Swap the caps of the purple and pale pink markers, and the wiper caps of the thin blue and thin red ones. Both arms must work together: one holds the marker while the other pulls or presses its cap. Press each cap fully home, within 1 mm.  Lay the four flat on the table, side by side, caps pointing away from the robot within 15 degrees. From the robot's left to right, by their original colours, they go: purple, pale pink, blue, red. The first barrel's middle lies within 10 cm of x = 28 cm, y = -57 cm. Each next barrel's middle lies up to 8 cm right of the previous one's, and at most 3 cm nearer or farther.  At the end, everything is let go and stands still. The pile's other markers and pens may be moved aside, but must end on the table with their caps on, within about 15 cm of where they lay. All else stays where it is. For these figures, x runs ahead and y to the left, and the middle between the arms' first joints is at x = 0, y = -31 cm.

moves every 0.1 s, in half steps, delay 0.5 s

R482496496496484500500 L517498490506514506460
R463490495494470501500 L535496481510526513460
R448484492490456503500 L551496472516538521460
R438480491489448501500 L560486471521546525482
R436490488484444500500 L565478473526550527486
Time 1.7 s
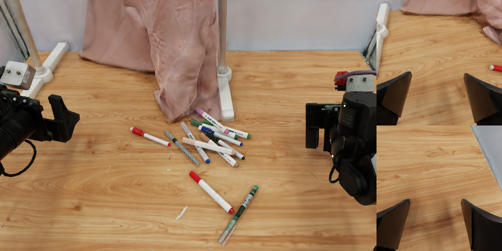C545 R583614362534532589593477472086 L427604371523518596597503476087

R435498486481444499500 L567474472529552527495
R436498488480442497500 L568474469531554526500
R434490493483442498500 L568474467530554529500
R434476500488440500500 L568476467530554529500
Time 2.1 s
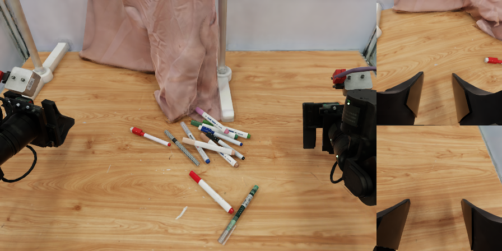C545 R577610361520533592597480486086 L431606367533519593593508465036

R432470501491440500500 L569478464529554527500
R432468497491440500500 L568482462527554528500
R431468495491440500500 L565486461524552528500
R431466495492440502500 L565488461524552528500
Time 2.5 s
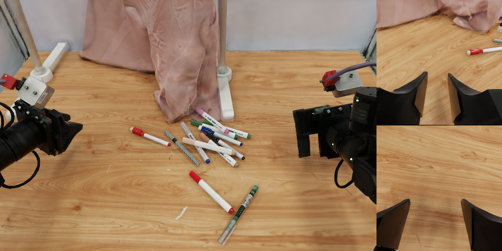C545 R568612358496542591597481513086 L440605363551516584582521446031

R433466494492440502500 L564486462524552528500
R427474497492440502500 L564486467523552526500
R423484497492440502500 L562484468523552526500
R414494497490438503500 L562486468523552526500
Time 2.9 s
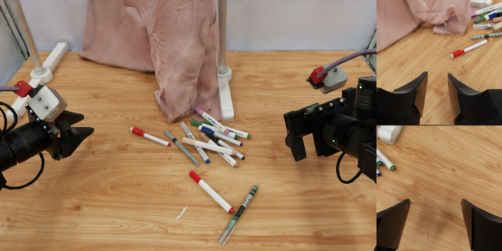C545 R559610357473548584591484538086 L449603358568515572563537432031

R406496500493438504500 L560490464523552526500
R400494501494436506500 L562490463522552527500
R399490503497436506500 L561492462521552525500
R408488503497440506500 L557492462520550523500
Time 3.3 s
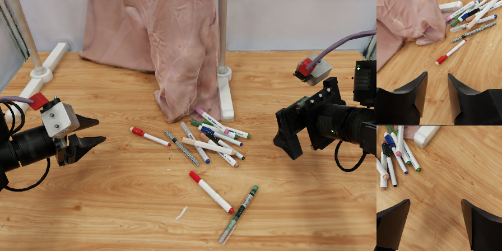C545 R552607356455551573581488558086 L456603353580517558544548424031

R417486503498446505500 L547494465518544520500
R429486500499454507500 L539496467514538517500
R451484498501466506500 L528494476511528512500
R457486496499470507500 L523490480509524509500
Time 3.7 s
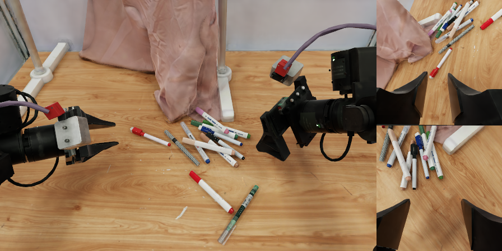C545 R540610356438556555563495577086 L465602349589523540520559422031

R461484499501474506500 L523490483508522507500
R459484500501474506500 L524486485508522507500
R462484501501474506500 L524484485507522505500
R463484500501476506500 L522488486505520504500
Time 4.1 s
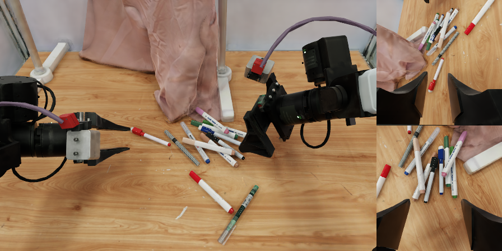C545 R529611357426557537544499590086 L472602344592530523497566425031

R464484502501478506500 L519490485505518504500
R463486500499478507500 L521492484505518504500
R469484497499480507500 L517490486504516503500
R476484497501484506500 L513490490503514501500
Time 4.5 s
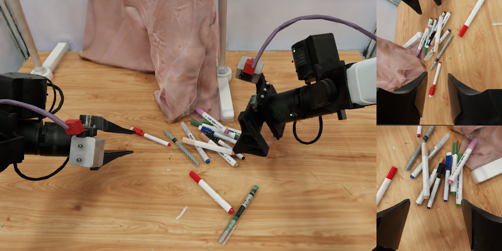C545 R526611356423557530536500593086 L474602343592534518489569428031

R481482499501486506500 L510490494500510500500
R483482498503488505500 L509490495499508498500
R482482501504488507500 L509488495501508497500
R482482501504490507500 L510488497501508497500
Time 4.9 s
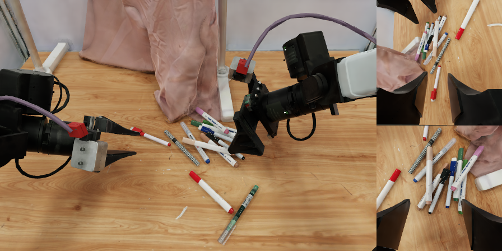C545 R523612357422557524531502595086 L476602341592536513483570430031

R485484502503490505500 L510488497501508497500
R491490500502494503500 L507492496
R495496498 L503498494
R500502496 L500500496
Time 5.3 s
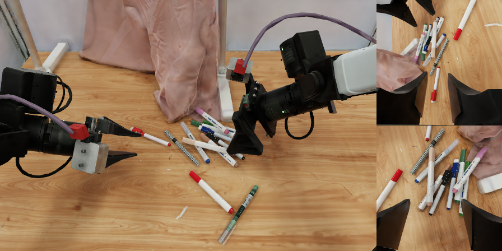C545 R522611356421557522529502596086 L476602341592537512481570431031

hold
R502502499
hold
hold
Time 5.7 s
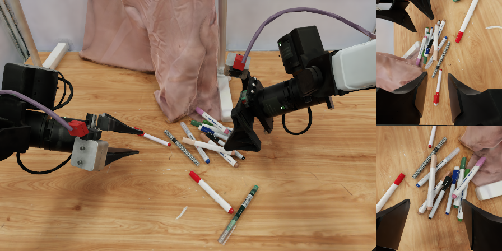C545 R520609357419555520525501597086 L477600341593536509480570432031

hold
hold
hold
hold
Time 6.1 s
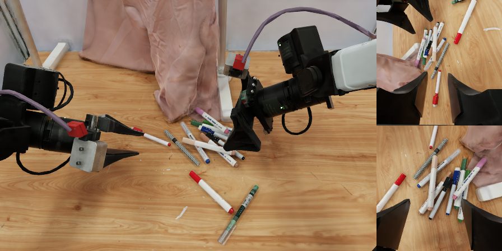C545 R520609357418554520524501597086 L477600340593536508479570432031

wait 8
R490512499499504498460
R481522499498508497460
R470532500497510495460
R467540502497514495476
R470540508499516494479
R475534512502518495489
R481524515503516496500
R489520517503512498500
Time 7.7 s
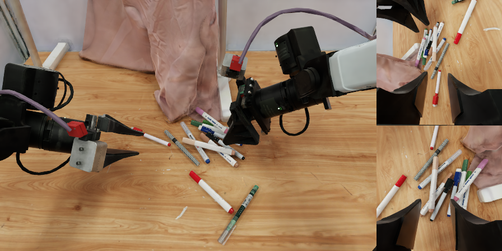C545 R518610356419555520525501597046 L477600340593536508479570432031

R497520515503510498500
R502524512504508500500
R502524508504506500500
R501520506
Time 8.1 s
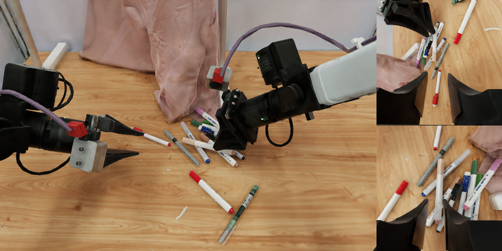C545 R512616355422559522529503596024 L477600340593536508479570432031

R499516507
R498514508
R498512505
R500510504
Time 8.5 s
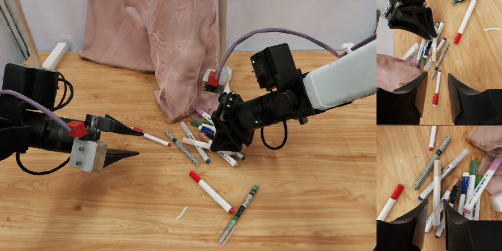C545 R512619356423559524532503595024 L477600340593536508479570432031

R500506504
R500504504
R500506504
R499506503
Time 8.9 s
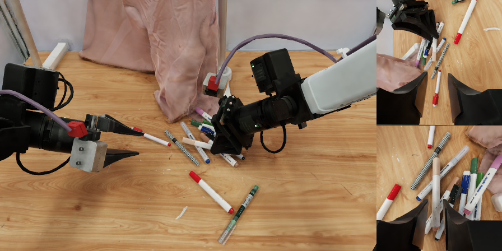C545 R512620356423559525532502595024 L477600340593536508479570432031

R499506503
hold
hold
hold
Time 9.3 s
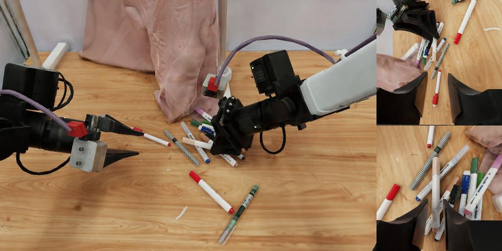C545 R512621356423559525532502595024 L477600340593536508479570432031

hold
hold
R501500497497500499476
R501500497497500499476
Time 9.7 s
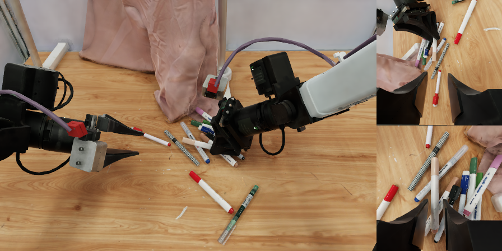C545 R512621357423558527533501594024 L477600340593536508479570432031

R501500497497500499484
R501502497497498499488
R501502497497498499488
R501500497497498499488
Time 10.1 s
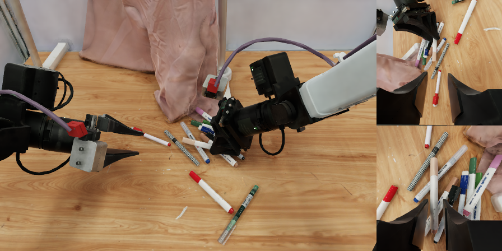C545 R512621357423558527533501594016 L477600341593536508479570432031

hold
hold
hold
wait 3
R518482495
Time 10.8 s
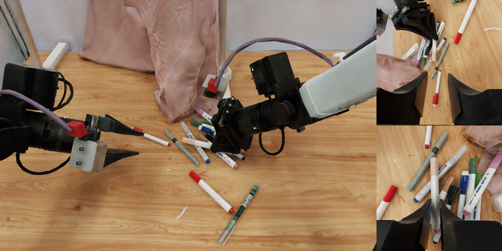C545 R512621357423558527533501594012 L477600341593536509479570432031

R534464491
R539438483
R540412482
R515408478494498510490
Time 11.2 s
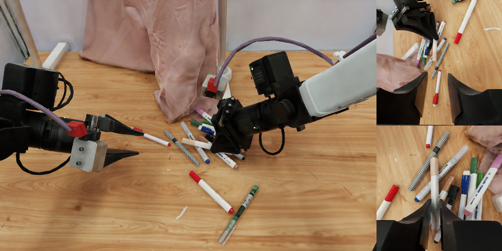C545 R512621357423559526533502594012 L477600341593536509479570432031

R492416473484496516490
R474436466469496519490
R467452457459498521490
R462456448455500522490
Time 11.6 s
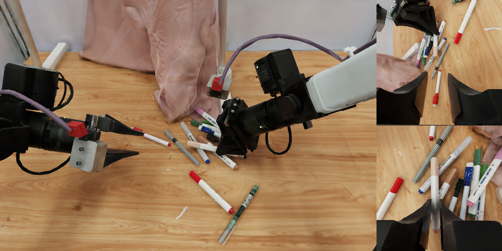C545 R517618353425562523534506594012 L477600341593536509479570432031

R455456447454500523490
R452456447452500524490
R449454446452498524490
R460462465466498521490
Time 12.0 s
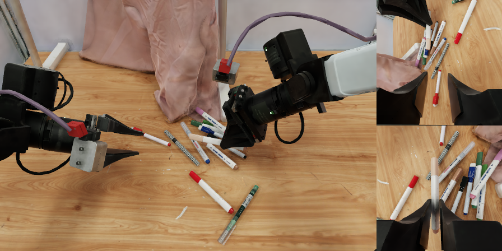C545 R516609349422561515532518593012 L477600341593536509479570432031

R462464468468498520490
R463464475469498519490
R461464478472498520490
R458466487480498518490
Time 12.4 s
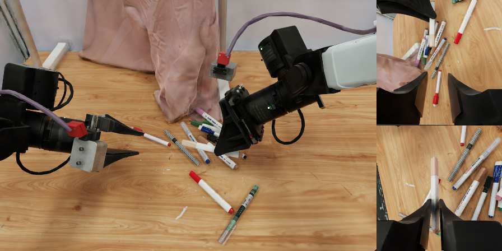C545 R511606341418557502531541586012 L477600341593536509479570432031

R461470496490500515490
R463472504498500513490
R464472513504500511490
R464472518507500512490
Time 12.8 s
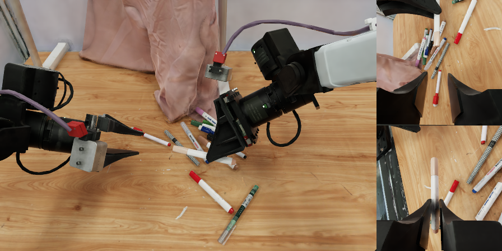C545 R508604336415552493528557577012 L477600341593536509479570432031

R462474519507498512490
R465476519509498511490
R472476520509500511490
R478476519510500510490
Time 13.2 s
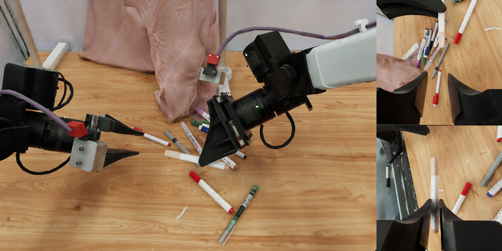C545 R504603333414550489528563572012 L477600341593536509479570432031

R483476519510500510490
R485476518512500509490
R485476518512500509490
R485478515512498509490
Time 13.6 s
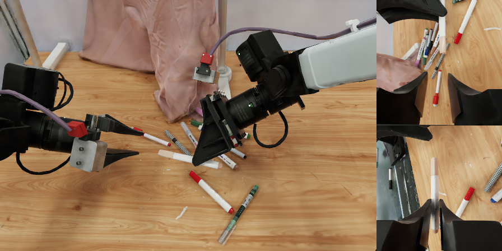C545 R502603333414549488527565571012 L477600341593536509479570432031

R488482511509498509490
R492486507506498506490
R497490502
R499494498
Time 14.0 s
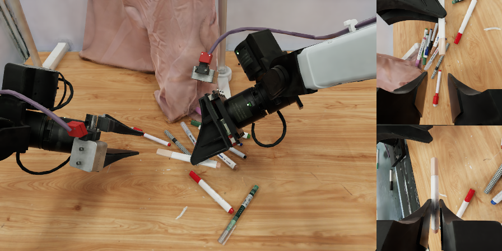C545 R501602334413548489527565571012 L477600341593536509479570432031

hold
hold
hold
L518498499
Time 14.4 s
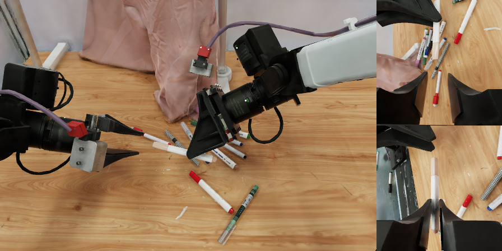C545 R499600336412546490525563574012 L477600341593536509479570432031

L531498499
L540496498
L529500502
L522504506494494501500
L517504506494492501500
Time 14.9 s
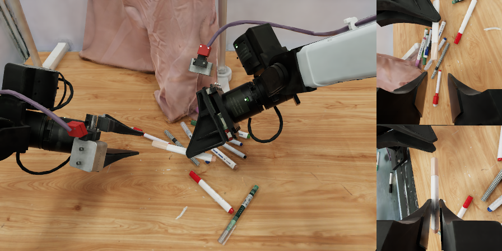C545 R499600336412546490524563574012 L477600341593536509479570432031

L523504504494494501500
L522504502496496500500
L521506504494494501500
L519506505496494500500
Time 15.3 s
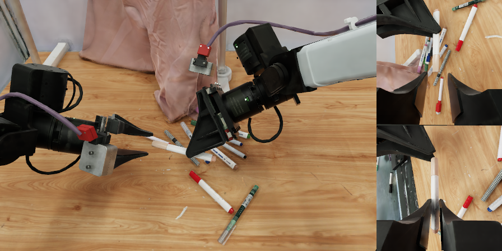C545 R499600336412546490524563574012 L482599339593536508478572434031

L518506504496496500500
L512506505496496500500
L506506506496496500500
L503506505494496501500
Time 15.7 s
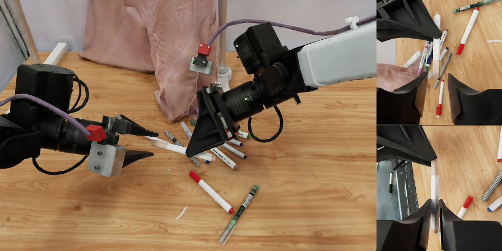C545 R499599336411546490524562574012 L485599339593536508478572434031

L503506505494496501500
L503506505494498501500
L504506503
L504504503
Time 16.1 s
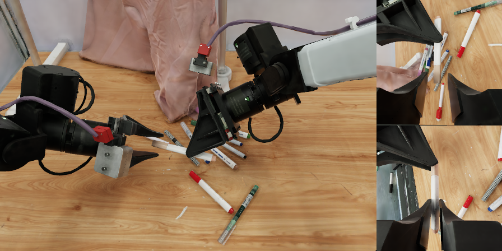C545 R499600336412546490524563574012 L487599338593536508478572434031

L505498504
L503494505
L503494505
L502496503
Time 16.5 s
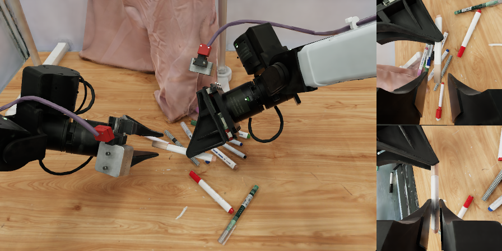C545 R499600336412546490524563574012 L487600339593536509479571433031

hold
hold
L500498500502500499470
L500498500502500499470
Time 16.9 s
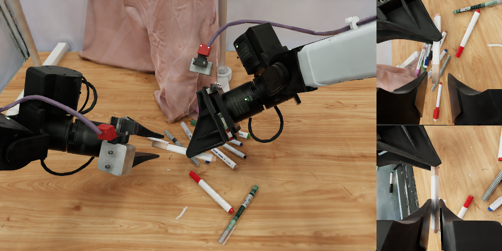C545 R499600336412546490524563574012 L487600339593537509479570431031

L500498500502500499480
L500498500502500499490
L500498500502500499490
L500498500502500499490
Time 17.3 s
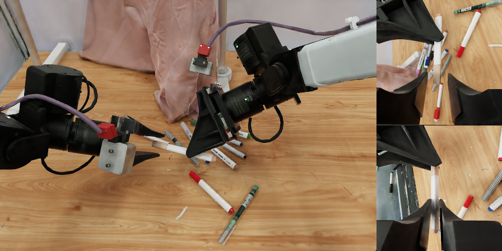C545 R499600336412546490524563574012 L487600339593537509479570431026

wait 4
R506502499 L494498501502494503490
R512502498 L488498502504490507490
R519502494 L481498503504486511490
R525502491 L473498506506484515490
R527506487 L470504508503482517490
R533512486 L468512509502480520490
R534518488493504495490 L468518509499482519490
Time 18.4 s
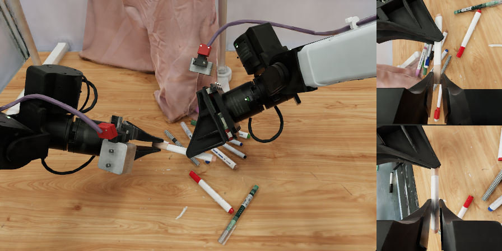C545 R499600336412546490524563574012 L487600339593537509479570431011

R541522487492504493490 L464522513499478523490
R545524486491506491490 L456526515497476524490
R544526489491506491490 L457528517497476524490
R529520491493504495490 L469522510497484520490
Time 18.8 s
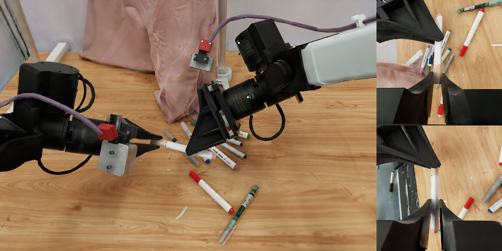C545 R499597335410543490520560577012 L487597338592538514480572434011

R517512493 L479516503496490514490
R513510495 L484512500497496511490
R513510495 L488508500498498508490
R512508498 L490506499497498506490
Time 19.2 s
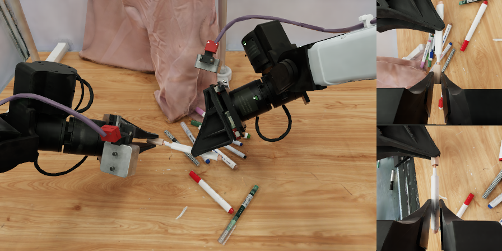C545 R503598334411544490522562575012 L484598340588543522481572434011

R511508499 L494502497
R507502501 L496500497
hold
hold
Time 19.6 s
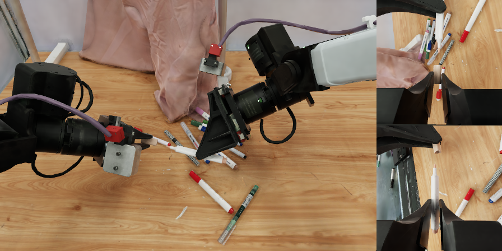C545 R504599334411545489523562575012 L482599341585547525481571432011

hold
hold
hold
hold
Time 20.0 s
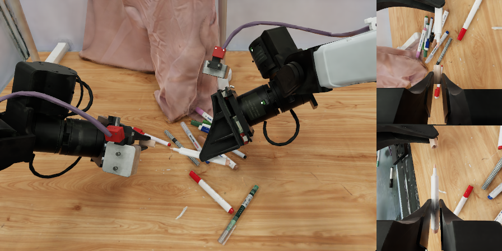C545 R506600334411545490524563574012 L481600340584549525480570432011

R521506504505514493490 L493512504486498499490
R540512510508528486490 L484526509469496497490
R560516517514542481490 L478540510454494496490
R565516535519550476490 L475552505442494494490
R565520544520554475490 L477556492436496492490
R566526548519556473490 L479552487433498491490
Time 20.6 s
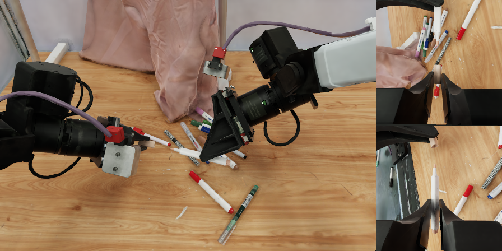C545 R506600333411545490524563574012 L481600340584549525479570431011

R570528548518558471490 L481550486432496489490
R571526550518560471490 L480550484432496489490
R575522552518562471490 L479550479430496489490
R577522553519562473490 L478548478430496489490
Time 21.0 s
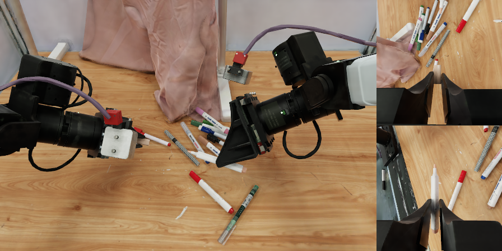C545 R515601332415552508541555572012 L477605345583553520484556419011

R579522552519562473490 L485540476439498488490
R582520553521564472490 L489532472446498489490
R582518553521564472490 L494526469453500489490
R585514554522564474490 L495522471457498489490
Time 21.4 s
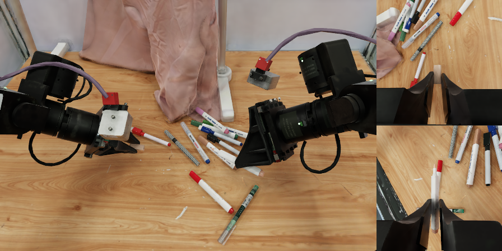C545 R525605334426560531563544564012 L473612347583555510489534406011

R585512554525564475490 L495522475465498490490
R586510553525566475490 L497524474470500491490
R588506552525566475490 L500524475476500490490
R588502552528566476490 L501522477481500490490
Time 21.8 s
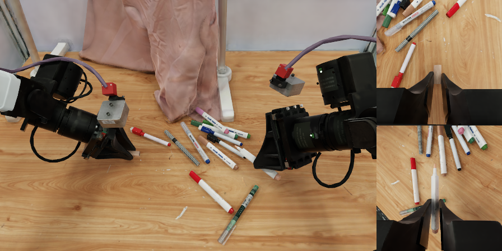C545 R534608336442565549579532552012 L471617348584555502492515401011

R590502551528566476490 L500520479483500491490
R592502550529566475490 L499520482486500492490
R586504548526552481490 L501518481486500492490
R575506545523538487490 L501516481488500491490
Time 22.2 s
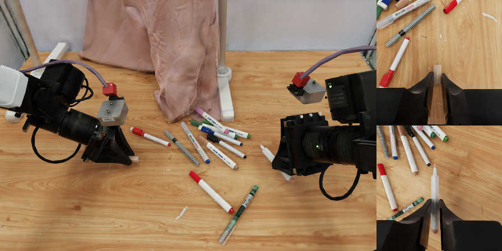C545 R546613339467567566594516531012 L470620347584554497493504400011

R563506540519526494490 L501512481489500492490
R554500539518520495490 L500510479489500492490
R534498536517510497490 L501512477486500492490
R518498533517506497490 L500512475486500492490
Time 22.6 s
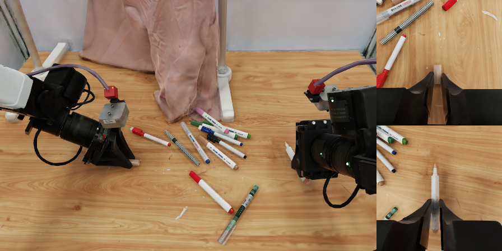C545 R556617342489565575599504511012 L470622347584554496494502400011

R514500529514504497490 L500512475486500492490
R510500526514504497490 L499510473486500492490
R513498527514506497490 L498510476487500493490
R513500527514506497490 L499506482491500496490
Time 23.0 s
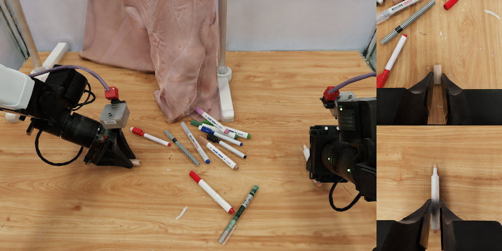C545 R565621344501563578600501498012 L470623348584554496494503400011

R514500524512506498490 L501502490494500497490
R513498520510506497490 L502500495
R512496514507506496490
R511496512505506497490
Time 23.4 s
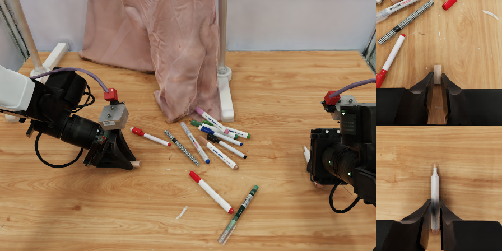C545 R565624345500562578600501499012 L470624347585552495494501400011

R510498510505508497490
R510498510505508497490
R510498510505508497490
R509498509503506498490
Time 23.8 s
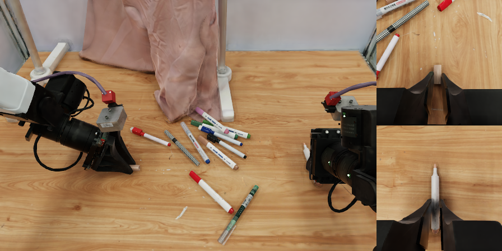C545 R566624347499560580600501500012 L470624345586550493493498400011

R508498507503506496490
R508498502501506497490
R505498502
hold
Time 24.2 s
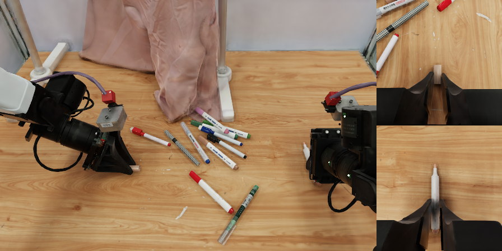C545 R566624347499559581600501500012 L470624345586550493493497400011

hold
R497500499501500502514 L498500501501500502527
R497498499499500503513 L498500501501500502527
R497498499499498503512 L498500501501500502524
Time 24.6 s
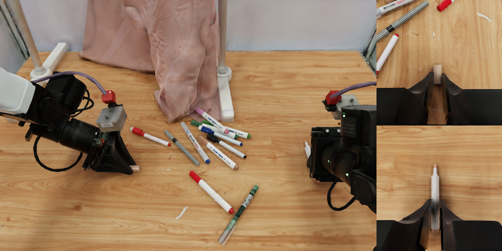C545 R567624348502558582600500497012 L470624345586550493494497400011

R496498500
R496476500 L498478501
R494454501 L498458501
R495436503 L498438501
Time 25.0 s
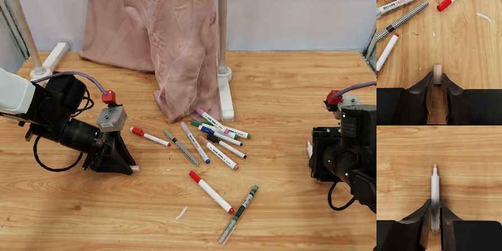C545 R568624348504558582600499496023 L470624345586550493494497400035

R496422509 L500418509
R468446520498488501500 L507420512520504498494
R443476525496476500500 L511436508529506495494
R431496529496472500500 L512456498530508497495
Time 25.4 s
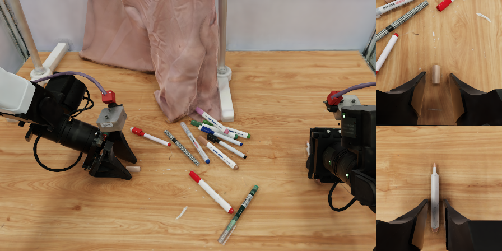C545 R568623347504559581600499496024 L470624344586550492494495400037

R422498536498466501500 L515466494537510496500
R417478553509464504500 L519470497543512495500
R418454566519464505500 L520470503545512495500
R410448573524462505500 L521464509549514493500
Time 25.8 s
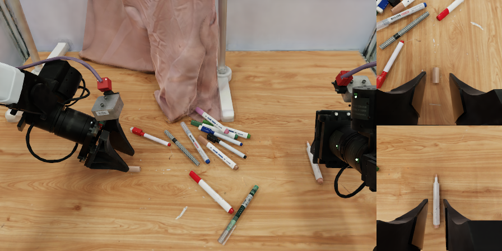C545 R565612350501555584600500499024 L470615345587549494493500400032

R407452572523460504500 L522462511552514494500
R412458565521462504500 L521464509549512493500
R411458566521460504500 L522464506552512494500
R406456566521458504500 L521462509553512493500
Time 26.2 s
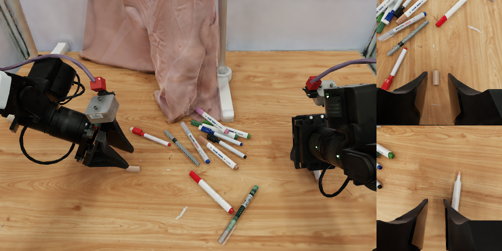C545 R555618351488562578599501514024 L471612342588548497490511401031

R410458564521460504500 L520462512550512495500
R405458564521456504500 L522462511552512494500
R409462559521458504500 L522462511551510492500
R414464555521460504500 L520464507549510493500
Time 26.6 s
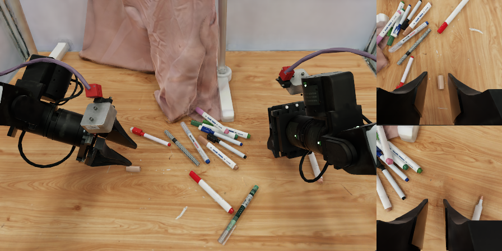C545 R544617357475559577596503529024 L473609342589545500486528405031

R430464543518468504500 L515466510540508494500
R439468538515476503500 L515466515538506495500
R447470536515482503500 L513470511535506497500
R447474536515486503500 L515474506532506496500
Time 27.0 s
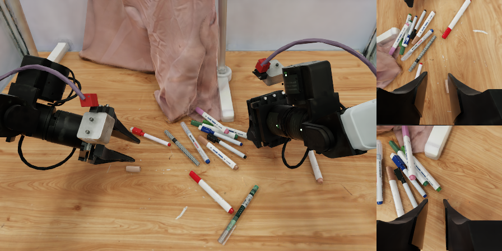C545 R534616363463557574590503543024 L475606341590543503483543411031

R454478532513488502500 L515472506530506497500
R460476531513490502500 L513474507528504496500
R464472534513492502500 L511474508526504497500
R466472533513494502500 L509476509526502497500
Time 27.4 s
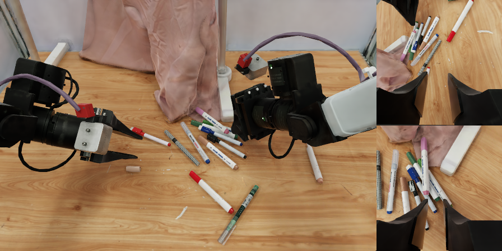C545 R526615367455555570585503553024 L476604341592540505481554418031

R467476532513494502500 L511476508526502497500
R469478531513496502500 L510476506526502497500
R475478530513496502500 L508478507521502497500
R479474528513496502500 L508478510520502498500
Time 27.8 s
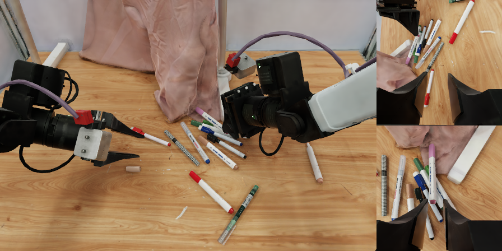C545 R521616369452555569583503556024 L477603341592538506480561423031

R482472526511498503500 L508480510518502499500
R484470525513498502500 L507482508515502498500
R484472525511498503500 L507482508515500498500
R485474522511498503500 L507482508513500499500
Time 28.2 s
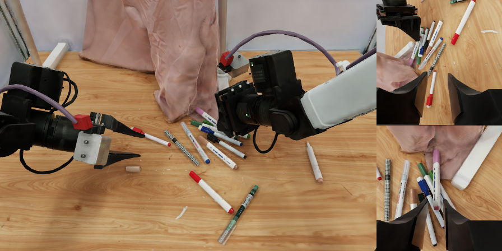C545 R518616370451555568582503558024 L478602341593537507480564426031

R487478521511498503500 L506486506511500499500
R492486514508498502500 L502494503
R497494506
hold
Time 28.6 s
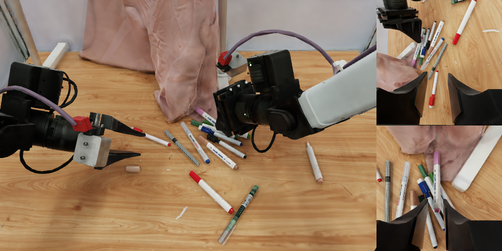C545 R518616371450554568582502558024 L478601341593537508480567428031

hold
L499504498
hold
hold
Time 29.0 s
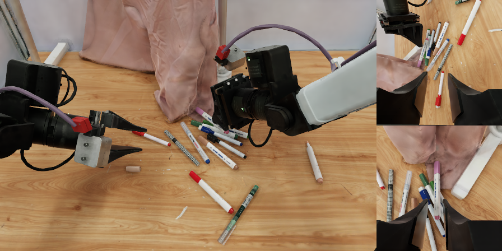C545 R516613373449550570581502558024 L479599342593536509480571432031

hold
hold
hold
hold
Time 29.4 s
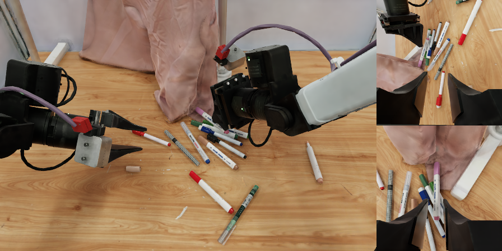C545 R516613374449550570581501558024 L479599342593535510480571432031

hold
R503514501
R503524501
R503530501
R503528498
R504524495
R505524493
R506530490
R507532487
R509534483494498497500
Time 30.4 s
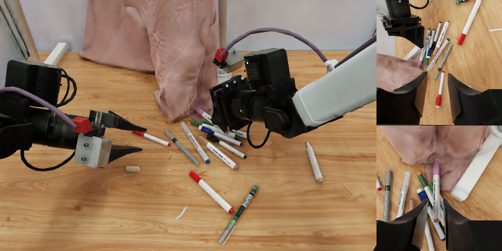C545 R516615375449550570581501558024 L479599342593536510480571432031

R508534482494498497500
R510530481494498497500
R508528482495498498500
R509524479
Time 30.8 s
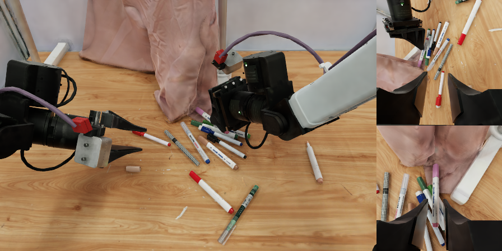C545 R515616376449548571581500558024 L479599342593536510480571432031

R509524479
R509524479494500497500
R509526479494500497500
R508524482494500497500
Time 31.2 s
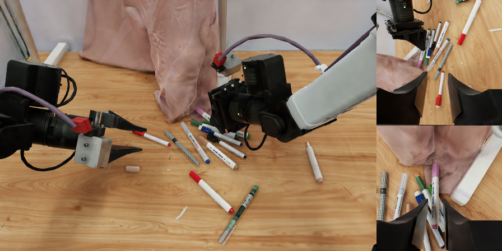C545 R515617376449549571581500559024 L479599342593536510480571432031

R507516487
R502506495
hold
hold
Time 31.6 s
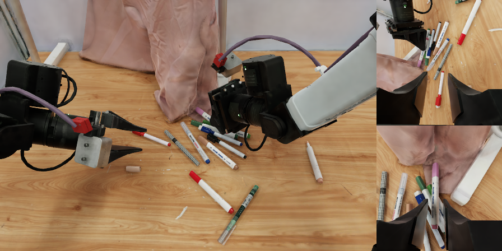C545 R515618375449549571581500559024 L479599342593536509480571432031

hold
R500498500500500500475
R500498500500500500475
R500498500500500500484
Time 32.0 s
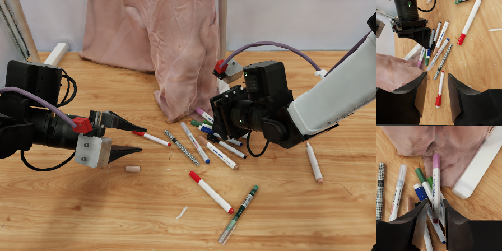C545 R516621373449551570581500559024 L479599342593536509480571432031

R500498500500500500488
R500498500500500500488
R500498500500500500488
hold
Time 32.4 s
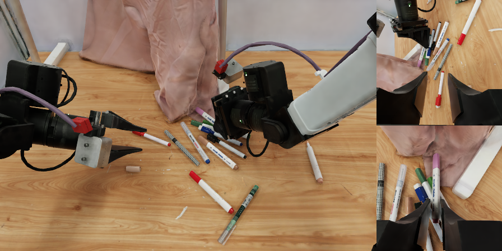C545 R516621373449551570581500559012 L479599342593536509480571432031

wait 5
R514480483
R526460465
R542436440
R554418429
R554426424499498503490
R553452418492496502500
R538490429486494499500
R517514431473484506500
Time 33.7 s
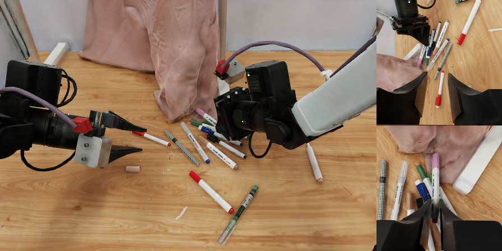C545 R518618371450551569581500559012 L479599342593536509480571432031

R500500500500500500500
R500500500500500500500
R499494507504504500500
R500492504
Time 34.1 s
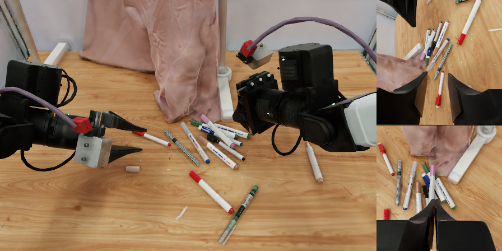C545 R524602362448544573581499559000 L479599342593536509480571432031

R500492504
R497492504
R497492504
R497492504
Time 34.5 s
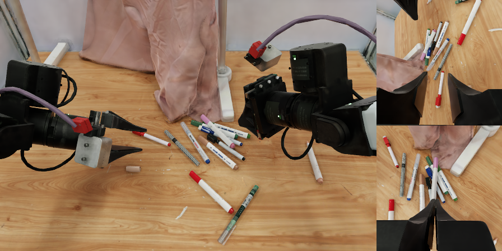C545 R526602358446547570580502560000 L479599342593536509480571432031

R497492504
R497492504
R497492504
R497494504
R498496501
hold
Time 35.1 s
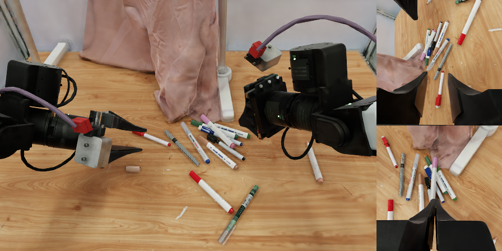C545 R526602358447547570580502560000 L479599342593536509480571432031

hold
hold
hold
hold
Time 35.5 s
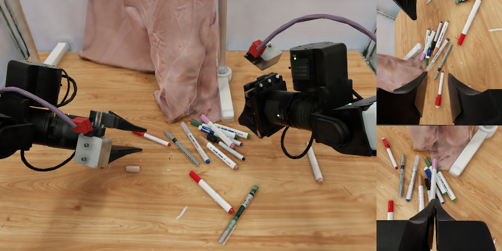C545 R526601359447546571580501560000 L479599342593536509480571432031

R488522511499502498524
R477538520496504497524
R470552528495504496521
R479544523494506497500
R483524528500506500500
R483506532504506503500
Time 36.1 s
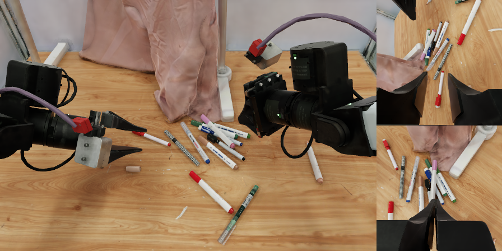C545 R526601359447545571580501560001 L479599342593536509480571432031

R480506534504506503500
R481512531
R482506529
R483502528
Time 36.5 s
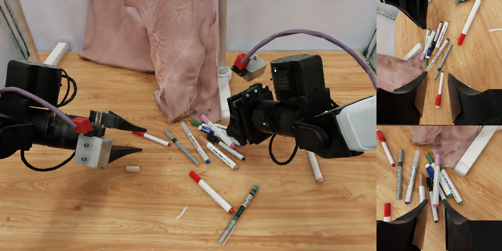C545 R523609360448550569581501559024 L479599342593536509480571432031

R485500527503504501500
R485502527
R485502527
R489500522
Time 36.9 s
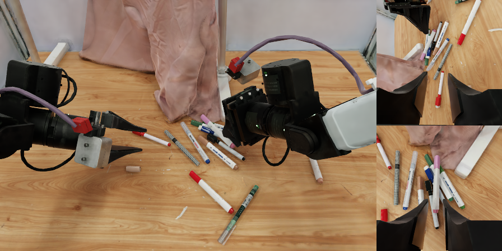C545 R520613362450550570582501558024 L479599342593536509480571432031

R492498518
R493494516
R493494516
R493494516
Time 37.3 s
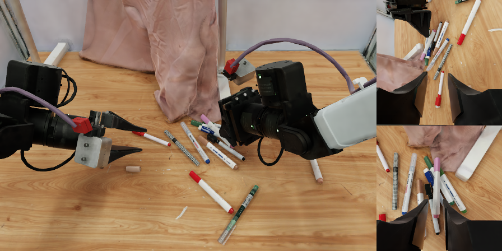C545 R519614364450550571582501557024 L479599342593536509480570432031

R494496515
R495496512
R497500506
hold
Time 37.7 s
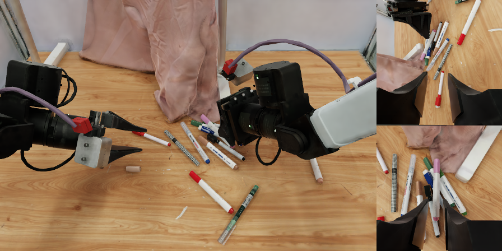C545 R519614364451550571582500557024 L479599342593536509480570432031

hold
hold
hold
hold
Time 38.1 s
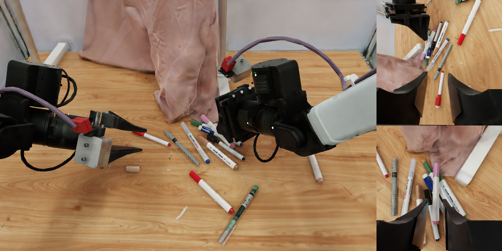C545 R518614366451549572582500557024 L479599342593536509480570432031

R500510500
R502520499
R501528497
R503528494
R505526493
R506528490
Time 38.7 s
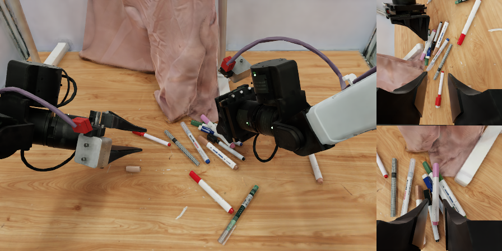C545 R518614366451549572583500556024 L479599342593536509480570432031

R508534486
R509536483
R510536481494500497500
R512532480494500497500
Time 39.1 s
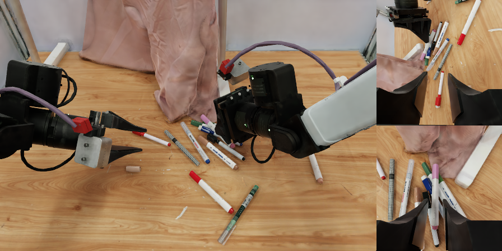C545 R517616368451548572583500556024 L479599342593536509480570432031

R512530480494500497500
R512528480494500497500
R511526478494500497500
R512526477494500497500
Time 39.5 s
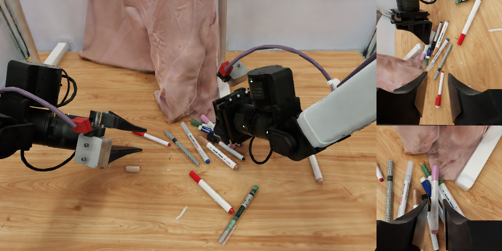C545 R517617368450547573583500556024 L479599342593536509480570432031

R512526477494500497500
R512526477494500497500
R512524480494500497500
R506512490
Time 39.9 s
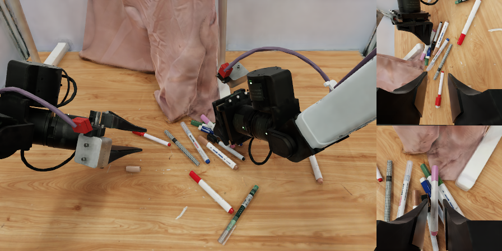C545 R517618369450547573583500556024 L479599342593536509480570432031

R503504496
hold
hold
R500500500500500500476
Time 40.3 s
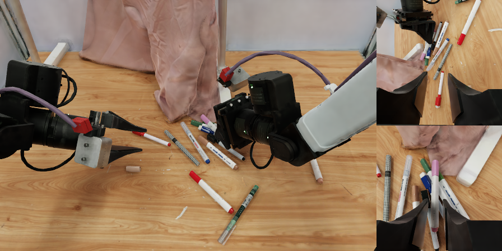C545 R518620367451549572583500556024 L479599342593536509480570432031

R500500500500500500476
R500500500500500500485
R500500500500500500488
R500500500500500500488
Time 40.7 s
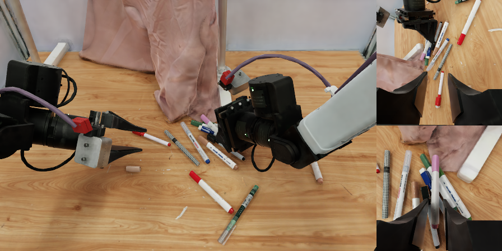C545 R518621366451549572583500556024 L479599342593536509480570432031

R500500500500500500488
hold
hold
hold
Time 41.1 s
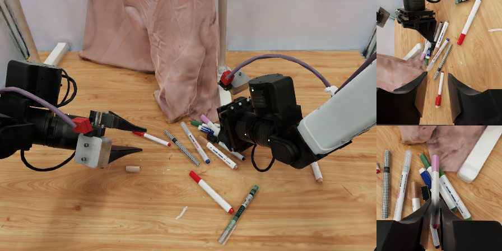C545 R518621366451549572583500556012 L479599342593536509480570432031

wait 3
R513482482
R524464464
R534436447
R539410442
R524412448493492504490
R513436445482484505490
R499482441467474507490
R483500445460466511490
R469492448461460517490
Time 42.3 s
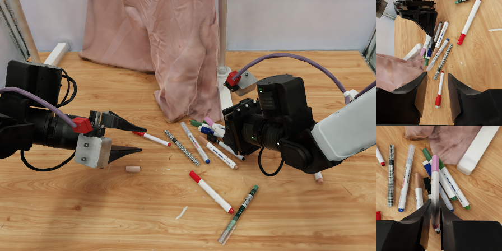C545 R521616361451548572583500556012 L479599342593536509480570432031

R458478450463458525490
R454474450464456527490
R455476447463456528490
R455476447463456528490
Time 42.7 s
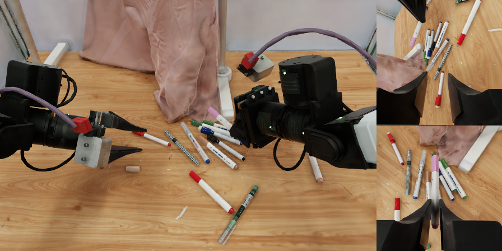C545 R523606354445549567579506561012 L479599342593536509480570432031

R457472446463456528490
R458468448464454529490
R459466447464454529490
R460466449465456531490
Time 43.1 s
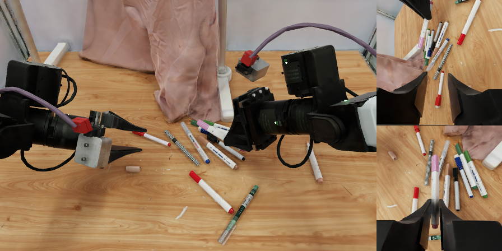C545 R517605347428553546565526572012 L479599342593536509480570432031

R464466451468458529490
R471466461477464524490
R472466474486474519490
R472468483492480514490
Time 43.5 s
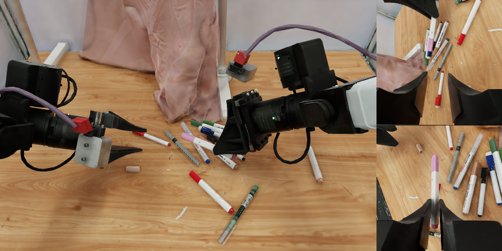C545 R511604341416550522547545576012 L479599342593536509480570432031

R474470489495484512490
R472472495496488509490
R472472495496490509490
R471472498498490508490
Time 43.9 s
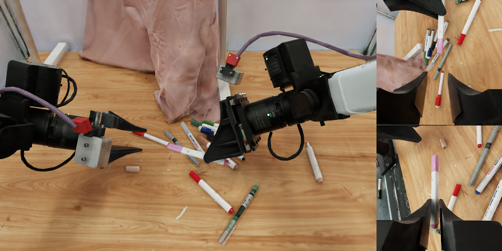C545 R507603336410544504532559574012 L479599342593536509480570432031

R473472501499492510490
R478472505500492509490
R484474504500494509490
R488474502500494509490
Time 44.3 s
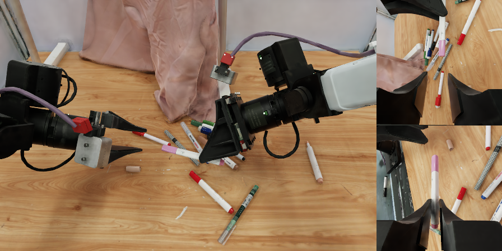C545 R505603335410543501529561574012 L479599342593536509480570432031

R488472502502494508490
R489474501502494508490
R490474499501494506490
R490476499501494506490
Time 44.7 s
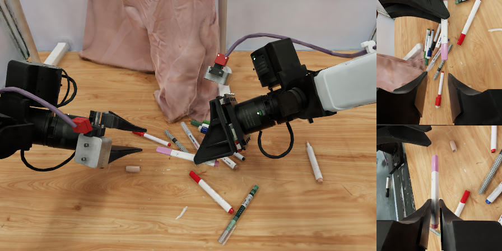C545 R503603335409542499528562573012 L479599342593536509480570432031

R494482497500494504490
R499490494
R502498495
R503504494
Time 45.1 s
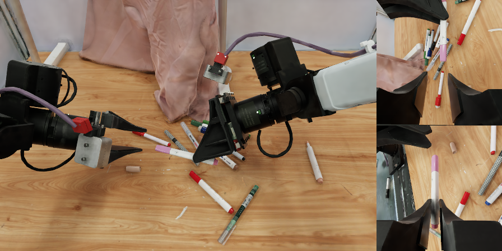C545 R502602336409541499527562574012 L479599342593536509480570432031

R503504498
hold
hold
hold
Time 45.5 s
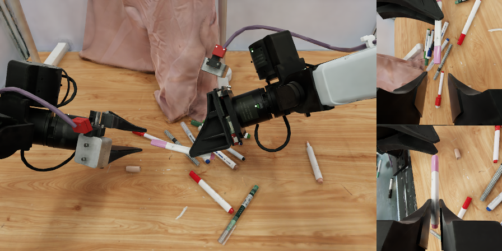C545 R501599336408538497524562574012 L479599342593536509480570432031

hold
hold
L512500493
L524500486
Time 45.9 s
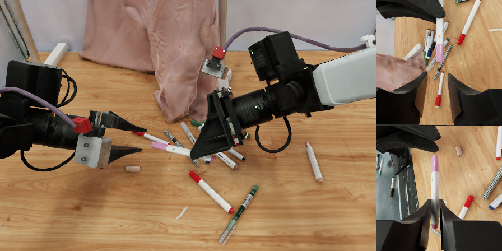C545 R501599335408539496524563573012 L479599342593536509480570432031

L530502484
L521502493
L514500504503492501500
L513496511503492501500
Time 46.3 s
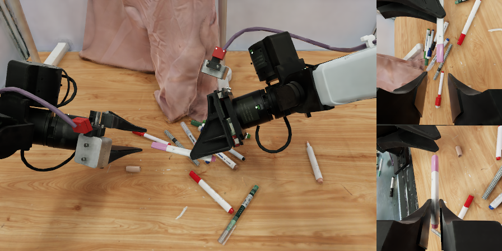C545 R501600335408539496524563574012 L479599342593536509480570432031

L517496509504492500500
L518496508504492500500
L517496509505492502500
L517496509505492502500
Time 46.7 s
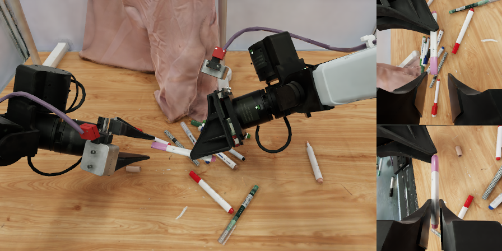C545 R501600335408539496524563574012 L483600338593536505477569431031

L511498512505492502500
L506496515506492499500
L503494517506492499500
L500494516506494499500
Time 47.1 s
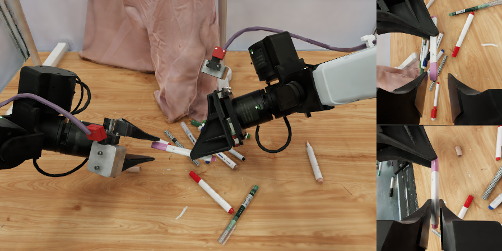C545 R501600335408539496524563574012 L486600337593536505477568431031

L500496516506494499500
L501496513506494499500
L501496513504494500500
L500496509
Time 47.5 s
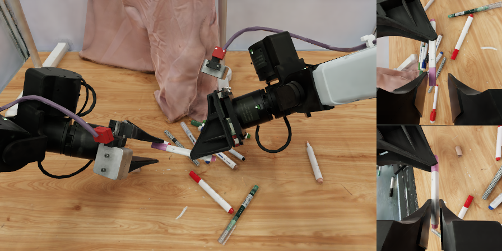C545 R501600335408539496524563574012 L487600336593537506477568430031

hold
hold
hold
L501500497500502500469
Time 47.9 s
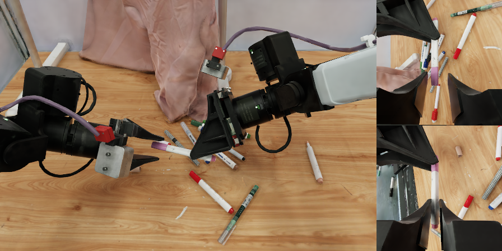C545 R501600335408539496524563574012 L487600338593536508479569431031

L501500497500502500469
L501500497500502500480
L499500498500502500490
L499500498500502500490
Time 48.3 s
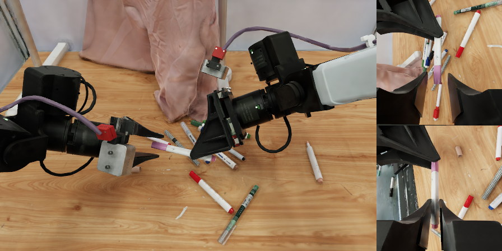C545 R501600335408539496524563574012 L487600338593537510480570431031

L501500497500502500490
hold
hold
hold
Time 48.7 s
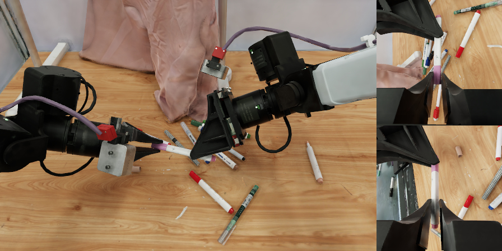C545 R501600335408539496524563574012 L487600338593537510480570431011

hold
R506500499 L493500499502496503490
R511500496 L487498501502492508490
R519500494 L481498503504488511490
R524500489 L475500505504484516490
R529502491 L471502509505480518490
R536506491 L468506513503478519490
R537510493495506496490 L469510515501480518490
R542514493494508494490 L466516517500476521490
R542514488493506495490 L465516515498476522490
R531510485495504496490 L472508511498482517490
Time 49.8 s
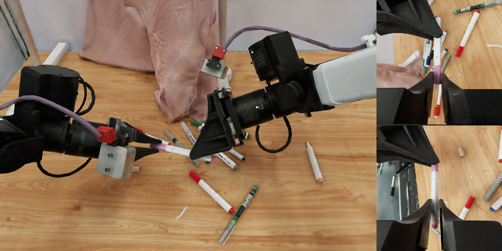C545 R501598334407537494520562576012 L487598337591539512479571433011

R522510478 L481498511501486511490
R516512475494500497490 L491492512503490505490
R516514475494500497490 L496486514505492502490
R516514475494500497490 L498482513507494501490
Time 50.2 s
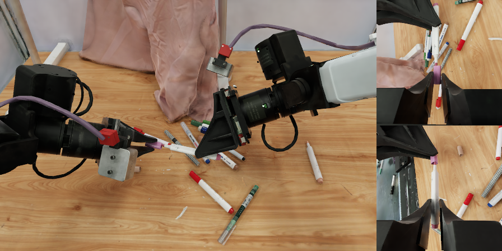C545 R505598335407537497522562576012 L483600338587545519479570432011

R514514476492500498490 L498482513506494499490
R513512479492500498490 L500482512506496499490
R508506489 L501484511
R503502494 L502490508
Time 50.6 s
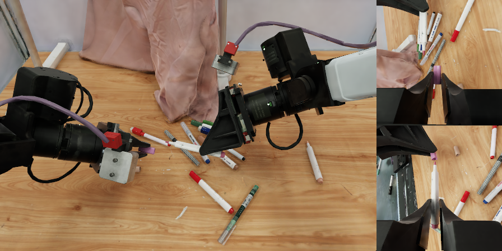C545 R506598336407538498523561576012 L481602338584549521478568430011

L502496503
L500500500
hold
hold
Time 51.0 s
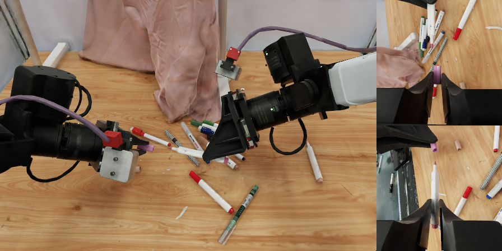C545 R507599333408539497524562575012 L481601339584549524479569431011

R514504504506514494490
R531510510509528488490
R544516517515542482490
R548514533518550479490
R547516543520554478490
R549520546519556476490
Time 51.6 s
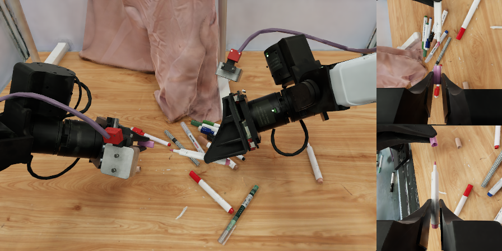C545 R508600333408539497524563574012 L481600340584549525479570432011

R551522547518558474490
R554520548518560474490
R555516550519562476490
R556516547519562476490
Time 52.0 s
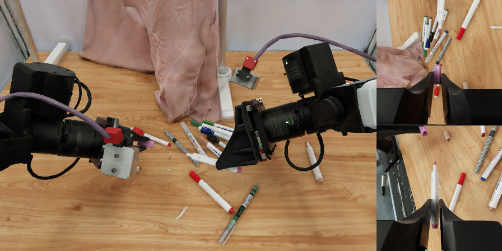C545 R515602331413546515542555572012 L481600340584549525479570432011

R556516547521562477490
R555514545521560477490
R555512545521560477490
R557508546522562478490
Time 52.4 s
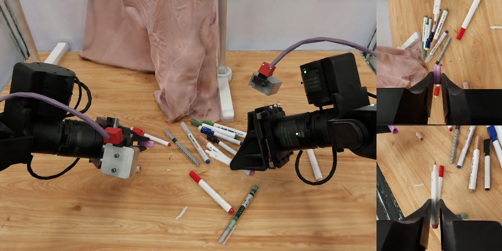C545 R523606334426554539564543564012 L481600340584549525479570432011

R559504545525564479490
R561504544525564479490
R562500546528566480490
R565496546528566480490
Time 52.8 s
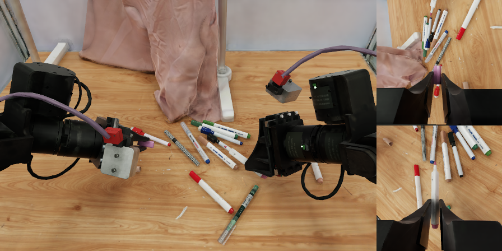C545 R530610336445559558582529549012 L481600340584549525479570432011

R567498547531566481490
R571500545531566481490
R572506543525554488490
R565504539522540495490
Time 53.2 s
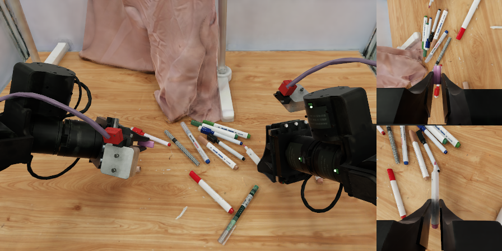C545 R538614338467560573594514531012 L481600340584549525479570432011

R554500536521528500490
R543492536521520504490
R525496532517512502490
R513498527515508503490
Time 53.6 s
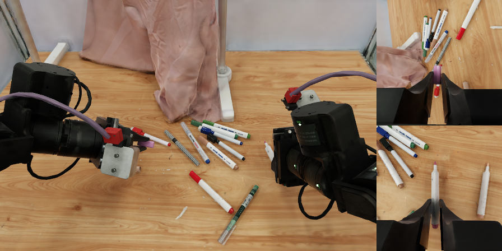C545 R546618341492557582600499510012 L481600340584549525479570432011

R505500525513504502490
R501498522513504502490
R502496524514506504490
R503498521514506504490
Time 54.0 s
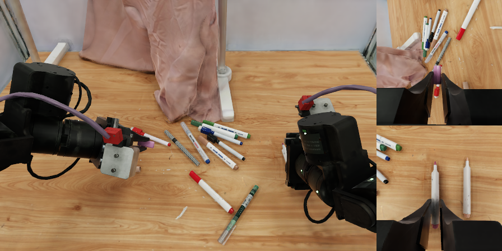C545 R554621343501554584600499500012 L481600340584549525479570432011

R505500518511506503490
R506500515508506502490
R506498510507504501490
R505498509504504500490
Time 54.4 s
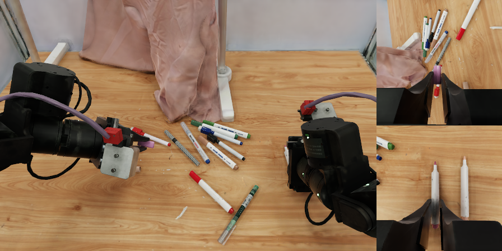C545 R554623344501554584600498500012 L481600340584549525479570432011

R506498506503504498490
R507498508503504498490
R507498508503506498490
R506496506503506498490
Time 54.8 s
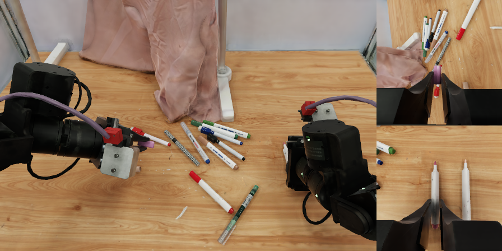C545 R554624345500551586600500499012 L481600340584549525479570432011

R505496504
R505498502
R504498503
hold
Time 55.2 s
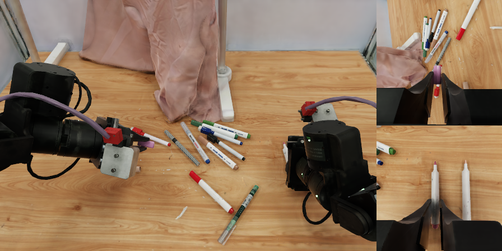C545 R554624346500550586600500500012 L481600340584549525479570432011

hold
R497498502
R497498502
R497498502
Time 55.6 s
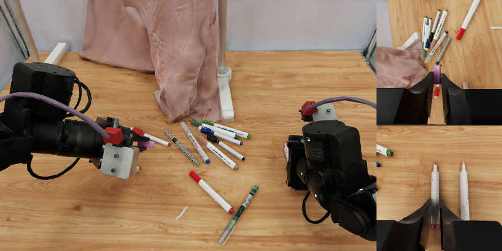C545 R555624346502550587600499498012 L481600340584549525479570432011

R497498502
R497498502
R497498502
R497498502
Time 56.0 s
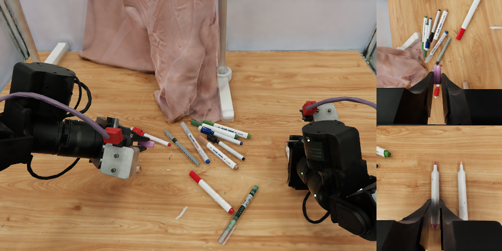C545 R556624346504549587600498497012 L481600340584549525479570432011

R497498502
R497498502
R497498502
R497498502
R497498502
R497498502
R498498501501498502514
R498496501501498502513
R498496501501498502512
R498496501
R498476501
R498454501
R501436502
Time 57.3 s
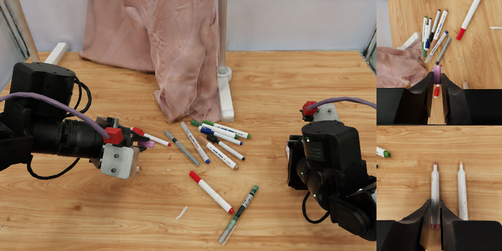C545 R556624346504549587600499496023 L481600340584549525479570432011

R502434499
R528480496484500495500
R546522493473500492500
R556544494470500491500
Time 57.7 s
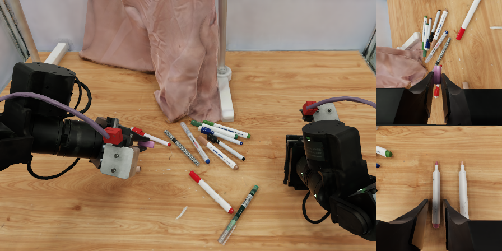C545 R555623346503549587600500497024 L481600340584549525479570432011

R537538493476496490500
R522522499483492494500
R517508506491492496500
R524504510492494498500
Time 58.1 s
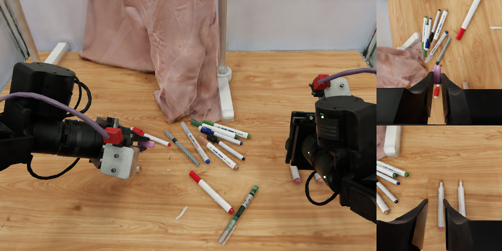C545 R556610349502544590600504496024 L481600340584549525479570432011

R521506509493494495500
R518506508493494495500
R517504509493494495500
R521504509494496497500
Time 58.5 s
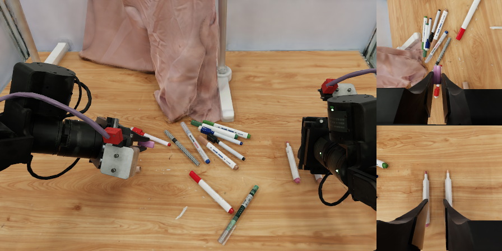C545 R562616348503554584600502495024 L481600340584549525479570432011

R518502508495496496500
R512502505495496496500
R506500503498494497500
R505498504
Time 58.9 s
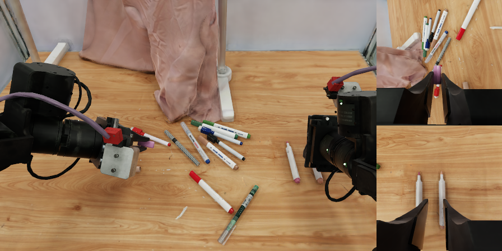C545 R565617349503557582600502495024 L481600340584549525479570432011

R506498503
R506498503
R506498503
R504498503
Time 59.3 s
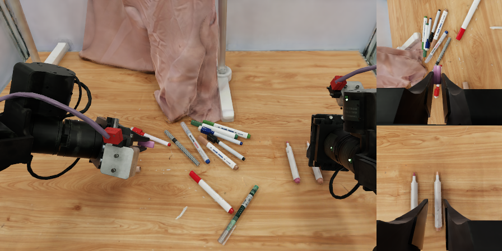C545 R567618350503558581600502495024 L481600340584549525479570432011

hold
hold
hold
hold
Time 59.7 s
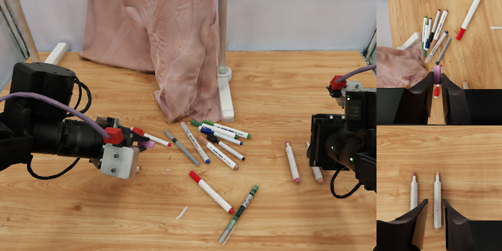C545 R567617350502558581600501497024 L481600340584549525479570432011

R502514499
R502524499
R503530501
R503522501
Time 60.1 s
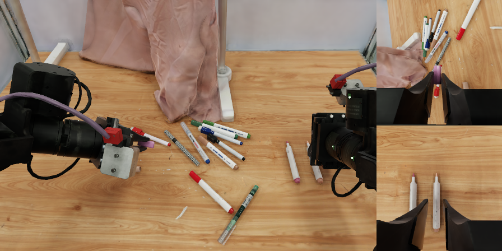C545 R567617350502558581600500497024 L481600340584549525479570432011

R503520498
R502522495
R502526492
R501526490
R501524490
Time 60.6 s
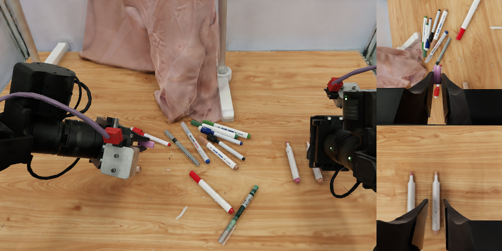C545 R567620351502560580600500497024 L481600340584549525479570432011

R501520493
R501516493
R501512490
R501508490
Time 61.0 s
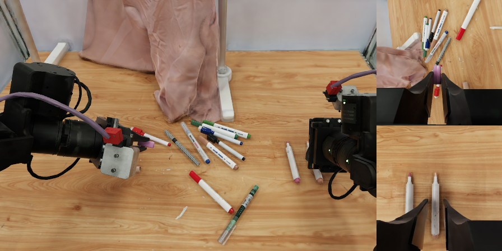C545 R568623351502560580600500497024 L481600340584549525479570432011

R502510487
R501512486
R502510487
R501508490
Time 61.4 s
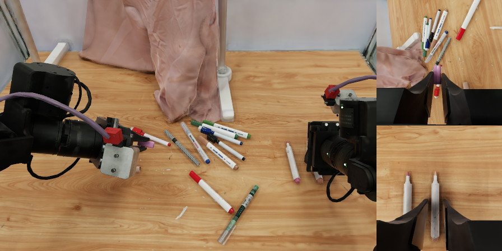C545 R568624351502559580600500497024 L481600340584549525479570432011

R501508490
R501510490
R501508490
R500508491
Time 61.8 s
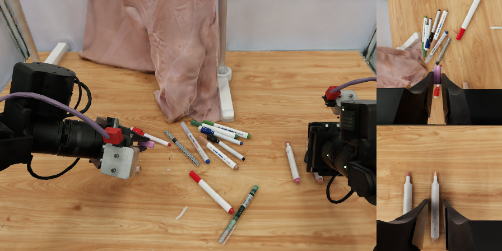C545 R568624351502557582600500497024 L481600340584549525479570432011

R501508493
R501508493
R501508493
R501508493
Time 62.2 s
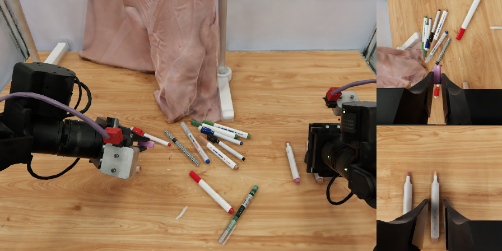C545 R568624351502557582600500497024 L481600340584549525479570432011

R501508493
R501508493
R502508495
R500508496
R500508496
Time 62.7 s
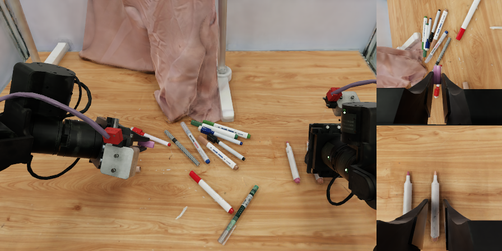C545 R568624351502557582600500497024 L481600340584549524479570432011

R502508495
R500508496
R500508496
R500508496
R500508496
R500506496496500500475 L513500499498508492490
R500506496496500500475 L527500499494518485490
R497506495496498500484 L539500497494526476490
R495506496497498502489 L545496498493530472490
R495476496497498502489 L535484501499522473490
R495446496497498502489 L524478503503516480490
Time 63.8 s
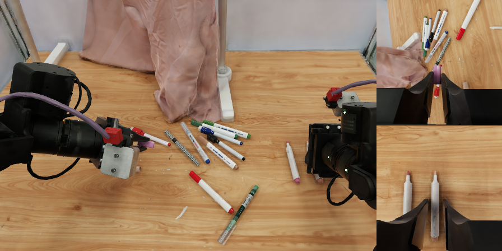C545 R568624351503557582600500496017 L481600340584548524479570432011

R495436496 L514478504504508486490
R496408509 L506484503502504492490
R496386525513500502490 L503490505502502495490
R496384534517500502490 L501494506
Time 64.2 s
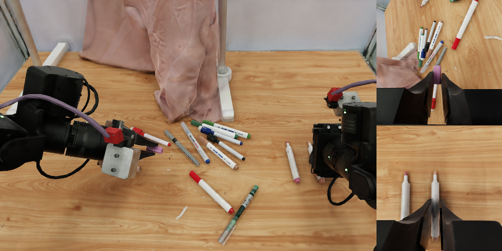C545 R568624351503557582600499496012 L486602339590543511477567430011

R472400532517486509490 L501494506
R448426522511472517490 L500498504
R425442514505460522490
R413438516507452526490
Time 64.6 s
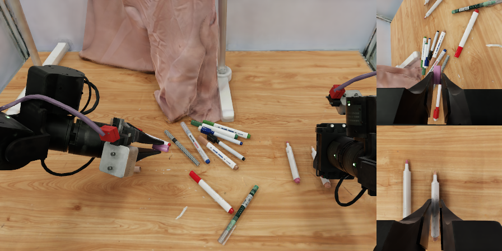C545 R568620345503566575600499497012 L488600338592538508477569432011

R408428524511450528490
R404428526515446531490
R401430523513446532490
R397432520513444532490
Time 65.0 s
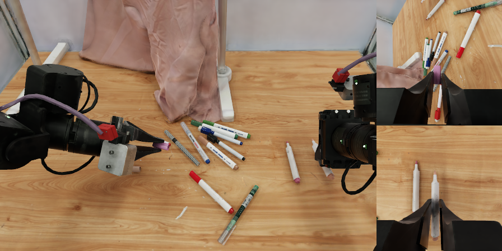C545 R565615343494570571600504504012 L488600339593537508478570432011

R395430521516442532490
R395428521516442532490
R397428520517442534490
R396428519517442534490
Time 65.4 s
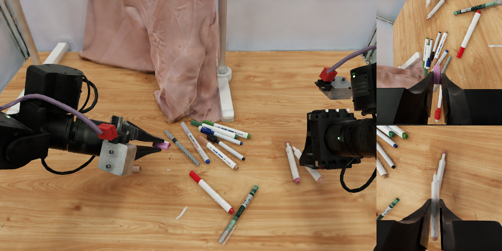C545 R556613340475574563597517519012 L488600339593537508478570432011

R396430519516442537490
R395432517516444537490
R396432514514444538490
R396432514515444540490
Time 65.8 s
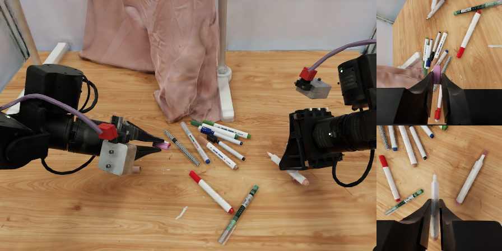C545 R543611337450573546585534540012 L488600339593537508478570432011

R397432512516444541490
R396434510516444541490
R399436508516446541490
R407438510515450540490
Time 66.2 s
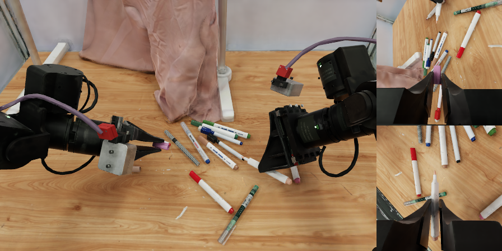C545 R532609334432568527569548553012 L488600339593537508478570432011

R418440513516456537490
R430444518519468531490
R438448521522478527490
R445450524523484524490
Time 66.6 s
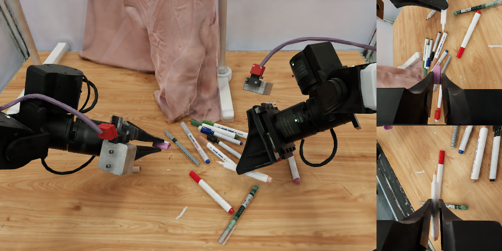C545 R520607332420560505549561563012 L488600339593537508478570432011

R448452529524488523490
R447454536524490523490
R448452538524492523490
R446450539523492521490
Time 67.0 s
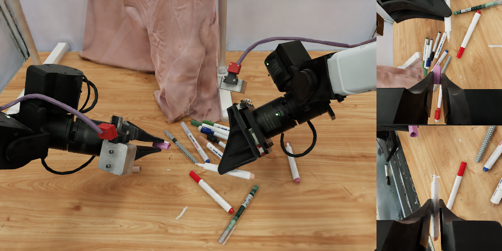C545 R513606331416553492536566566012 L488600339593537508478570432011

R448450538523492521490
R454450537525492520490
R460452536525494520490
R464454534525494520490
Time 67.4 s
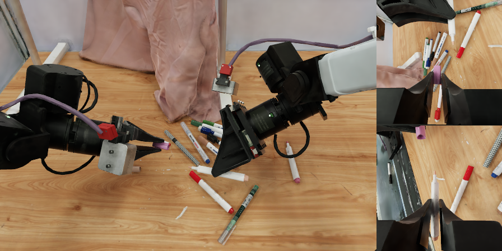C545 R510606329415552489532568566012 L488600339593537508478570432011

R466454533525494520490
R466454533525494520490
R469456531522496520490
R476464527520496516490
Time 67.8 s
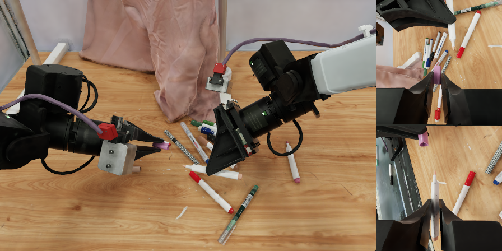C545 R508605330415551488531568567012 L488600339593537508478570432011

R486476519516498512490
R492484514511500508490
R496490509509500504490
R499494503
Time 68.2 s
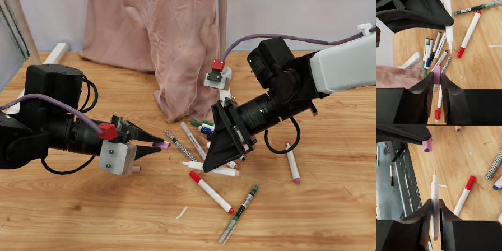C545 R506603332413548488528566570012 L488600339593537508478570432011

hold
hold
R503504496
R503508496
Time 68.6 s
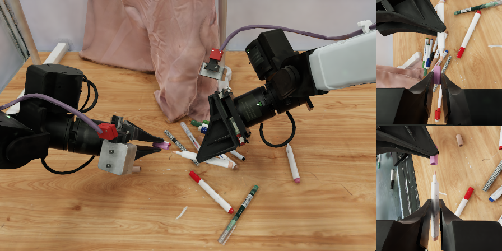C545 R504600334411545490524564573012 L488600339593537508478570432011

R503508496
R503508496
R503508498
R503508498
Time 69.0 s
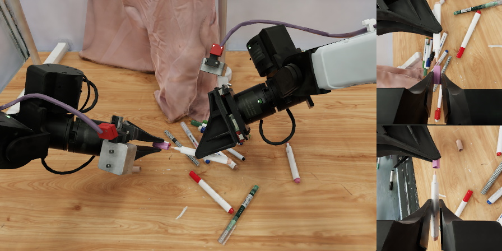C545 R503599335410544491523562575012 L488600339593537508478570432011

R503508498
R503508498
R503508498
R503508498
R503508498
R503508498
R498506501
R494506506
R489504509
R490504508
R490502508
R492496511
R492496511
R492496511
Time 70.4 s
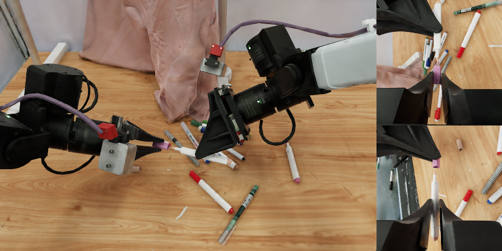C545 R503599334411544491523562575012 L488600339593537508478570432011

R492496511
R492494511
R492492511
R495490512
R496492509
R498496505
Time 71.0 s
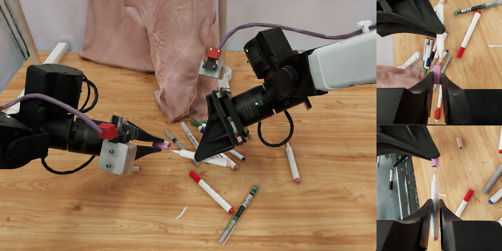C545 R503600334411545490524563574012 L488600339593537509478570432011

hold
hold
hold
R497502499
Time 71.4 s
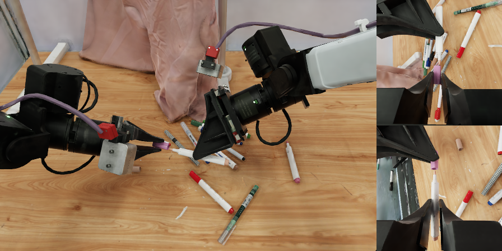C545 R502600335411545491524563574012 L488600339593537509478570432011

R494502501
R489500501
R488500502
R489500501
R495500503
hold
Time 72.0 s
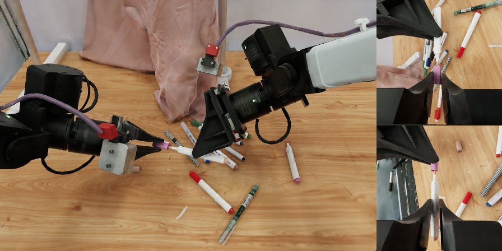C545 R502599336411544491524562574012 L488600339593537509478570432011

hold
hold
R496500500
R490500503
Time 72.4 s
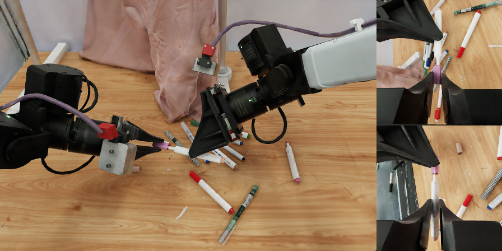C545 R500599336411544491524562574012 L488600339593537509478570432011

R486500503
R484500504
R482494508504498503490 L507492492500506496490
R479488512507498505490 L514486483501510493490
R478482514511498508490 L519482476500514491490
R476478515515496510490 L525478470501518490490
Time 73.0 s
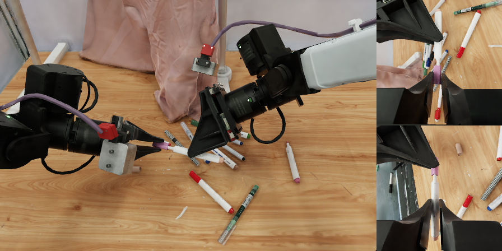C545 R499600336411545491524563574012 L488600339593537509478570432011

R473476517517496511490 L525476468500520488490
R475474516517496511490 L525476468500522488490
R472472520518494513490 L530472463501524486490
R473470522518494513490 L531472460501526486490
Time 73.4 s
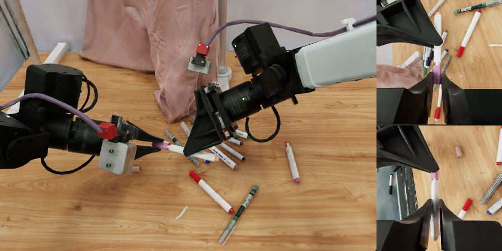C545 R498600337411545491524563574012 L487600339592537509479570431011

R471466523521494513490 L535468456501528486490
R468464525523494517490 L537466452502530483490
R470462524523494517490 L537464452502532483490
R470464524523494517490 L537466452502530483490
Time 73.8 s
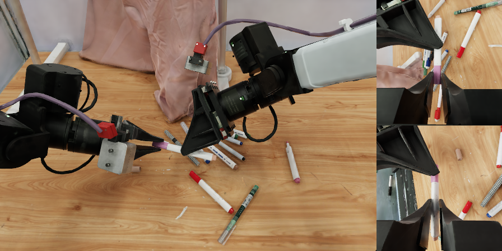C545 R497599337411545491524562575012 L488600339593537509479570432011

R470464524525494516490 L537466452502530483490
R470462524525494516490 L537466452502530483490
R470464524525494516490 L537466452502532483490
R470464524525494516490 L537466452502530483490
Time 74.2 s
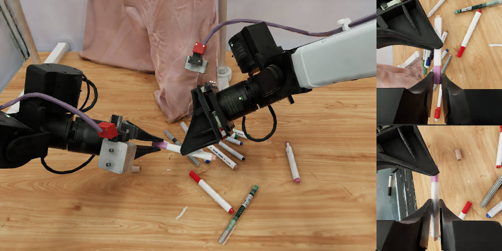C545 R497600337411545491524562575012 L487600339592537509479570431011

R470464524525494516490 L537466452502532483490
R470464524525494516490 L537466452502530483490
R477472517517496511490 L528474464502522487490
R485482510511498508490 L519482476501514490490
R495492503504498503490 L510492490500506496490
R503500496497500499490 L501500502500498500490
R503500496 L500498500502500499520
R500500496 L502498499502500499520
R500500496 L504498495502502499518
R500500496 L503498496
R501500497 L503498496
R500500496 L504498495
R500500496 L503498496
R500500496 L503498498
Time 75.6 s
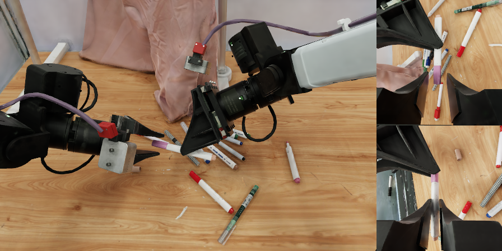C545 R497600337411545491524562575012 L487600339592537509479570431030

hold
R526500493 L473500508
R550502486 L443502518
R550502486 L446502514
R563504490504512495490 L453512501485500502507
R569508489510524490490 L472518486470502503507
R580514492514536483490 L474528487455500505505
R585516510518546479490 L474532494448494506500
R585520526521552477490 L475542491439492506500
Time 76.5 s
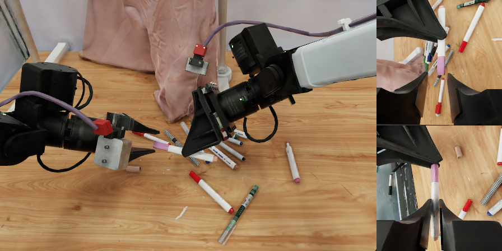C545 R499600337412546491525563574012 L481600344592537514482570431030

R585528530520554475490 L475550484433492507500
R588532531518556474490 L475548484432490506500
R589532533518556474490 L475544484432490506500
R590530535520558475490 L479538479440490503500
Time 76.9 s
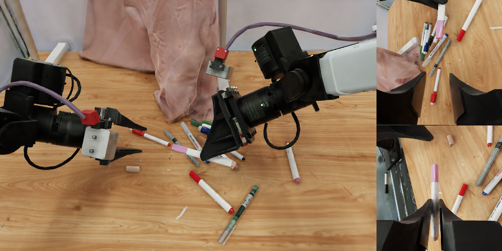C545 R507601335413550501535559573012 L478602345591540512482563425036

R592530534520558475490 L485528476448492501500
R591530532520558475490 L488522475454494500500
R593528535519560473490 L490516478459496500500
R595528534519560473490 L490514483462496498500
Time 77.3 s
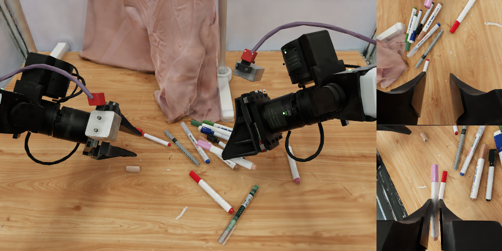C545 R518603337422558524556548567012 L474608347588546507485542411036

R599528534519560473490 L490512483464494497500
R601526533522562474490 L491512480464494497500
R604524534522562474490 L492510482467496498500
R603522532524562473490 L493506483469496497500
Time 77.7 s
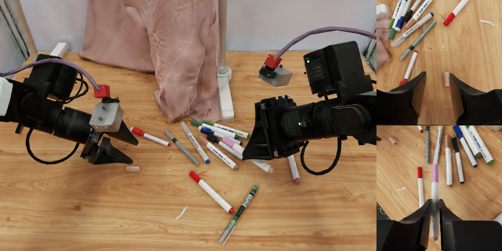C545 R529606340437563546576535555012 L472613346586550502488524404036

R604520534524562473490 L493506483470496496500
R605520533524562473490 L494504481472498495500
R607520532525562475490 L497502481475498496500
R601524529522548481490 L499498482478498494500
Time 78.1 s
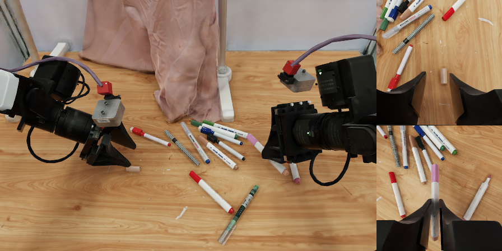C545 R539610343458565563590522537012 L470616347585552499491513401036

R591528525517536486490 L501496481483500494500
R581526522513526490490 L501496481484500493500
R561518519512514493490 L499494482484500493500
R543516515512508493490 L500496484487500493500
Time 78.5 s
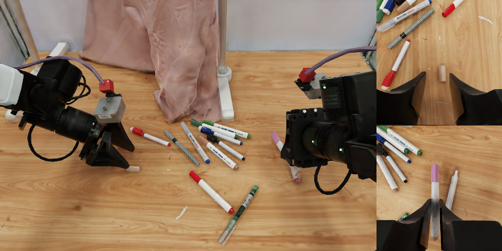C545 R551613346482563575598508516012 L469617347585553497493505400036

R528518510510502494490 L501496490491500496500
R518520504509500495490 L502498495
R517520502509500495490
R520516503509502495490
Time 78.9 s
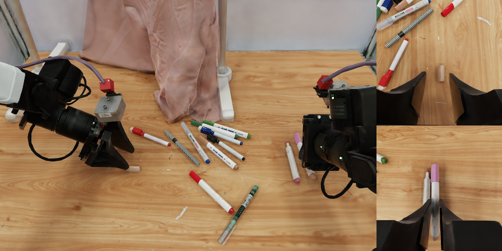C545 R563619350500561579600502498012 L469617346585552495493501400036

R520516503509502495490
R519514501508502493490
R518510499508502493490
R518504499506502494490
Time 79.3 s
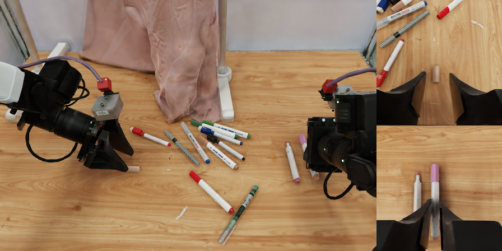C545 R564622351500560580600502498012 L469617344586550493493497400036

R517502497506502494490
R518502495504502495490
R518502495504502495490
R517504493504504495490
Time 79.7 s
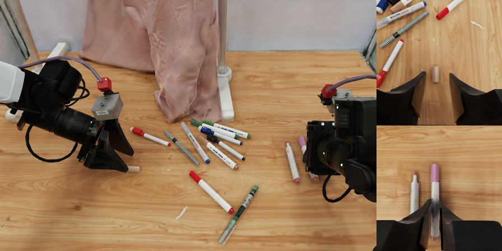C545 R565624351500559580600502498012 L469617344586550492493496400036

R513504495504502495490
R508500498
R506500499
R505502497
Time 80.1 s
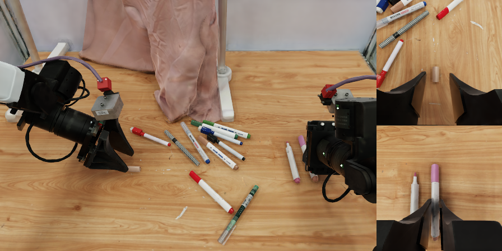C545 R565624351500558581600502498012 L469617344586550492493496400036

hold
hold
hold
hold
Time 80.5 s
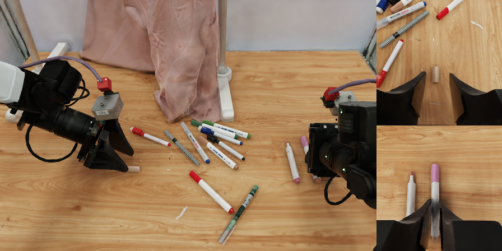C545 R567624351501557582600501498012 L469617344586550492493496400036

R501502497498502501514 L502516503
R499500498498502501514 L506534506
R499500498498502501513 L506538506
L504538500
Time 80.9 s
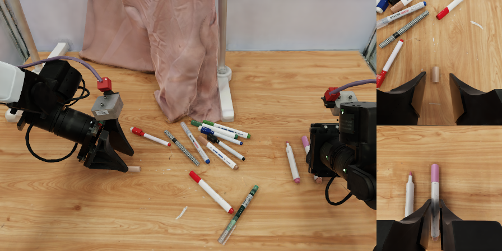C545 R567624351501556583600500498012 L469617344586550492493496400036

R499480498 L503530494
R500458500 L500526488
R499438503 L500526484
R499424510 L499524482495500503500
R480452509 L499520482495500503500
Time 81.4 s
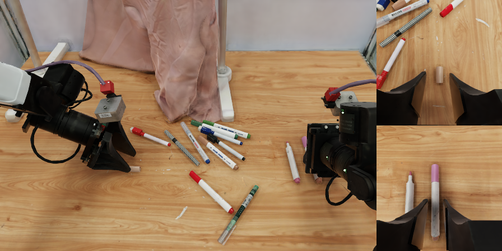C545 R567624351501556583600500498025 L470621347586550493493498400036

R465486499491502500500 L500518479495500503500
R458510494488502500500 L499518478493500504500
R465508499491502500500 L499518478493502504500
R477496508498506501500 L497516479493502504500
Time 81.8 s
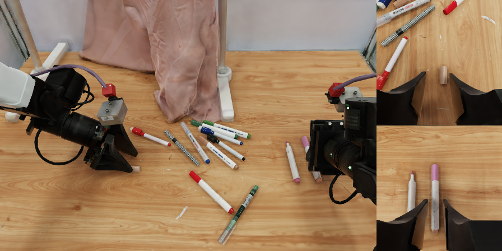C545 R567618350502555583600500498025 L470622348587550494494500400036

R478488514502508503500 L497516479493502504500
R473486517504506503500 L498514480493502504500
R471484518504504503500 L498514480495500503500
R474482519505504504500 L497512483495500503500
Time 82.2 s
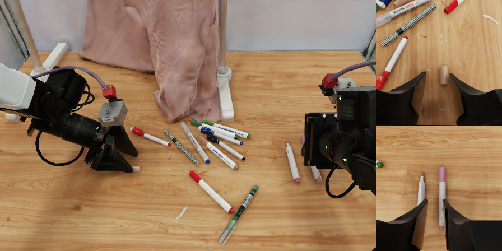C545 R563617349501558581600499500025 L470623348587549495494500400036

R475480521506504503500 L498508488
R473480522506504503500 L500504496
R478480522506504503500 L500504496
R483478523507504505500 L500504496
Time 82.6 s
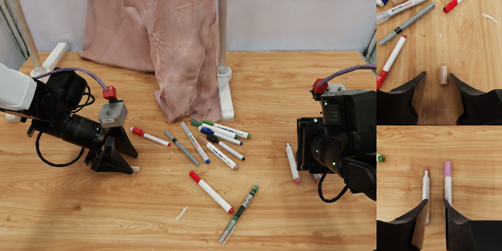C545 R560619348502560580600498499025 L470624347587550494494499400036

R488476523507504505500 L500504496
R488474523507504505500 L500504496
R488474523509504504500 L500504496
R488474523509504504500 L499504494
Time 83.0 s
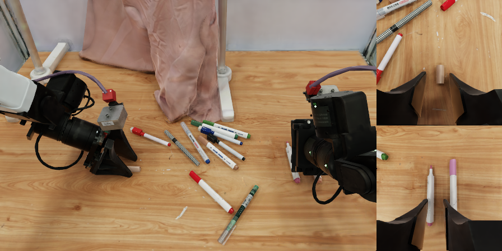C545 R557620347503561579600497499025 L470624346586550494494498400036

R488480520506502503500 L499504494
R493488513 L497504495
R497494506 L497504495
R497496504 L499504494
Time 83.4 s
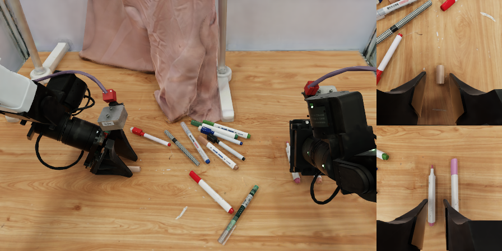C545 R557619348503561579600498498025 L470624346586550494494498400036

L497504495
L497504495
L497504495
L499504494
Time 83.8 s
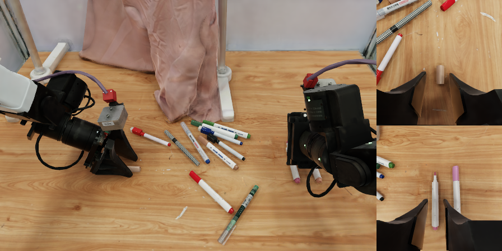C545 R556617350504559580600499496025 L470624346586550494494499400036

L497504495
R500514500 L497504495497500502464
R500524500 L497504495497500502464
R502532499 L499504494497500502476
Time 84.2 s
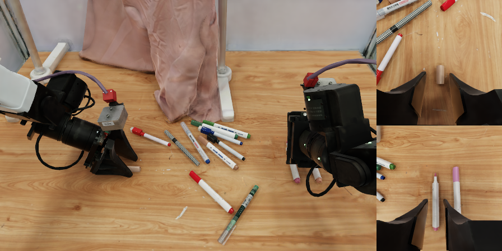C545 R556616350503559581600500496025 L470624346586550494494499400036

R503530494 L498502497498500501490
R505532488 L498502497498500501490
R506534483 L498502497498500501490
R508540482 L498502497
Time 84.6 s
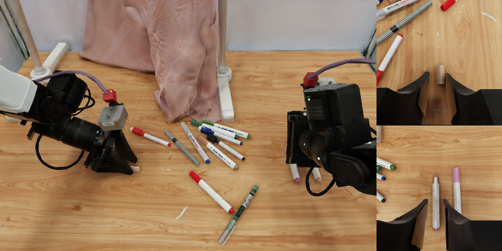C545 R556617351503558581600500496025 L470624346586550494493499400011

R509544479494498497500 L498502497
R507542480495498498500 L498502497
R507536480 L498502497
R506528483 L498502497
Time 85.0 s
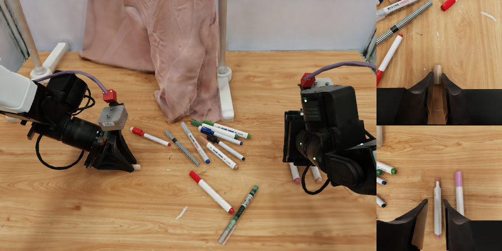C545 R555618353503556582600501496025 L470624346586550494493499400011

R506522483 L498502497
R508522482495498498500 L498502497
R508524477494498497500 L498502497
R508526477492498498500 L498502497
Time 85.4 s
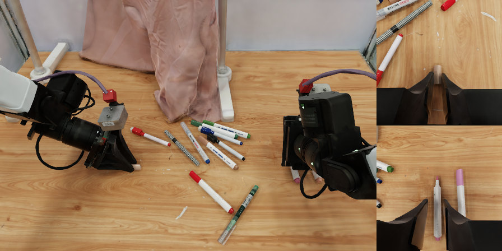C545 R555622353503557582600500496025 L470624346586550494493499400011

R506524478492498498500 L498502497
R504514486495498498500 L498502497
R499506494 L498502497
R500504496 L498502497
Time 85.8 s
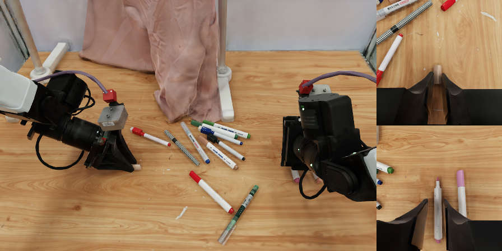C545 R555621353503556583600501496025 L470624346586550494493499400011

L498502497
L498502497
L498502497
L498502497
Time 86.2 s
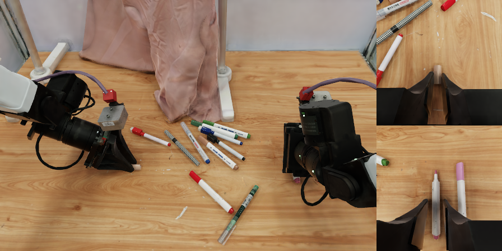C545 R556624351503558581600500496025 L470624346586550494493499400011

R502500499499500498475 L498472497
R502500499499500498475 L498442497
R502500499499500498483 L498432497
R502500499500500500489 L503404510
R500500500500500500489 L510382526510500494490
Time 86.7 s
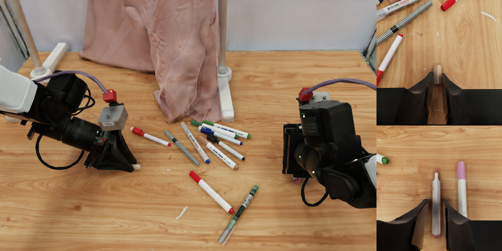C545 R555624350502558581600500497025 L470624346586550494493499400011

R500500500500500500489 L512386530511500491490
R500478500 L519404522525504488490
R500454500 L525430511538508486490
R500432500 L531444506550512484490
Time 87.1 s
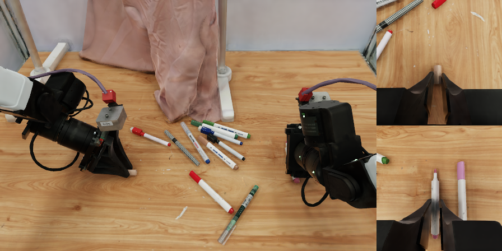C545 R555624350502558581600500497012 L468622342584553490494492401011

R498416508 L533448509561514482490
R478430505495486507490 L535446522569514480490
R461458492486472512490 L538442532574516477490
R447480479479460516490 L540438535576516476490
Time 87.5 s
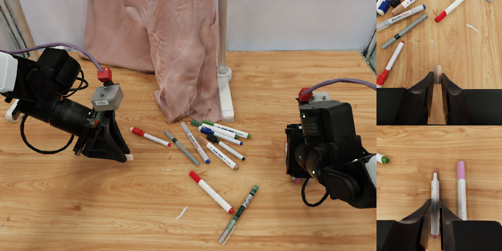C545 R556624350502559581600500497012 L469611343584553492493495400011

R441484476478454519490 L542436534579516477490
R432474481483450523490 L542434534580516476490
R428464485487448526490 L543430531580518476490
R424460487488448527490 L543428533582518475490
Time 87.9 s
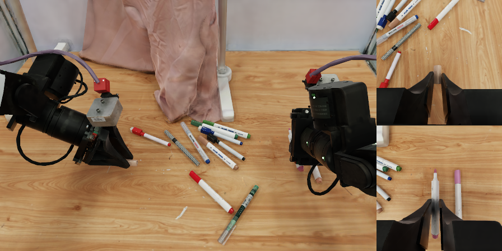C545 R554613350499557582600502500012 L472610338585552494487511401011

R424460487488446527490 L545426532582518475490
R425462484486446528490 L558430527570514477490
R427466483486446528490 L570430523557510480490
R425464480486446528490 L559430529545504482490
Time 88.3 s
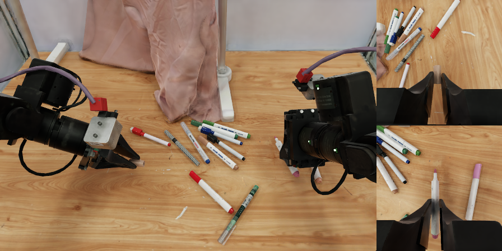C545 R547613345476566571597512521012 L476608336588548500480537409011

R425462480487444530490 L539436533534500483490
R425458480487444530490 L518446536525496484490
R427458479487444530490 L511452533519496485490
R428458478487446530490 L511452528519498485490
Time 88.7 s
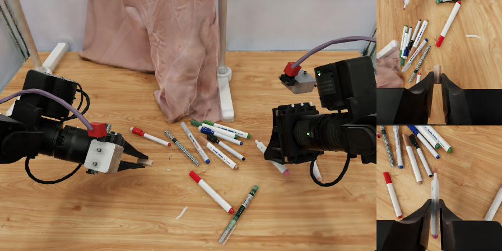C545 R538610343456567560589524539012 L481607335590544502475555420011

R427458476486446533490 L513454527517498486490
R425458473486444533490 L511456524516498487490
R424456471484444534490 L509462520514500488490
R425456468486444533490 L507468517511500491490
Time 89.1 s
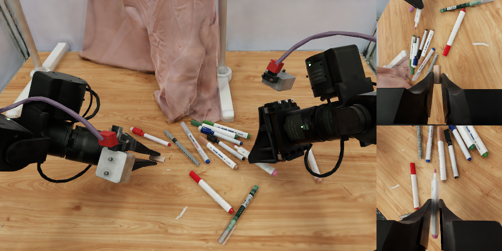C545 R528608339434565538572539558012 L486605335591542504474563427011

R431458470487448530490 L506474510508500493490
R444462474488456527490 L506482503504502495490
R453466481491468521490 L505486502
R458470487494478517490 L504492500
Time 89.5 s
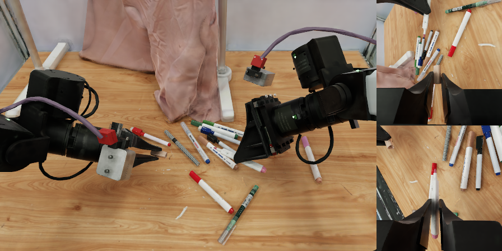C545 R520606337421559517553551568012 L487602337592539507477567429011

R462472489496484514490 L503496498
R463474495496488514490 L501500497
R464474502495492512490 L501502497
R464474506497492511490
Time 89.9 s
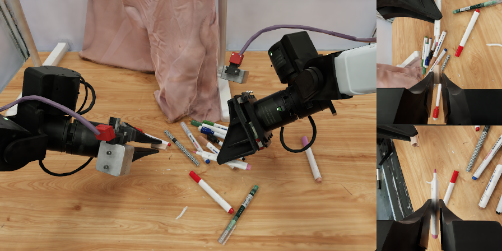C545 R513603335415552498534559573012 L487600339593536509479570432011

R464472509497494511490
R468472509498494513490
R474474507497496511490 L499504498
R479476507497498511490 L499504498
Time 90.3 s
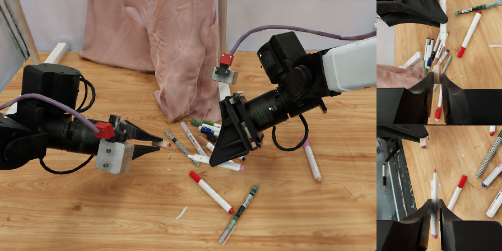C545 R509603333414550493529560574012 L487599339593536508479570432011

R481476506497496511490 L499504498
R481474506497496511490 L499504498
R481476503497496511490 L499504498
R483478503498496508490 L499504498
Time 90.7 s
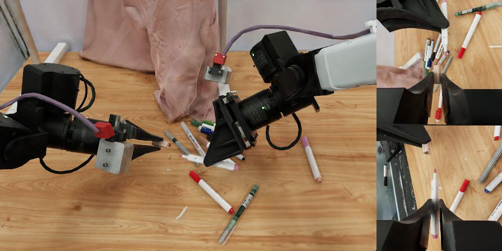C545 R507603333414550492528561575012 L487599339593535508479570432011

R488484500498498505490 L499504498
R496492500 L499504498
hold
hold
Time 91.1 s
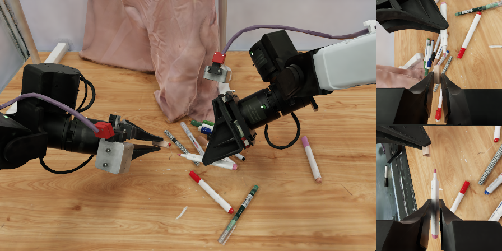C545 R506602334413548491526561574012 L487599339593535508479570432011

hold
hold
hold
hold
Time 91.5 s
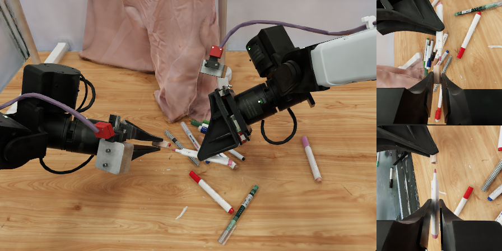C545 R504599334412546489524563574012 L487599339593536508479570432011

hold
R497500502
R493498504
R488496507
R485494510
R488496507
R491498505
R496500505
R497502504
R497502504
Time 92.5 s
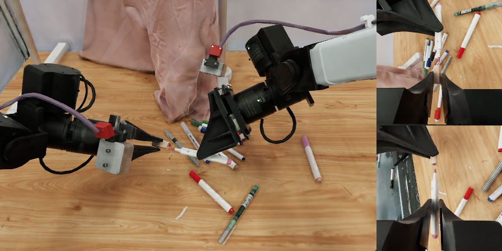C545 R504599335412545489524563574012 L487599339593536508479570432011

R497502504
R497502504
R497502504
hold
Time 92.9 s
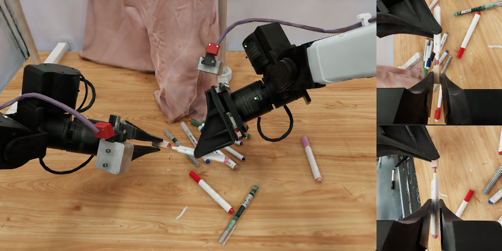C545 R503598335411545489523564574012 L487599339593536508479570432011

hold
hold
hold
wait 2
R499500498
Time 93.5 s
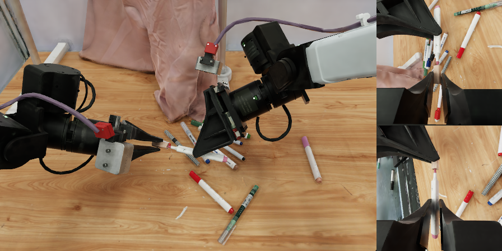C545 R502599335412546490524563574012 L487599339593536508479570432011

R496498497
R496498497
hold
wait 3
R502498499
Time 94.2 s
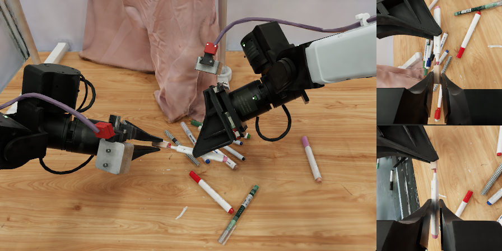C545 R502599335412546490524563574012 L487599339593536508479570432011

R501496497
hold
hold
hold
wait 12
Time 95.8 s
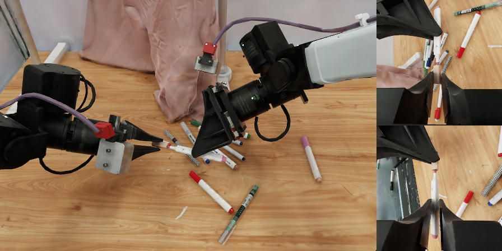C545 R502598335412546490524563574012 L487599339593536508479570432011

R497504502
R491504505
R491504505
R491504505
R492502507
R493502508
R495502507
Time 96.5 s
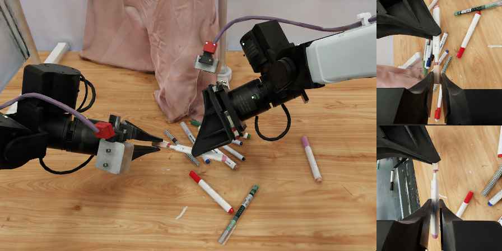C545 R502598335412546490524562574012 L487599339593536508479570432011

R493502508
R495502507
R495502507
R497502504
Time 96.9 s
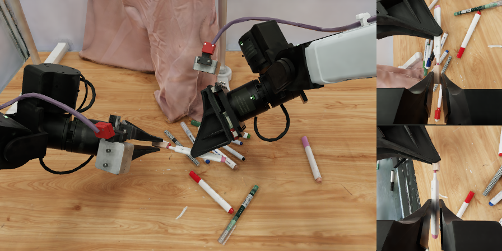C545 R502598335412547490525563574012 L487599339593536508479570432011

hold
hold
hold
hold
hold
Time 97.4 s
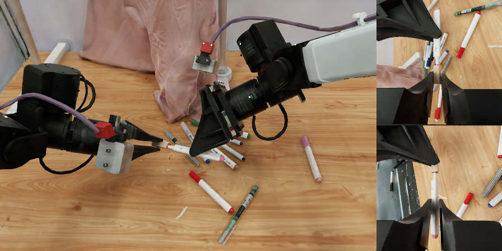C545 R501598336412547490525562574012 L487599339593536508479570432011

R496500500
R491500500
R486500503
R483498503
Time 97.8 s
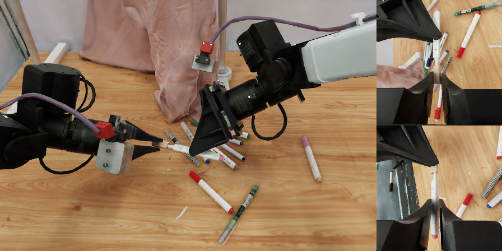C545 R501598336412546490525562574012 L487599339593536508479570432011

R480490509505498504490 L507494492501506497490
R477484513511498508490 L512488484502512495490
R475478516515496510490 L518482479501516493490
R472474520517496511490 L520480475501518490490
R469470522518496513490 L523476471500520488490
R471470523518496513490 L523476471500520488490
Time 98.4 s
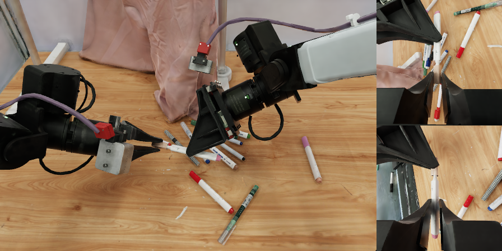C545 R499599336412546490524563574012 L487599339593536508479570432011

R470466524521494513490 L525474466500524488490
R471464525522494515490 L528472464500526488490
R467460527525494516490 L530470458501528486490
R464458529526494518490 L532466455500530484490
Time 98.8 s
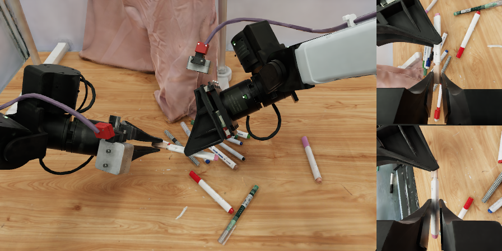C545 R498599336412546490524563574012 L487599339593536508479570432011

R465458531526494518490 L533466457500530484490
R465458531526494518490 L533466457500530484490
R465458531528494517490 L533466457500530484490
R465458531528494517490 L533466457500530484490
R465456531528494517490 L533466457500530484490
R465456531528494517490 L533466457500530484490
R465456531528494517490 L533466457502530483490
R465458531529494518490 L533466457502530483490
R474468523521496513490 L524474469500522488490
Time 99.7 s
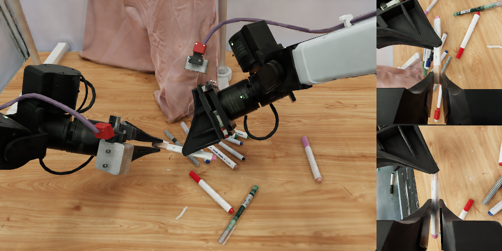C545 R498599336412545489523563574012 L487599338593536508479570432011

R482478517514498508490 L515484482501514493490
R490488508506500503490 L506492494501506497490
R498496501499502498490 L497500506500498500490
R498496501 L497500506500498500520
R497496502 L498500505500498500520
R497496502 L499498503500500500518
R499496503
R499498503
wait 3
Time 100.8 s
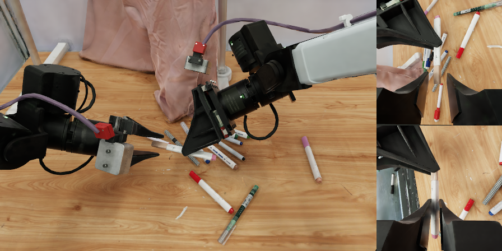C545 R497599336412545489524564573012 L487599338593536508479570432029

hold
R525502495 L482498508
R549502489 L462498514
R565508494507514492490 L443498518502500499505
R577512494511528487490 L439496513504504500505
R578518496514538481490 L463490500505510497500
R575526507517546477490 L485486490505512497500
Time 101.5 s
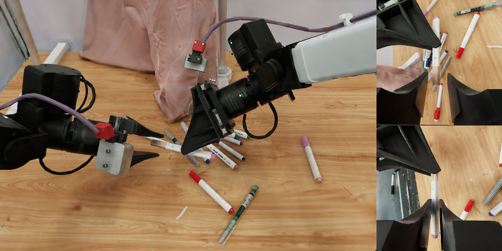C545 R497598337411545489523563574012 L487599338593536508479570431030

R570530523517552477490 L506484485505514497500
R572536531516556475490 L510480490507512496500
R575538532515558473490 L509478495507508496500
R574534534518558474490 L510476497509508495500
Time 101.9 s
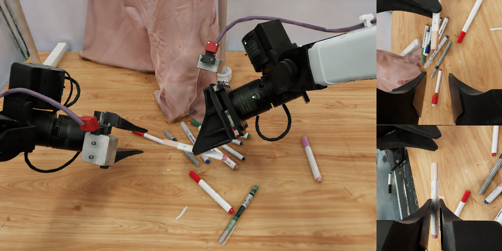C545 R505599335413549498532560574012 L476602344592538513482568429034

R577534535518558474490 L508478498506506494500
R578534534519560473490 L508484498504504495500
R581534535519560473490 L505494497
R582534532519562473490
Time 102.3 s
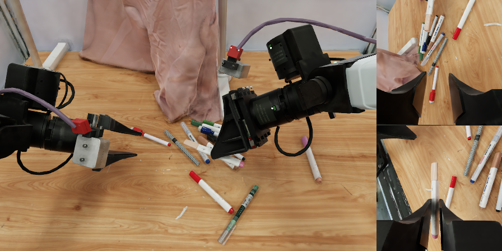C545 R513601337421557520553549569012 L476602342592538510480567429034

R579532532519560473490
R579532532519560473490
R578532530519560473490
R580532529520560475490
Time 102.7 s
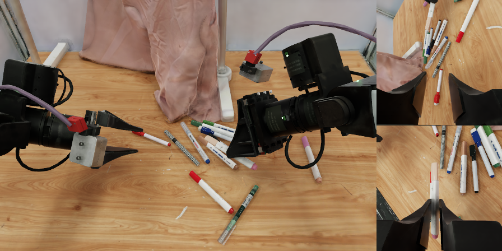C545 R522605340435563543574536557012 L477600342593536509480570431034

R582528528522562474490
R584524529522562474490
R586522528525562475490
R592524529525562475490
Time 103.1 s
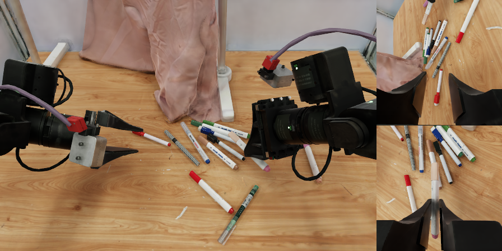C545 R531608343456566561589523540012 L477599342593536509480570431034

R591534525519550480490 L497504499
R585538521515536485490 L497504499
R574534518510524490490 L497504499
R564526517510518492490 L499504498
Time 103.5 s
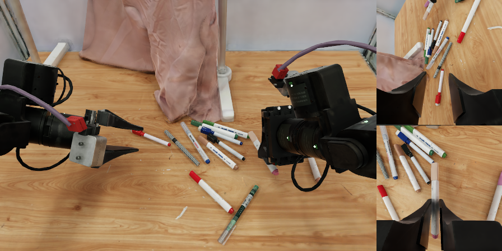C545 R538612346477565572597511521012 L477599342593535509480570432034

R548524512508510493490 L499504498
R535526506508506493490 L499504498
R527530499503502494490 L499504498
R522530499503502494490 L499504498
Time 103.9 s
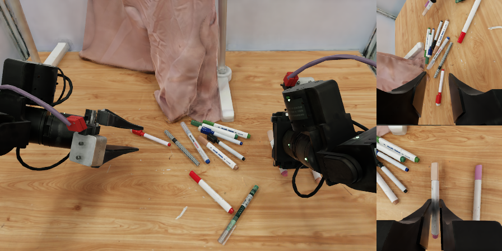C545 R548617349497561579600503502012 L477599342593535509480571432034

R522526499503502494490 L499504498
R524526498504504495490 L497504499
R525526495504504495490 L499504498
R523520496504504495490 L499504498
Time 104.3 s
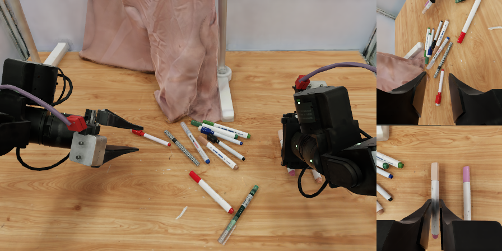C545 R552619351500559580600502498012 L477599342593535509480570432034

R522514495503502494490 L499504498
R520508496503502494490 L497504499
R522508495502502495490 L499504498
R523510492502504495490 L499504498
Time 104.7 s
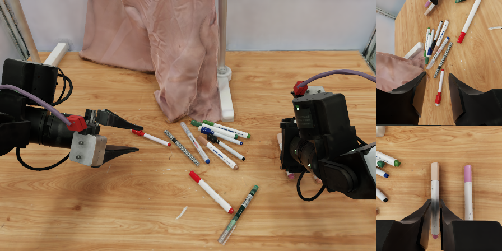C545 R552622351500559581600502499012 L477599342593535509480570432034

R523510492501504493490 L499504498
R518510492499504494490 L497504499
R514504497
R511500499
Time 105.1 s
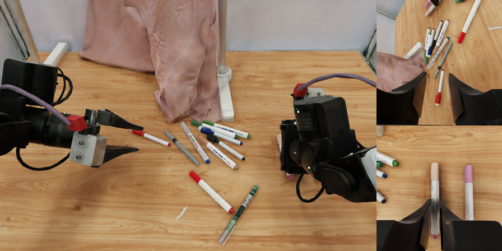C545 R552623352499558581600502499012 L477599342593535509480570432034

R508500498
R505500497
hold
hold
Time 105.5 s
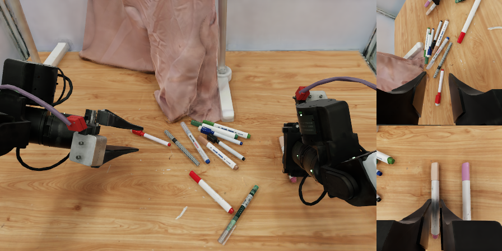C545 R554624351500559581600501499012 L477599342593535509480570431034

R499500498500500500514
R499500498500500500513
R497498499501498502513
hold
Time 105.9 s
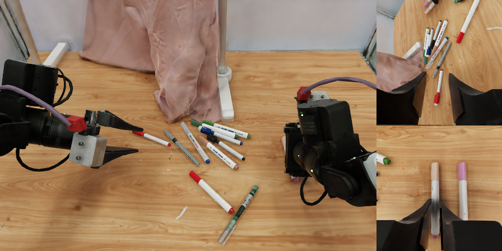C545 R555624351502559581600500497012 L477599342593536509480570431034

R497478499
R497458499
R497442499
R496432505
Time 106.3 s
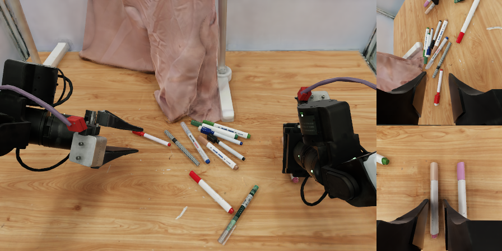C545 R555624351503558581600499497024 L477599342593536509480570431034

R485452510495482498492
R480478509492466498492
R473502506492452498493
R464504509495444498500
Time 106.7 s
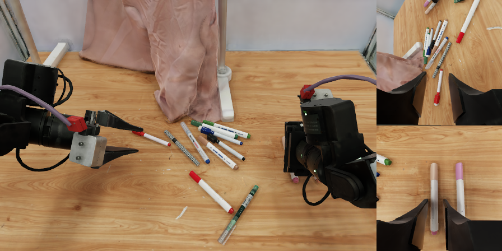C545 R556619350502556583600500497024 L477599342593536509480570431034

R453498515498438501500
R448494517501434502500
R446486523505432504500
R446474530508430507500
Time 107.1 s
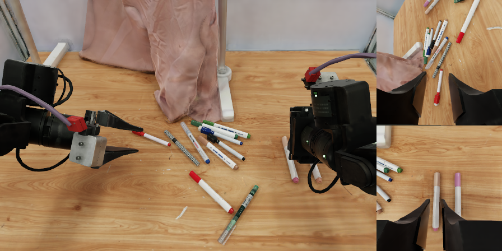C545 R555614351496557582600500505017 L477599342593536509480570431034

R441468535512430509500
R443466534514430508500
R442470528512430509500
R443472525512430509500
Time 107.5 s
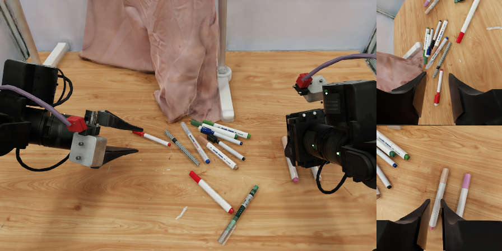C545 R553617350480561577597500525016 L477599342593536509480570431034

R445476521509430509500
R449480515508430510500
R449486510505430509500
R447488507503430510500
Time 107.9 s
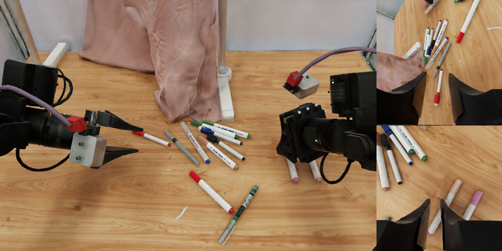C545 R548617353459560568586501551016 L477599342593536509480570431034

R444492506500444509500
R449494503500460509500
R453496498499474510500
R456496499499482510500
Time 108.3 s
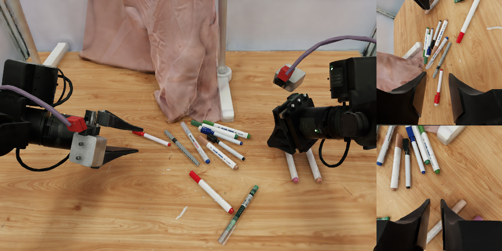C545 R543615357439557554566500575016 L477599342593536509480570431034

R455494505499484510500
R457490510499486510500
R459486516501488511500
R461484520501490511500
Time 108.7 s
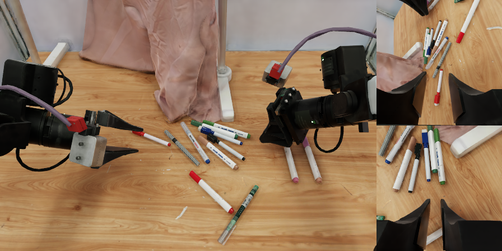C545 R539616359430557543552499585016 L477599342593536509480570431034

R466484517501492511500
R471484514500492509500
R476484511500494509500
R478484510499494510500
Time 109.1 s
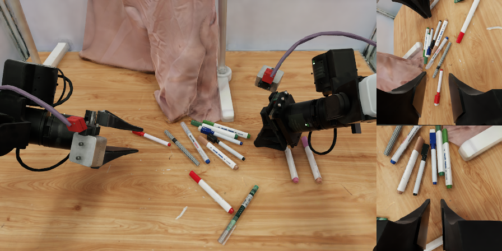C545 R536617359429558540549500587016 L477599342593536509480570431034

R478486510499494510500
R477486508499494510500
R479486507498494508500
R484490500499496507500
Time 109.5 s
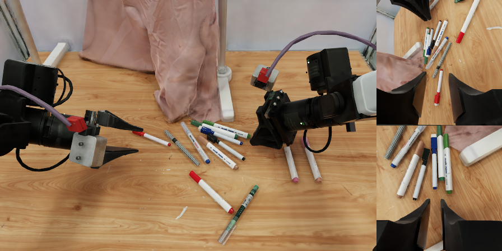C545 R534617360428557539547499588016 L477599342593536509480570431034

R490494499
R497500495
R500502496
R501504497
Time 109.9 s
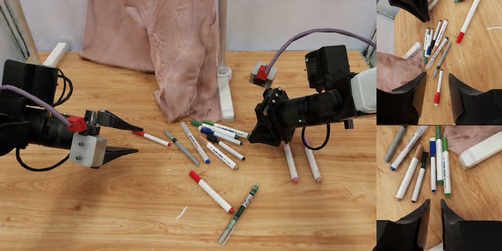C545 R533616361426556539546500589016 L477599342593536509480570431034

R503504496
R503504496
R503504496
R503504496
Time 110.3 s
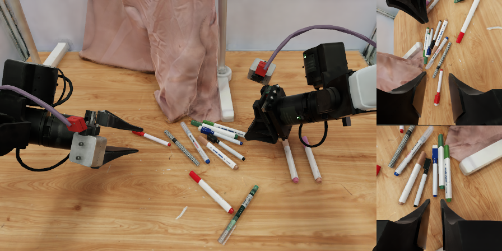C545 R531615361424554538545501589016 L477599342593536509480570431034

R503504496
R503504496
R503504496
R503504496
R503504496
R501504497
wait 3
R501514502498500497500
R501524502
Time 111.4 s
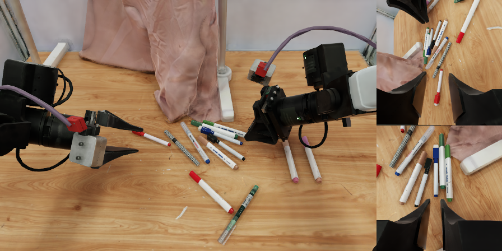C545 R531616361424554537545502589016 L477599342593536509480570431034

R501532502497500495500
R501534502497500495500
R501530502
R502526503
R502526503
R502528503
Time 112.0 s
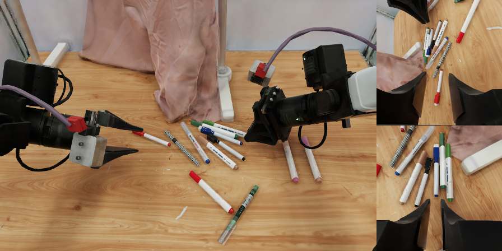C545 R531617361424554537545502589016 L477599342593536509480570431034

R502528503
R502522503
R502514503
R502510503
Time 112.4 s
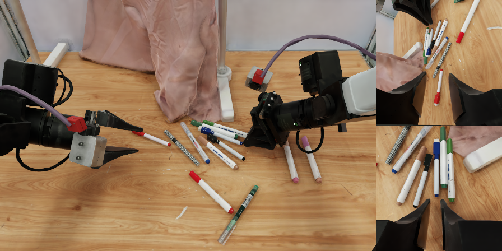C545 R531620361425555536545503589016 L477599342593536509480570431034

R502508503
R504508503
R503510501
R503508501
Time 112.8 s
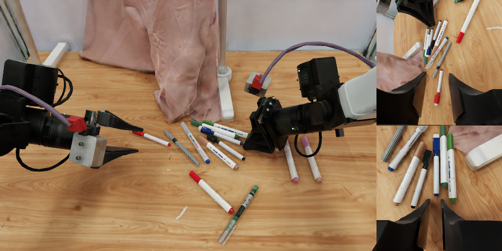C545 R531623361425555536545503589016 L477599342593536509480570431034

R503506501
hold
hold
hold
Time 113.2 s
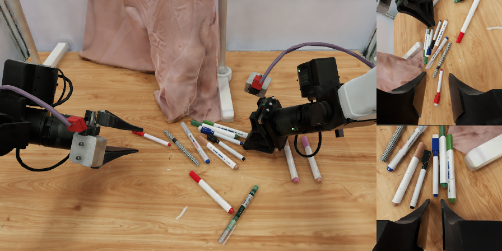C545 R531623361425555537545502589016 L477599342593536509480570431034

R491500505
R484498509
R486498508
R484498509
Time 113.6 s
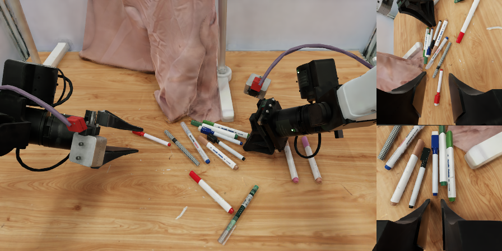C545 R532624361426556537545502589016 L477599342593536509480570431034

R486498512
R484498513
R483498514496504500500
R484500516494506501500
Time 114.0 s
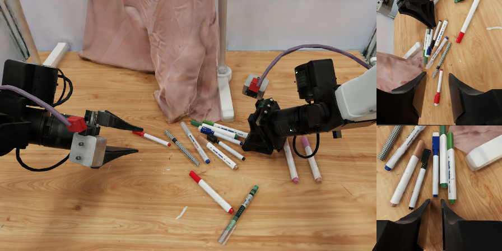C545 R530624361425556536544500590016 L477599342593536509480570431034

R485500515494506501500
R491500512494506501500
R496500509494506501500
R498500508493506499500
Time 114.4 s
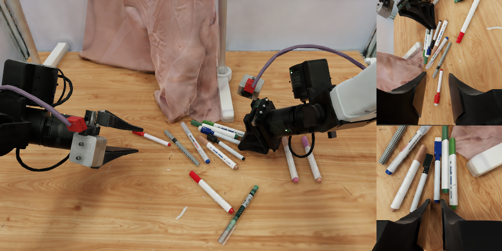C545 R528624362425556536543499590016 L477599342593536509480570431034

R499500507494504501500
R499500507496504500500
R499500507494504501500
R500500504496504500500
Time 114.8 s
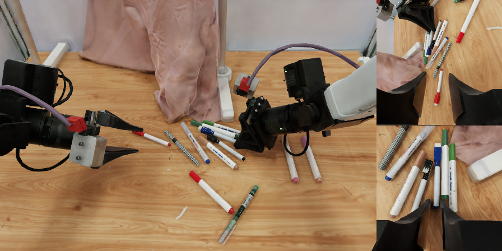C545 R526624363425555536543499590016 L477599342593536509480570431034

R499500503496504500500
hold
hold
hold
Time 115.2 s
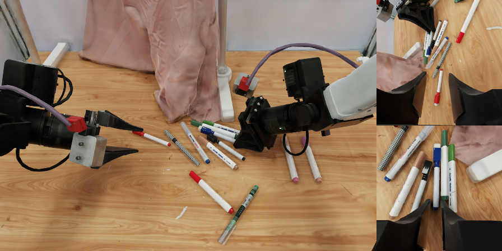C545 R526624363425555536543499590016 L477599342593536509480570431034

hold
R501500497499500498483
R501500497499500498483
R500500496499498498490
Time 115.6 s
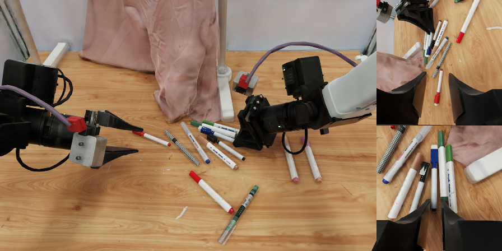C545 R526624364426556537545501589016 L477599342593536509480570431034

R500500496498498501492
R500500496500498500492
R500500496500498500492
R500500496
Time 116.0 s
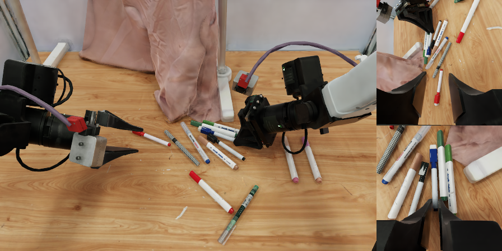C545 R526624364426556537546501589008 L477599342593536509480570431034

hold
hold
hold
hold
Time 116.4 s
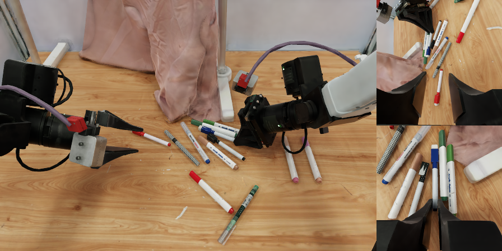C545 R526624364426556537545501589008 L477599342593536509480570431034

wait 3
R513478490
R524456486
R532428480
R533404486
R515404482496498509492
R494412476484494513492
R464432463471490518492
R447450449462488521492
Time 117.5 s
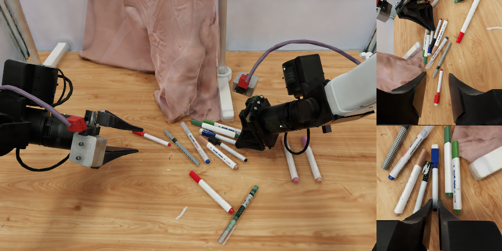C545 R528622360427559534544504590008 L477599342593536509480570431034

R436456437456488524492
R425454434453488526492
R423450440454490528492
R426450445454492528492
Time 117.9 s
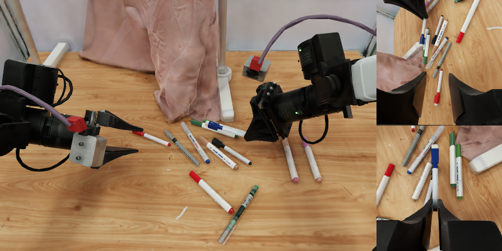C545 R529610356425559529543510590008 L477599342593536509480570431034

R444460465465496524492
R448464472466496521492
R451468482469496519492
R447468483472496520492
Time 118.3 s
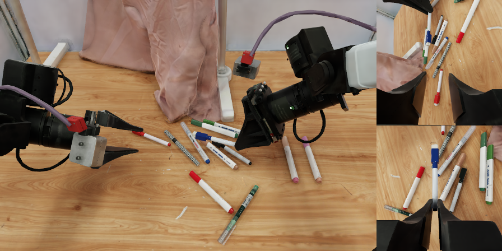C545 R522607346420559513536531588008 L477599342593536509480570431034

R456470490478496519492
R459472500486498517492
R461476512493500513492
R461478517498500513492
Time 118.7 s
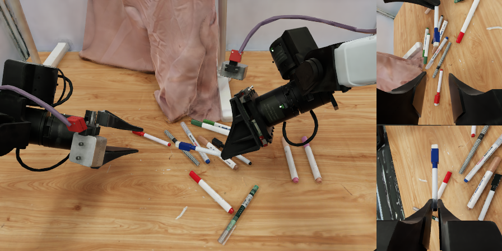C545 R514603337416554498530551580008 L477599342593536509480570431034

R461478524502500512492
R461478529505502513492
R462478530505502513492
R460478531507502512492
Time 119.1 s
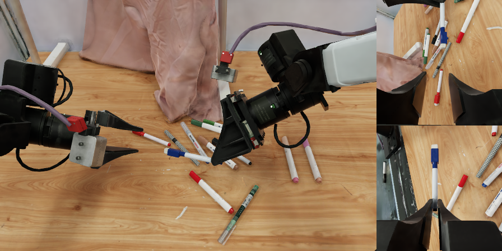C545 R510602332414550490527561574008 L477599342593536509480570431034

R467478532507502512492
R473478533509500511492
R477480533510502510492
R479482532510502510492
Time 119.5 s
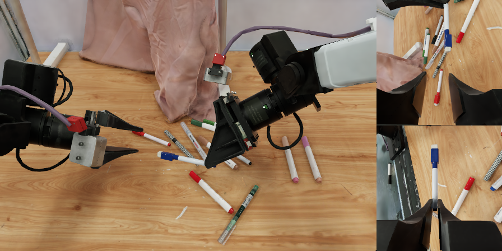C545 R507602331414550488527564572008 L477599342593536509480570431034

R482482529510500510492
R483484528510500510492
R485484527510500510492
R487486521508500510492
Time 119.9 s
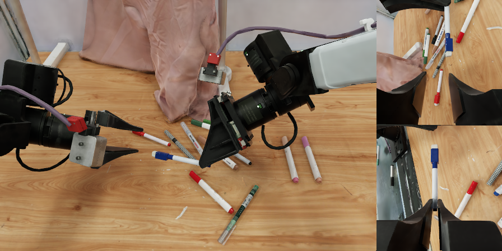C545 R505601332414549488527565572008 L477599342593536509480570431034

R492490514506500506492
R495494507
hold
hold
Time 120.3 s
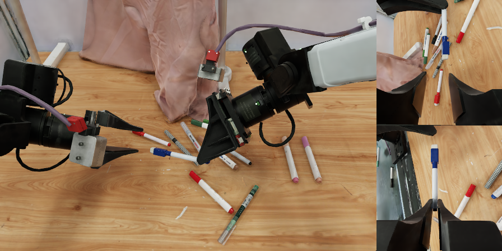C545 R504600334413548489526564573008 L477599342593536509480570431034

hold
hold
hold
hold
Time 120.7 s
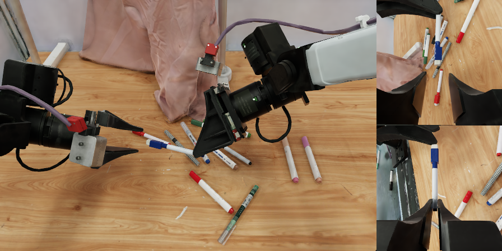C545 R502599335411545490524562574008 L477599342593536509480570431034

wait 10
L515498494
L525498491
L531496490
L522496495
L516498500
L514500504
L516500500
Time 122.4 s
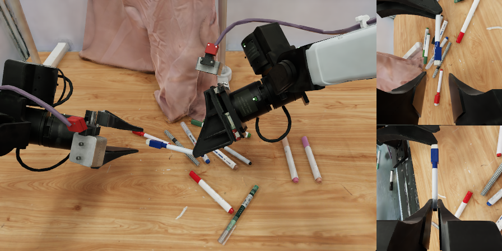C545 R502599335411545490524563574008 L478599341593536508479570432034

L516500500
L516500500
L517500502
L511500503
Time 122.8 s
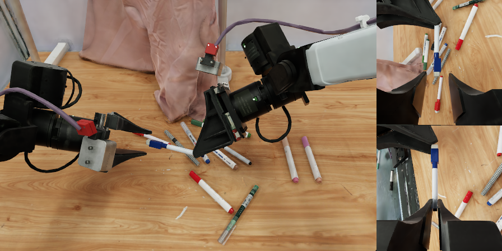C545 R502599335411545490524563574008 L482599340593536507478570432034

L505500504
L501498506
L500498504
L500498504
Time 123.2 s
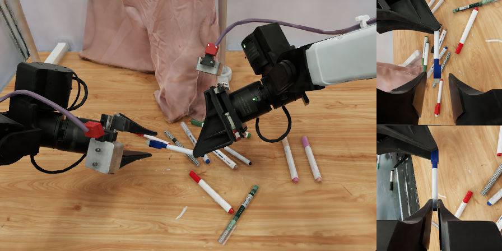C545 R502599335411545490524563574008 L485599339593536507478570432034

hold
L501498502500498500466
L501498502500500500466
L500498500500500500477
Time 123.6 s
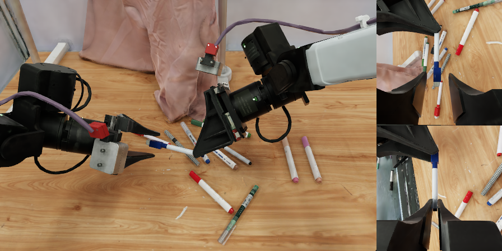C545 R502599335411545490524563574008 L485599339593536508478570432034

L500498500502502499490
L500498500502502499490
L500498500502502499490
hold
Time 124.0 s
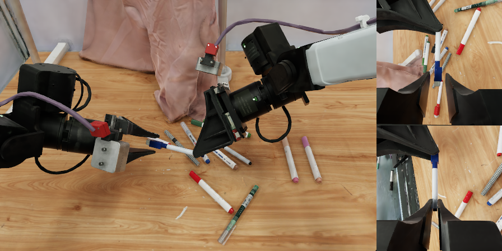C545 R502599335411545490524563574008 L485599339593536509480569431011

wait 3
R508500498 L496498500502498503490
R514500497 L489496501502492508490
R519500494 L483496503504488511490
R524500489 L476496506504482516490
R530502488 L471498509505480518490
R535504490 L468502513504478520490
R535508492495504496492 L469506515503480519490
R535508492495504496492 L469508515502480520490
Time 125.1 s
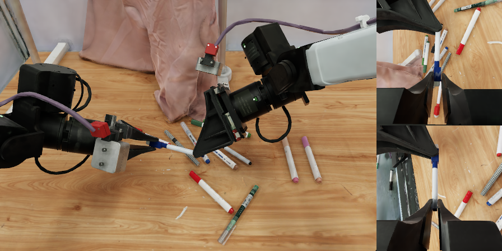C545 R502599335411545490523562575008 L485599339592537510479570431011

R526502490 L473502513503482519490
R522500490 L477496513503484514490
R517498493 L485490510506488510490
R510496494 L491488512506492506490
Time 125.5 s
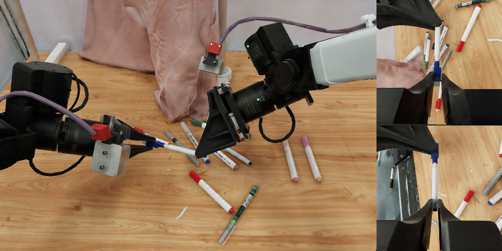C545 R505599334411545489522562575008 L483598339589542516479570432011

R509496495 L494488510505494504490
R509496495 L496486509504496503490
R507496496 L496484509504496503490
R508496498 L499484510
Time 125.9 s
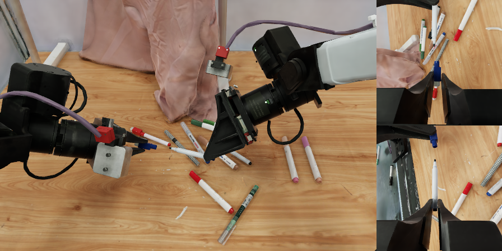C545 R507599334412546489523562575008 L480600339586547521479569431011

R503496498 L500486509
L500494504
hold
hold
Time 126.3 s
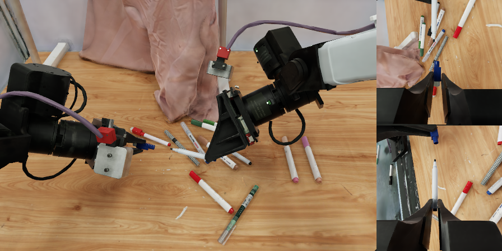C545 R508600333412546489523562575008 L479601339584549522479568430011

hold
hold
hold
R523504504504514495492 L495512503485498497490
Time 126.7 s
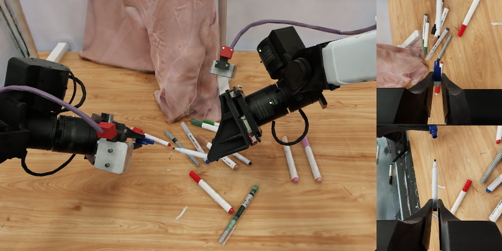C545 R509599333412546490524562575008 L479599341584549524479570431011

R548510508509528488492 L487526505469496497490
R570516514513542482492 L483538507454494496490
R576516529519550476492 L478550505442492494490
R578522537519554473492 L480554497436494492490
R580528540518556471492 L482554492433494491490
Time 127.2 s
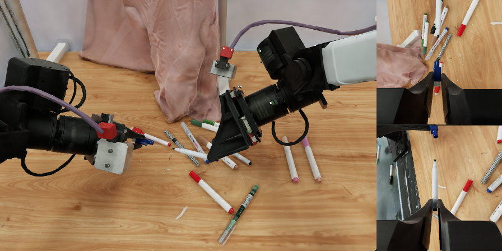C545 R509599333412546490524562574008 L479599341584549524479569431011

R584530540518558470492 L483550489432496489490
R586530544518558470492 L484548488432494489490
R588528543518560470492 L482548487431494488490
R590526544518560470492 L482548485431494488490
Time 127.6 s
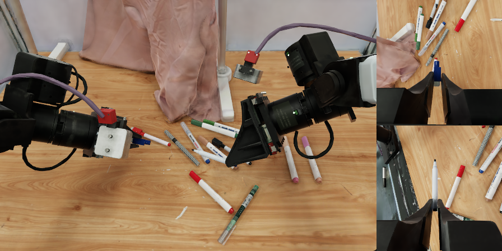C545 R518600331414550506538557573008 L476603344583552520483558421011

R592526543518560471492 L485542481439496488490
R594522542518560471492 L489534476446496489490
R597522542518562471492 L494524473455498488490
R597520542518562471492 L495520475457498489490
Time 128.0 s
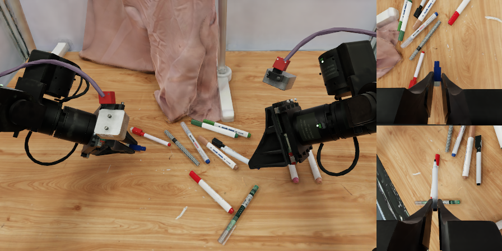C545 R530603332424558529560545566008 L473610346583555510488536407011

R599518543518564471492 L496522480465498490491
R603516541519564473492 L496524480470498491490
R605512540521564472492 L497524479477498492491
R606510539523564471492 L500522479482498492491
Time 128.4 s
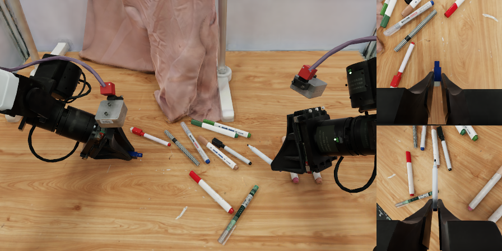C545 R541607334441563550579532552008 L470616347584555501492514401011

R607508541524564473492 L499520482483498491491
R612508541524566473492 L499522482486498492491
R606510539521554479492 L498522480486498492491
R592506538519540485492 L498520480486498492491
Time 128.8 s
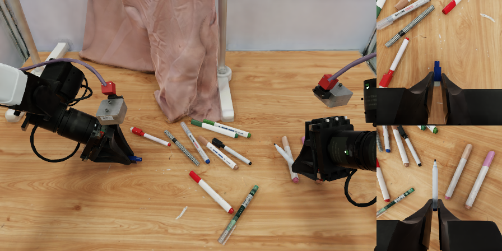C545 R553611336463565566592519533008 L469619347584554496493504400011

R579504536517528490492 L498518476484500493491
R561502532516516491492 L497518474484500493491
R542502530514508492492 L497516474484500493491
R525500529514504492492 L497514474484498493491
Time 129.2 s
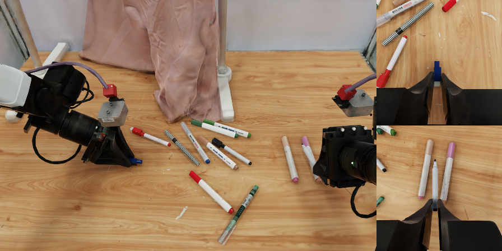C545 R566616338489563577599505510008 L469621348584554496493504400011

R518500529514502492492 L498512476484498493491
R519500526512504493492 L496512477484498493491
R521500525512504493492 L500506484490500494491
R521498525512506493492 L501502493494500497491
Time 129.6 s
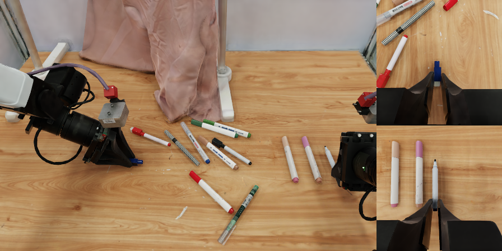C545 R576620339500562579600504498008 L470622348584554496493504400011

R520498523512506493492 L502498495
R519492522512506493492 L501500497
R519492517510506492492
R517492514508506493492
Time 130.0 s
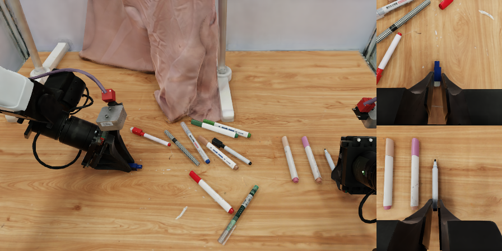C545 R576623340499562579600503499008 L469624345586551493493498400011

R516496512504506495492
R515496510504506495492
R515496510504506495492
R516492512506506494492
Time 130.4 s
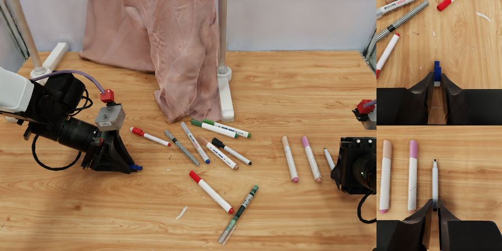C545 R577624341498560580600503500008 L469623345586550493493497400011

R515492510504506495492
R513494507503506496492
R508496502
R504496503
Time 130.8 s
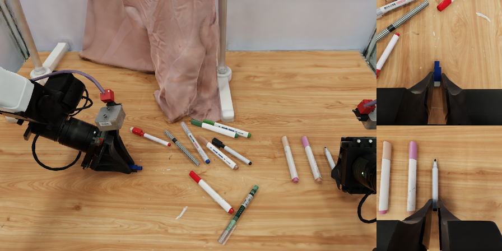C545 R577624341499559581600503500008 L469623345586550493493497400011

hold
hold
hold
R497498502
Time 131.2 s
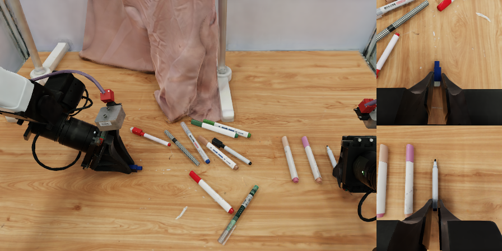C545 R578624342501558581600501498008 L469623345586550493493497400011

R497498502
R497498502
R497498502
hold
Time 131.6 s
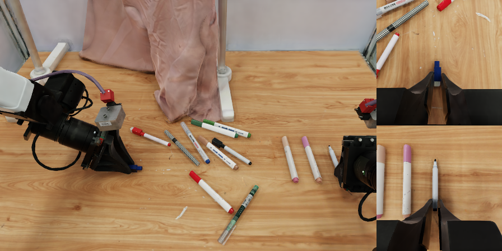C545 R579624342502558581600501497008 L469624345586550493493497400011

hold
R498498501500500500514 L499500503501500502527
R501496502500500500514 L499498503501500502527
R501496502500500500513 L499498503503500501525
L499498503
R500478500 L500476504
R500458500 L500456504
R501438502 L500436504
R500432500 L503418510
R469468497492490502500 L503426510516502496500
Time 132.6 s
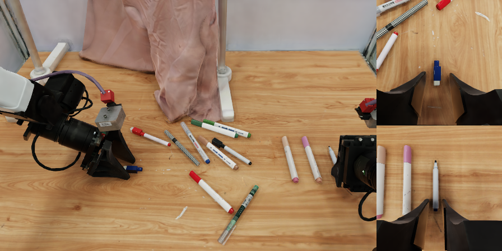C545 R579624342502558582600501497021 L469624344586550492493496400037

R436500496486480503500 L500446500522506495500
R409520500485472502500 L499462494527508494500
R432518501488478502500 L498478492523508496500
R440506511493482499500 L499482489527508494500
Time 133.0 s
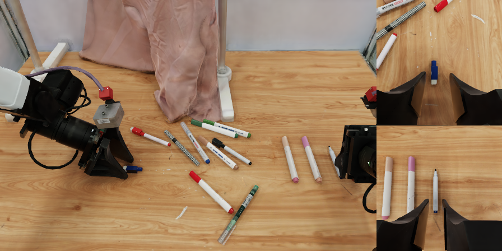C545 R579615344503554584600500497021 L469620344586551492493495400037

R440496520498482501500 L498480492531510494500
R421490530502476499500 L498476492537510493500
R434484530505480502500 L501474502535510492500
R436482533505482502500 L503472505536510491500
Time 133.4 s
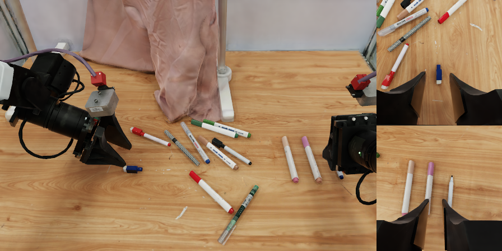C545 R567613345490557582599500513021 L469612344587550495492505400037

R434482534508482502500 L501474506538510490500
R417476539510476501500 L500472500541512491500
R430480534508480502500 L501472502535510490500
R433480535508480502500 L501468506537510489500
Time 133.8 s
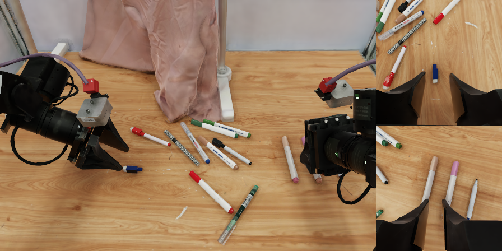C545 R558615345482560578597500523021 L468611341587549497489513402037

R429480537509478504500 L503470505537510489500
R411482538506472503500 L500470500542510488500
R425484530506476503500 L501470502534510488500
R423482531507476505500 L502466503536510487500
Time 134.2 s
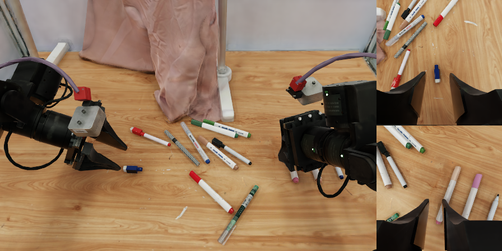C545 R546616348471562573593500537021 L468608340588548500485528405037

R418482529509472504500 L502466503536512487500
R401486532506466503500 L503466498541512487500
R418486525506470503500 L503468498534512488500
R421484526506470503500 L504466500536512487500
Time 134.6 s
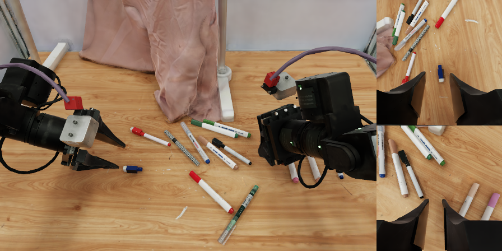C545 R536616351463562570589500546021 L467607339589546504482541410037

R418486525508468502500 L503466501536512487500
R401488527507462501500 L502466495540512485500
R418490521505468502500 L503468496534512488500
R420492517505468502500 L504472500525510488500
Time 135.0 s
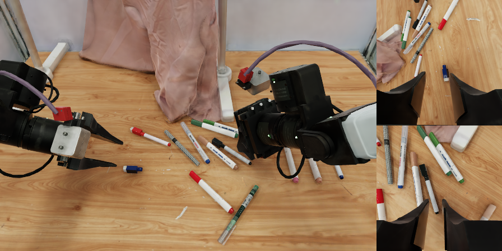C545 R525615355455561565583501556021 L467604338590544506480553417037

R418492518505466502500 L506478506517508490500
R402494522505462502500 L505484504511504491500
R419496515503466501500 L503486505510504492500
R421500510503466501500 L505486504508504493500
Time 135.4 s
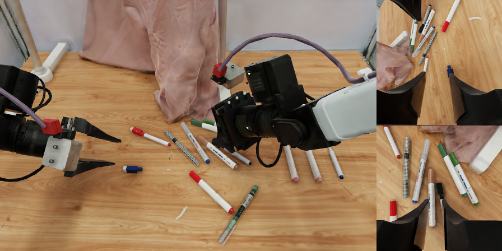C545 R513615358447561559575501566021 L466602337591540509479564426037

R423502506502464499500 L504488503506504494500
R415508508499462498500 L503492501504502495500
R428510501498466497500 L501494502
R441516496498474497500
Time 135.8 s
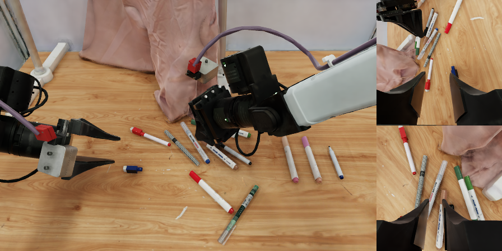C545 R503614362440559554567501574021 L466601337592539509478567429037

R453518494498482497500
R456520495496486497500
R461520496496488497500
R469516497498490497500
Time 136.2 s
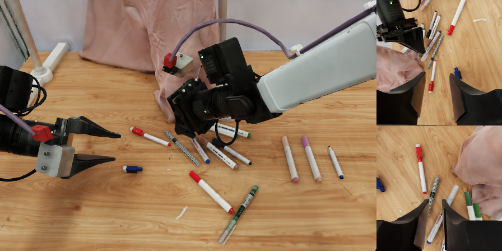C545 R490613366432557545556501583021 L467599338593536508479570431037

R473514497498490497500
R475512496498492497500
R476512497498492497500
R478514498498492497500
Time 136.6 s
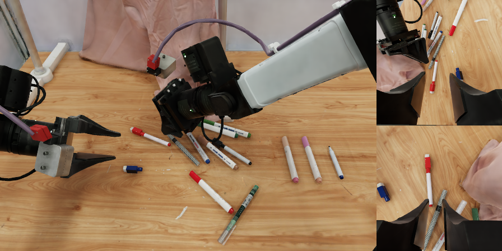C545 R485614366430558542552501586021 L467599338593535508480570432037

R481514499498494497500
R486514496498494497500
R492512493498494497500
R494510494
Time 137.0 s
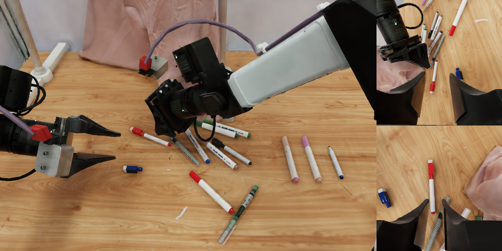C545 R481615367429558540550501587021 L467599338593535508480570432037

R494510494
R494510494
R495510496
R495508496
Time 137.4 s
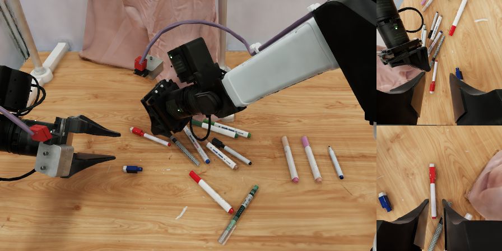C545 R479616367429558540549501587021 L467599338593535508480570432037

R498504497
hold
R499498498
R497496499
hold
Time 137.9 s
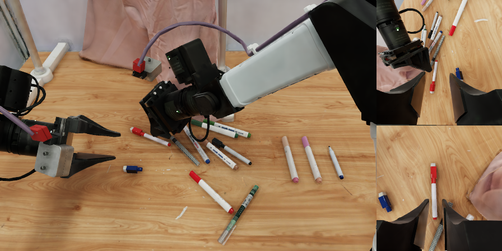C545 R479617367429559538548500588021 L467599338593535508480570432037

hold
R500510500
R500520500501498502500
R499528498
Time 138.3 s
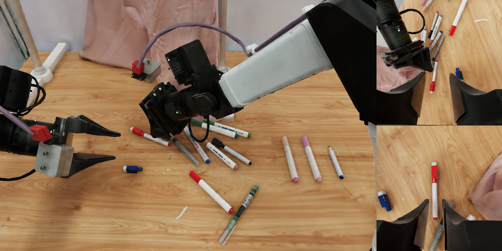C545 R479617366429559537547500588021 L467599338593535508480570432037

R500526500
R502526499
R503522498
R503526498
R507532496
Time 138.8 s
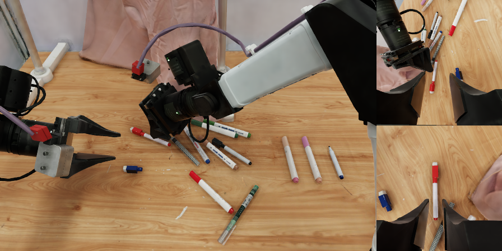C545 R478619366429560537546501589021 L467599338593535508480570432037

R508538493
R510534492
R510528492
R510520492
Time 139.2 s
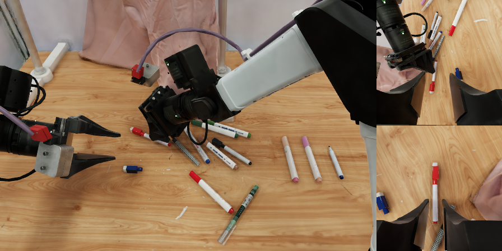C545 R478620367428559537546501589021 L467599338593536508479570431037

R510516492
R510516492
R511518491
R510516492
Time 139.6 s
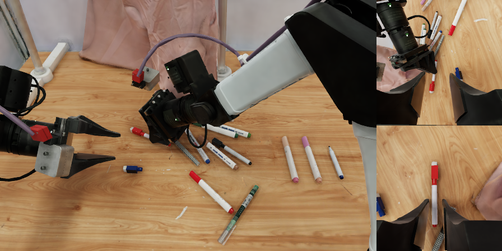C545 R477623367428559537546501589021 L467599338593536509479570431037

R505508497
R503504501
R504504500
R504504500
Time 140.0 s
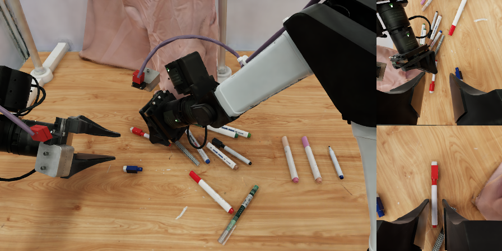C545 R478624366428559537546501589021 L467599338593536509479570431037

R504504500
R503504498
R503504498
R502504499
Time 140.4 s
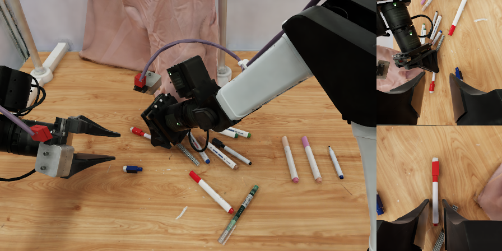C545 R478624366428558537546500589021 L467599338593536509479570431037

R503504498
R502504499
R502504499
R502504499
R502504499
R501504497
R501504497
R502504499
R502504499
R502504499
R502504499
R502504499497500499478
R502504499497500499478
R502504499497500499486
R501504497497500499492
R501504497497500499492
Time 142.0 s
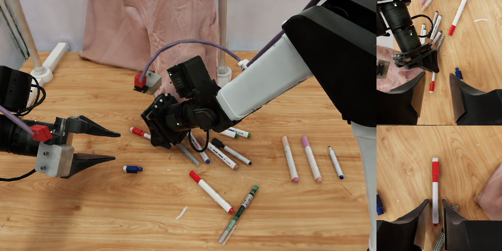C545 R478624366427558537546500589021 L467599338593536509479570431037

R500504496497500499492
R501504497
R501502497
R501504497
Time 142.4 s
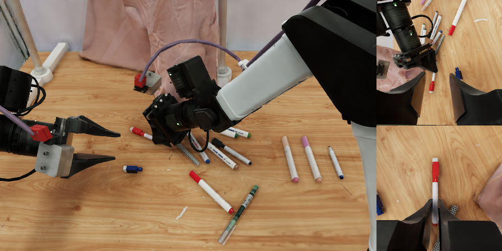C545 R478624366427558537546500589008 L467599338593536509479570431037

R501502497
R501502497
hold
R501504497
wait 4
R502472499
R502442499
R502432499
R501404497
R497376504507500505492
R491368512512500509492
R505370502505498518492
R521380488497496527492
R523396483495496528492
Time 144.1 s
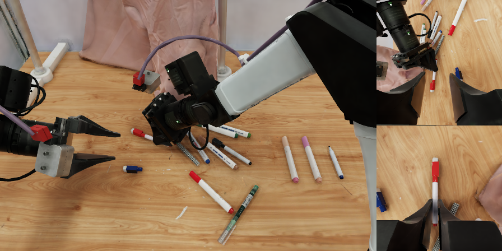C545 R480624364430563533545503589008 L467599338593536509479570431037

R538410474490496531492
R545424461485494531492
R539434463488492527492
R539428460487492530492 L509500504
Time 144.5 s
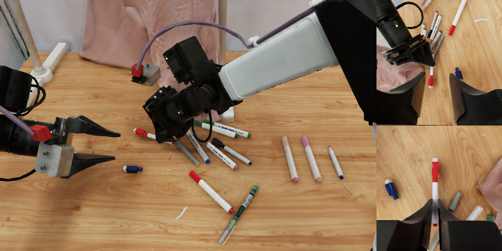C545 R482616360431567527544509589008 L467599338593536509479570431037

R539424460488490532492 L520500507
R534430463491490530492 L521500509
R537430459487490530492 L527502512
R534434458487490530492 L527504515
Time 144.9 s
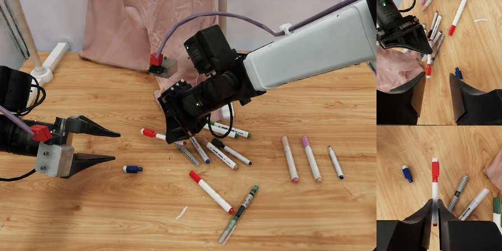C545 R491612353427566517543525587008 L467599338593536509479570431037

R530440458488490527492 L524506514
R518442458488490527492 L525504516
R501444461489488529492 L526502518
R493446463490488528492 L526502518
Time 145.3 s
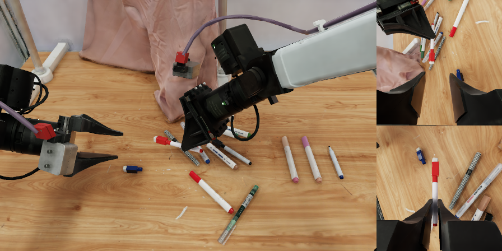C545 R497609348422562508540539583008 L468599338593535509480570431037

R486452476496490525492 L523502517
R481454490503494521492 L519498517
R478458501508496518492 L518496515
R472460504509496516492 L518496515
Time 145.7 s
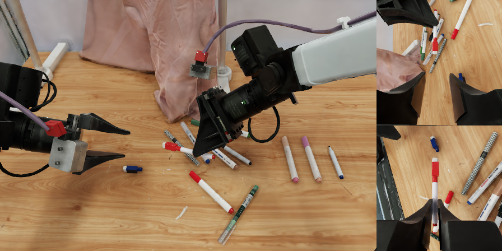C545 R502606340417556496534555576008 L472599339593536508479569431037

R470462508511496517492 L518496515
R466464509511496517492 L518496515
R467464511514496517492 L515494515
R472464516516496516492 L512492514506500499500
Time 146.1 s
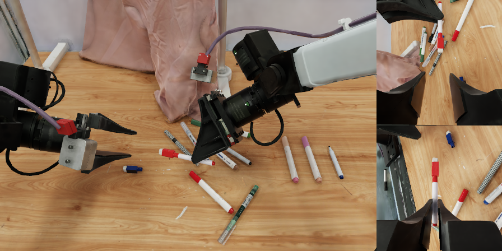C545 R501604336415551490530564571008 L474600340593536508479568430037

R475462521520496516492 L510492515506500499500
R477464520520496516492 L510492513506500499500
R478464522520496516492 L509492511
R478464522520496516492 L508490510
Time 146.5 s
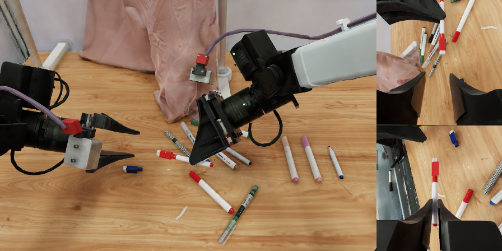C545 R500604334415551488530566569008 L475600340593537508479568429037

R479466521522496515492 L505488509
R483468519518498513492 L504490507
R488472516517498509492 L502494503
R493476513513500507492
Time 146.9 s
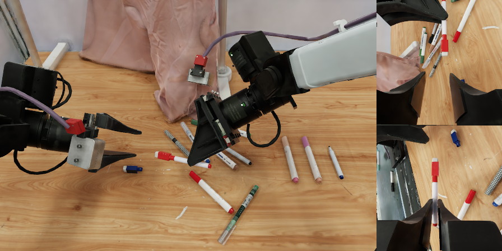C545 R500604334414550487530567568008 L476601341593537508479568430037

R496480509510500506492
R498488505506500503492
hold
R503504501
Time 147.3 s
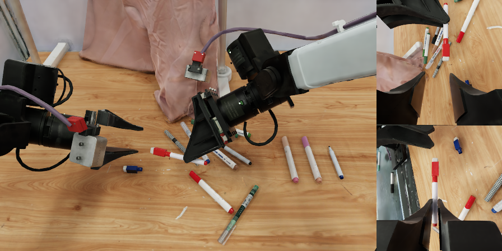C545 R498602335413547488526565571008 L477599342593536509480570432037

R502506499
R502506499
R502506499
R502506499
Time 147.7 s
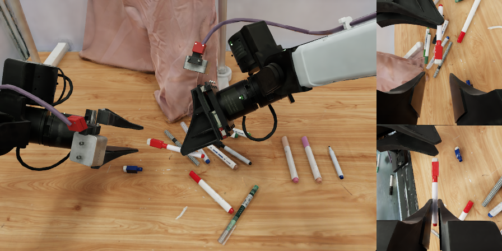C545 R497599337411545491523562575008 L477599342593536509480570432037

R502506499
R502506499
R502506499
R502506499
R502506499
R502506499
R502506499
R502506499
R502504499 L512500493
R502504499 L524498486
R503504501 L531498485
R501504502 L522494495
L514496501503496498500
L511496503503494498500
L516498500503496498500
L516500500
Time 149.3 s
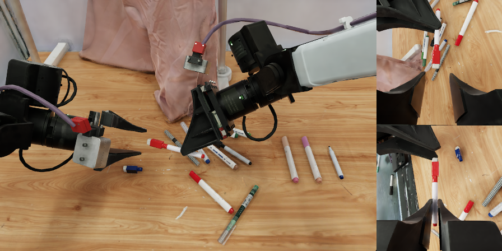C545 R497599337411545490524563574008 L480599340593537506478569431037

L516502500
L514504501
L510504501
L504504503
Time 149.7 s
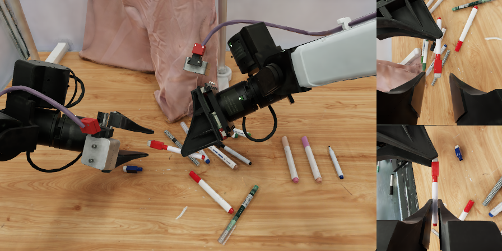C545 R497600336411545490524563574008 L483599339593537507478569431037

L500502504
L497504504
L499504503
L498504501
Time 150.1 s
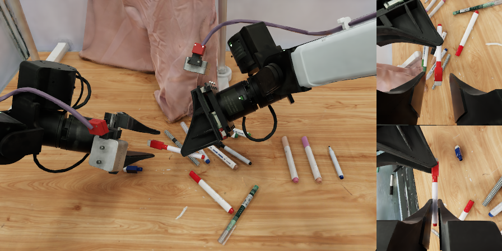C545 R497599337411545490524563574008 L486599338593537507478569431037

L498504501
L497504499
L500502500
hold
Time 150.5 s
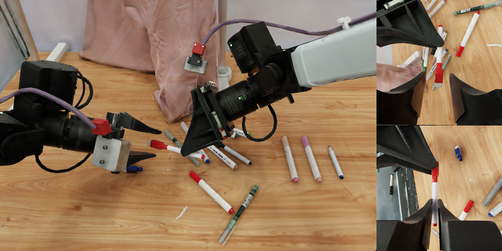C545 R497599337411545490524563574008 L486598339593536508479569431037

L500502500501500502463
L500502500500500500463
L499502498500500500476
L500498500500500500488
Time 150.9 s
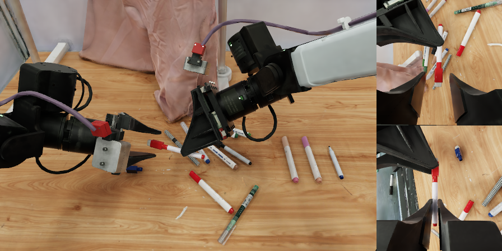C545 R497599337411545490524563574008 L486599339593536509479570431037

L500498500500500500488
L500498500500500500488
hold
hold
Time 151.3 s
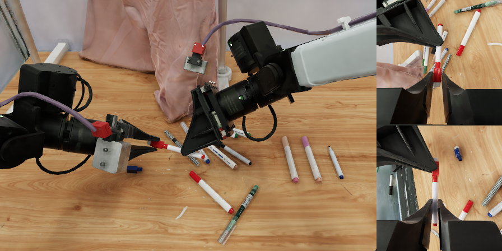C545 R497599337411545490524563574008 L486599339593536509480570431013

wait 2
R507500496 L494498501502496503490
R513500495 L488498502503492510490
R518500492 L481498503505488513490
R523500487 L475498505504484516490
R530502488 L473500508504482516490
R536504487 L469502510503482519490
R538506490495506496492 L472506511503484517490
R539508488494506494492 L470508512501482518490
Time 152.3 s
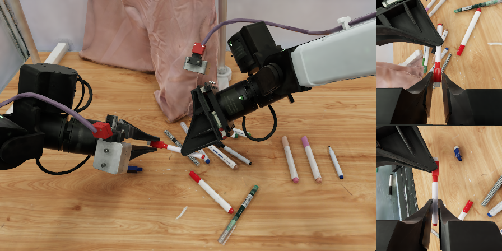C545 R497599337411545490523562575008 L486599339592538511479570432013

R532504484 L475502509503486517490
R527506478 L481494511507488512490
R523506480 L490486510508492507490
R520506482 L497482511506496503490
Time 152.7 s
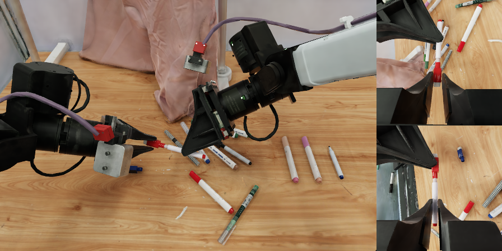C545 R498599336411544489521562576008 L484598338590541516480571432013

R516506484 L499482510505498502490
R516506484 L500482509507500501490
R515504485 L503478510506500499490
R513504486 L503478510508500498490
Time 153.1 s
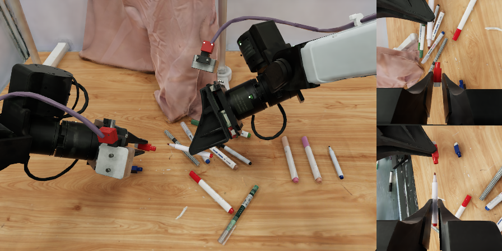C545 R501599336411545490523562575008 L480601339584549523479568430013

R507500492 L503482505506502499490
R503500496 L501492502
hold
hold
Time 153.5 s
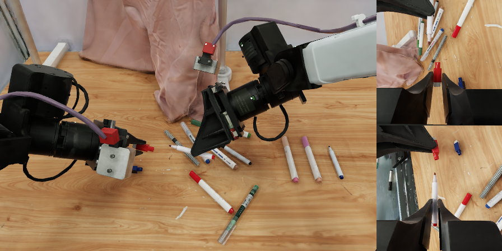C545 R502599335412545490523562575008 L479601339583550524479568429013

hold
R528506505504512495492
R558512509508526489492
R559512511509528488492
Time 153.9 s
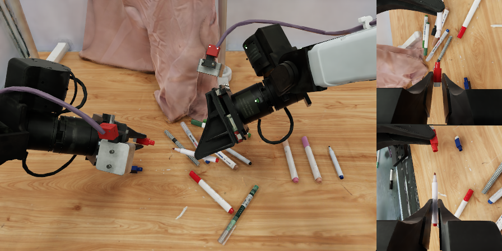C545 R503599334412546490524562574008 L480598340584549525479570432013

R564508521515532485492
R567510527515536482492
R557516525512532484492
R567518527513536482492
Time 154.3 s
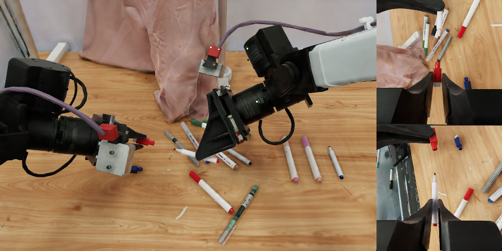C545 R506601334412547493527563573008 L480598340584549525479570432012

R571516529514538481492
R560518526512534484492
R568516528513538482492
R572516531513540482492
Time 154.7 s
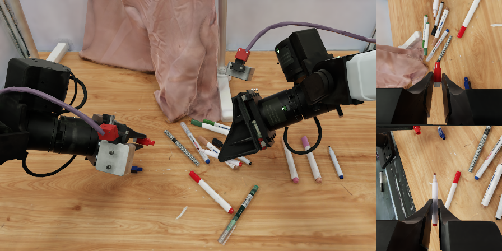C545 R516601334415552507540557572008 L480598340584549525479570432012

R562514530510534485492
R572514531514538483492
R575514532514540481492
R566514528512534484492
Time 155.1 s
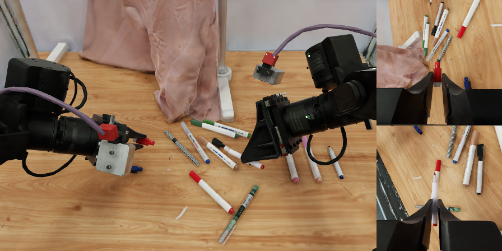C545 R526603336421557523556549567008 L480598340584549525479570432012

R574512530513538482492
R578512534514540481492
R568512528512534484492
R576512529514538483492
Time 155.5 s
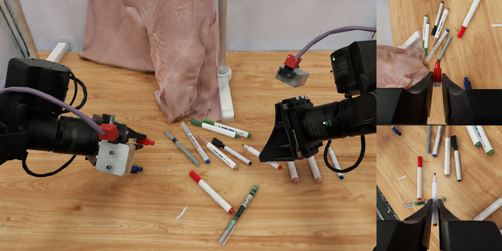C545 R536605338431561538569541560008 L480598340584549525479570432012

R583510534517540481492
R570508532515534482492
R577508533516536480492
R584504536518538479492
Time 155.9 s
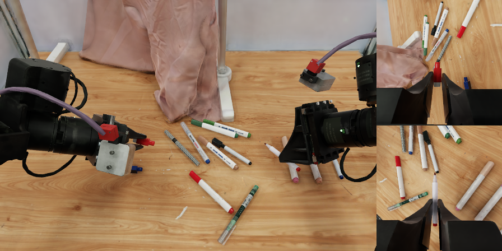C545 R546608339444564552581532549008 L480598340584549524479570432012

R575504532517534481492
R584504531519538480492
R588502536520540478492
R578500534519534480492
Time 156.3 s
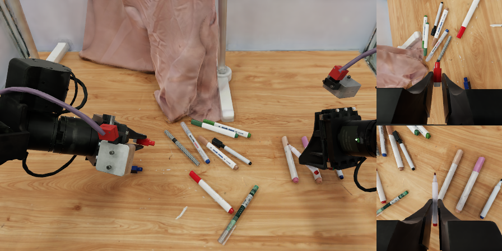C545 R556610340458565563590524536008 L480598340584549524479570432012

R586500535519538480492
R591498536522540478492
R580498533519536480492
R577506533515526485492
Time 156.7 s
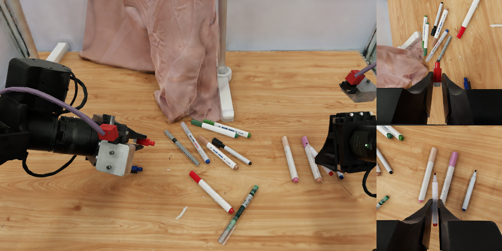C545 R567613342475565572597515520008 L480598340584549524479570432012

R569506533514518488492
R566510532513512490492
R552510528512506493492
R531498526512500493492
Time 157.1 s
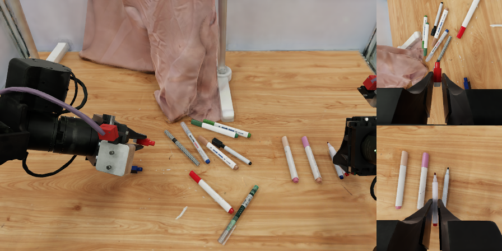C545 R578616343493562578600506505008 L480598340584549524479570432012

R522490531515498494492
R513496527515496494492
R513506523511498496492
R512510518509500495492
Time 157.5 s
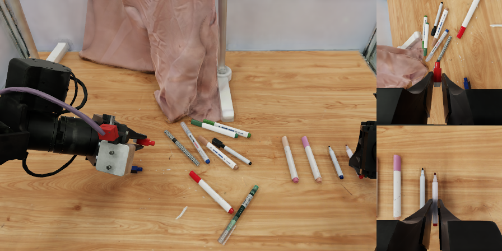C545 R587621344501563577600504496008 L480598340584549524479570432012

R513504520509500495492
R514500522510500494492
R514502522510500494492
R512500518509500495492
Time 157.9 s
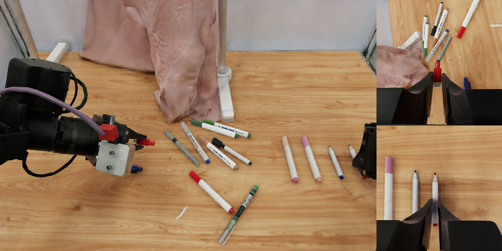C545 R589622346501561579600503497008 L480598340584549524479570432012

R510498515507500496492
R508500510
R507500508
R505500509
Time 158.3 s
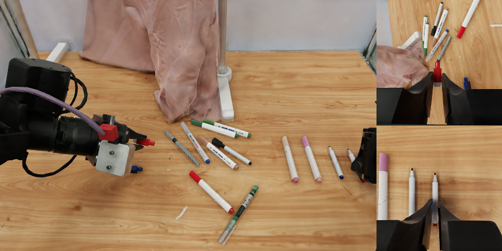C545 R589624346501561579600503497008 L480598340584549524479570432012

R505500509
R506500506
R505500504
hold
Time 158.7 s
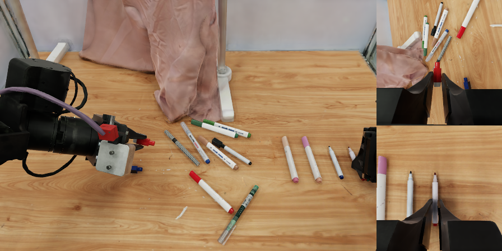C545 R590624347501559581600502498008 L480598340584549524479570432012

hold
R502500499500502500514
R502500499500502500514
R502500499500502500513
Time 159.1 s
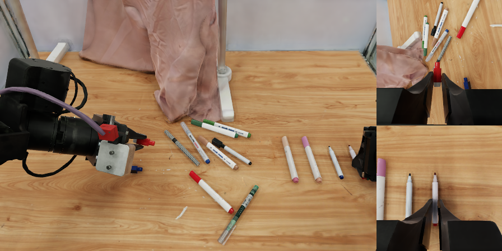C545 R590624348501558582600501498008 L480598340584549524479570432012

R502498499
R502476499
R502452499
R500430500
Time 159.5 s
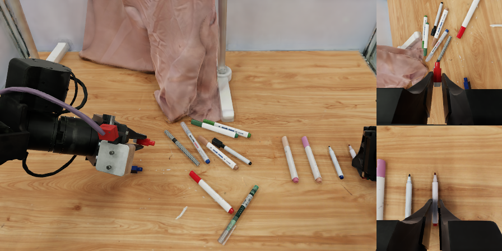C545 R590624348501558582600501498020 L480598340584549524479570432012

R504414507
R483440511
R465476508493500504500
R451506502490500506500
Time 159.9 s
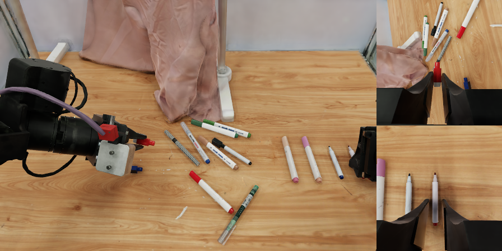C545 R590623347502558581600501497021 L480598340584549524479570432012

R458508503491500505500
R471504505496504505500
R477504504497506504500
R475506505
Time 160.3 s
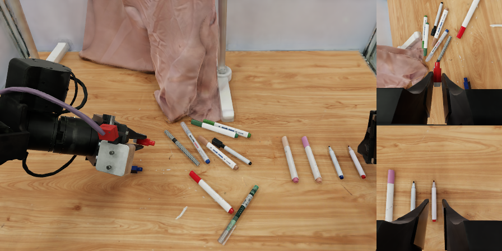C545 R590613349504555583600498497021 L480598340584549524479570432012

R477506504
R480504504
R482502508
R479500512
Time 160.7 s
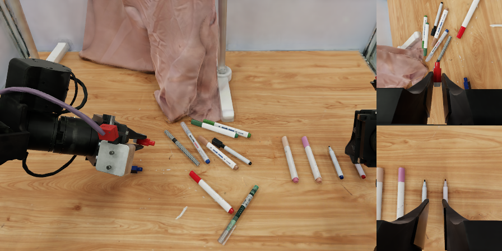C545 R584615349502558581600499498021 L480599340584549524479570432012

R483498511
R490494510
R494492510
R495492507
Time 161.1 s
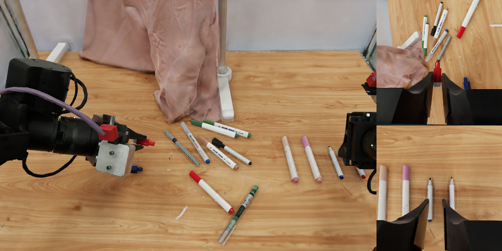C545 R581617349502560580600500497021 L480599340584549524479570432012

R493492508
R492494507
R494492506
R496494505
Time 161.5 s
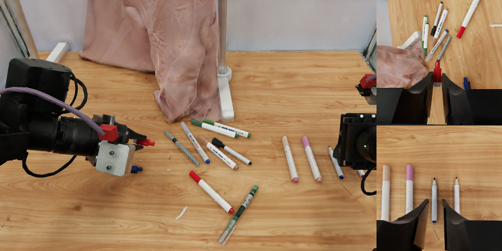C545 R580617349502560580600500497021 L480599340584549524479570432012

R499496503
R499496503
hold
hold
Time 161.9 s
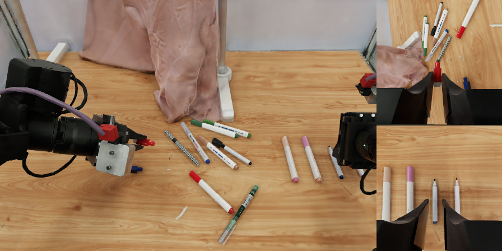C545 R579617350502559581600501497021 L480599340584549524479570432012

R501510502
R501522502
R500530500
R501526497
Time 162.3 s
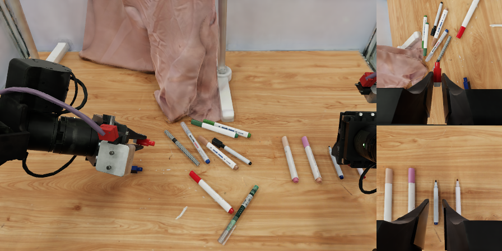C545 R579617350502559581600501497021 L480599340584549524479570432012

R501516502
R502508508
R503514505
R501520502
R500520500
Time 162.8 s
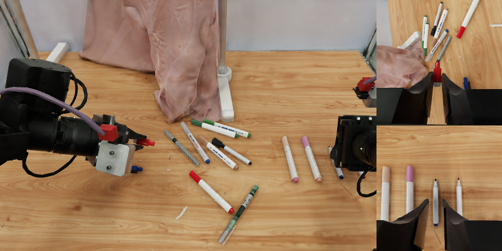C545 R579621349502560580600501497021 L480599340584549524479570432012

R501514502
R502508503
R502502503
hold
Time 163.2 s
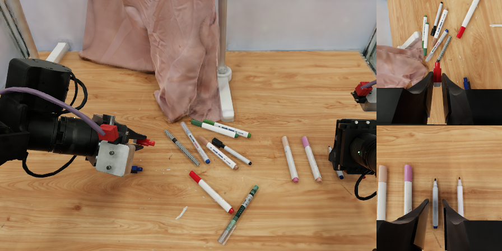C545 R579622350502559581600501497021 L480599340584549524479570432012

hold
R501504497
R501504497
R501504497
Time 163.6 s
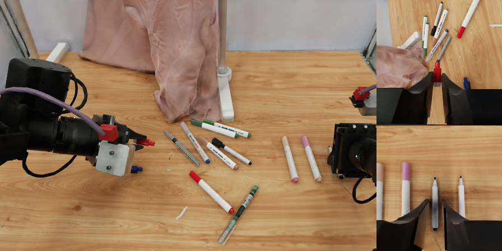C545 R579624350502559581600501497021 L480599340584549524479570432012

R501504497
hold
hold
hold
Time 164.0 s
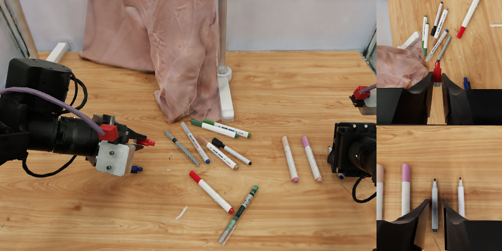C545 R579624350502558581600501497021 L480599340584549524479570432012

hold
R499500498499498498478 L513502499497508490490
R499500498499498498478 L526504497495518482490
R500500500499498498486 L537506496493526474490
R502500499500500500493 L541502496492530470490
R502478499500500500493 L532488496497524474490
R499454498500498500492 L523478496501516481490
R497432499 L511474496502508487490
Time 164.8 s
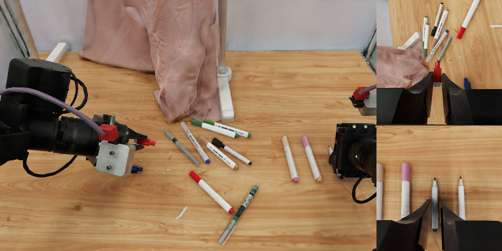C545 R579624350502558581600501496011 L481599340585548523479570432012

R499414507 L503480498502504492490
R472432504494484506492 L502488499499502494490
R440460490484470513492 L500490500
R411484476477458520492 L498492501
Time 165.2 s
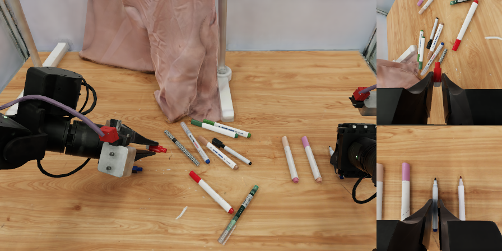C545 R579624350502559581600501497008 L485602339591541511477568430012

R396486473476450523492 L497496499
R391476476480446525492
R393466480484446525492
R391466480485446527492
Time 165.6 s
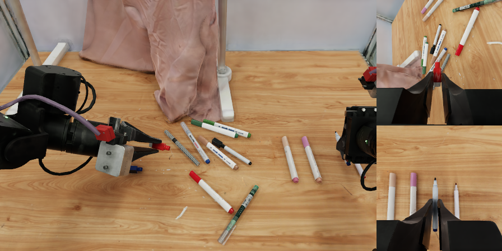C545 R578612351500557582600501499008 L487600339593537508478570432012

R391470476483446528492
R391470476483446528492
R391466476483446528492
R391462476484444529492
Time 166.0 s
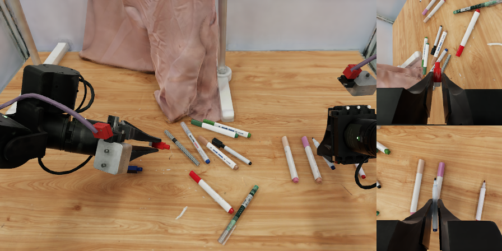C545 R566612347479564574598511518008 L486600339593536508479570432012

R391460476484444529492
R392462475484446529492
R391460473486446528492
R391458473485446531492
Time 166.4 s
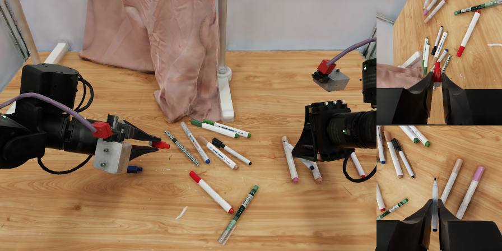C545 R552610344456566560589524539008 L486599339593536508479570431012

R393456472485446531492
R394456474485446531492
R397456470485446531492
R425460475489460526492
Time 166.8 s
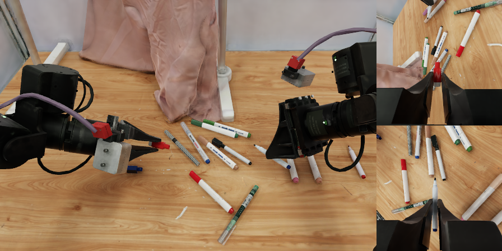C545 R537608341436565541574538556008 L486599339593536508479570431012

R433460478489464525492
R438460479490466524492
R434460484489464522492
R447466483490470519492
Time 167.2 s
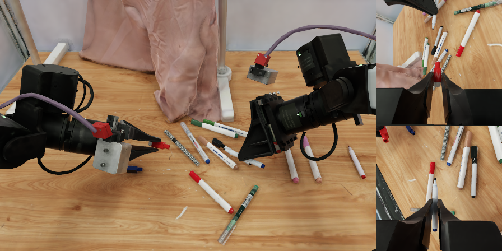C545 R521605338421559516551551569008 L486599339593536508479570431012

R457470485493480516492
R464472488493486513492
R463470491495488512492
R462470498495490512492
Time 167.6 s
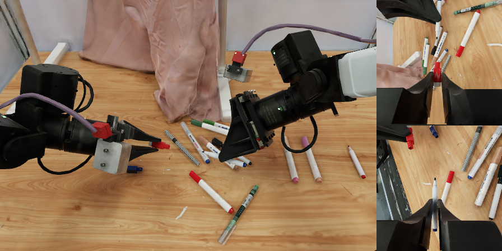C545 R512603336415553501537557573008 L486599339593536508479570431012

R465470503495494512492
R466470505495494512492
R464470506497494511492
R466470505497494511492
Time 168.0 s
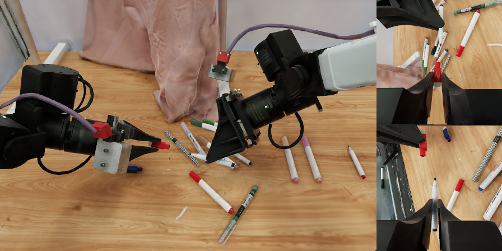C545 R508603335414551494530560574008 L486599339593536508479570431012

R472470504497494511492
R479470503497496511492
R483472503497496511492
R483472503499496510492
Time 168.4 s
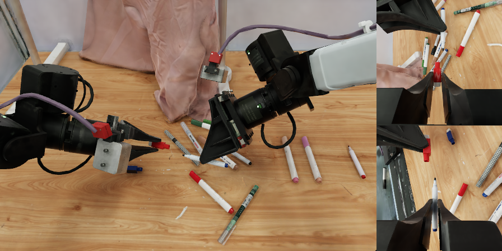C545 R505603335414550493529560574008 L486599339593536508479570431012

R485472502499496510492
R484472500496496509492
R487476501498496508492
R490482499497496506492
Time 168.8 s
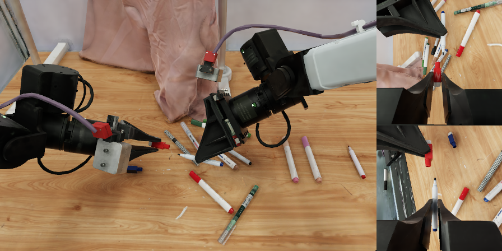C545 R503603335414550492528561574008 L486599339593536508479570431012

R496494497
R500502496
R503504496
R503502496
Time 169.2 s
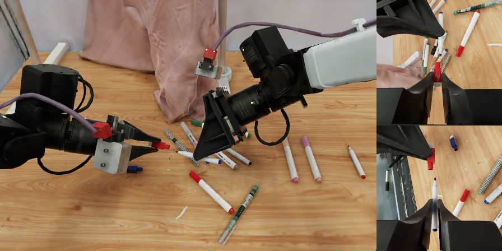C545 R502600336412547491525561575008 L486600339593536508479570431012

R503502498
hold
hold
hold
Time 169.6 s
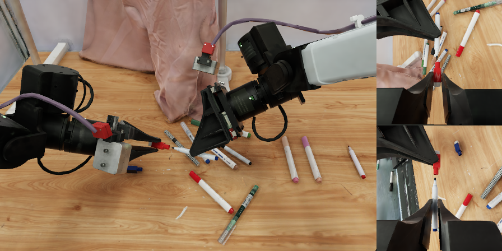C545 R501599336411545490523563574008 L486600339593536508479570431012

hold
hold
hold
hold
R496500505
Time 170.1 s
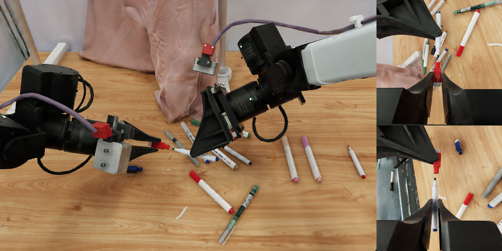C545 R501599335412545489523563574008 L486600339593536508479570431012

R491502509
R490502510
R489504509
R492504507
R494502506
R495502507
R495502507
R496502505
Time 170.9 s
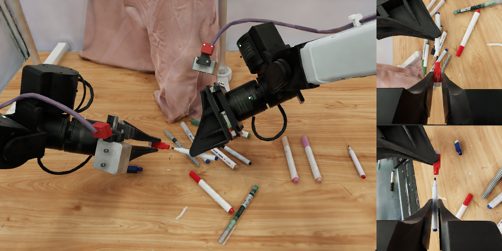C545 R501599336412545489523564574008 L486600339593536508479570431012

R497502506
R496502505
R498502505
R499502503
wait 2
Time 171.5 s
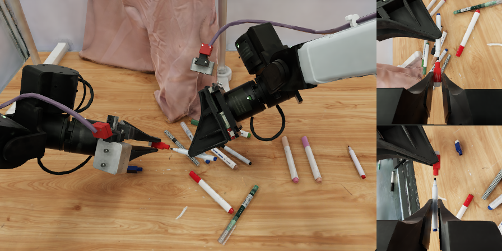C545 R500599336412545489523564573008 L486600339593536508479570431012

hold
hold
hold
R496500500
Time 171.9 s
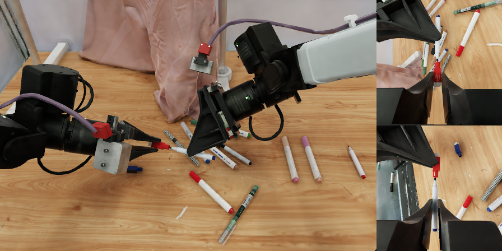C545 R500599336411545489523563574008 L486600339593536508479570431012

R489500501
R488500502
R490500503
R496500505
R497500504
hold
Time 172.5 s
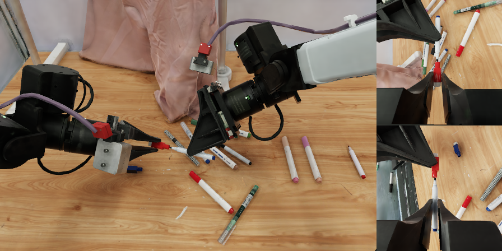C545 R499600336412546489524563574008 L486600339593536508479570431012

hold
hold
hold
hold
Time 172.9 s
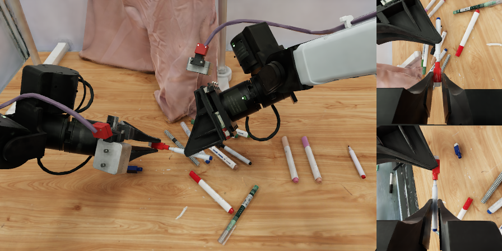C545 R498600337412546489524563574008 L486600339593536508479569431012

hold
R498498501
R495498503
R492498502
R490500503
R486494508506500503492 L508492493501506497490
R482486512510498506492 L514486483502512495490
R486486512510498506492 L514488483502512495490
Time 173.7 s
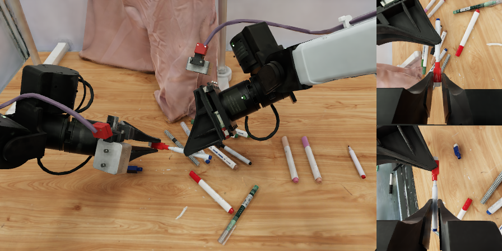C545 R498600337412546490524563574008 L486600339593536508479569431012

R481482515514498508492 L518482479502516492490
R478478519515498510492 L521480472501518490490
R475474521518496513492 L524476469500520488490
R477474520517496511492 L524476469500520488490
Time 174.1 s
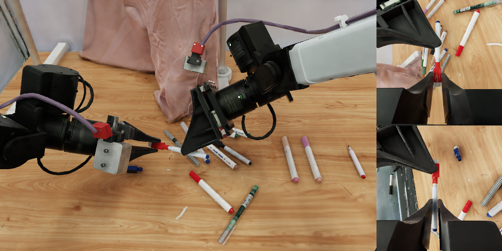C545 R497600337412546489524563574008 L486600339593536508479569431012

R477472520518496513492 L526476465500524488490
R476472523518496513492 L529474461499526487490
R472468524522496515492 L533472457499528487490
R470466528523496517492 L536470453498530485490
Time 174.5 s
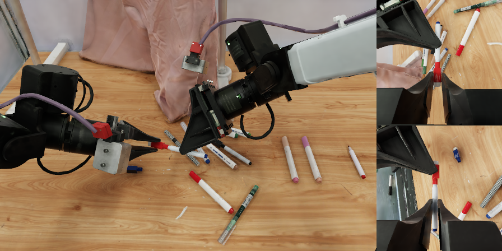C545 R496599338411545490523562575008 L486600339593536508479570432012

R470464528523494517492 L536470453500530484490
R470466528523494517492 L536468453500530484490
R470466528525494516492 L536468453500530484490
R469464526525494516492 L536468453500532484490
R471464525525494516492 L536468453500532484490
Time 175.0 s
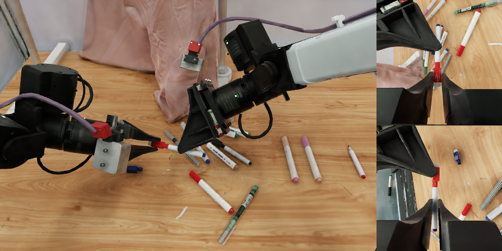C545 R495599338411545490523562575008 L486599339593536508479570432012

R471464525525494516492 L536468453500532484490
R471464525525494516492 L536468453500532484490
R471464525525494516492 L536468453500532484490
R478474519517496511492 L526476465500522488490
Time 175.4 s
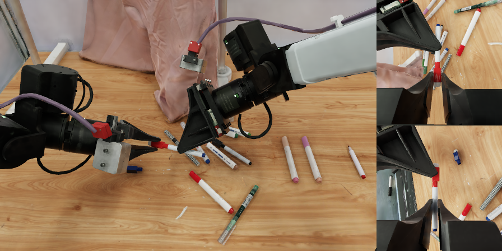C545 R495599338411545490524562575008 L486600339593536509479570432012

R488484511511498508492 L517486477499514494490
R496494505504500503492 L509494491498506497490
R503504498497502499492 L499502503498498501490
R503502496 L499500503500500500519
R503502496 L500500500500500500519
R503502496 L502500499500502500518
R503502496
R504502495
R504504495
R504504495
R504504495
R504504495
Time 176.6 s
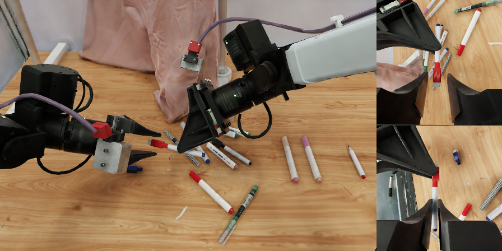C545 R495599338411545490524563574008 L486600339593536509479570432030

R528504489 L473502506
R553504484 L444504515
R550502484 L446504514
R565496494506512494492 L461508503483500503506
R570496498510522490492 L479514491470502503506
R585504501514534483492 L483520494457498505505
R595510514518542479492 L481528499448492506500
R598516524519548476492 L484540495440490508500
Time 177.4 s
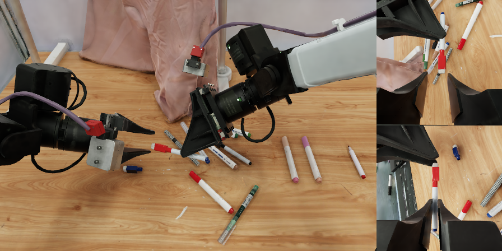C545 R498601337412547491526563573008 L481600342592536511481570431030

R596520529518550474492 L483546491436490508500
R598522533518552474492 L483544491436488508500
R597522535518554474492 L483540494436486508500
R599520534518554474492 L487532489442488507500
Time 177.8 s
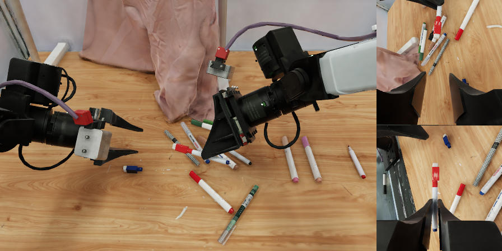C545 R510601336414551505538557573008 L476602344591540509481561423036

R599520534518554474492 L489524488450490505500
R602518535518554474492 L492520486457492501500
R604520534518554474492 L492516486462492501500
R605520533518554474492 L494516490463494500500
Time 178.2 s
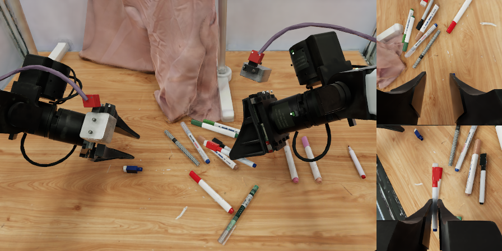C545 R523604338424559528560546565008 L473609345588546504484539409036

R605518533518554474492 L497512490466494501500
R605516533519556473492 L498510492468494500500
R606514535520556475492 L497508490468494500500
R608512534520556475492 L497508490470494500500
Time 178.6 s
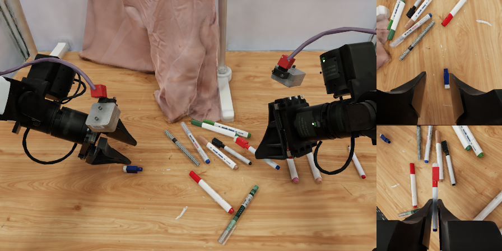C545 R537607341441564549579533552008 L471613345587550500488522403036

R611510535522558474492 L498506492472494499500
R613508535522558474492 L499504489474496498500
R612508534524556473492 L499502489477496499500
R587500529519544480492 L501500490480498497500
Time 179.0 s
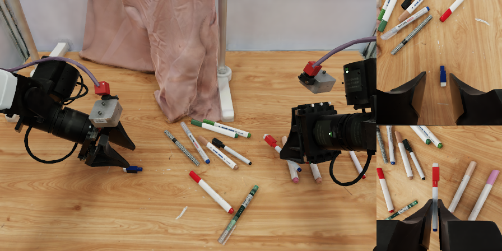C545 R548611343460566564591521536008 L470615346586551498490513401036

R577504528517530486492 L503498489485498497500
R566508528511518491492 L504498491486498496500
R565516523510514492492 L504496491486498496500
R552516519508506493492 L504496491486498496500
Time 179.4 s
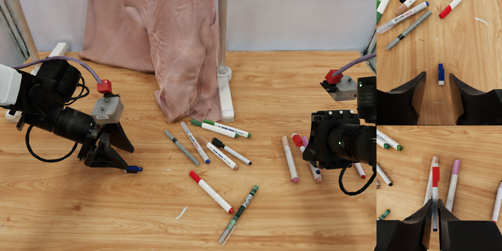C545 R564615346487564576599507511008 L469617346585552495492504400036

R530502518510500494492 L503496494489500497500
R519502517510496494492 L503496496492500498500
R510504515509496495492
R511512512506496494492
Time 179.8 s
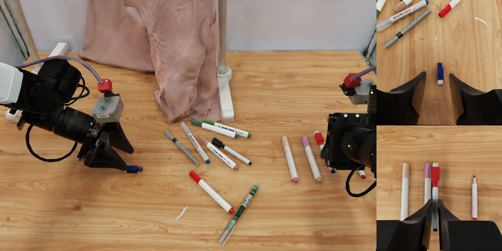C545 R574618348501562579600503496008 L469617345585552495492502400036

R514514508504498495492
R515510510506500494492
R515508510506500494492
R515508510506500494492
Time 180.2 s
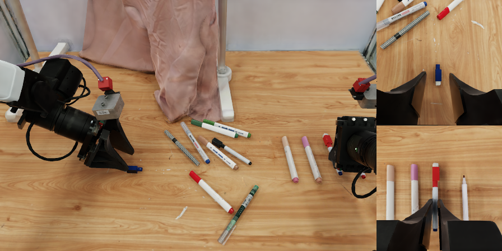C545 R577620350501560580600503496008 L470616345586551492493497400036

R514504508506500494492
R512502505504500495492
R510502501
R510502501
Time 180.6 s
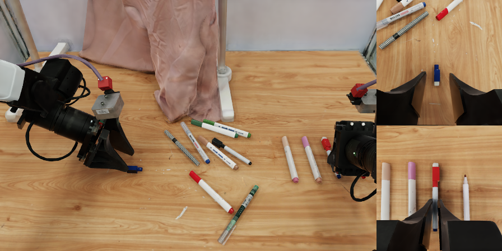C545 R577623350501561580600503497008 L470616344586551492493496400036

R510502501
R510502501
R509502500
R504500500
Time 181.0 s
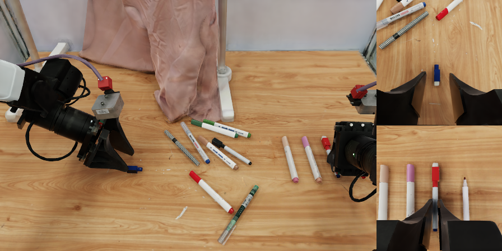C545 R578624351501559581600502497008 L470616344586551492493496400036

hold
hold
hold
R502500499500500500514 L501508502
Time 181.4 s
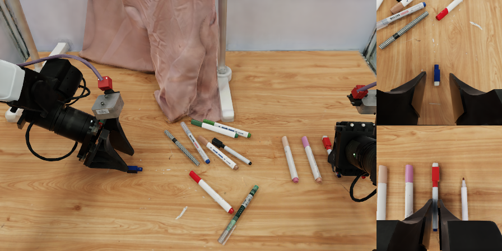C545 R578624351502558581600502497008 L470616344586551492493496400036

R502500499500500500514 L503516501502498499500
R500500500500500500513 L504522503
L505526502503496501500
R497478499 L503530494
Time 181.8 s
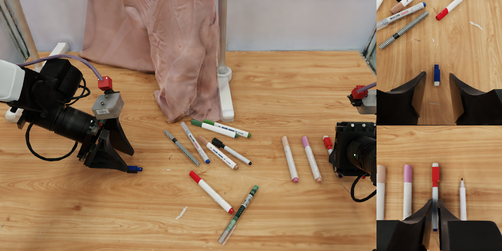C545 R579624351502558581600501497008 L470616344586551492493496400036

R498458501 L503532489
R498438501 L503532489
R499422507 L503532489
R520446507 L500530488
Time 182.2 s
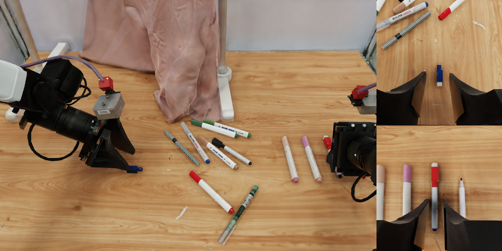C545 R579624351502558581600500497021 L470617346586550493493499400036

R534480499494500501500 L499526487
R542508493489498501500 L499522487
R525508495492496502500 L500520484
R516494505498492501500 L500518484
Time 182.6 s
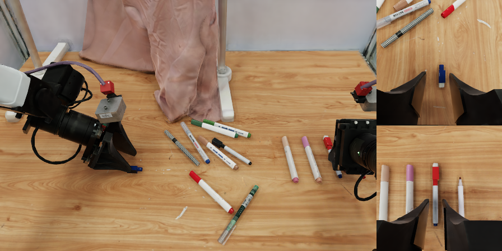C545 R579617351503556583600500497021 L470620347587550495495499400036

R514484513504490500500 L500518484
R519484514504492500500 L498518485
R519484514504494500500 L497518483
R518480520506494499500 L498516485
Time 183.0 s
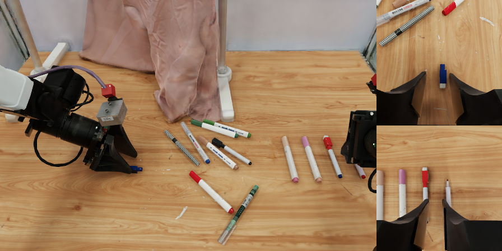C545 R585617349505560580600501494021 L470622347587549495495499400036

R519476522508494498500 L500512491
R520476523508494498500 L501508497
R516472525508494498500 L501504502
R512470525510494497500
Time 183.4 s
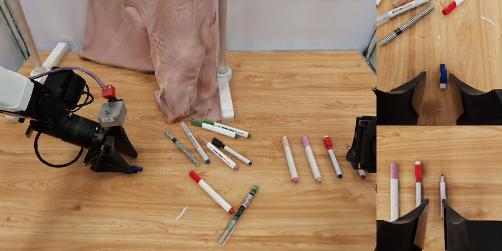C545 R587619347503561579600501495021 L470623346587550495495498400036

R507468526510496497500
R506472524510496497500
R505472522508498498500
R505472522508498498500
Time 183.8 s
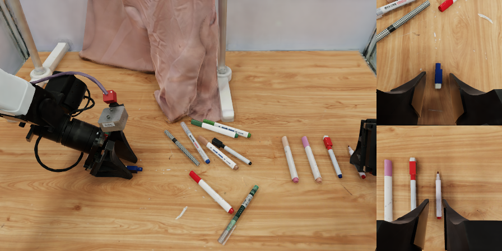C545 R589620347502562578600502496021 L470624345586551494495497400036

R506474519508498498500
R502484512
R500494504
hold
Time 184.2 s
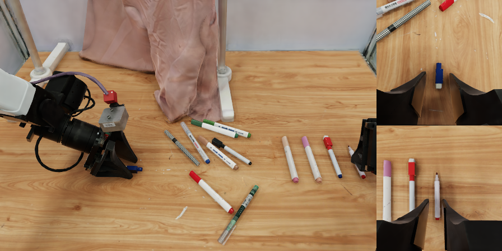C545 R590620348501562579600502497021 L470624345586551495495498400036

hold
hold
R503512501 L499500498500500500464
R503522501 L499500498500500500464
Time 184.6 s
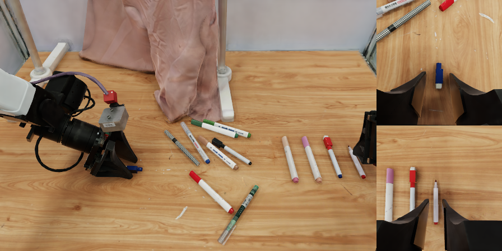C545 R590617350501559581600501498021 L470624345586551495495498400036

R503530501 L499500498500500500476
R500530496 L499500498499500498490
R497532490 L499500498499500498490
R494534485 L499500498499500498490
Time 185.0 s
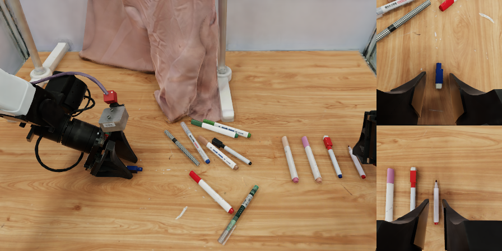C545 R590616350501559581600501498021 L470624345586551495495498400025

R492542482
R491544480495498503500
R492542482495498503500
R492536482
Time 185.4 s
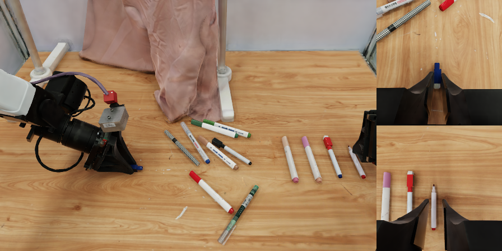C545 R592617352501557582600500498021 L470624345586551495495498400011

R490528483
R490524483
R490522483
R489524481495500503500
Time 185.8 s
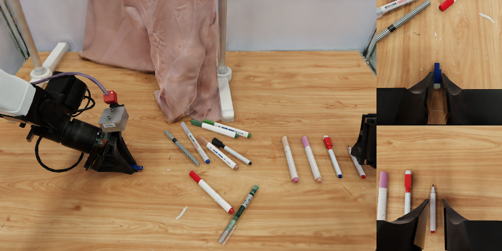C545 R592620353501557582600500498021 L470624345586551495495498400011

R488526479493500504500
R489524481493500504500
R493516488
R497506495
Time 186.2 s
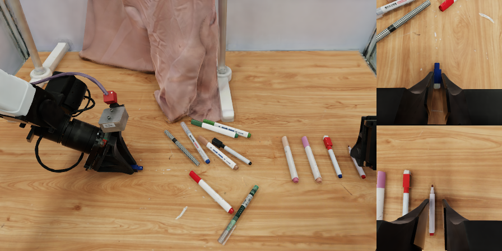C545 R592621353501556583600500499021 L470624345586550495495498400011

hold
hold
R499502498498500501478 L500476500
R499502498498500501478 L500452500
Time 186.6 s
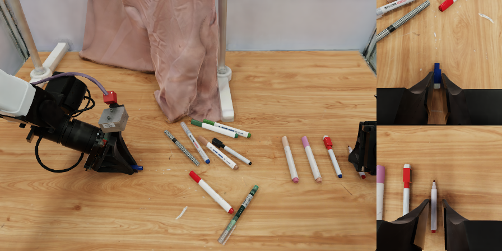C545 R591624351500558581600501499021 L470624345586550495495498400011

R499502498498500501486 L500428500
R499502498498500501492 L500406509
R499478498498500501492 L511404519526504497490
R499456498498500501492 L518420515540508494490
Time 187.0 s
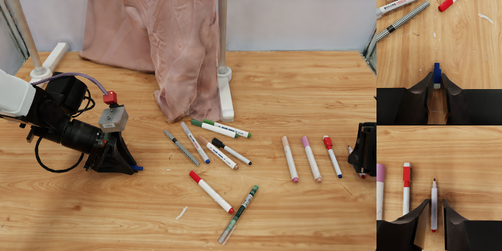C545 R591624351500558581600501499014 L470624345586550494495497400011

R499432498 L522438506551512492490
R504414507 L524452503557514491490
R475428505497488504492 L524456510561514491490
R441456492489476513492 L523452521566512491490
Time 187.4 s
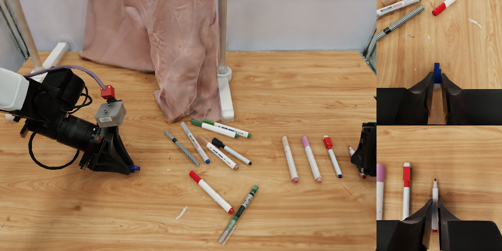C545 R591624351500558581600501499008 L470617343586550493495494400011

R432484485485474515492 L521454530560508492490
R417488482484466516492 L521452530560508492490
R412478485486464517492 L521452530561508491490
R425470493492468514492 L517456527555506492490
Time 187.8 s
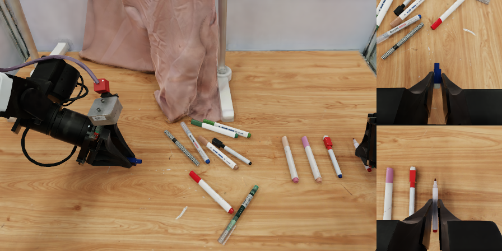C545 R591614351500557582600500499008 L473612339588548494488510401011

R419464494493464516492 L519452526557506491490
R416466492491462517492 L522448527560506489490
R423470493492466514492 L519452526554506491490
R415470490491464517492 L523448524559506490490
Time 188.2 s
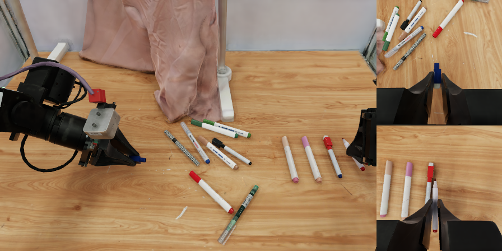C545 R581614347485563576599509512008 L475609339589546498483529406011

R413472487489464517492 L523446526560506489490
R423474490490468515492 L523450524556506490490
R418470488491466517492 L535452522548502492490
R414470488489464517492 L547452522539498492490
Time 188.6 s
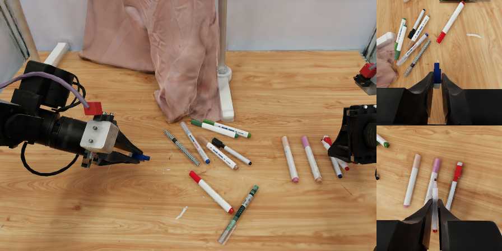C545 R571612346471565570595516525008 L477607338590543501480543412011

R423472490491468517492 L545456519533496493490
R416470489490466519492 L527460524526492493490
R414468486488466520492 L511466533519488494490
R423468488490468519492 L504468532515490494490
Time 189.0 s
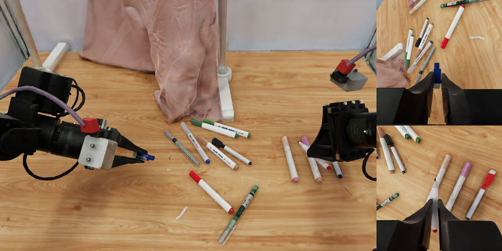C545 R559610344454566560588525540008 L480605337592540503477559422011

R413466487488466520492 L504468528515490494490
R412466485487466521492 L504470528513492495490
R422466486487470518492 L506468527513492495490
R413464484487468521492 L504470523513492495490
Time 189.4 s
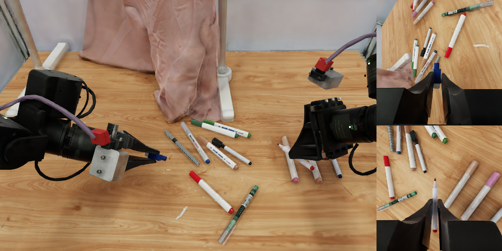C545 R548609342441565548578533553008 L485603335592539503474565428011

R412464482485468522492 L503472519510494494490
R422466486487472521492 L503476514509496495490
R412464482487466521492 L503484510505500497490
R412462482485466522492 L504492503
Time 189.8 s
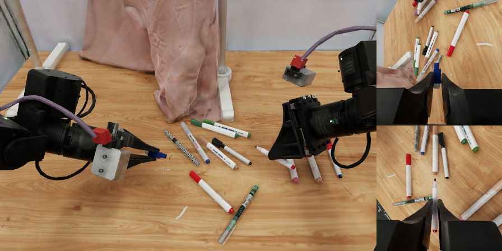C545 R536607340429562533565541564008 L485603336592539505476566429011

R422462486488470520492 L503496501
R420464483487468521492 L503496501
R429466484486472519492
R429464487487472518492
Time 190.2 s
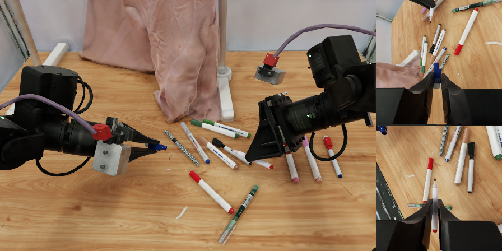C545 R526606338421558518552549570008 L486600339593537509479569431011

R440466487488476516492 L500504496
R450470489491484512492 L500506496
R457472492491490509492 L500508496
R459474495493492508492 L500506496
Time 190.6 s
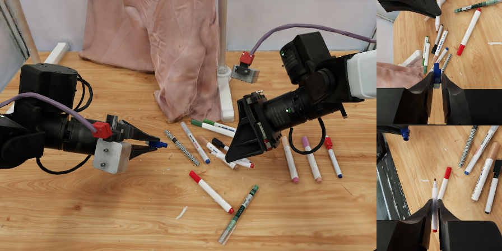C545 R515604336415553504538556574008 L486599339593536509479570432011

R459474500495494507492 L500506496
R462474505498494508492 L500504496
R463474507499496507492 L501504497
R463474507499496507492 L501502497
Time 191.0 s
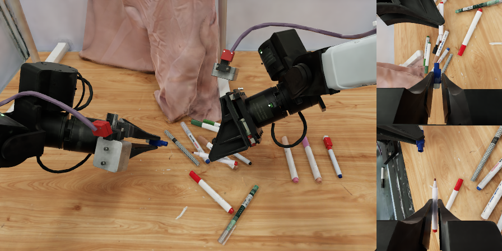C545 R509603335413549494529560574008 L486599339593536509479570432011

R465474508499496507492
R473474508499496507492
R477476508501498506492
R481476506500498504492
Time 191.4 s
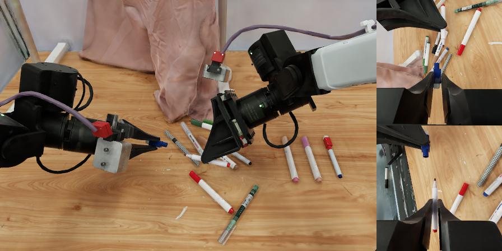C545 R505602335413549492527562574008 L486599339593537509479570432011

R481476503500498504492
R483478503
R483478503
R486480503
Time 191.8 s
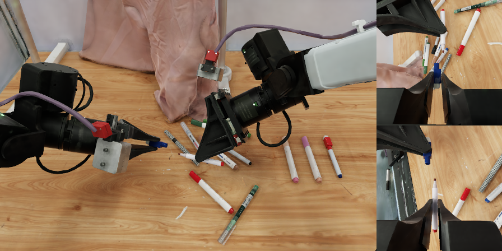C545 R503602335413548491526562574008 L486599339593537508479570432011

R491488500
R496494497
hold
hold
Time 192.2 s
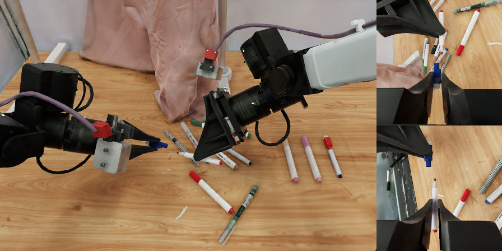C545 R502601336412547491526562574008 L486599339593537508478570432011

hold
hold
hold
R497500499
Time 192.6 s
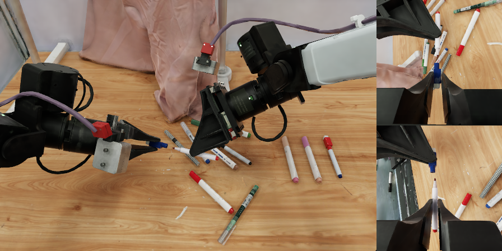C545 R501599336412546491525562574008 L486599339593537508478570432011

R492498502
R488496502
R485494506
R488498507
R493500508
R498502508
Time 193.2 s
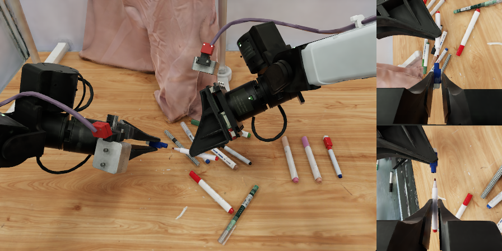C545 R500599336412546490524563574008 L486599339593537508478570432011

R499502510
R499502510
R499502510
R500502509
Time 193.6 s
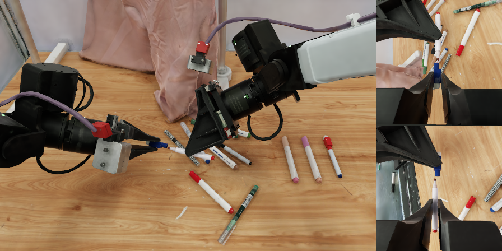C545 R499598335412545489523564574008 L486599339593537508478570432011

R499502507
R501502506
R501502506
R502504503
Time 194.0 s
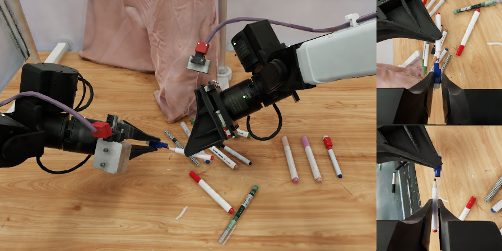C545 R498598335412545489524564573008 L486599339593537508478570432011

R501504502
hold
hold
hold
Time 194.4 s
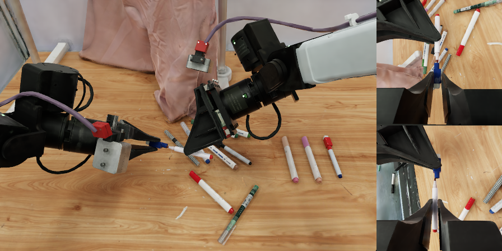C545 R498598336411545490524563574008 L486599339593537508478570432011

hold
R497500499
R496502500
R492502502
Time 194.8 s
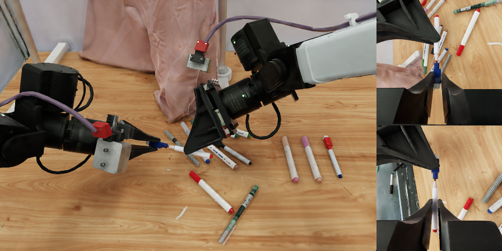C545 R498598337412546491524562574008 L486599339593537508478570432011

R488500502
R490498503
R492496502
R497496502
R497496502
R497496502
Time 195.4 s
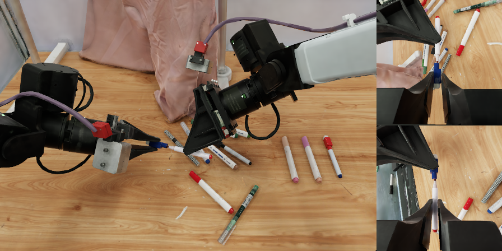C545 R498599337412546490525563574008 L486599339593537508478569431011

R497498502
hold
hold
hold
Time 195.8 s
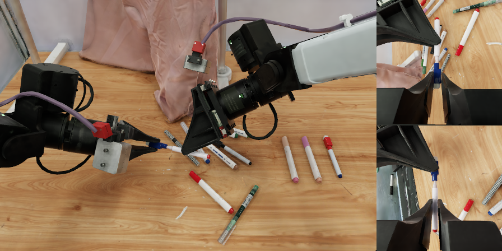C545 R497599337412546490525563574008 L486600339593537508478569431011

hold
R498498501
R494498501
R492498502
R492500502
R486492508505498504492 L507494492500504496490
R482484512509496509492 L514488483501510493490
R477480517513496511492 L517484477501514490490
R474476519516496512492 L519480473501516490490
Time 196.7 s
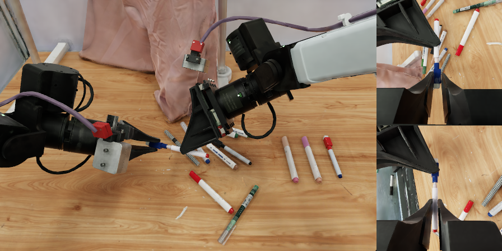C545 R496599337412546490525563574008 L486600339593537508478569431011

R472472520518496513492 L522478470500520488490
R478476519516496512492 L519482469499518489490
R475472521519496514492 L524478464500522488490
R470468524522494515492 L526476460499524487490
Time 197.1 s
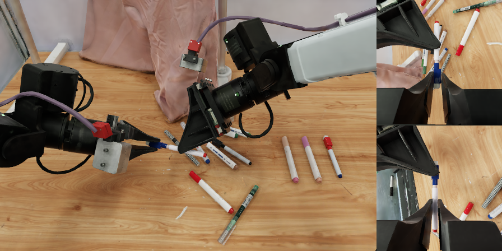C545 R495598338412546490524563574008 L486599339593537508478570432011

R467464527523494517492 L529472457498526485490
R464462529526494518492 L533470452500530484490
R464462529526494518492 L533470452500530484490
R464462529526494518492 L533470452500530484490
R465462528526494518492 L533470452500530484490
R465460528527494519492 L533470452500530484490
R464460527527494519492 L533470452500530484490
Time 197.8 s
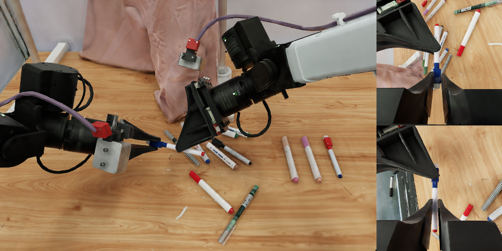C545 R494598338412546490524562575008 L486599339593536508479570432011

R465460528527494519492 L533470452500530484490
R465460528527494519492 L533470452500530484490
R465460528527494519492 L533470452500530484490
R472472520519494514492 L524478464500522488490
R482482512512496509492 L513486479500512491490
R491492505506498503492 L504496491500504496490
R499502498499500498492 L495504503500498500490
L497502502500498500520
L497502502500498500520
L499502498500500500518
hold
L499504498
L499504498
L499504498
L499504498
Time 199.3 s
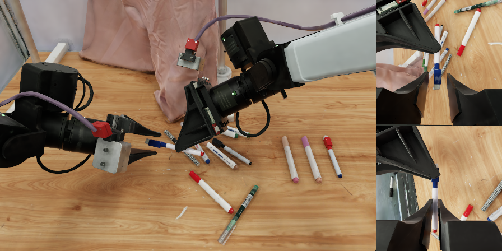C545 R494598338412546490524562575008 L486599339593536509479570432030

L498504497
R524502494 L469504506
R544502489 L440504515
R551502485 L432504517
R574506489504512495492 L452502504
R591508486510522492492 L483498486497508499500
R578506484510520492492 L499494482497508499500
R580508497514528488492 L499492489
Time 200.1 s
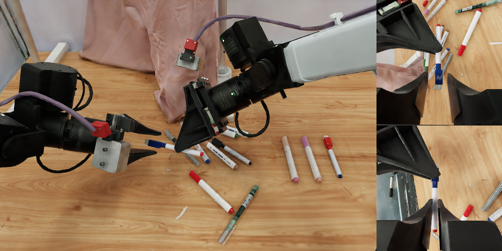C545 R494599338412546490524562574008 L485599340593536509479571432030

R584516506514532483492 L498492492
R577526503511528483492 L499492494
R585524510513534482492 L498492497
R588524511514534481492 L497494499
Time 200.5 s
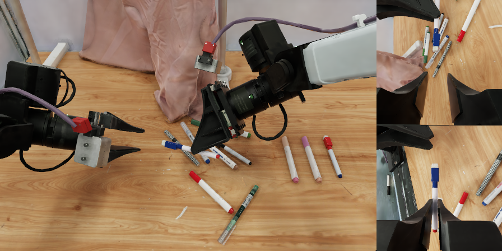C545 R505599337413549498533561572008 L478600342593536510480570431030

R580526504511530483492 L499496503
R586526507513534482492 L499496503
R589528508513534482492 L500498504
R579530502511530483492
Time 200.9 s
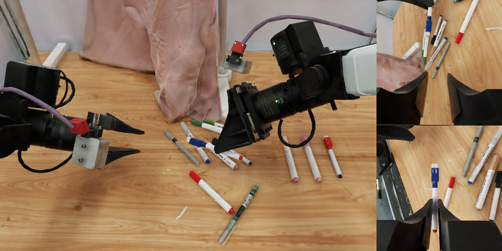C545 R514600339417554513547554570008 L478600341593536508479569431030

R586528507513534482492
R587526509515534478492
R579526506513530482492
R585526510514532481492
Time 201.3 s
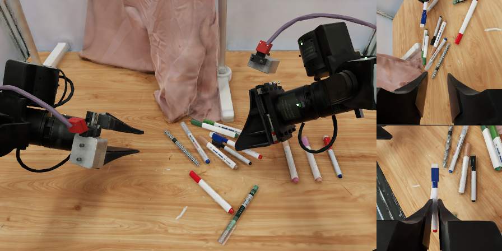C545 R524601341424558528560547565008 L478600341593536508479569431030

R589528512516534480492
R578528509514530481492
R584526511515532478492
R588522515517532477492
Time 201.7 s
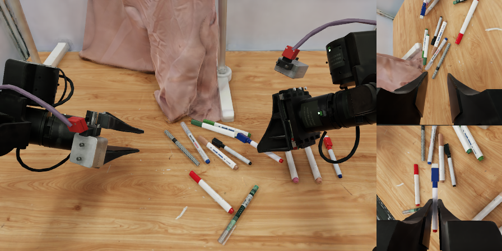C545 R536604342434562543573540555008 L478599341593536508479569431030

R581522514516530480492
R587524513517532477492
R590522514517534477492
R580520513516530480492
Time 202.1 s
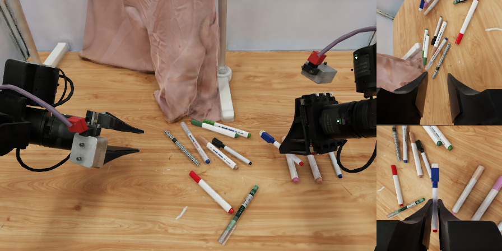C545 R547606344447565555584532543008 L478599341593536508479569431030

R587518513517534477492
R593518515519534476492
R582516512517530477492
R590518514519534476492
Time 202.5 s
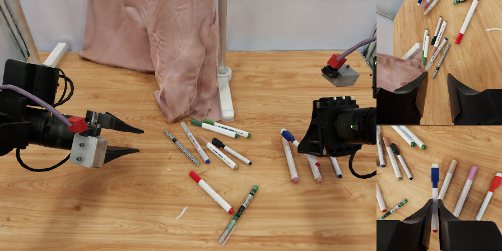C545 R558609346464565566593522529008 L477599341593536508479569431030

R591518516518534474492
R583516513517530477492
R582522512513522482492
R570524511510514485492
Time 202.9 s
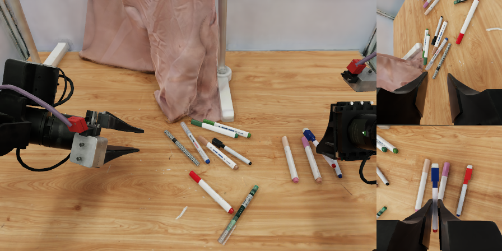C545 R570612347481564574598514514008 L478599341593536508479570431030

R565528510509508488492
R550528507509502491492
R530516504510496492492
R518512504510494492492
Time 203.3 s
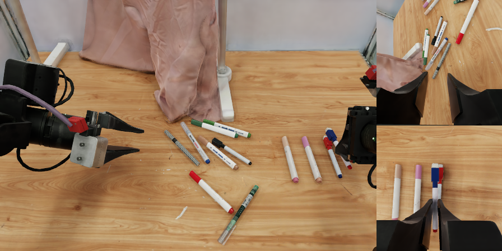C545 R580614349496562579600506500008 L478599341593536508479570431030

R508514502510494492492
R506522499508494493492
R506526494506496494492
R509522495506498494492
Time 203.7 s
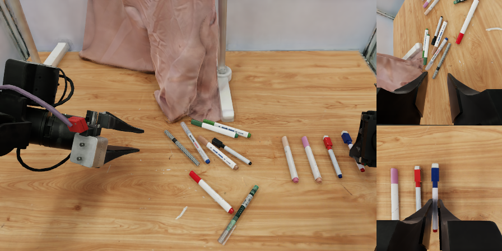C545 R589619350502562579600504494008 L478599341593536508479570431030

R510518497506498494492
R510516497506498494492
R509512495506498494492
R505508493506498494492
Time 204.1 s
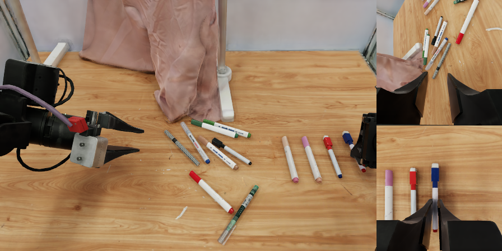C545 R589621351501561579600503496008 L478599341593536508479570431030

R504504491506498494492
R503506489504498495492
R503506489
R503506489
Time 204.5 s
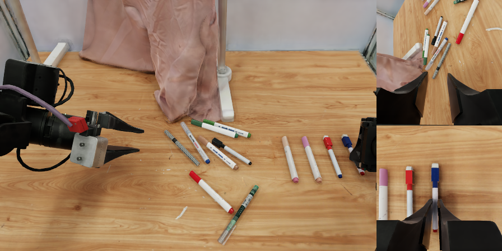C545 R590623352502560580600503496008 L478599341593536508479570431030

R502504492
R502502495
R500502496
R500502496
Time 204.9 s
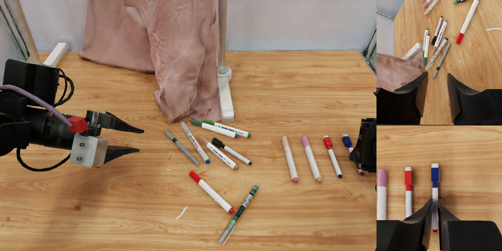C545 R590623352502559581600502496008 L478599341593536508479570431030

R500502496
hold
hold
R499502498498500501514
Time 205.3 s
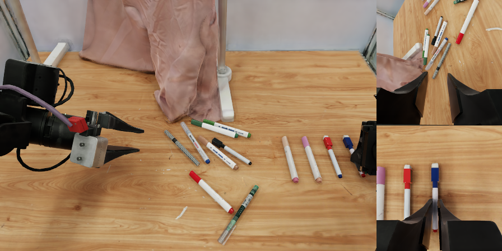C545 R591624351502558582600501497008 L478599341593536508479570431030

R499502498498500501514
R499500498498500501513
hold
R500478500
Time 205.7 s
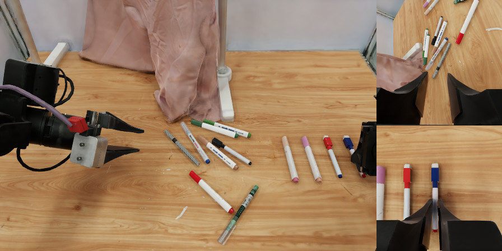C545 R591624351502557582600500497008 L478599341593536508479570431030

R501456502
R503436505
R506422510
R505410488500500500528
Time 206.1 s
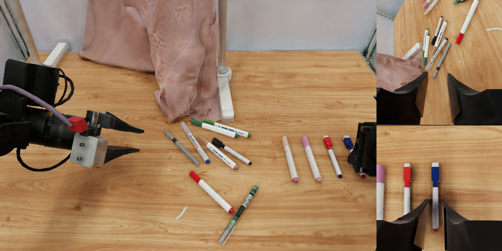C545 R590624350502558581600501497021 L478599341593536508479570431030

R501404456497500502528
R497430454495500503522
R491460468493496504500
R485500485488494507500
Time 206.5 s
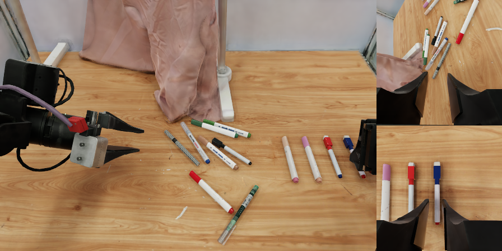C545 R590617350502557582600500497021 L478599341593536508479570431030

R487516493487496510500
R495500503496496505500
R498488508
R501482513
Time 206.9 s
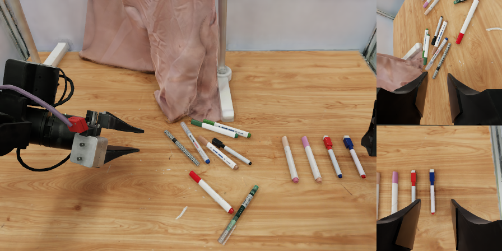C545 R592602346506553585600497495049 L478599341593536508479570431030

R502484512
R502490508
R502496503
R502496503
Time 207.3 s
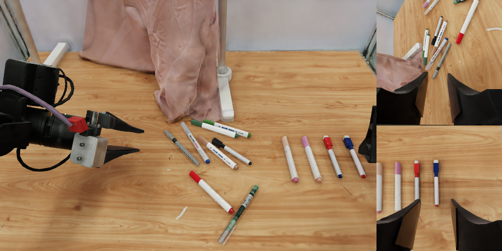C545 R590607343502560580600502496049 L478599341593536508479570431030

R502496503
R504496503
R504496503
R504498503
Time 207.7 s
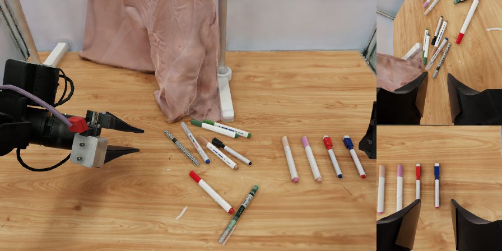C545 R590605344501559581600502497049 L478599341593536508479570431030

hold
hold
hold
hold
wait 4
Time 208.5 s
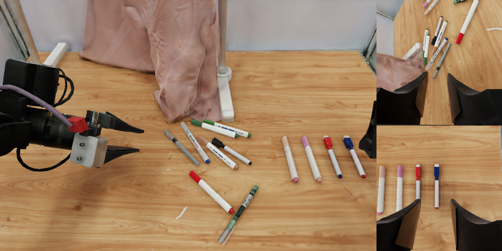C545 R590605345501558581600501497049 L478599341593536508479570431030

hold
hold
hold
hold
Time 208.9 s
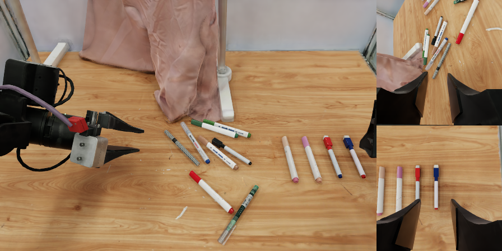C545 R591605345502558582600501497049 L478599341593536508479570431030

hold
hold
hold
hold
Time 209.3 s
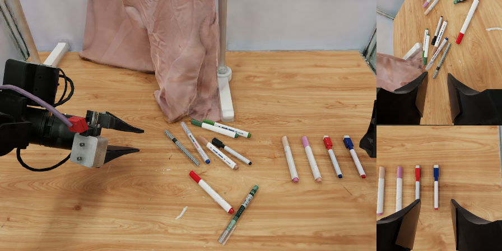C545 R591605345502558582600501497049 L478599342593536508479570431030

hold
hold
hold
hold
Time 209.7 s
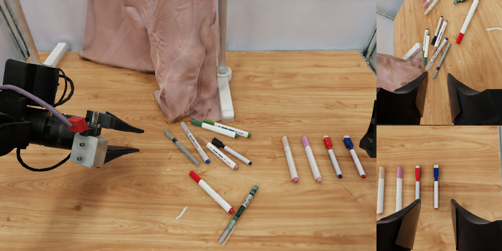C545 R591605345502558582600501497049 L478599342593536508479570431030

done
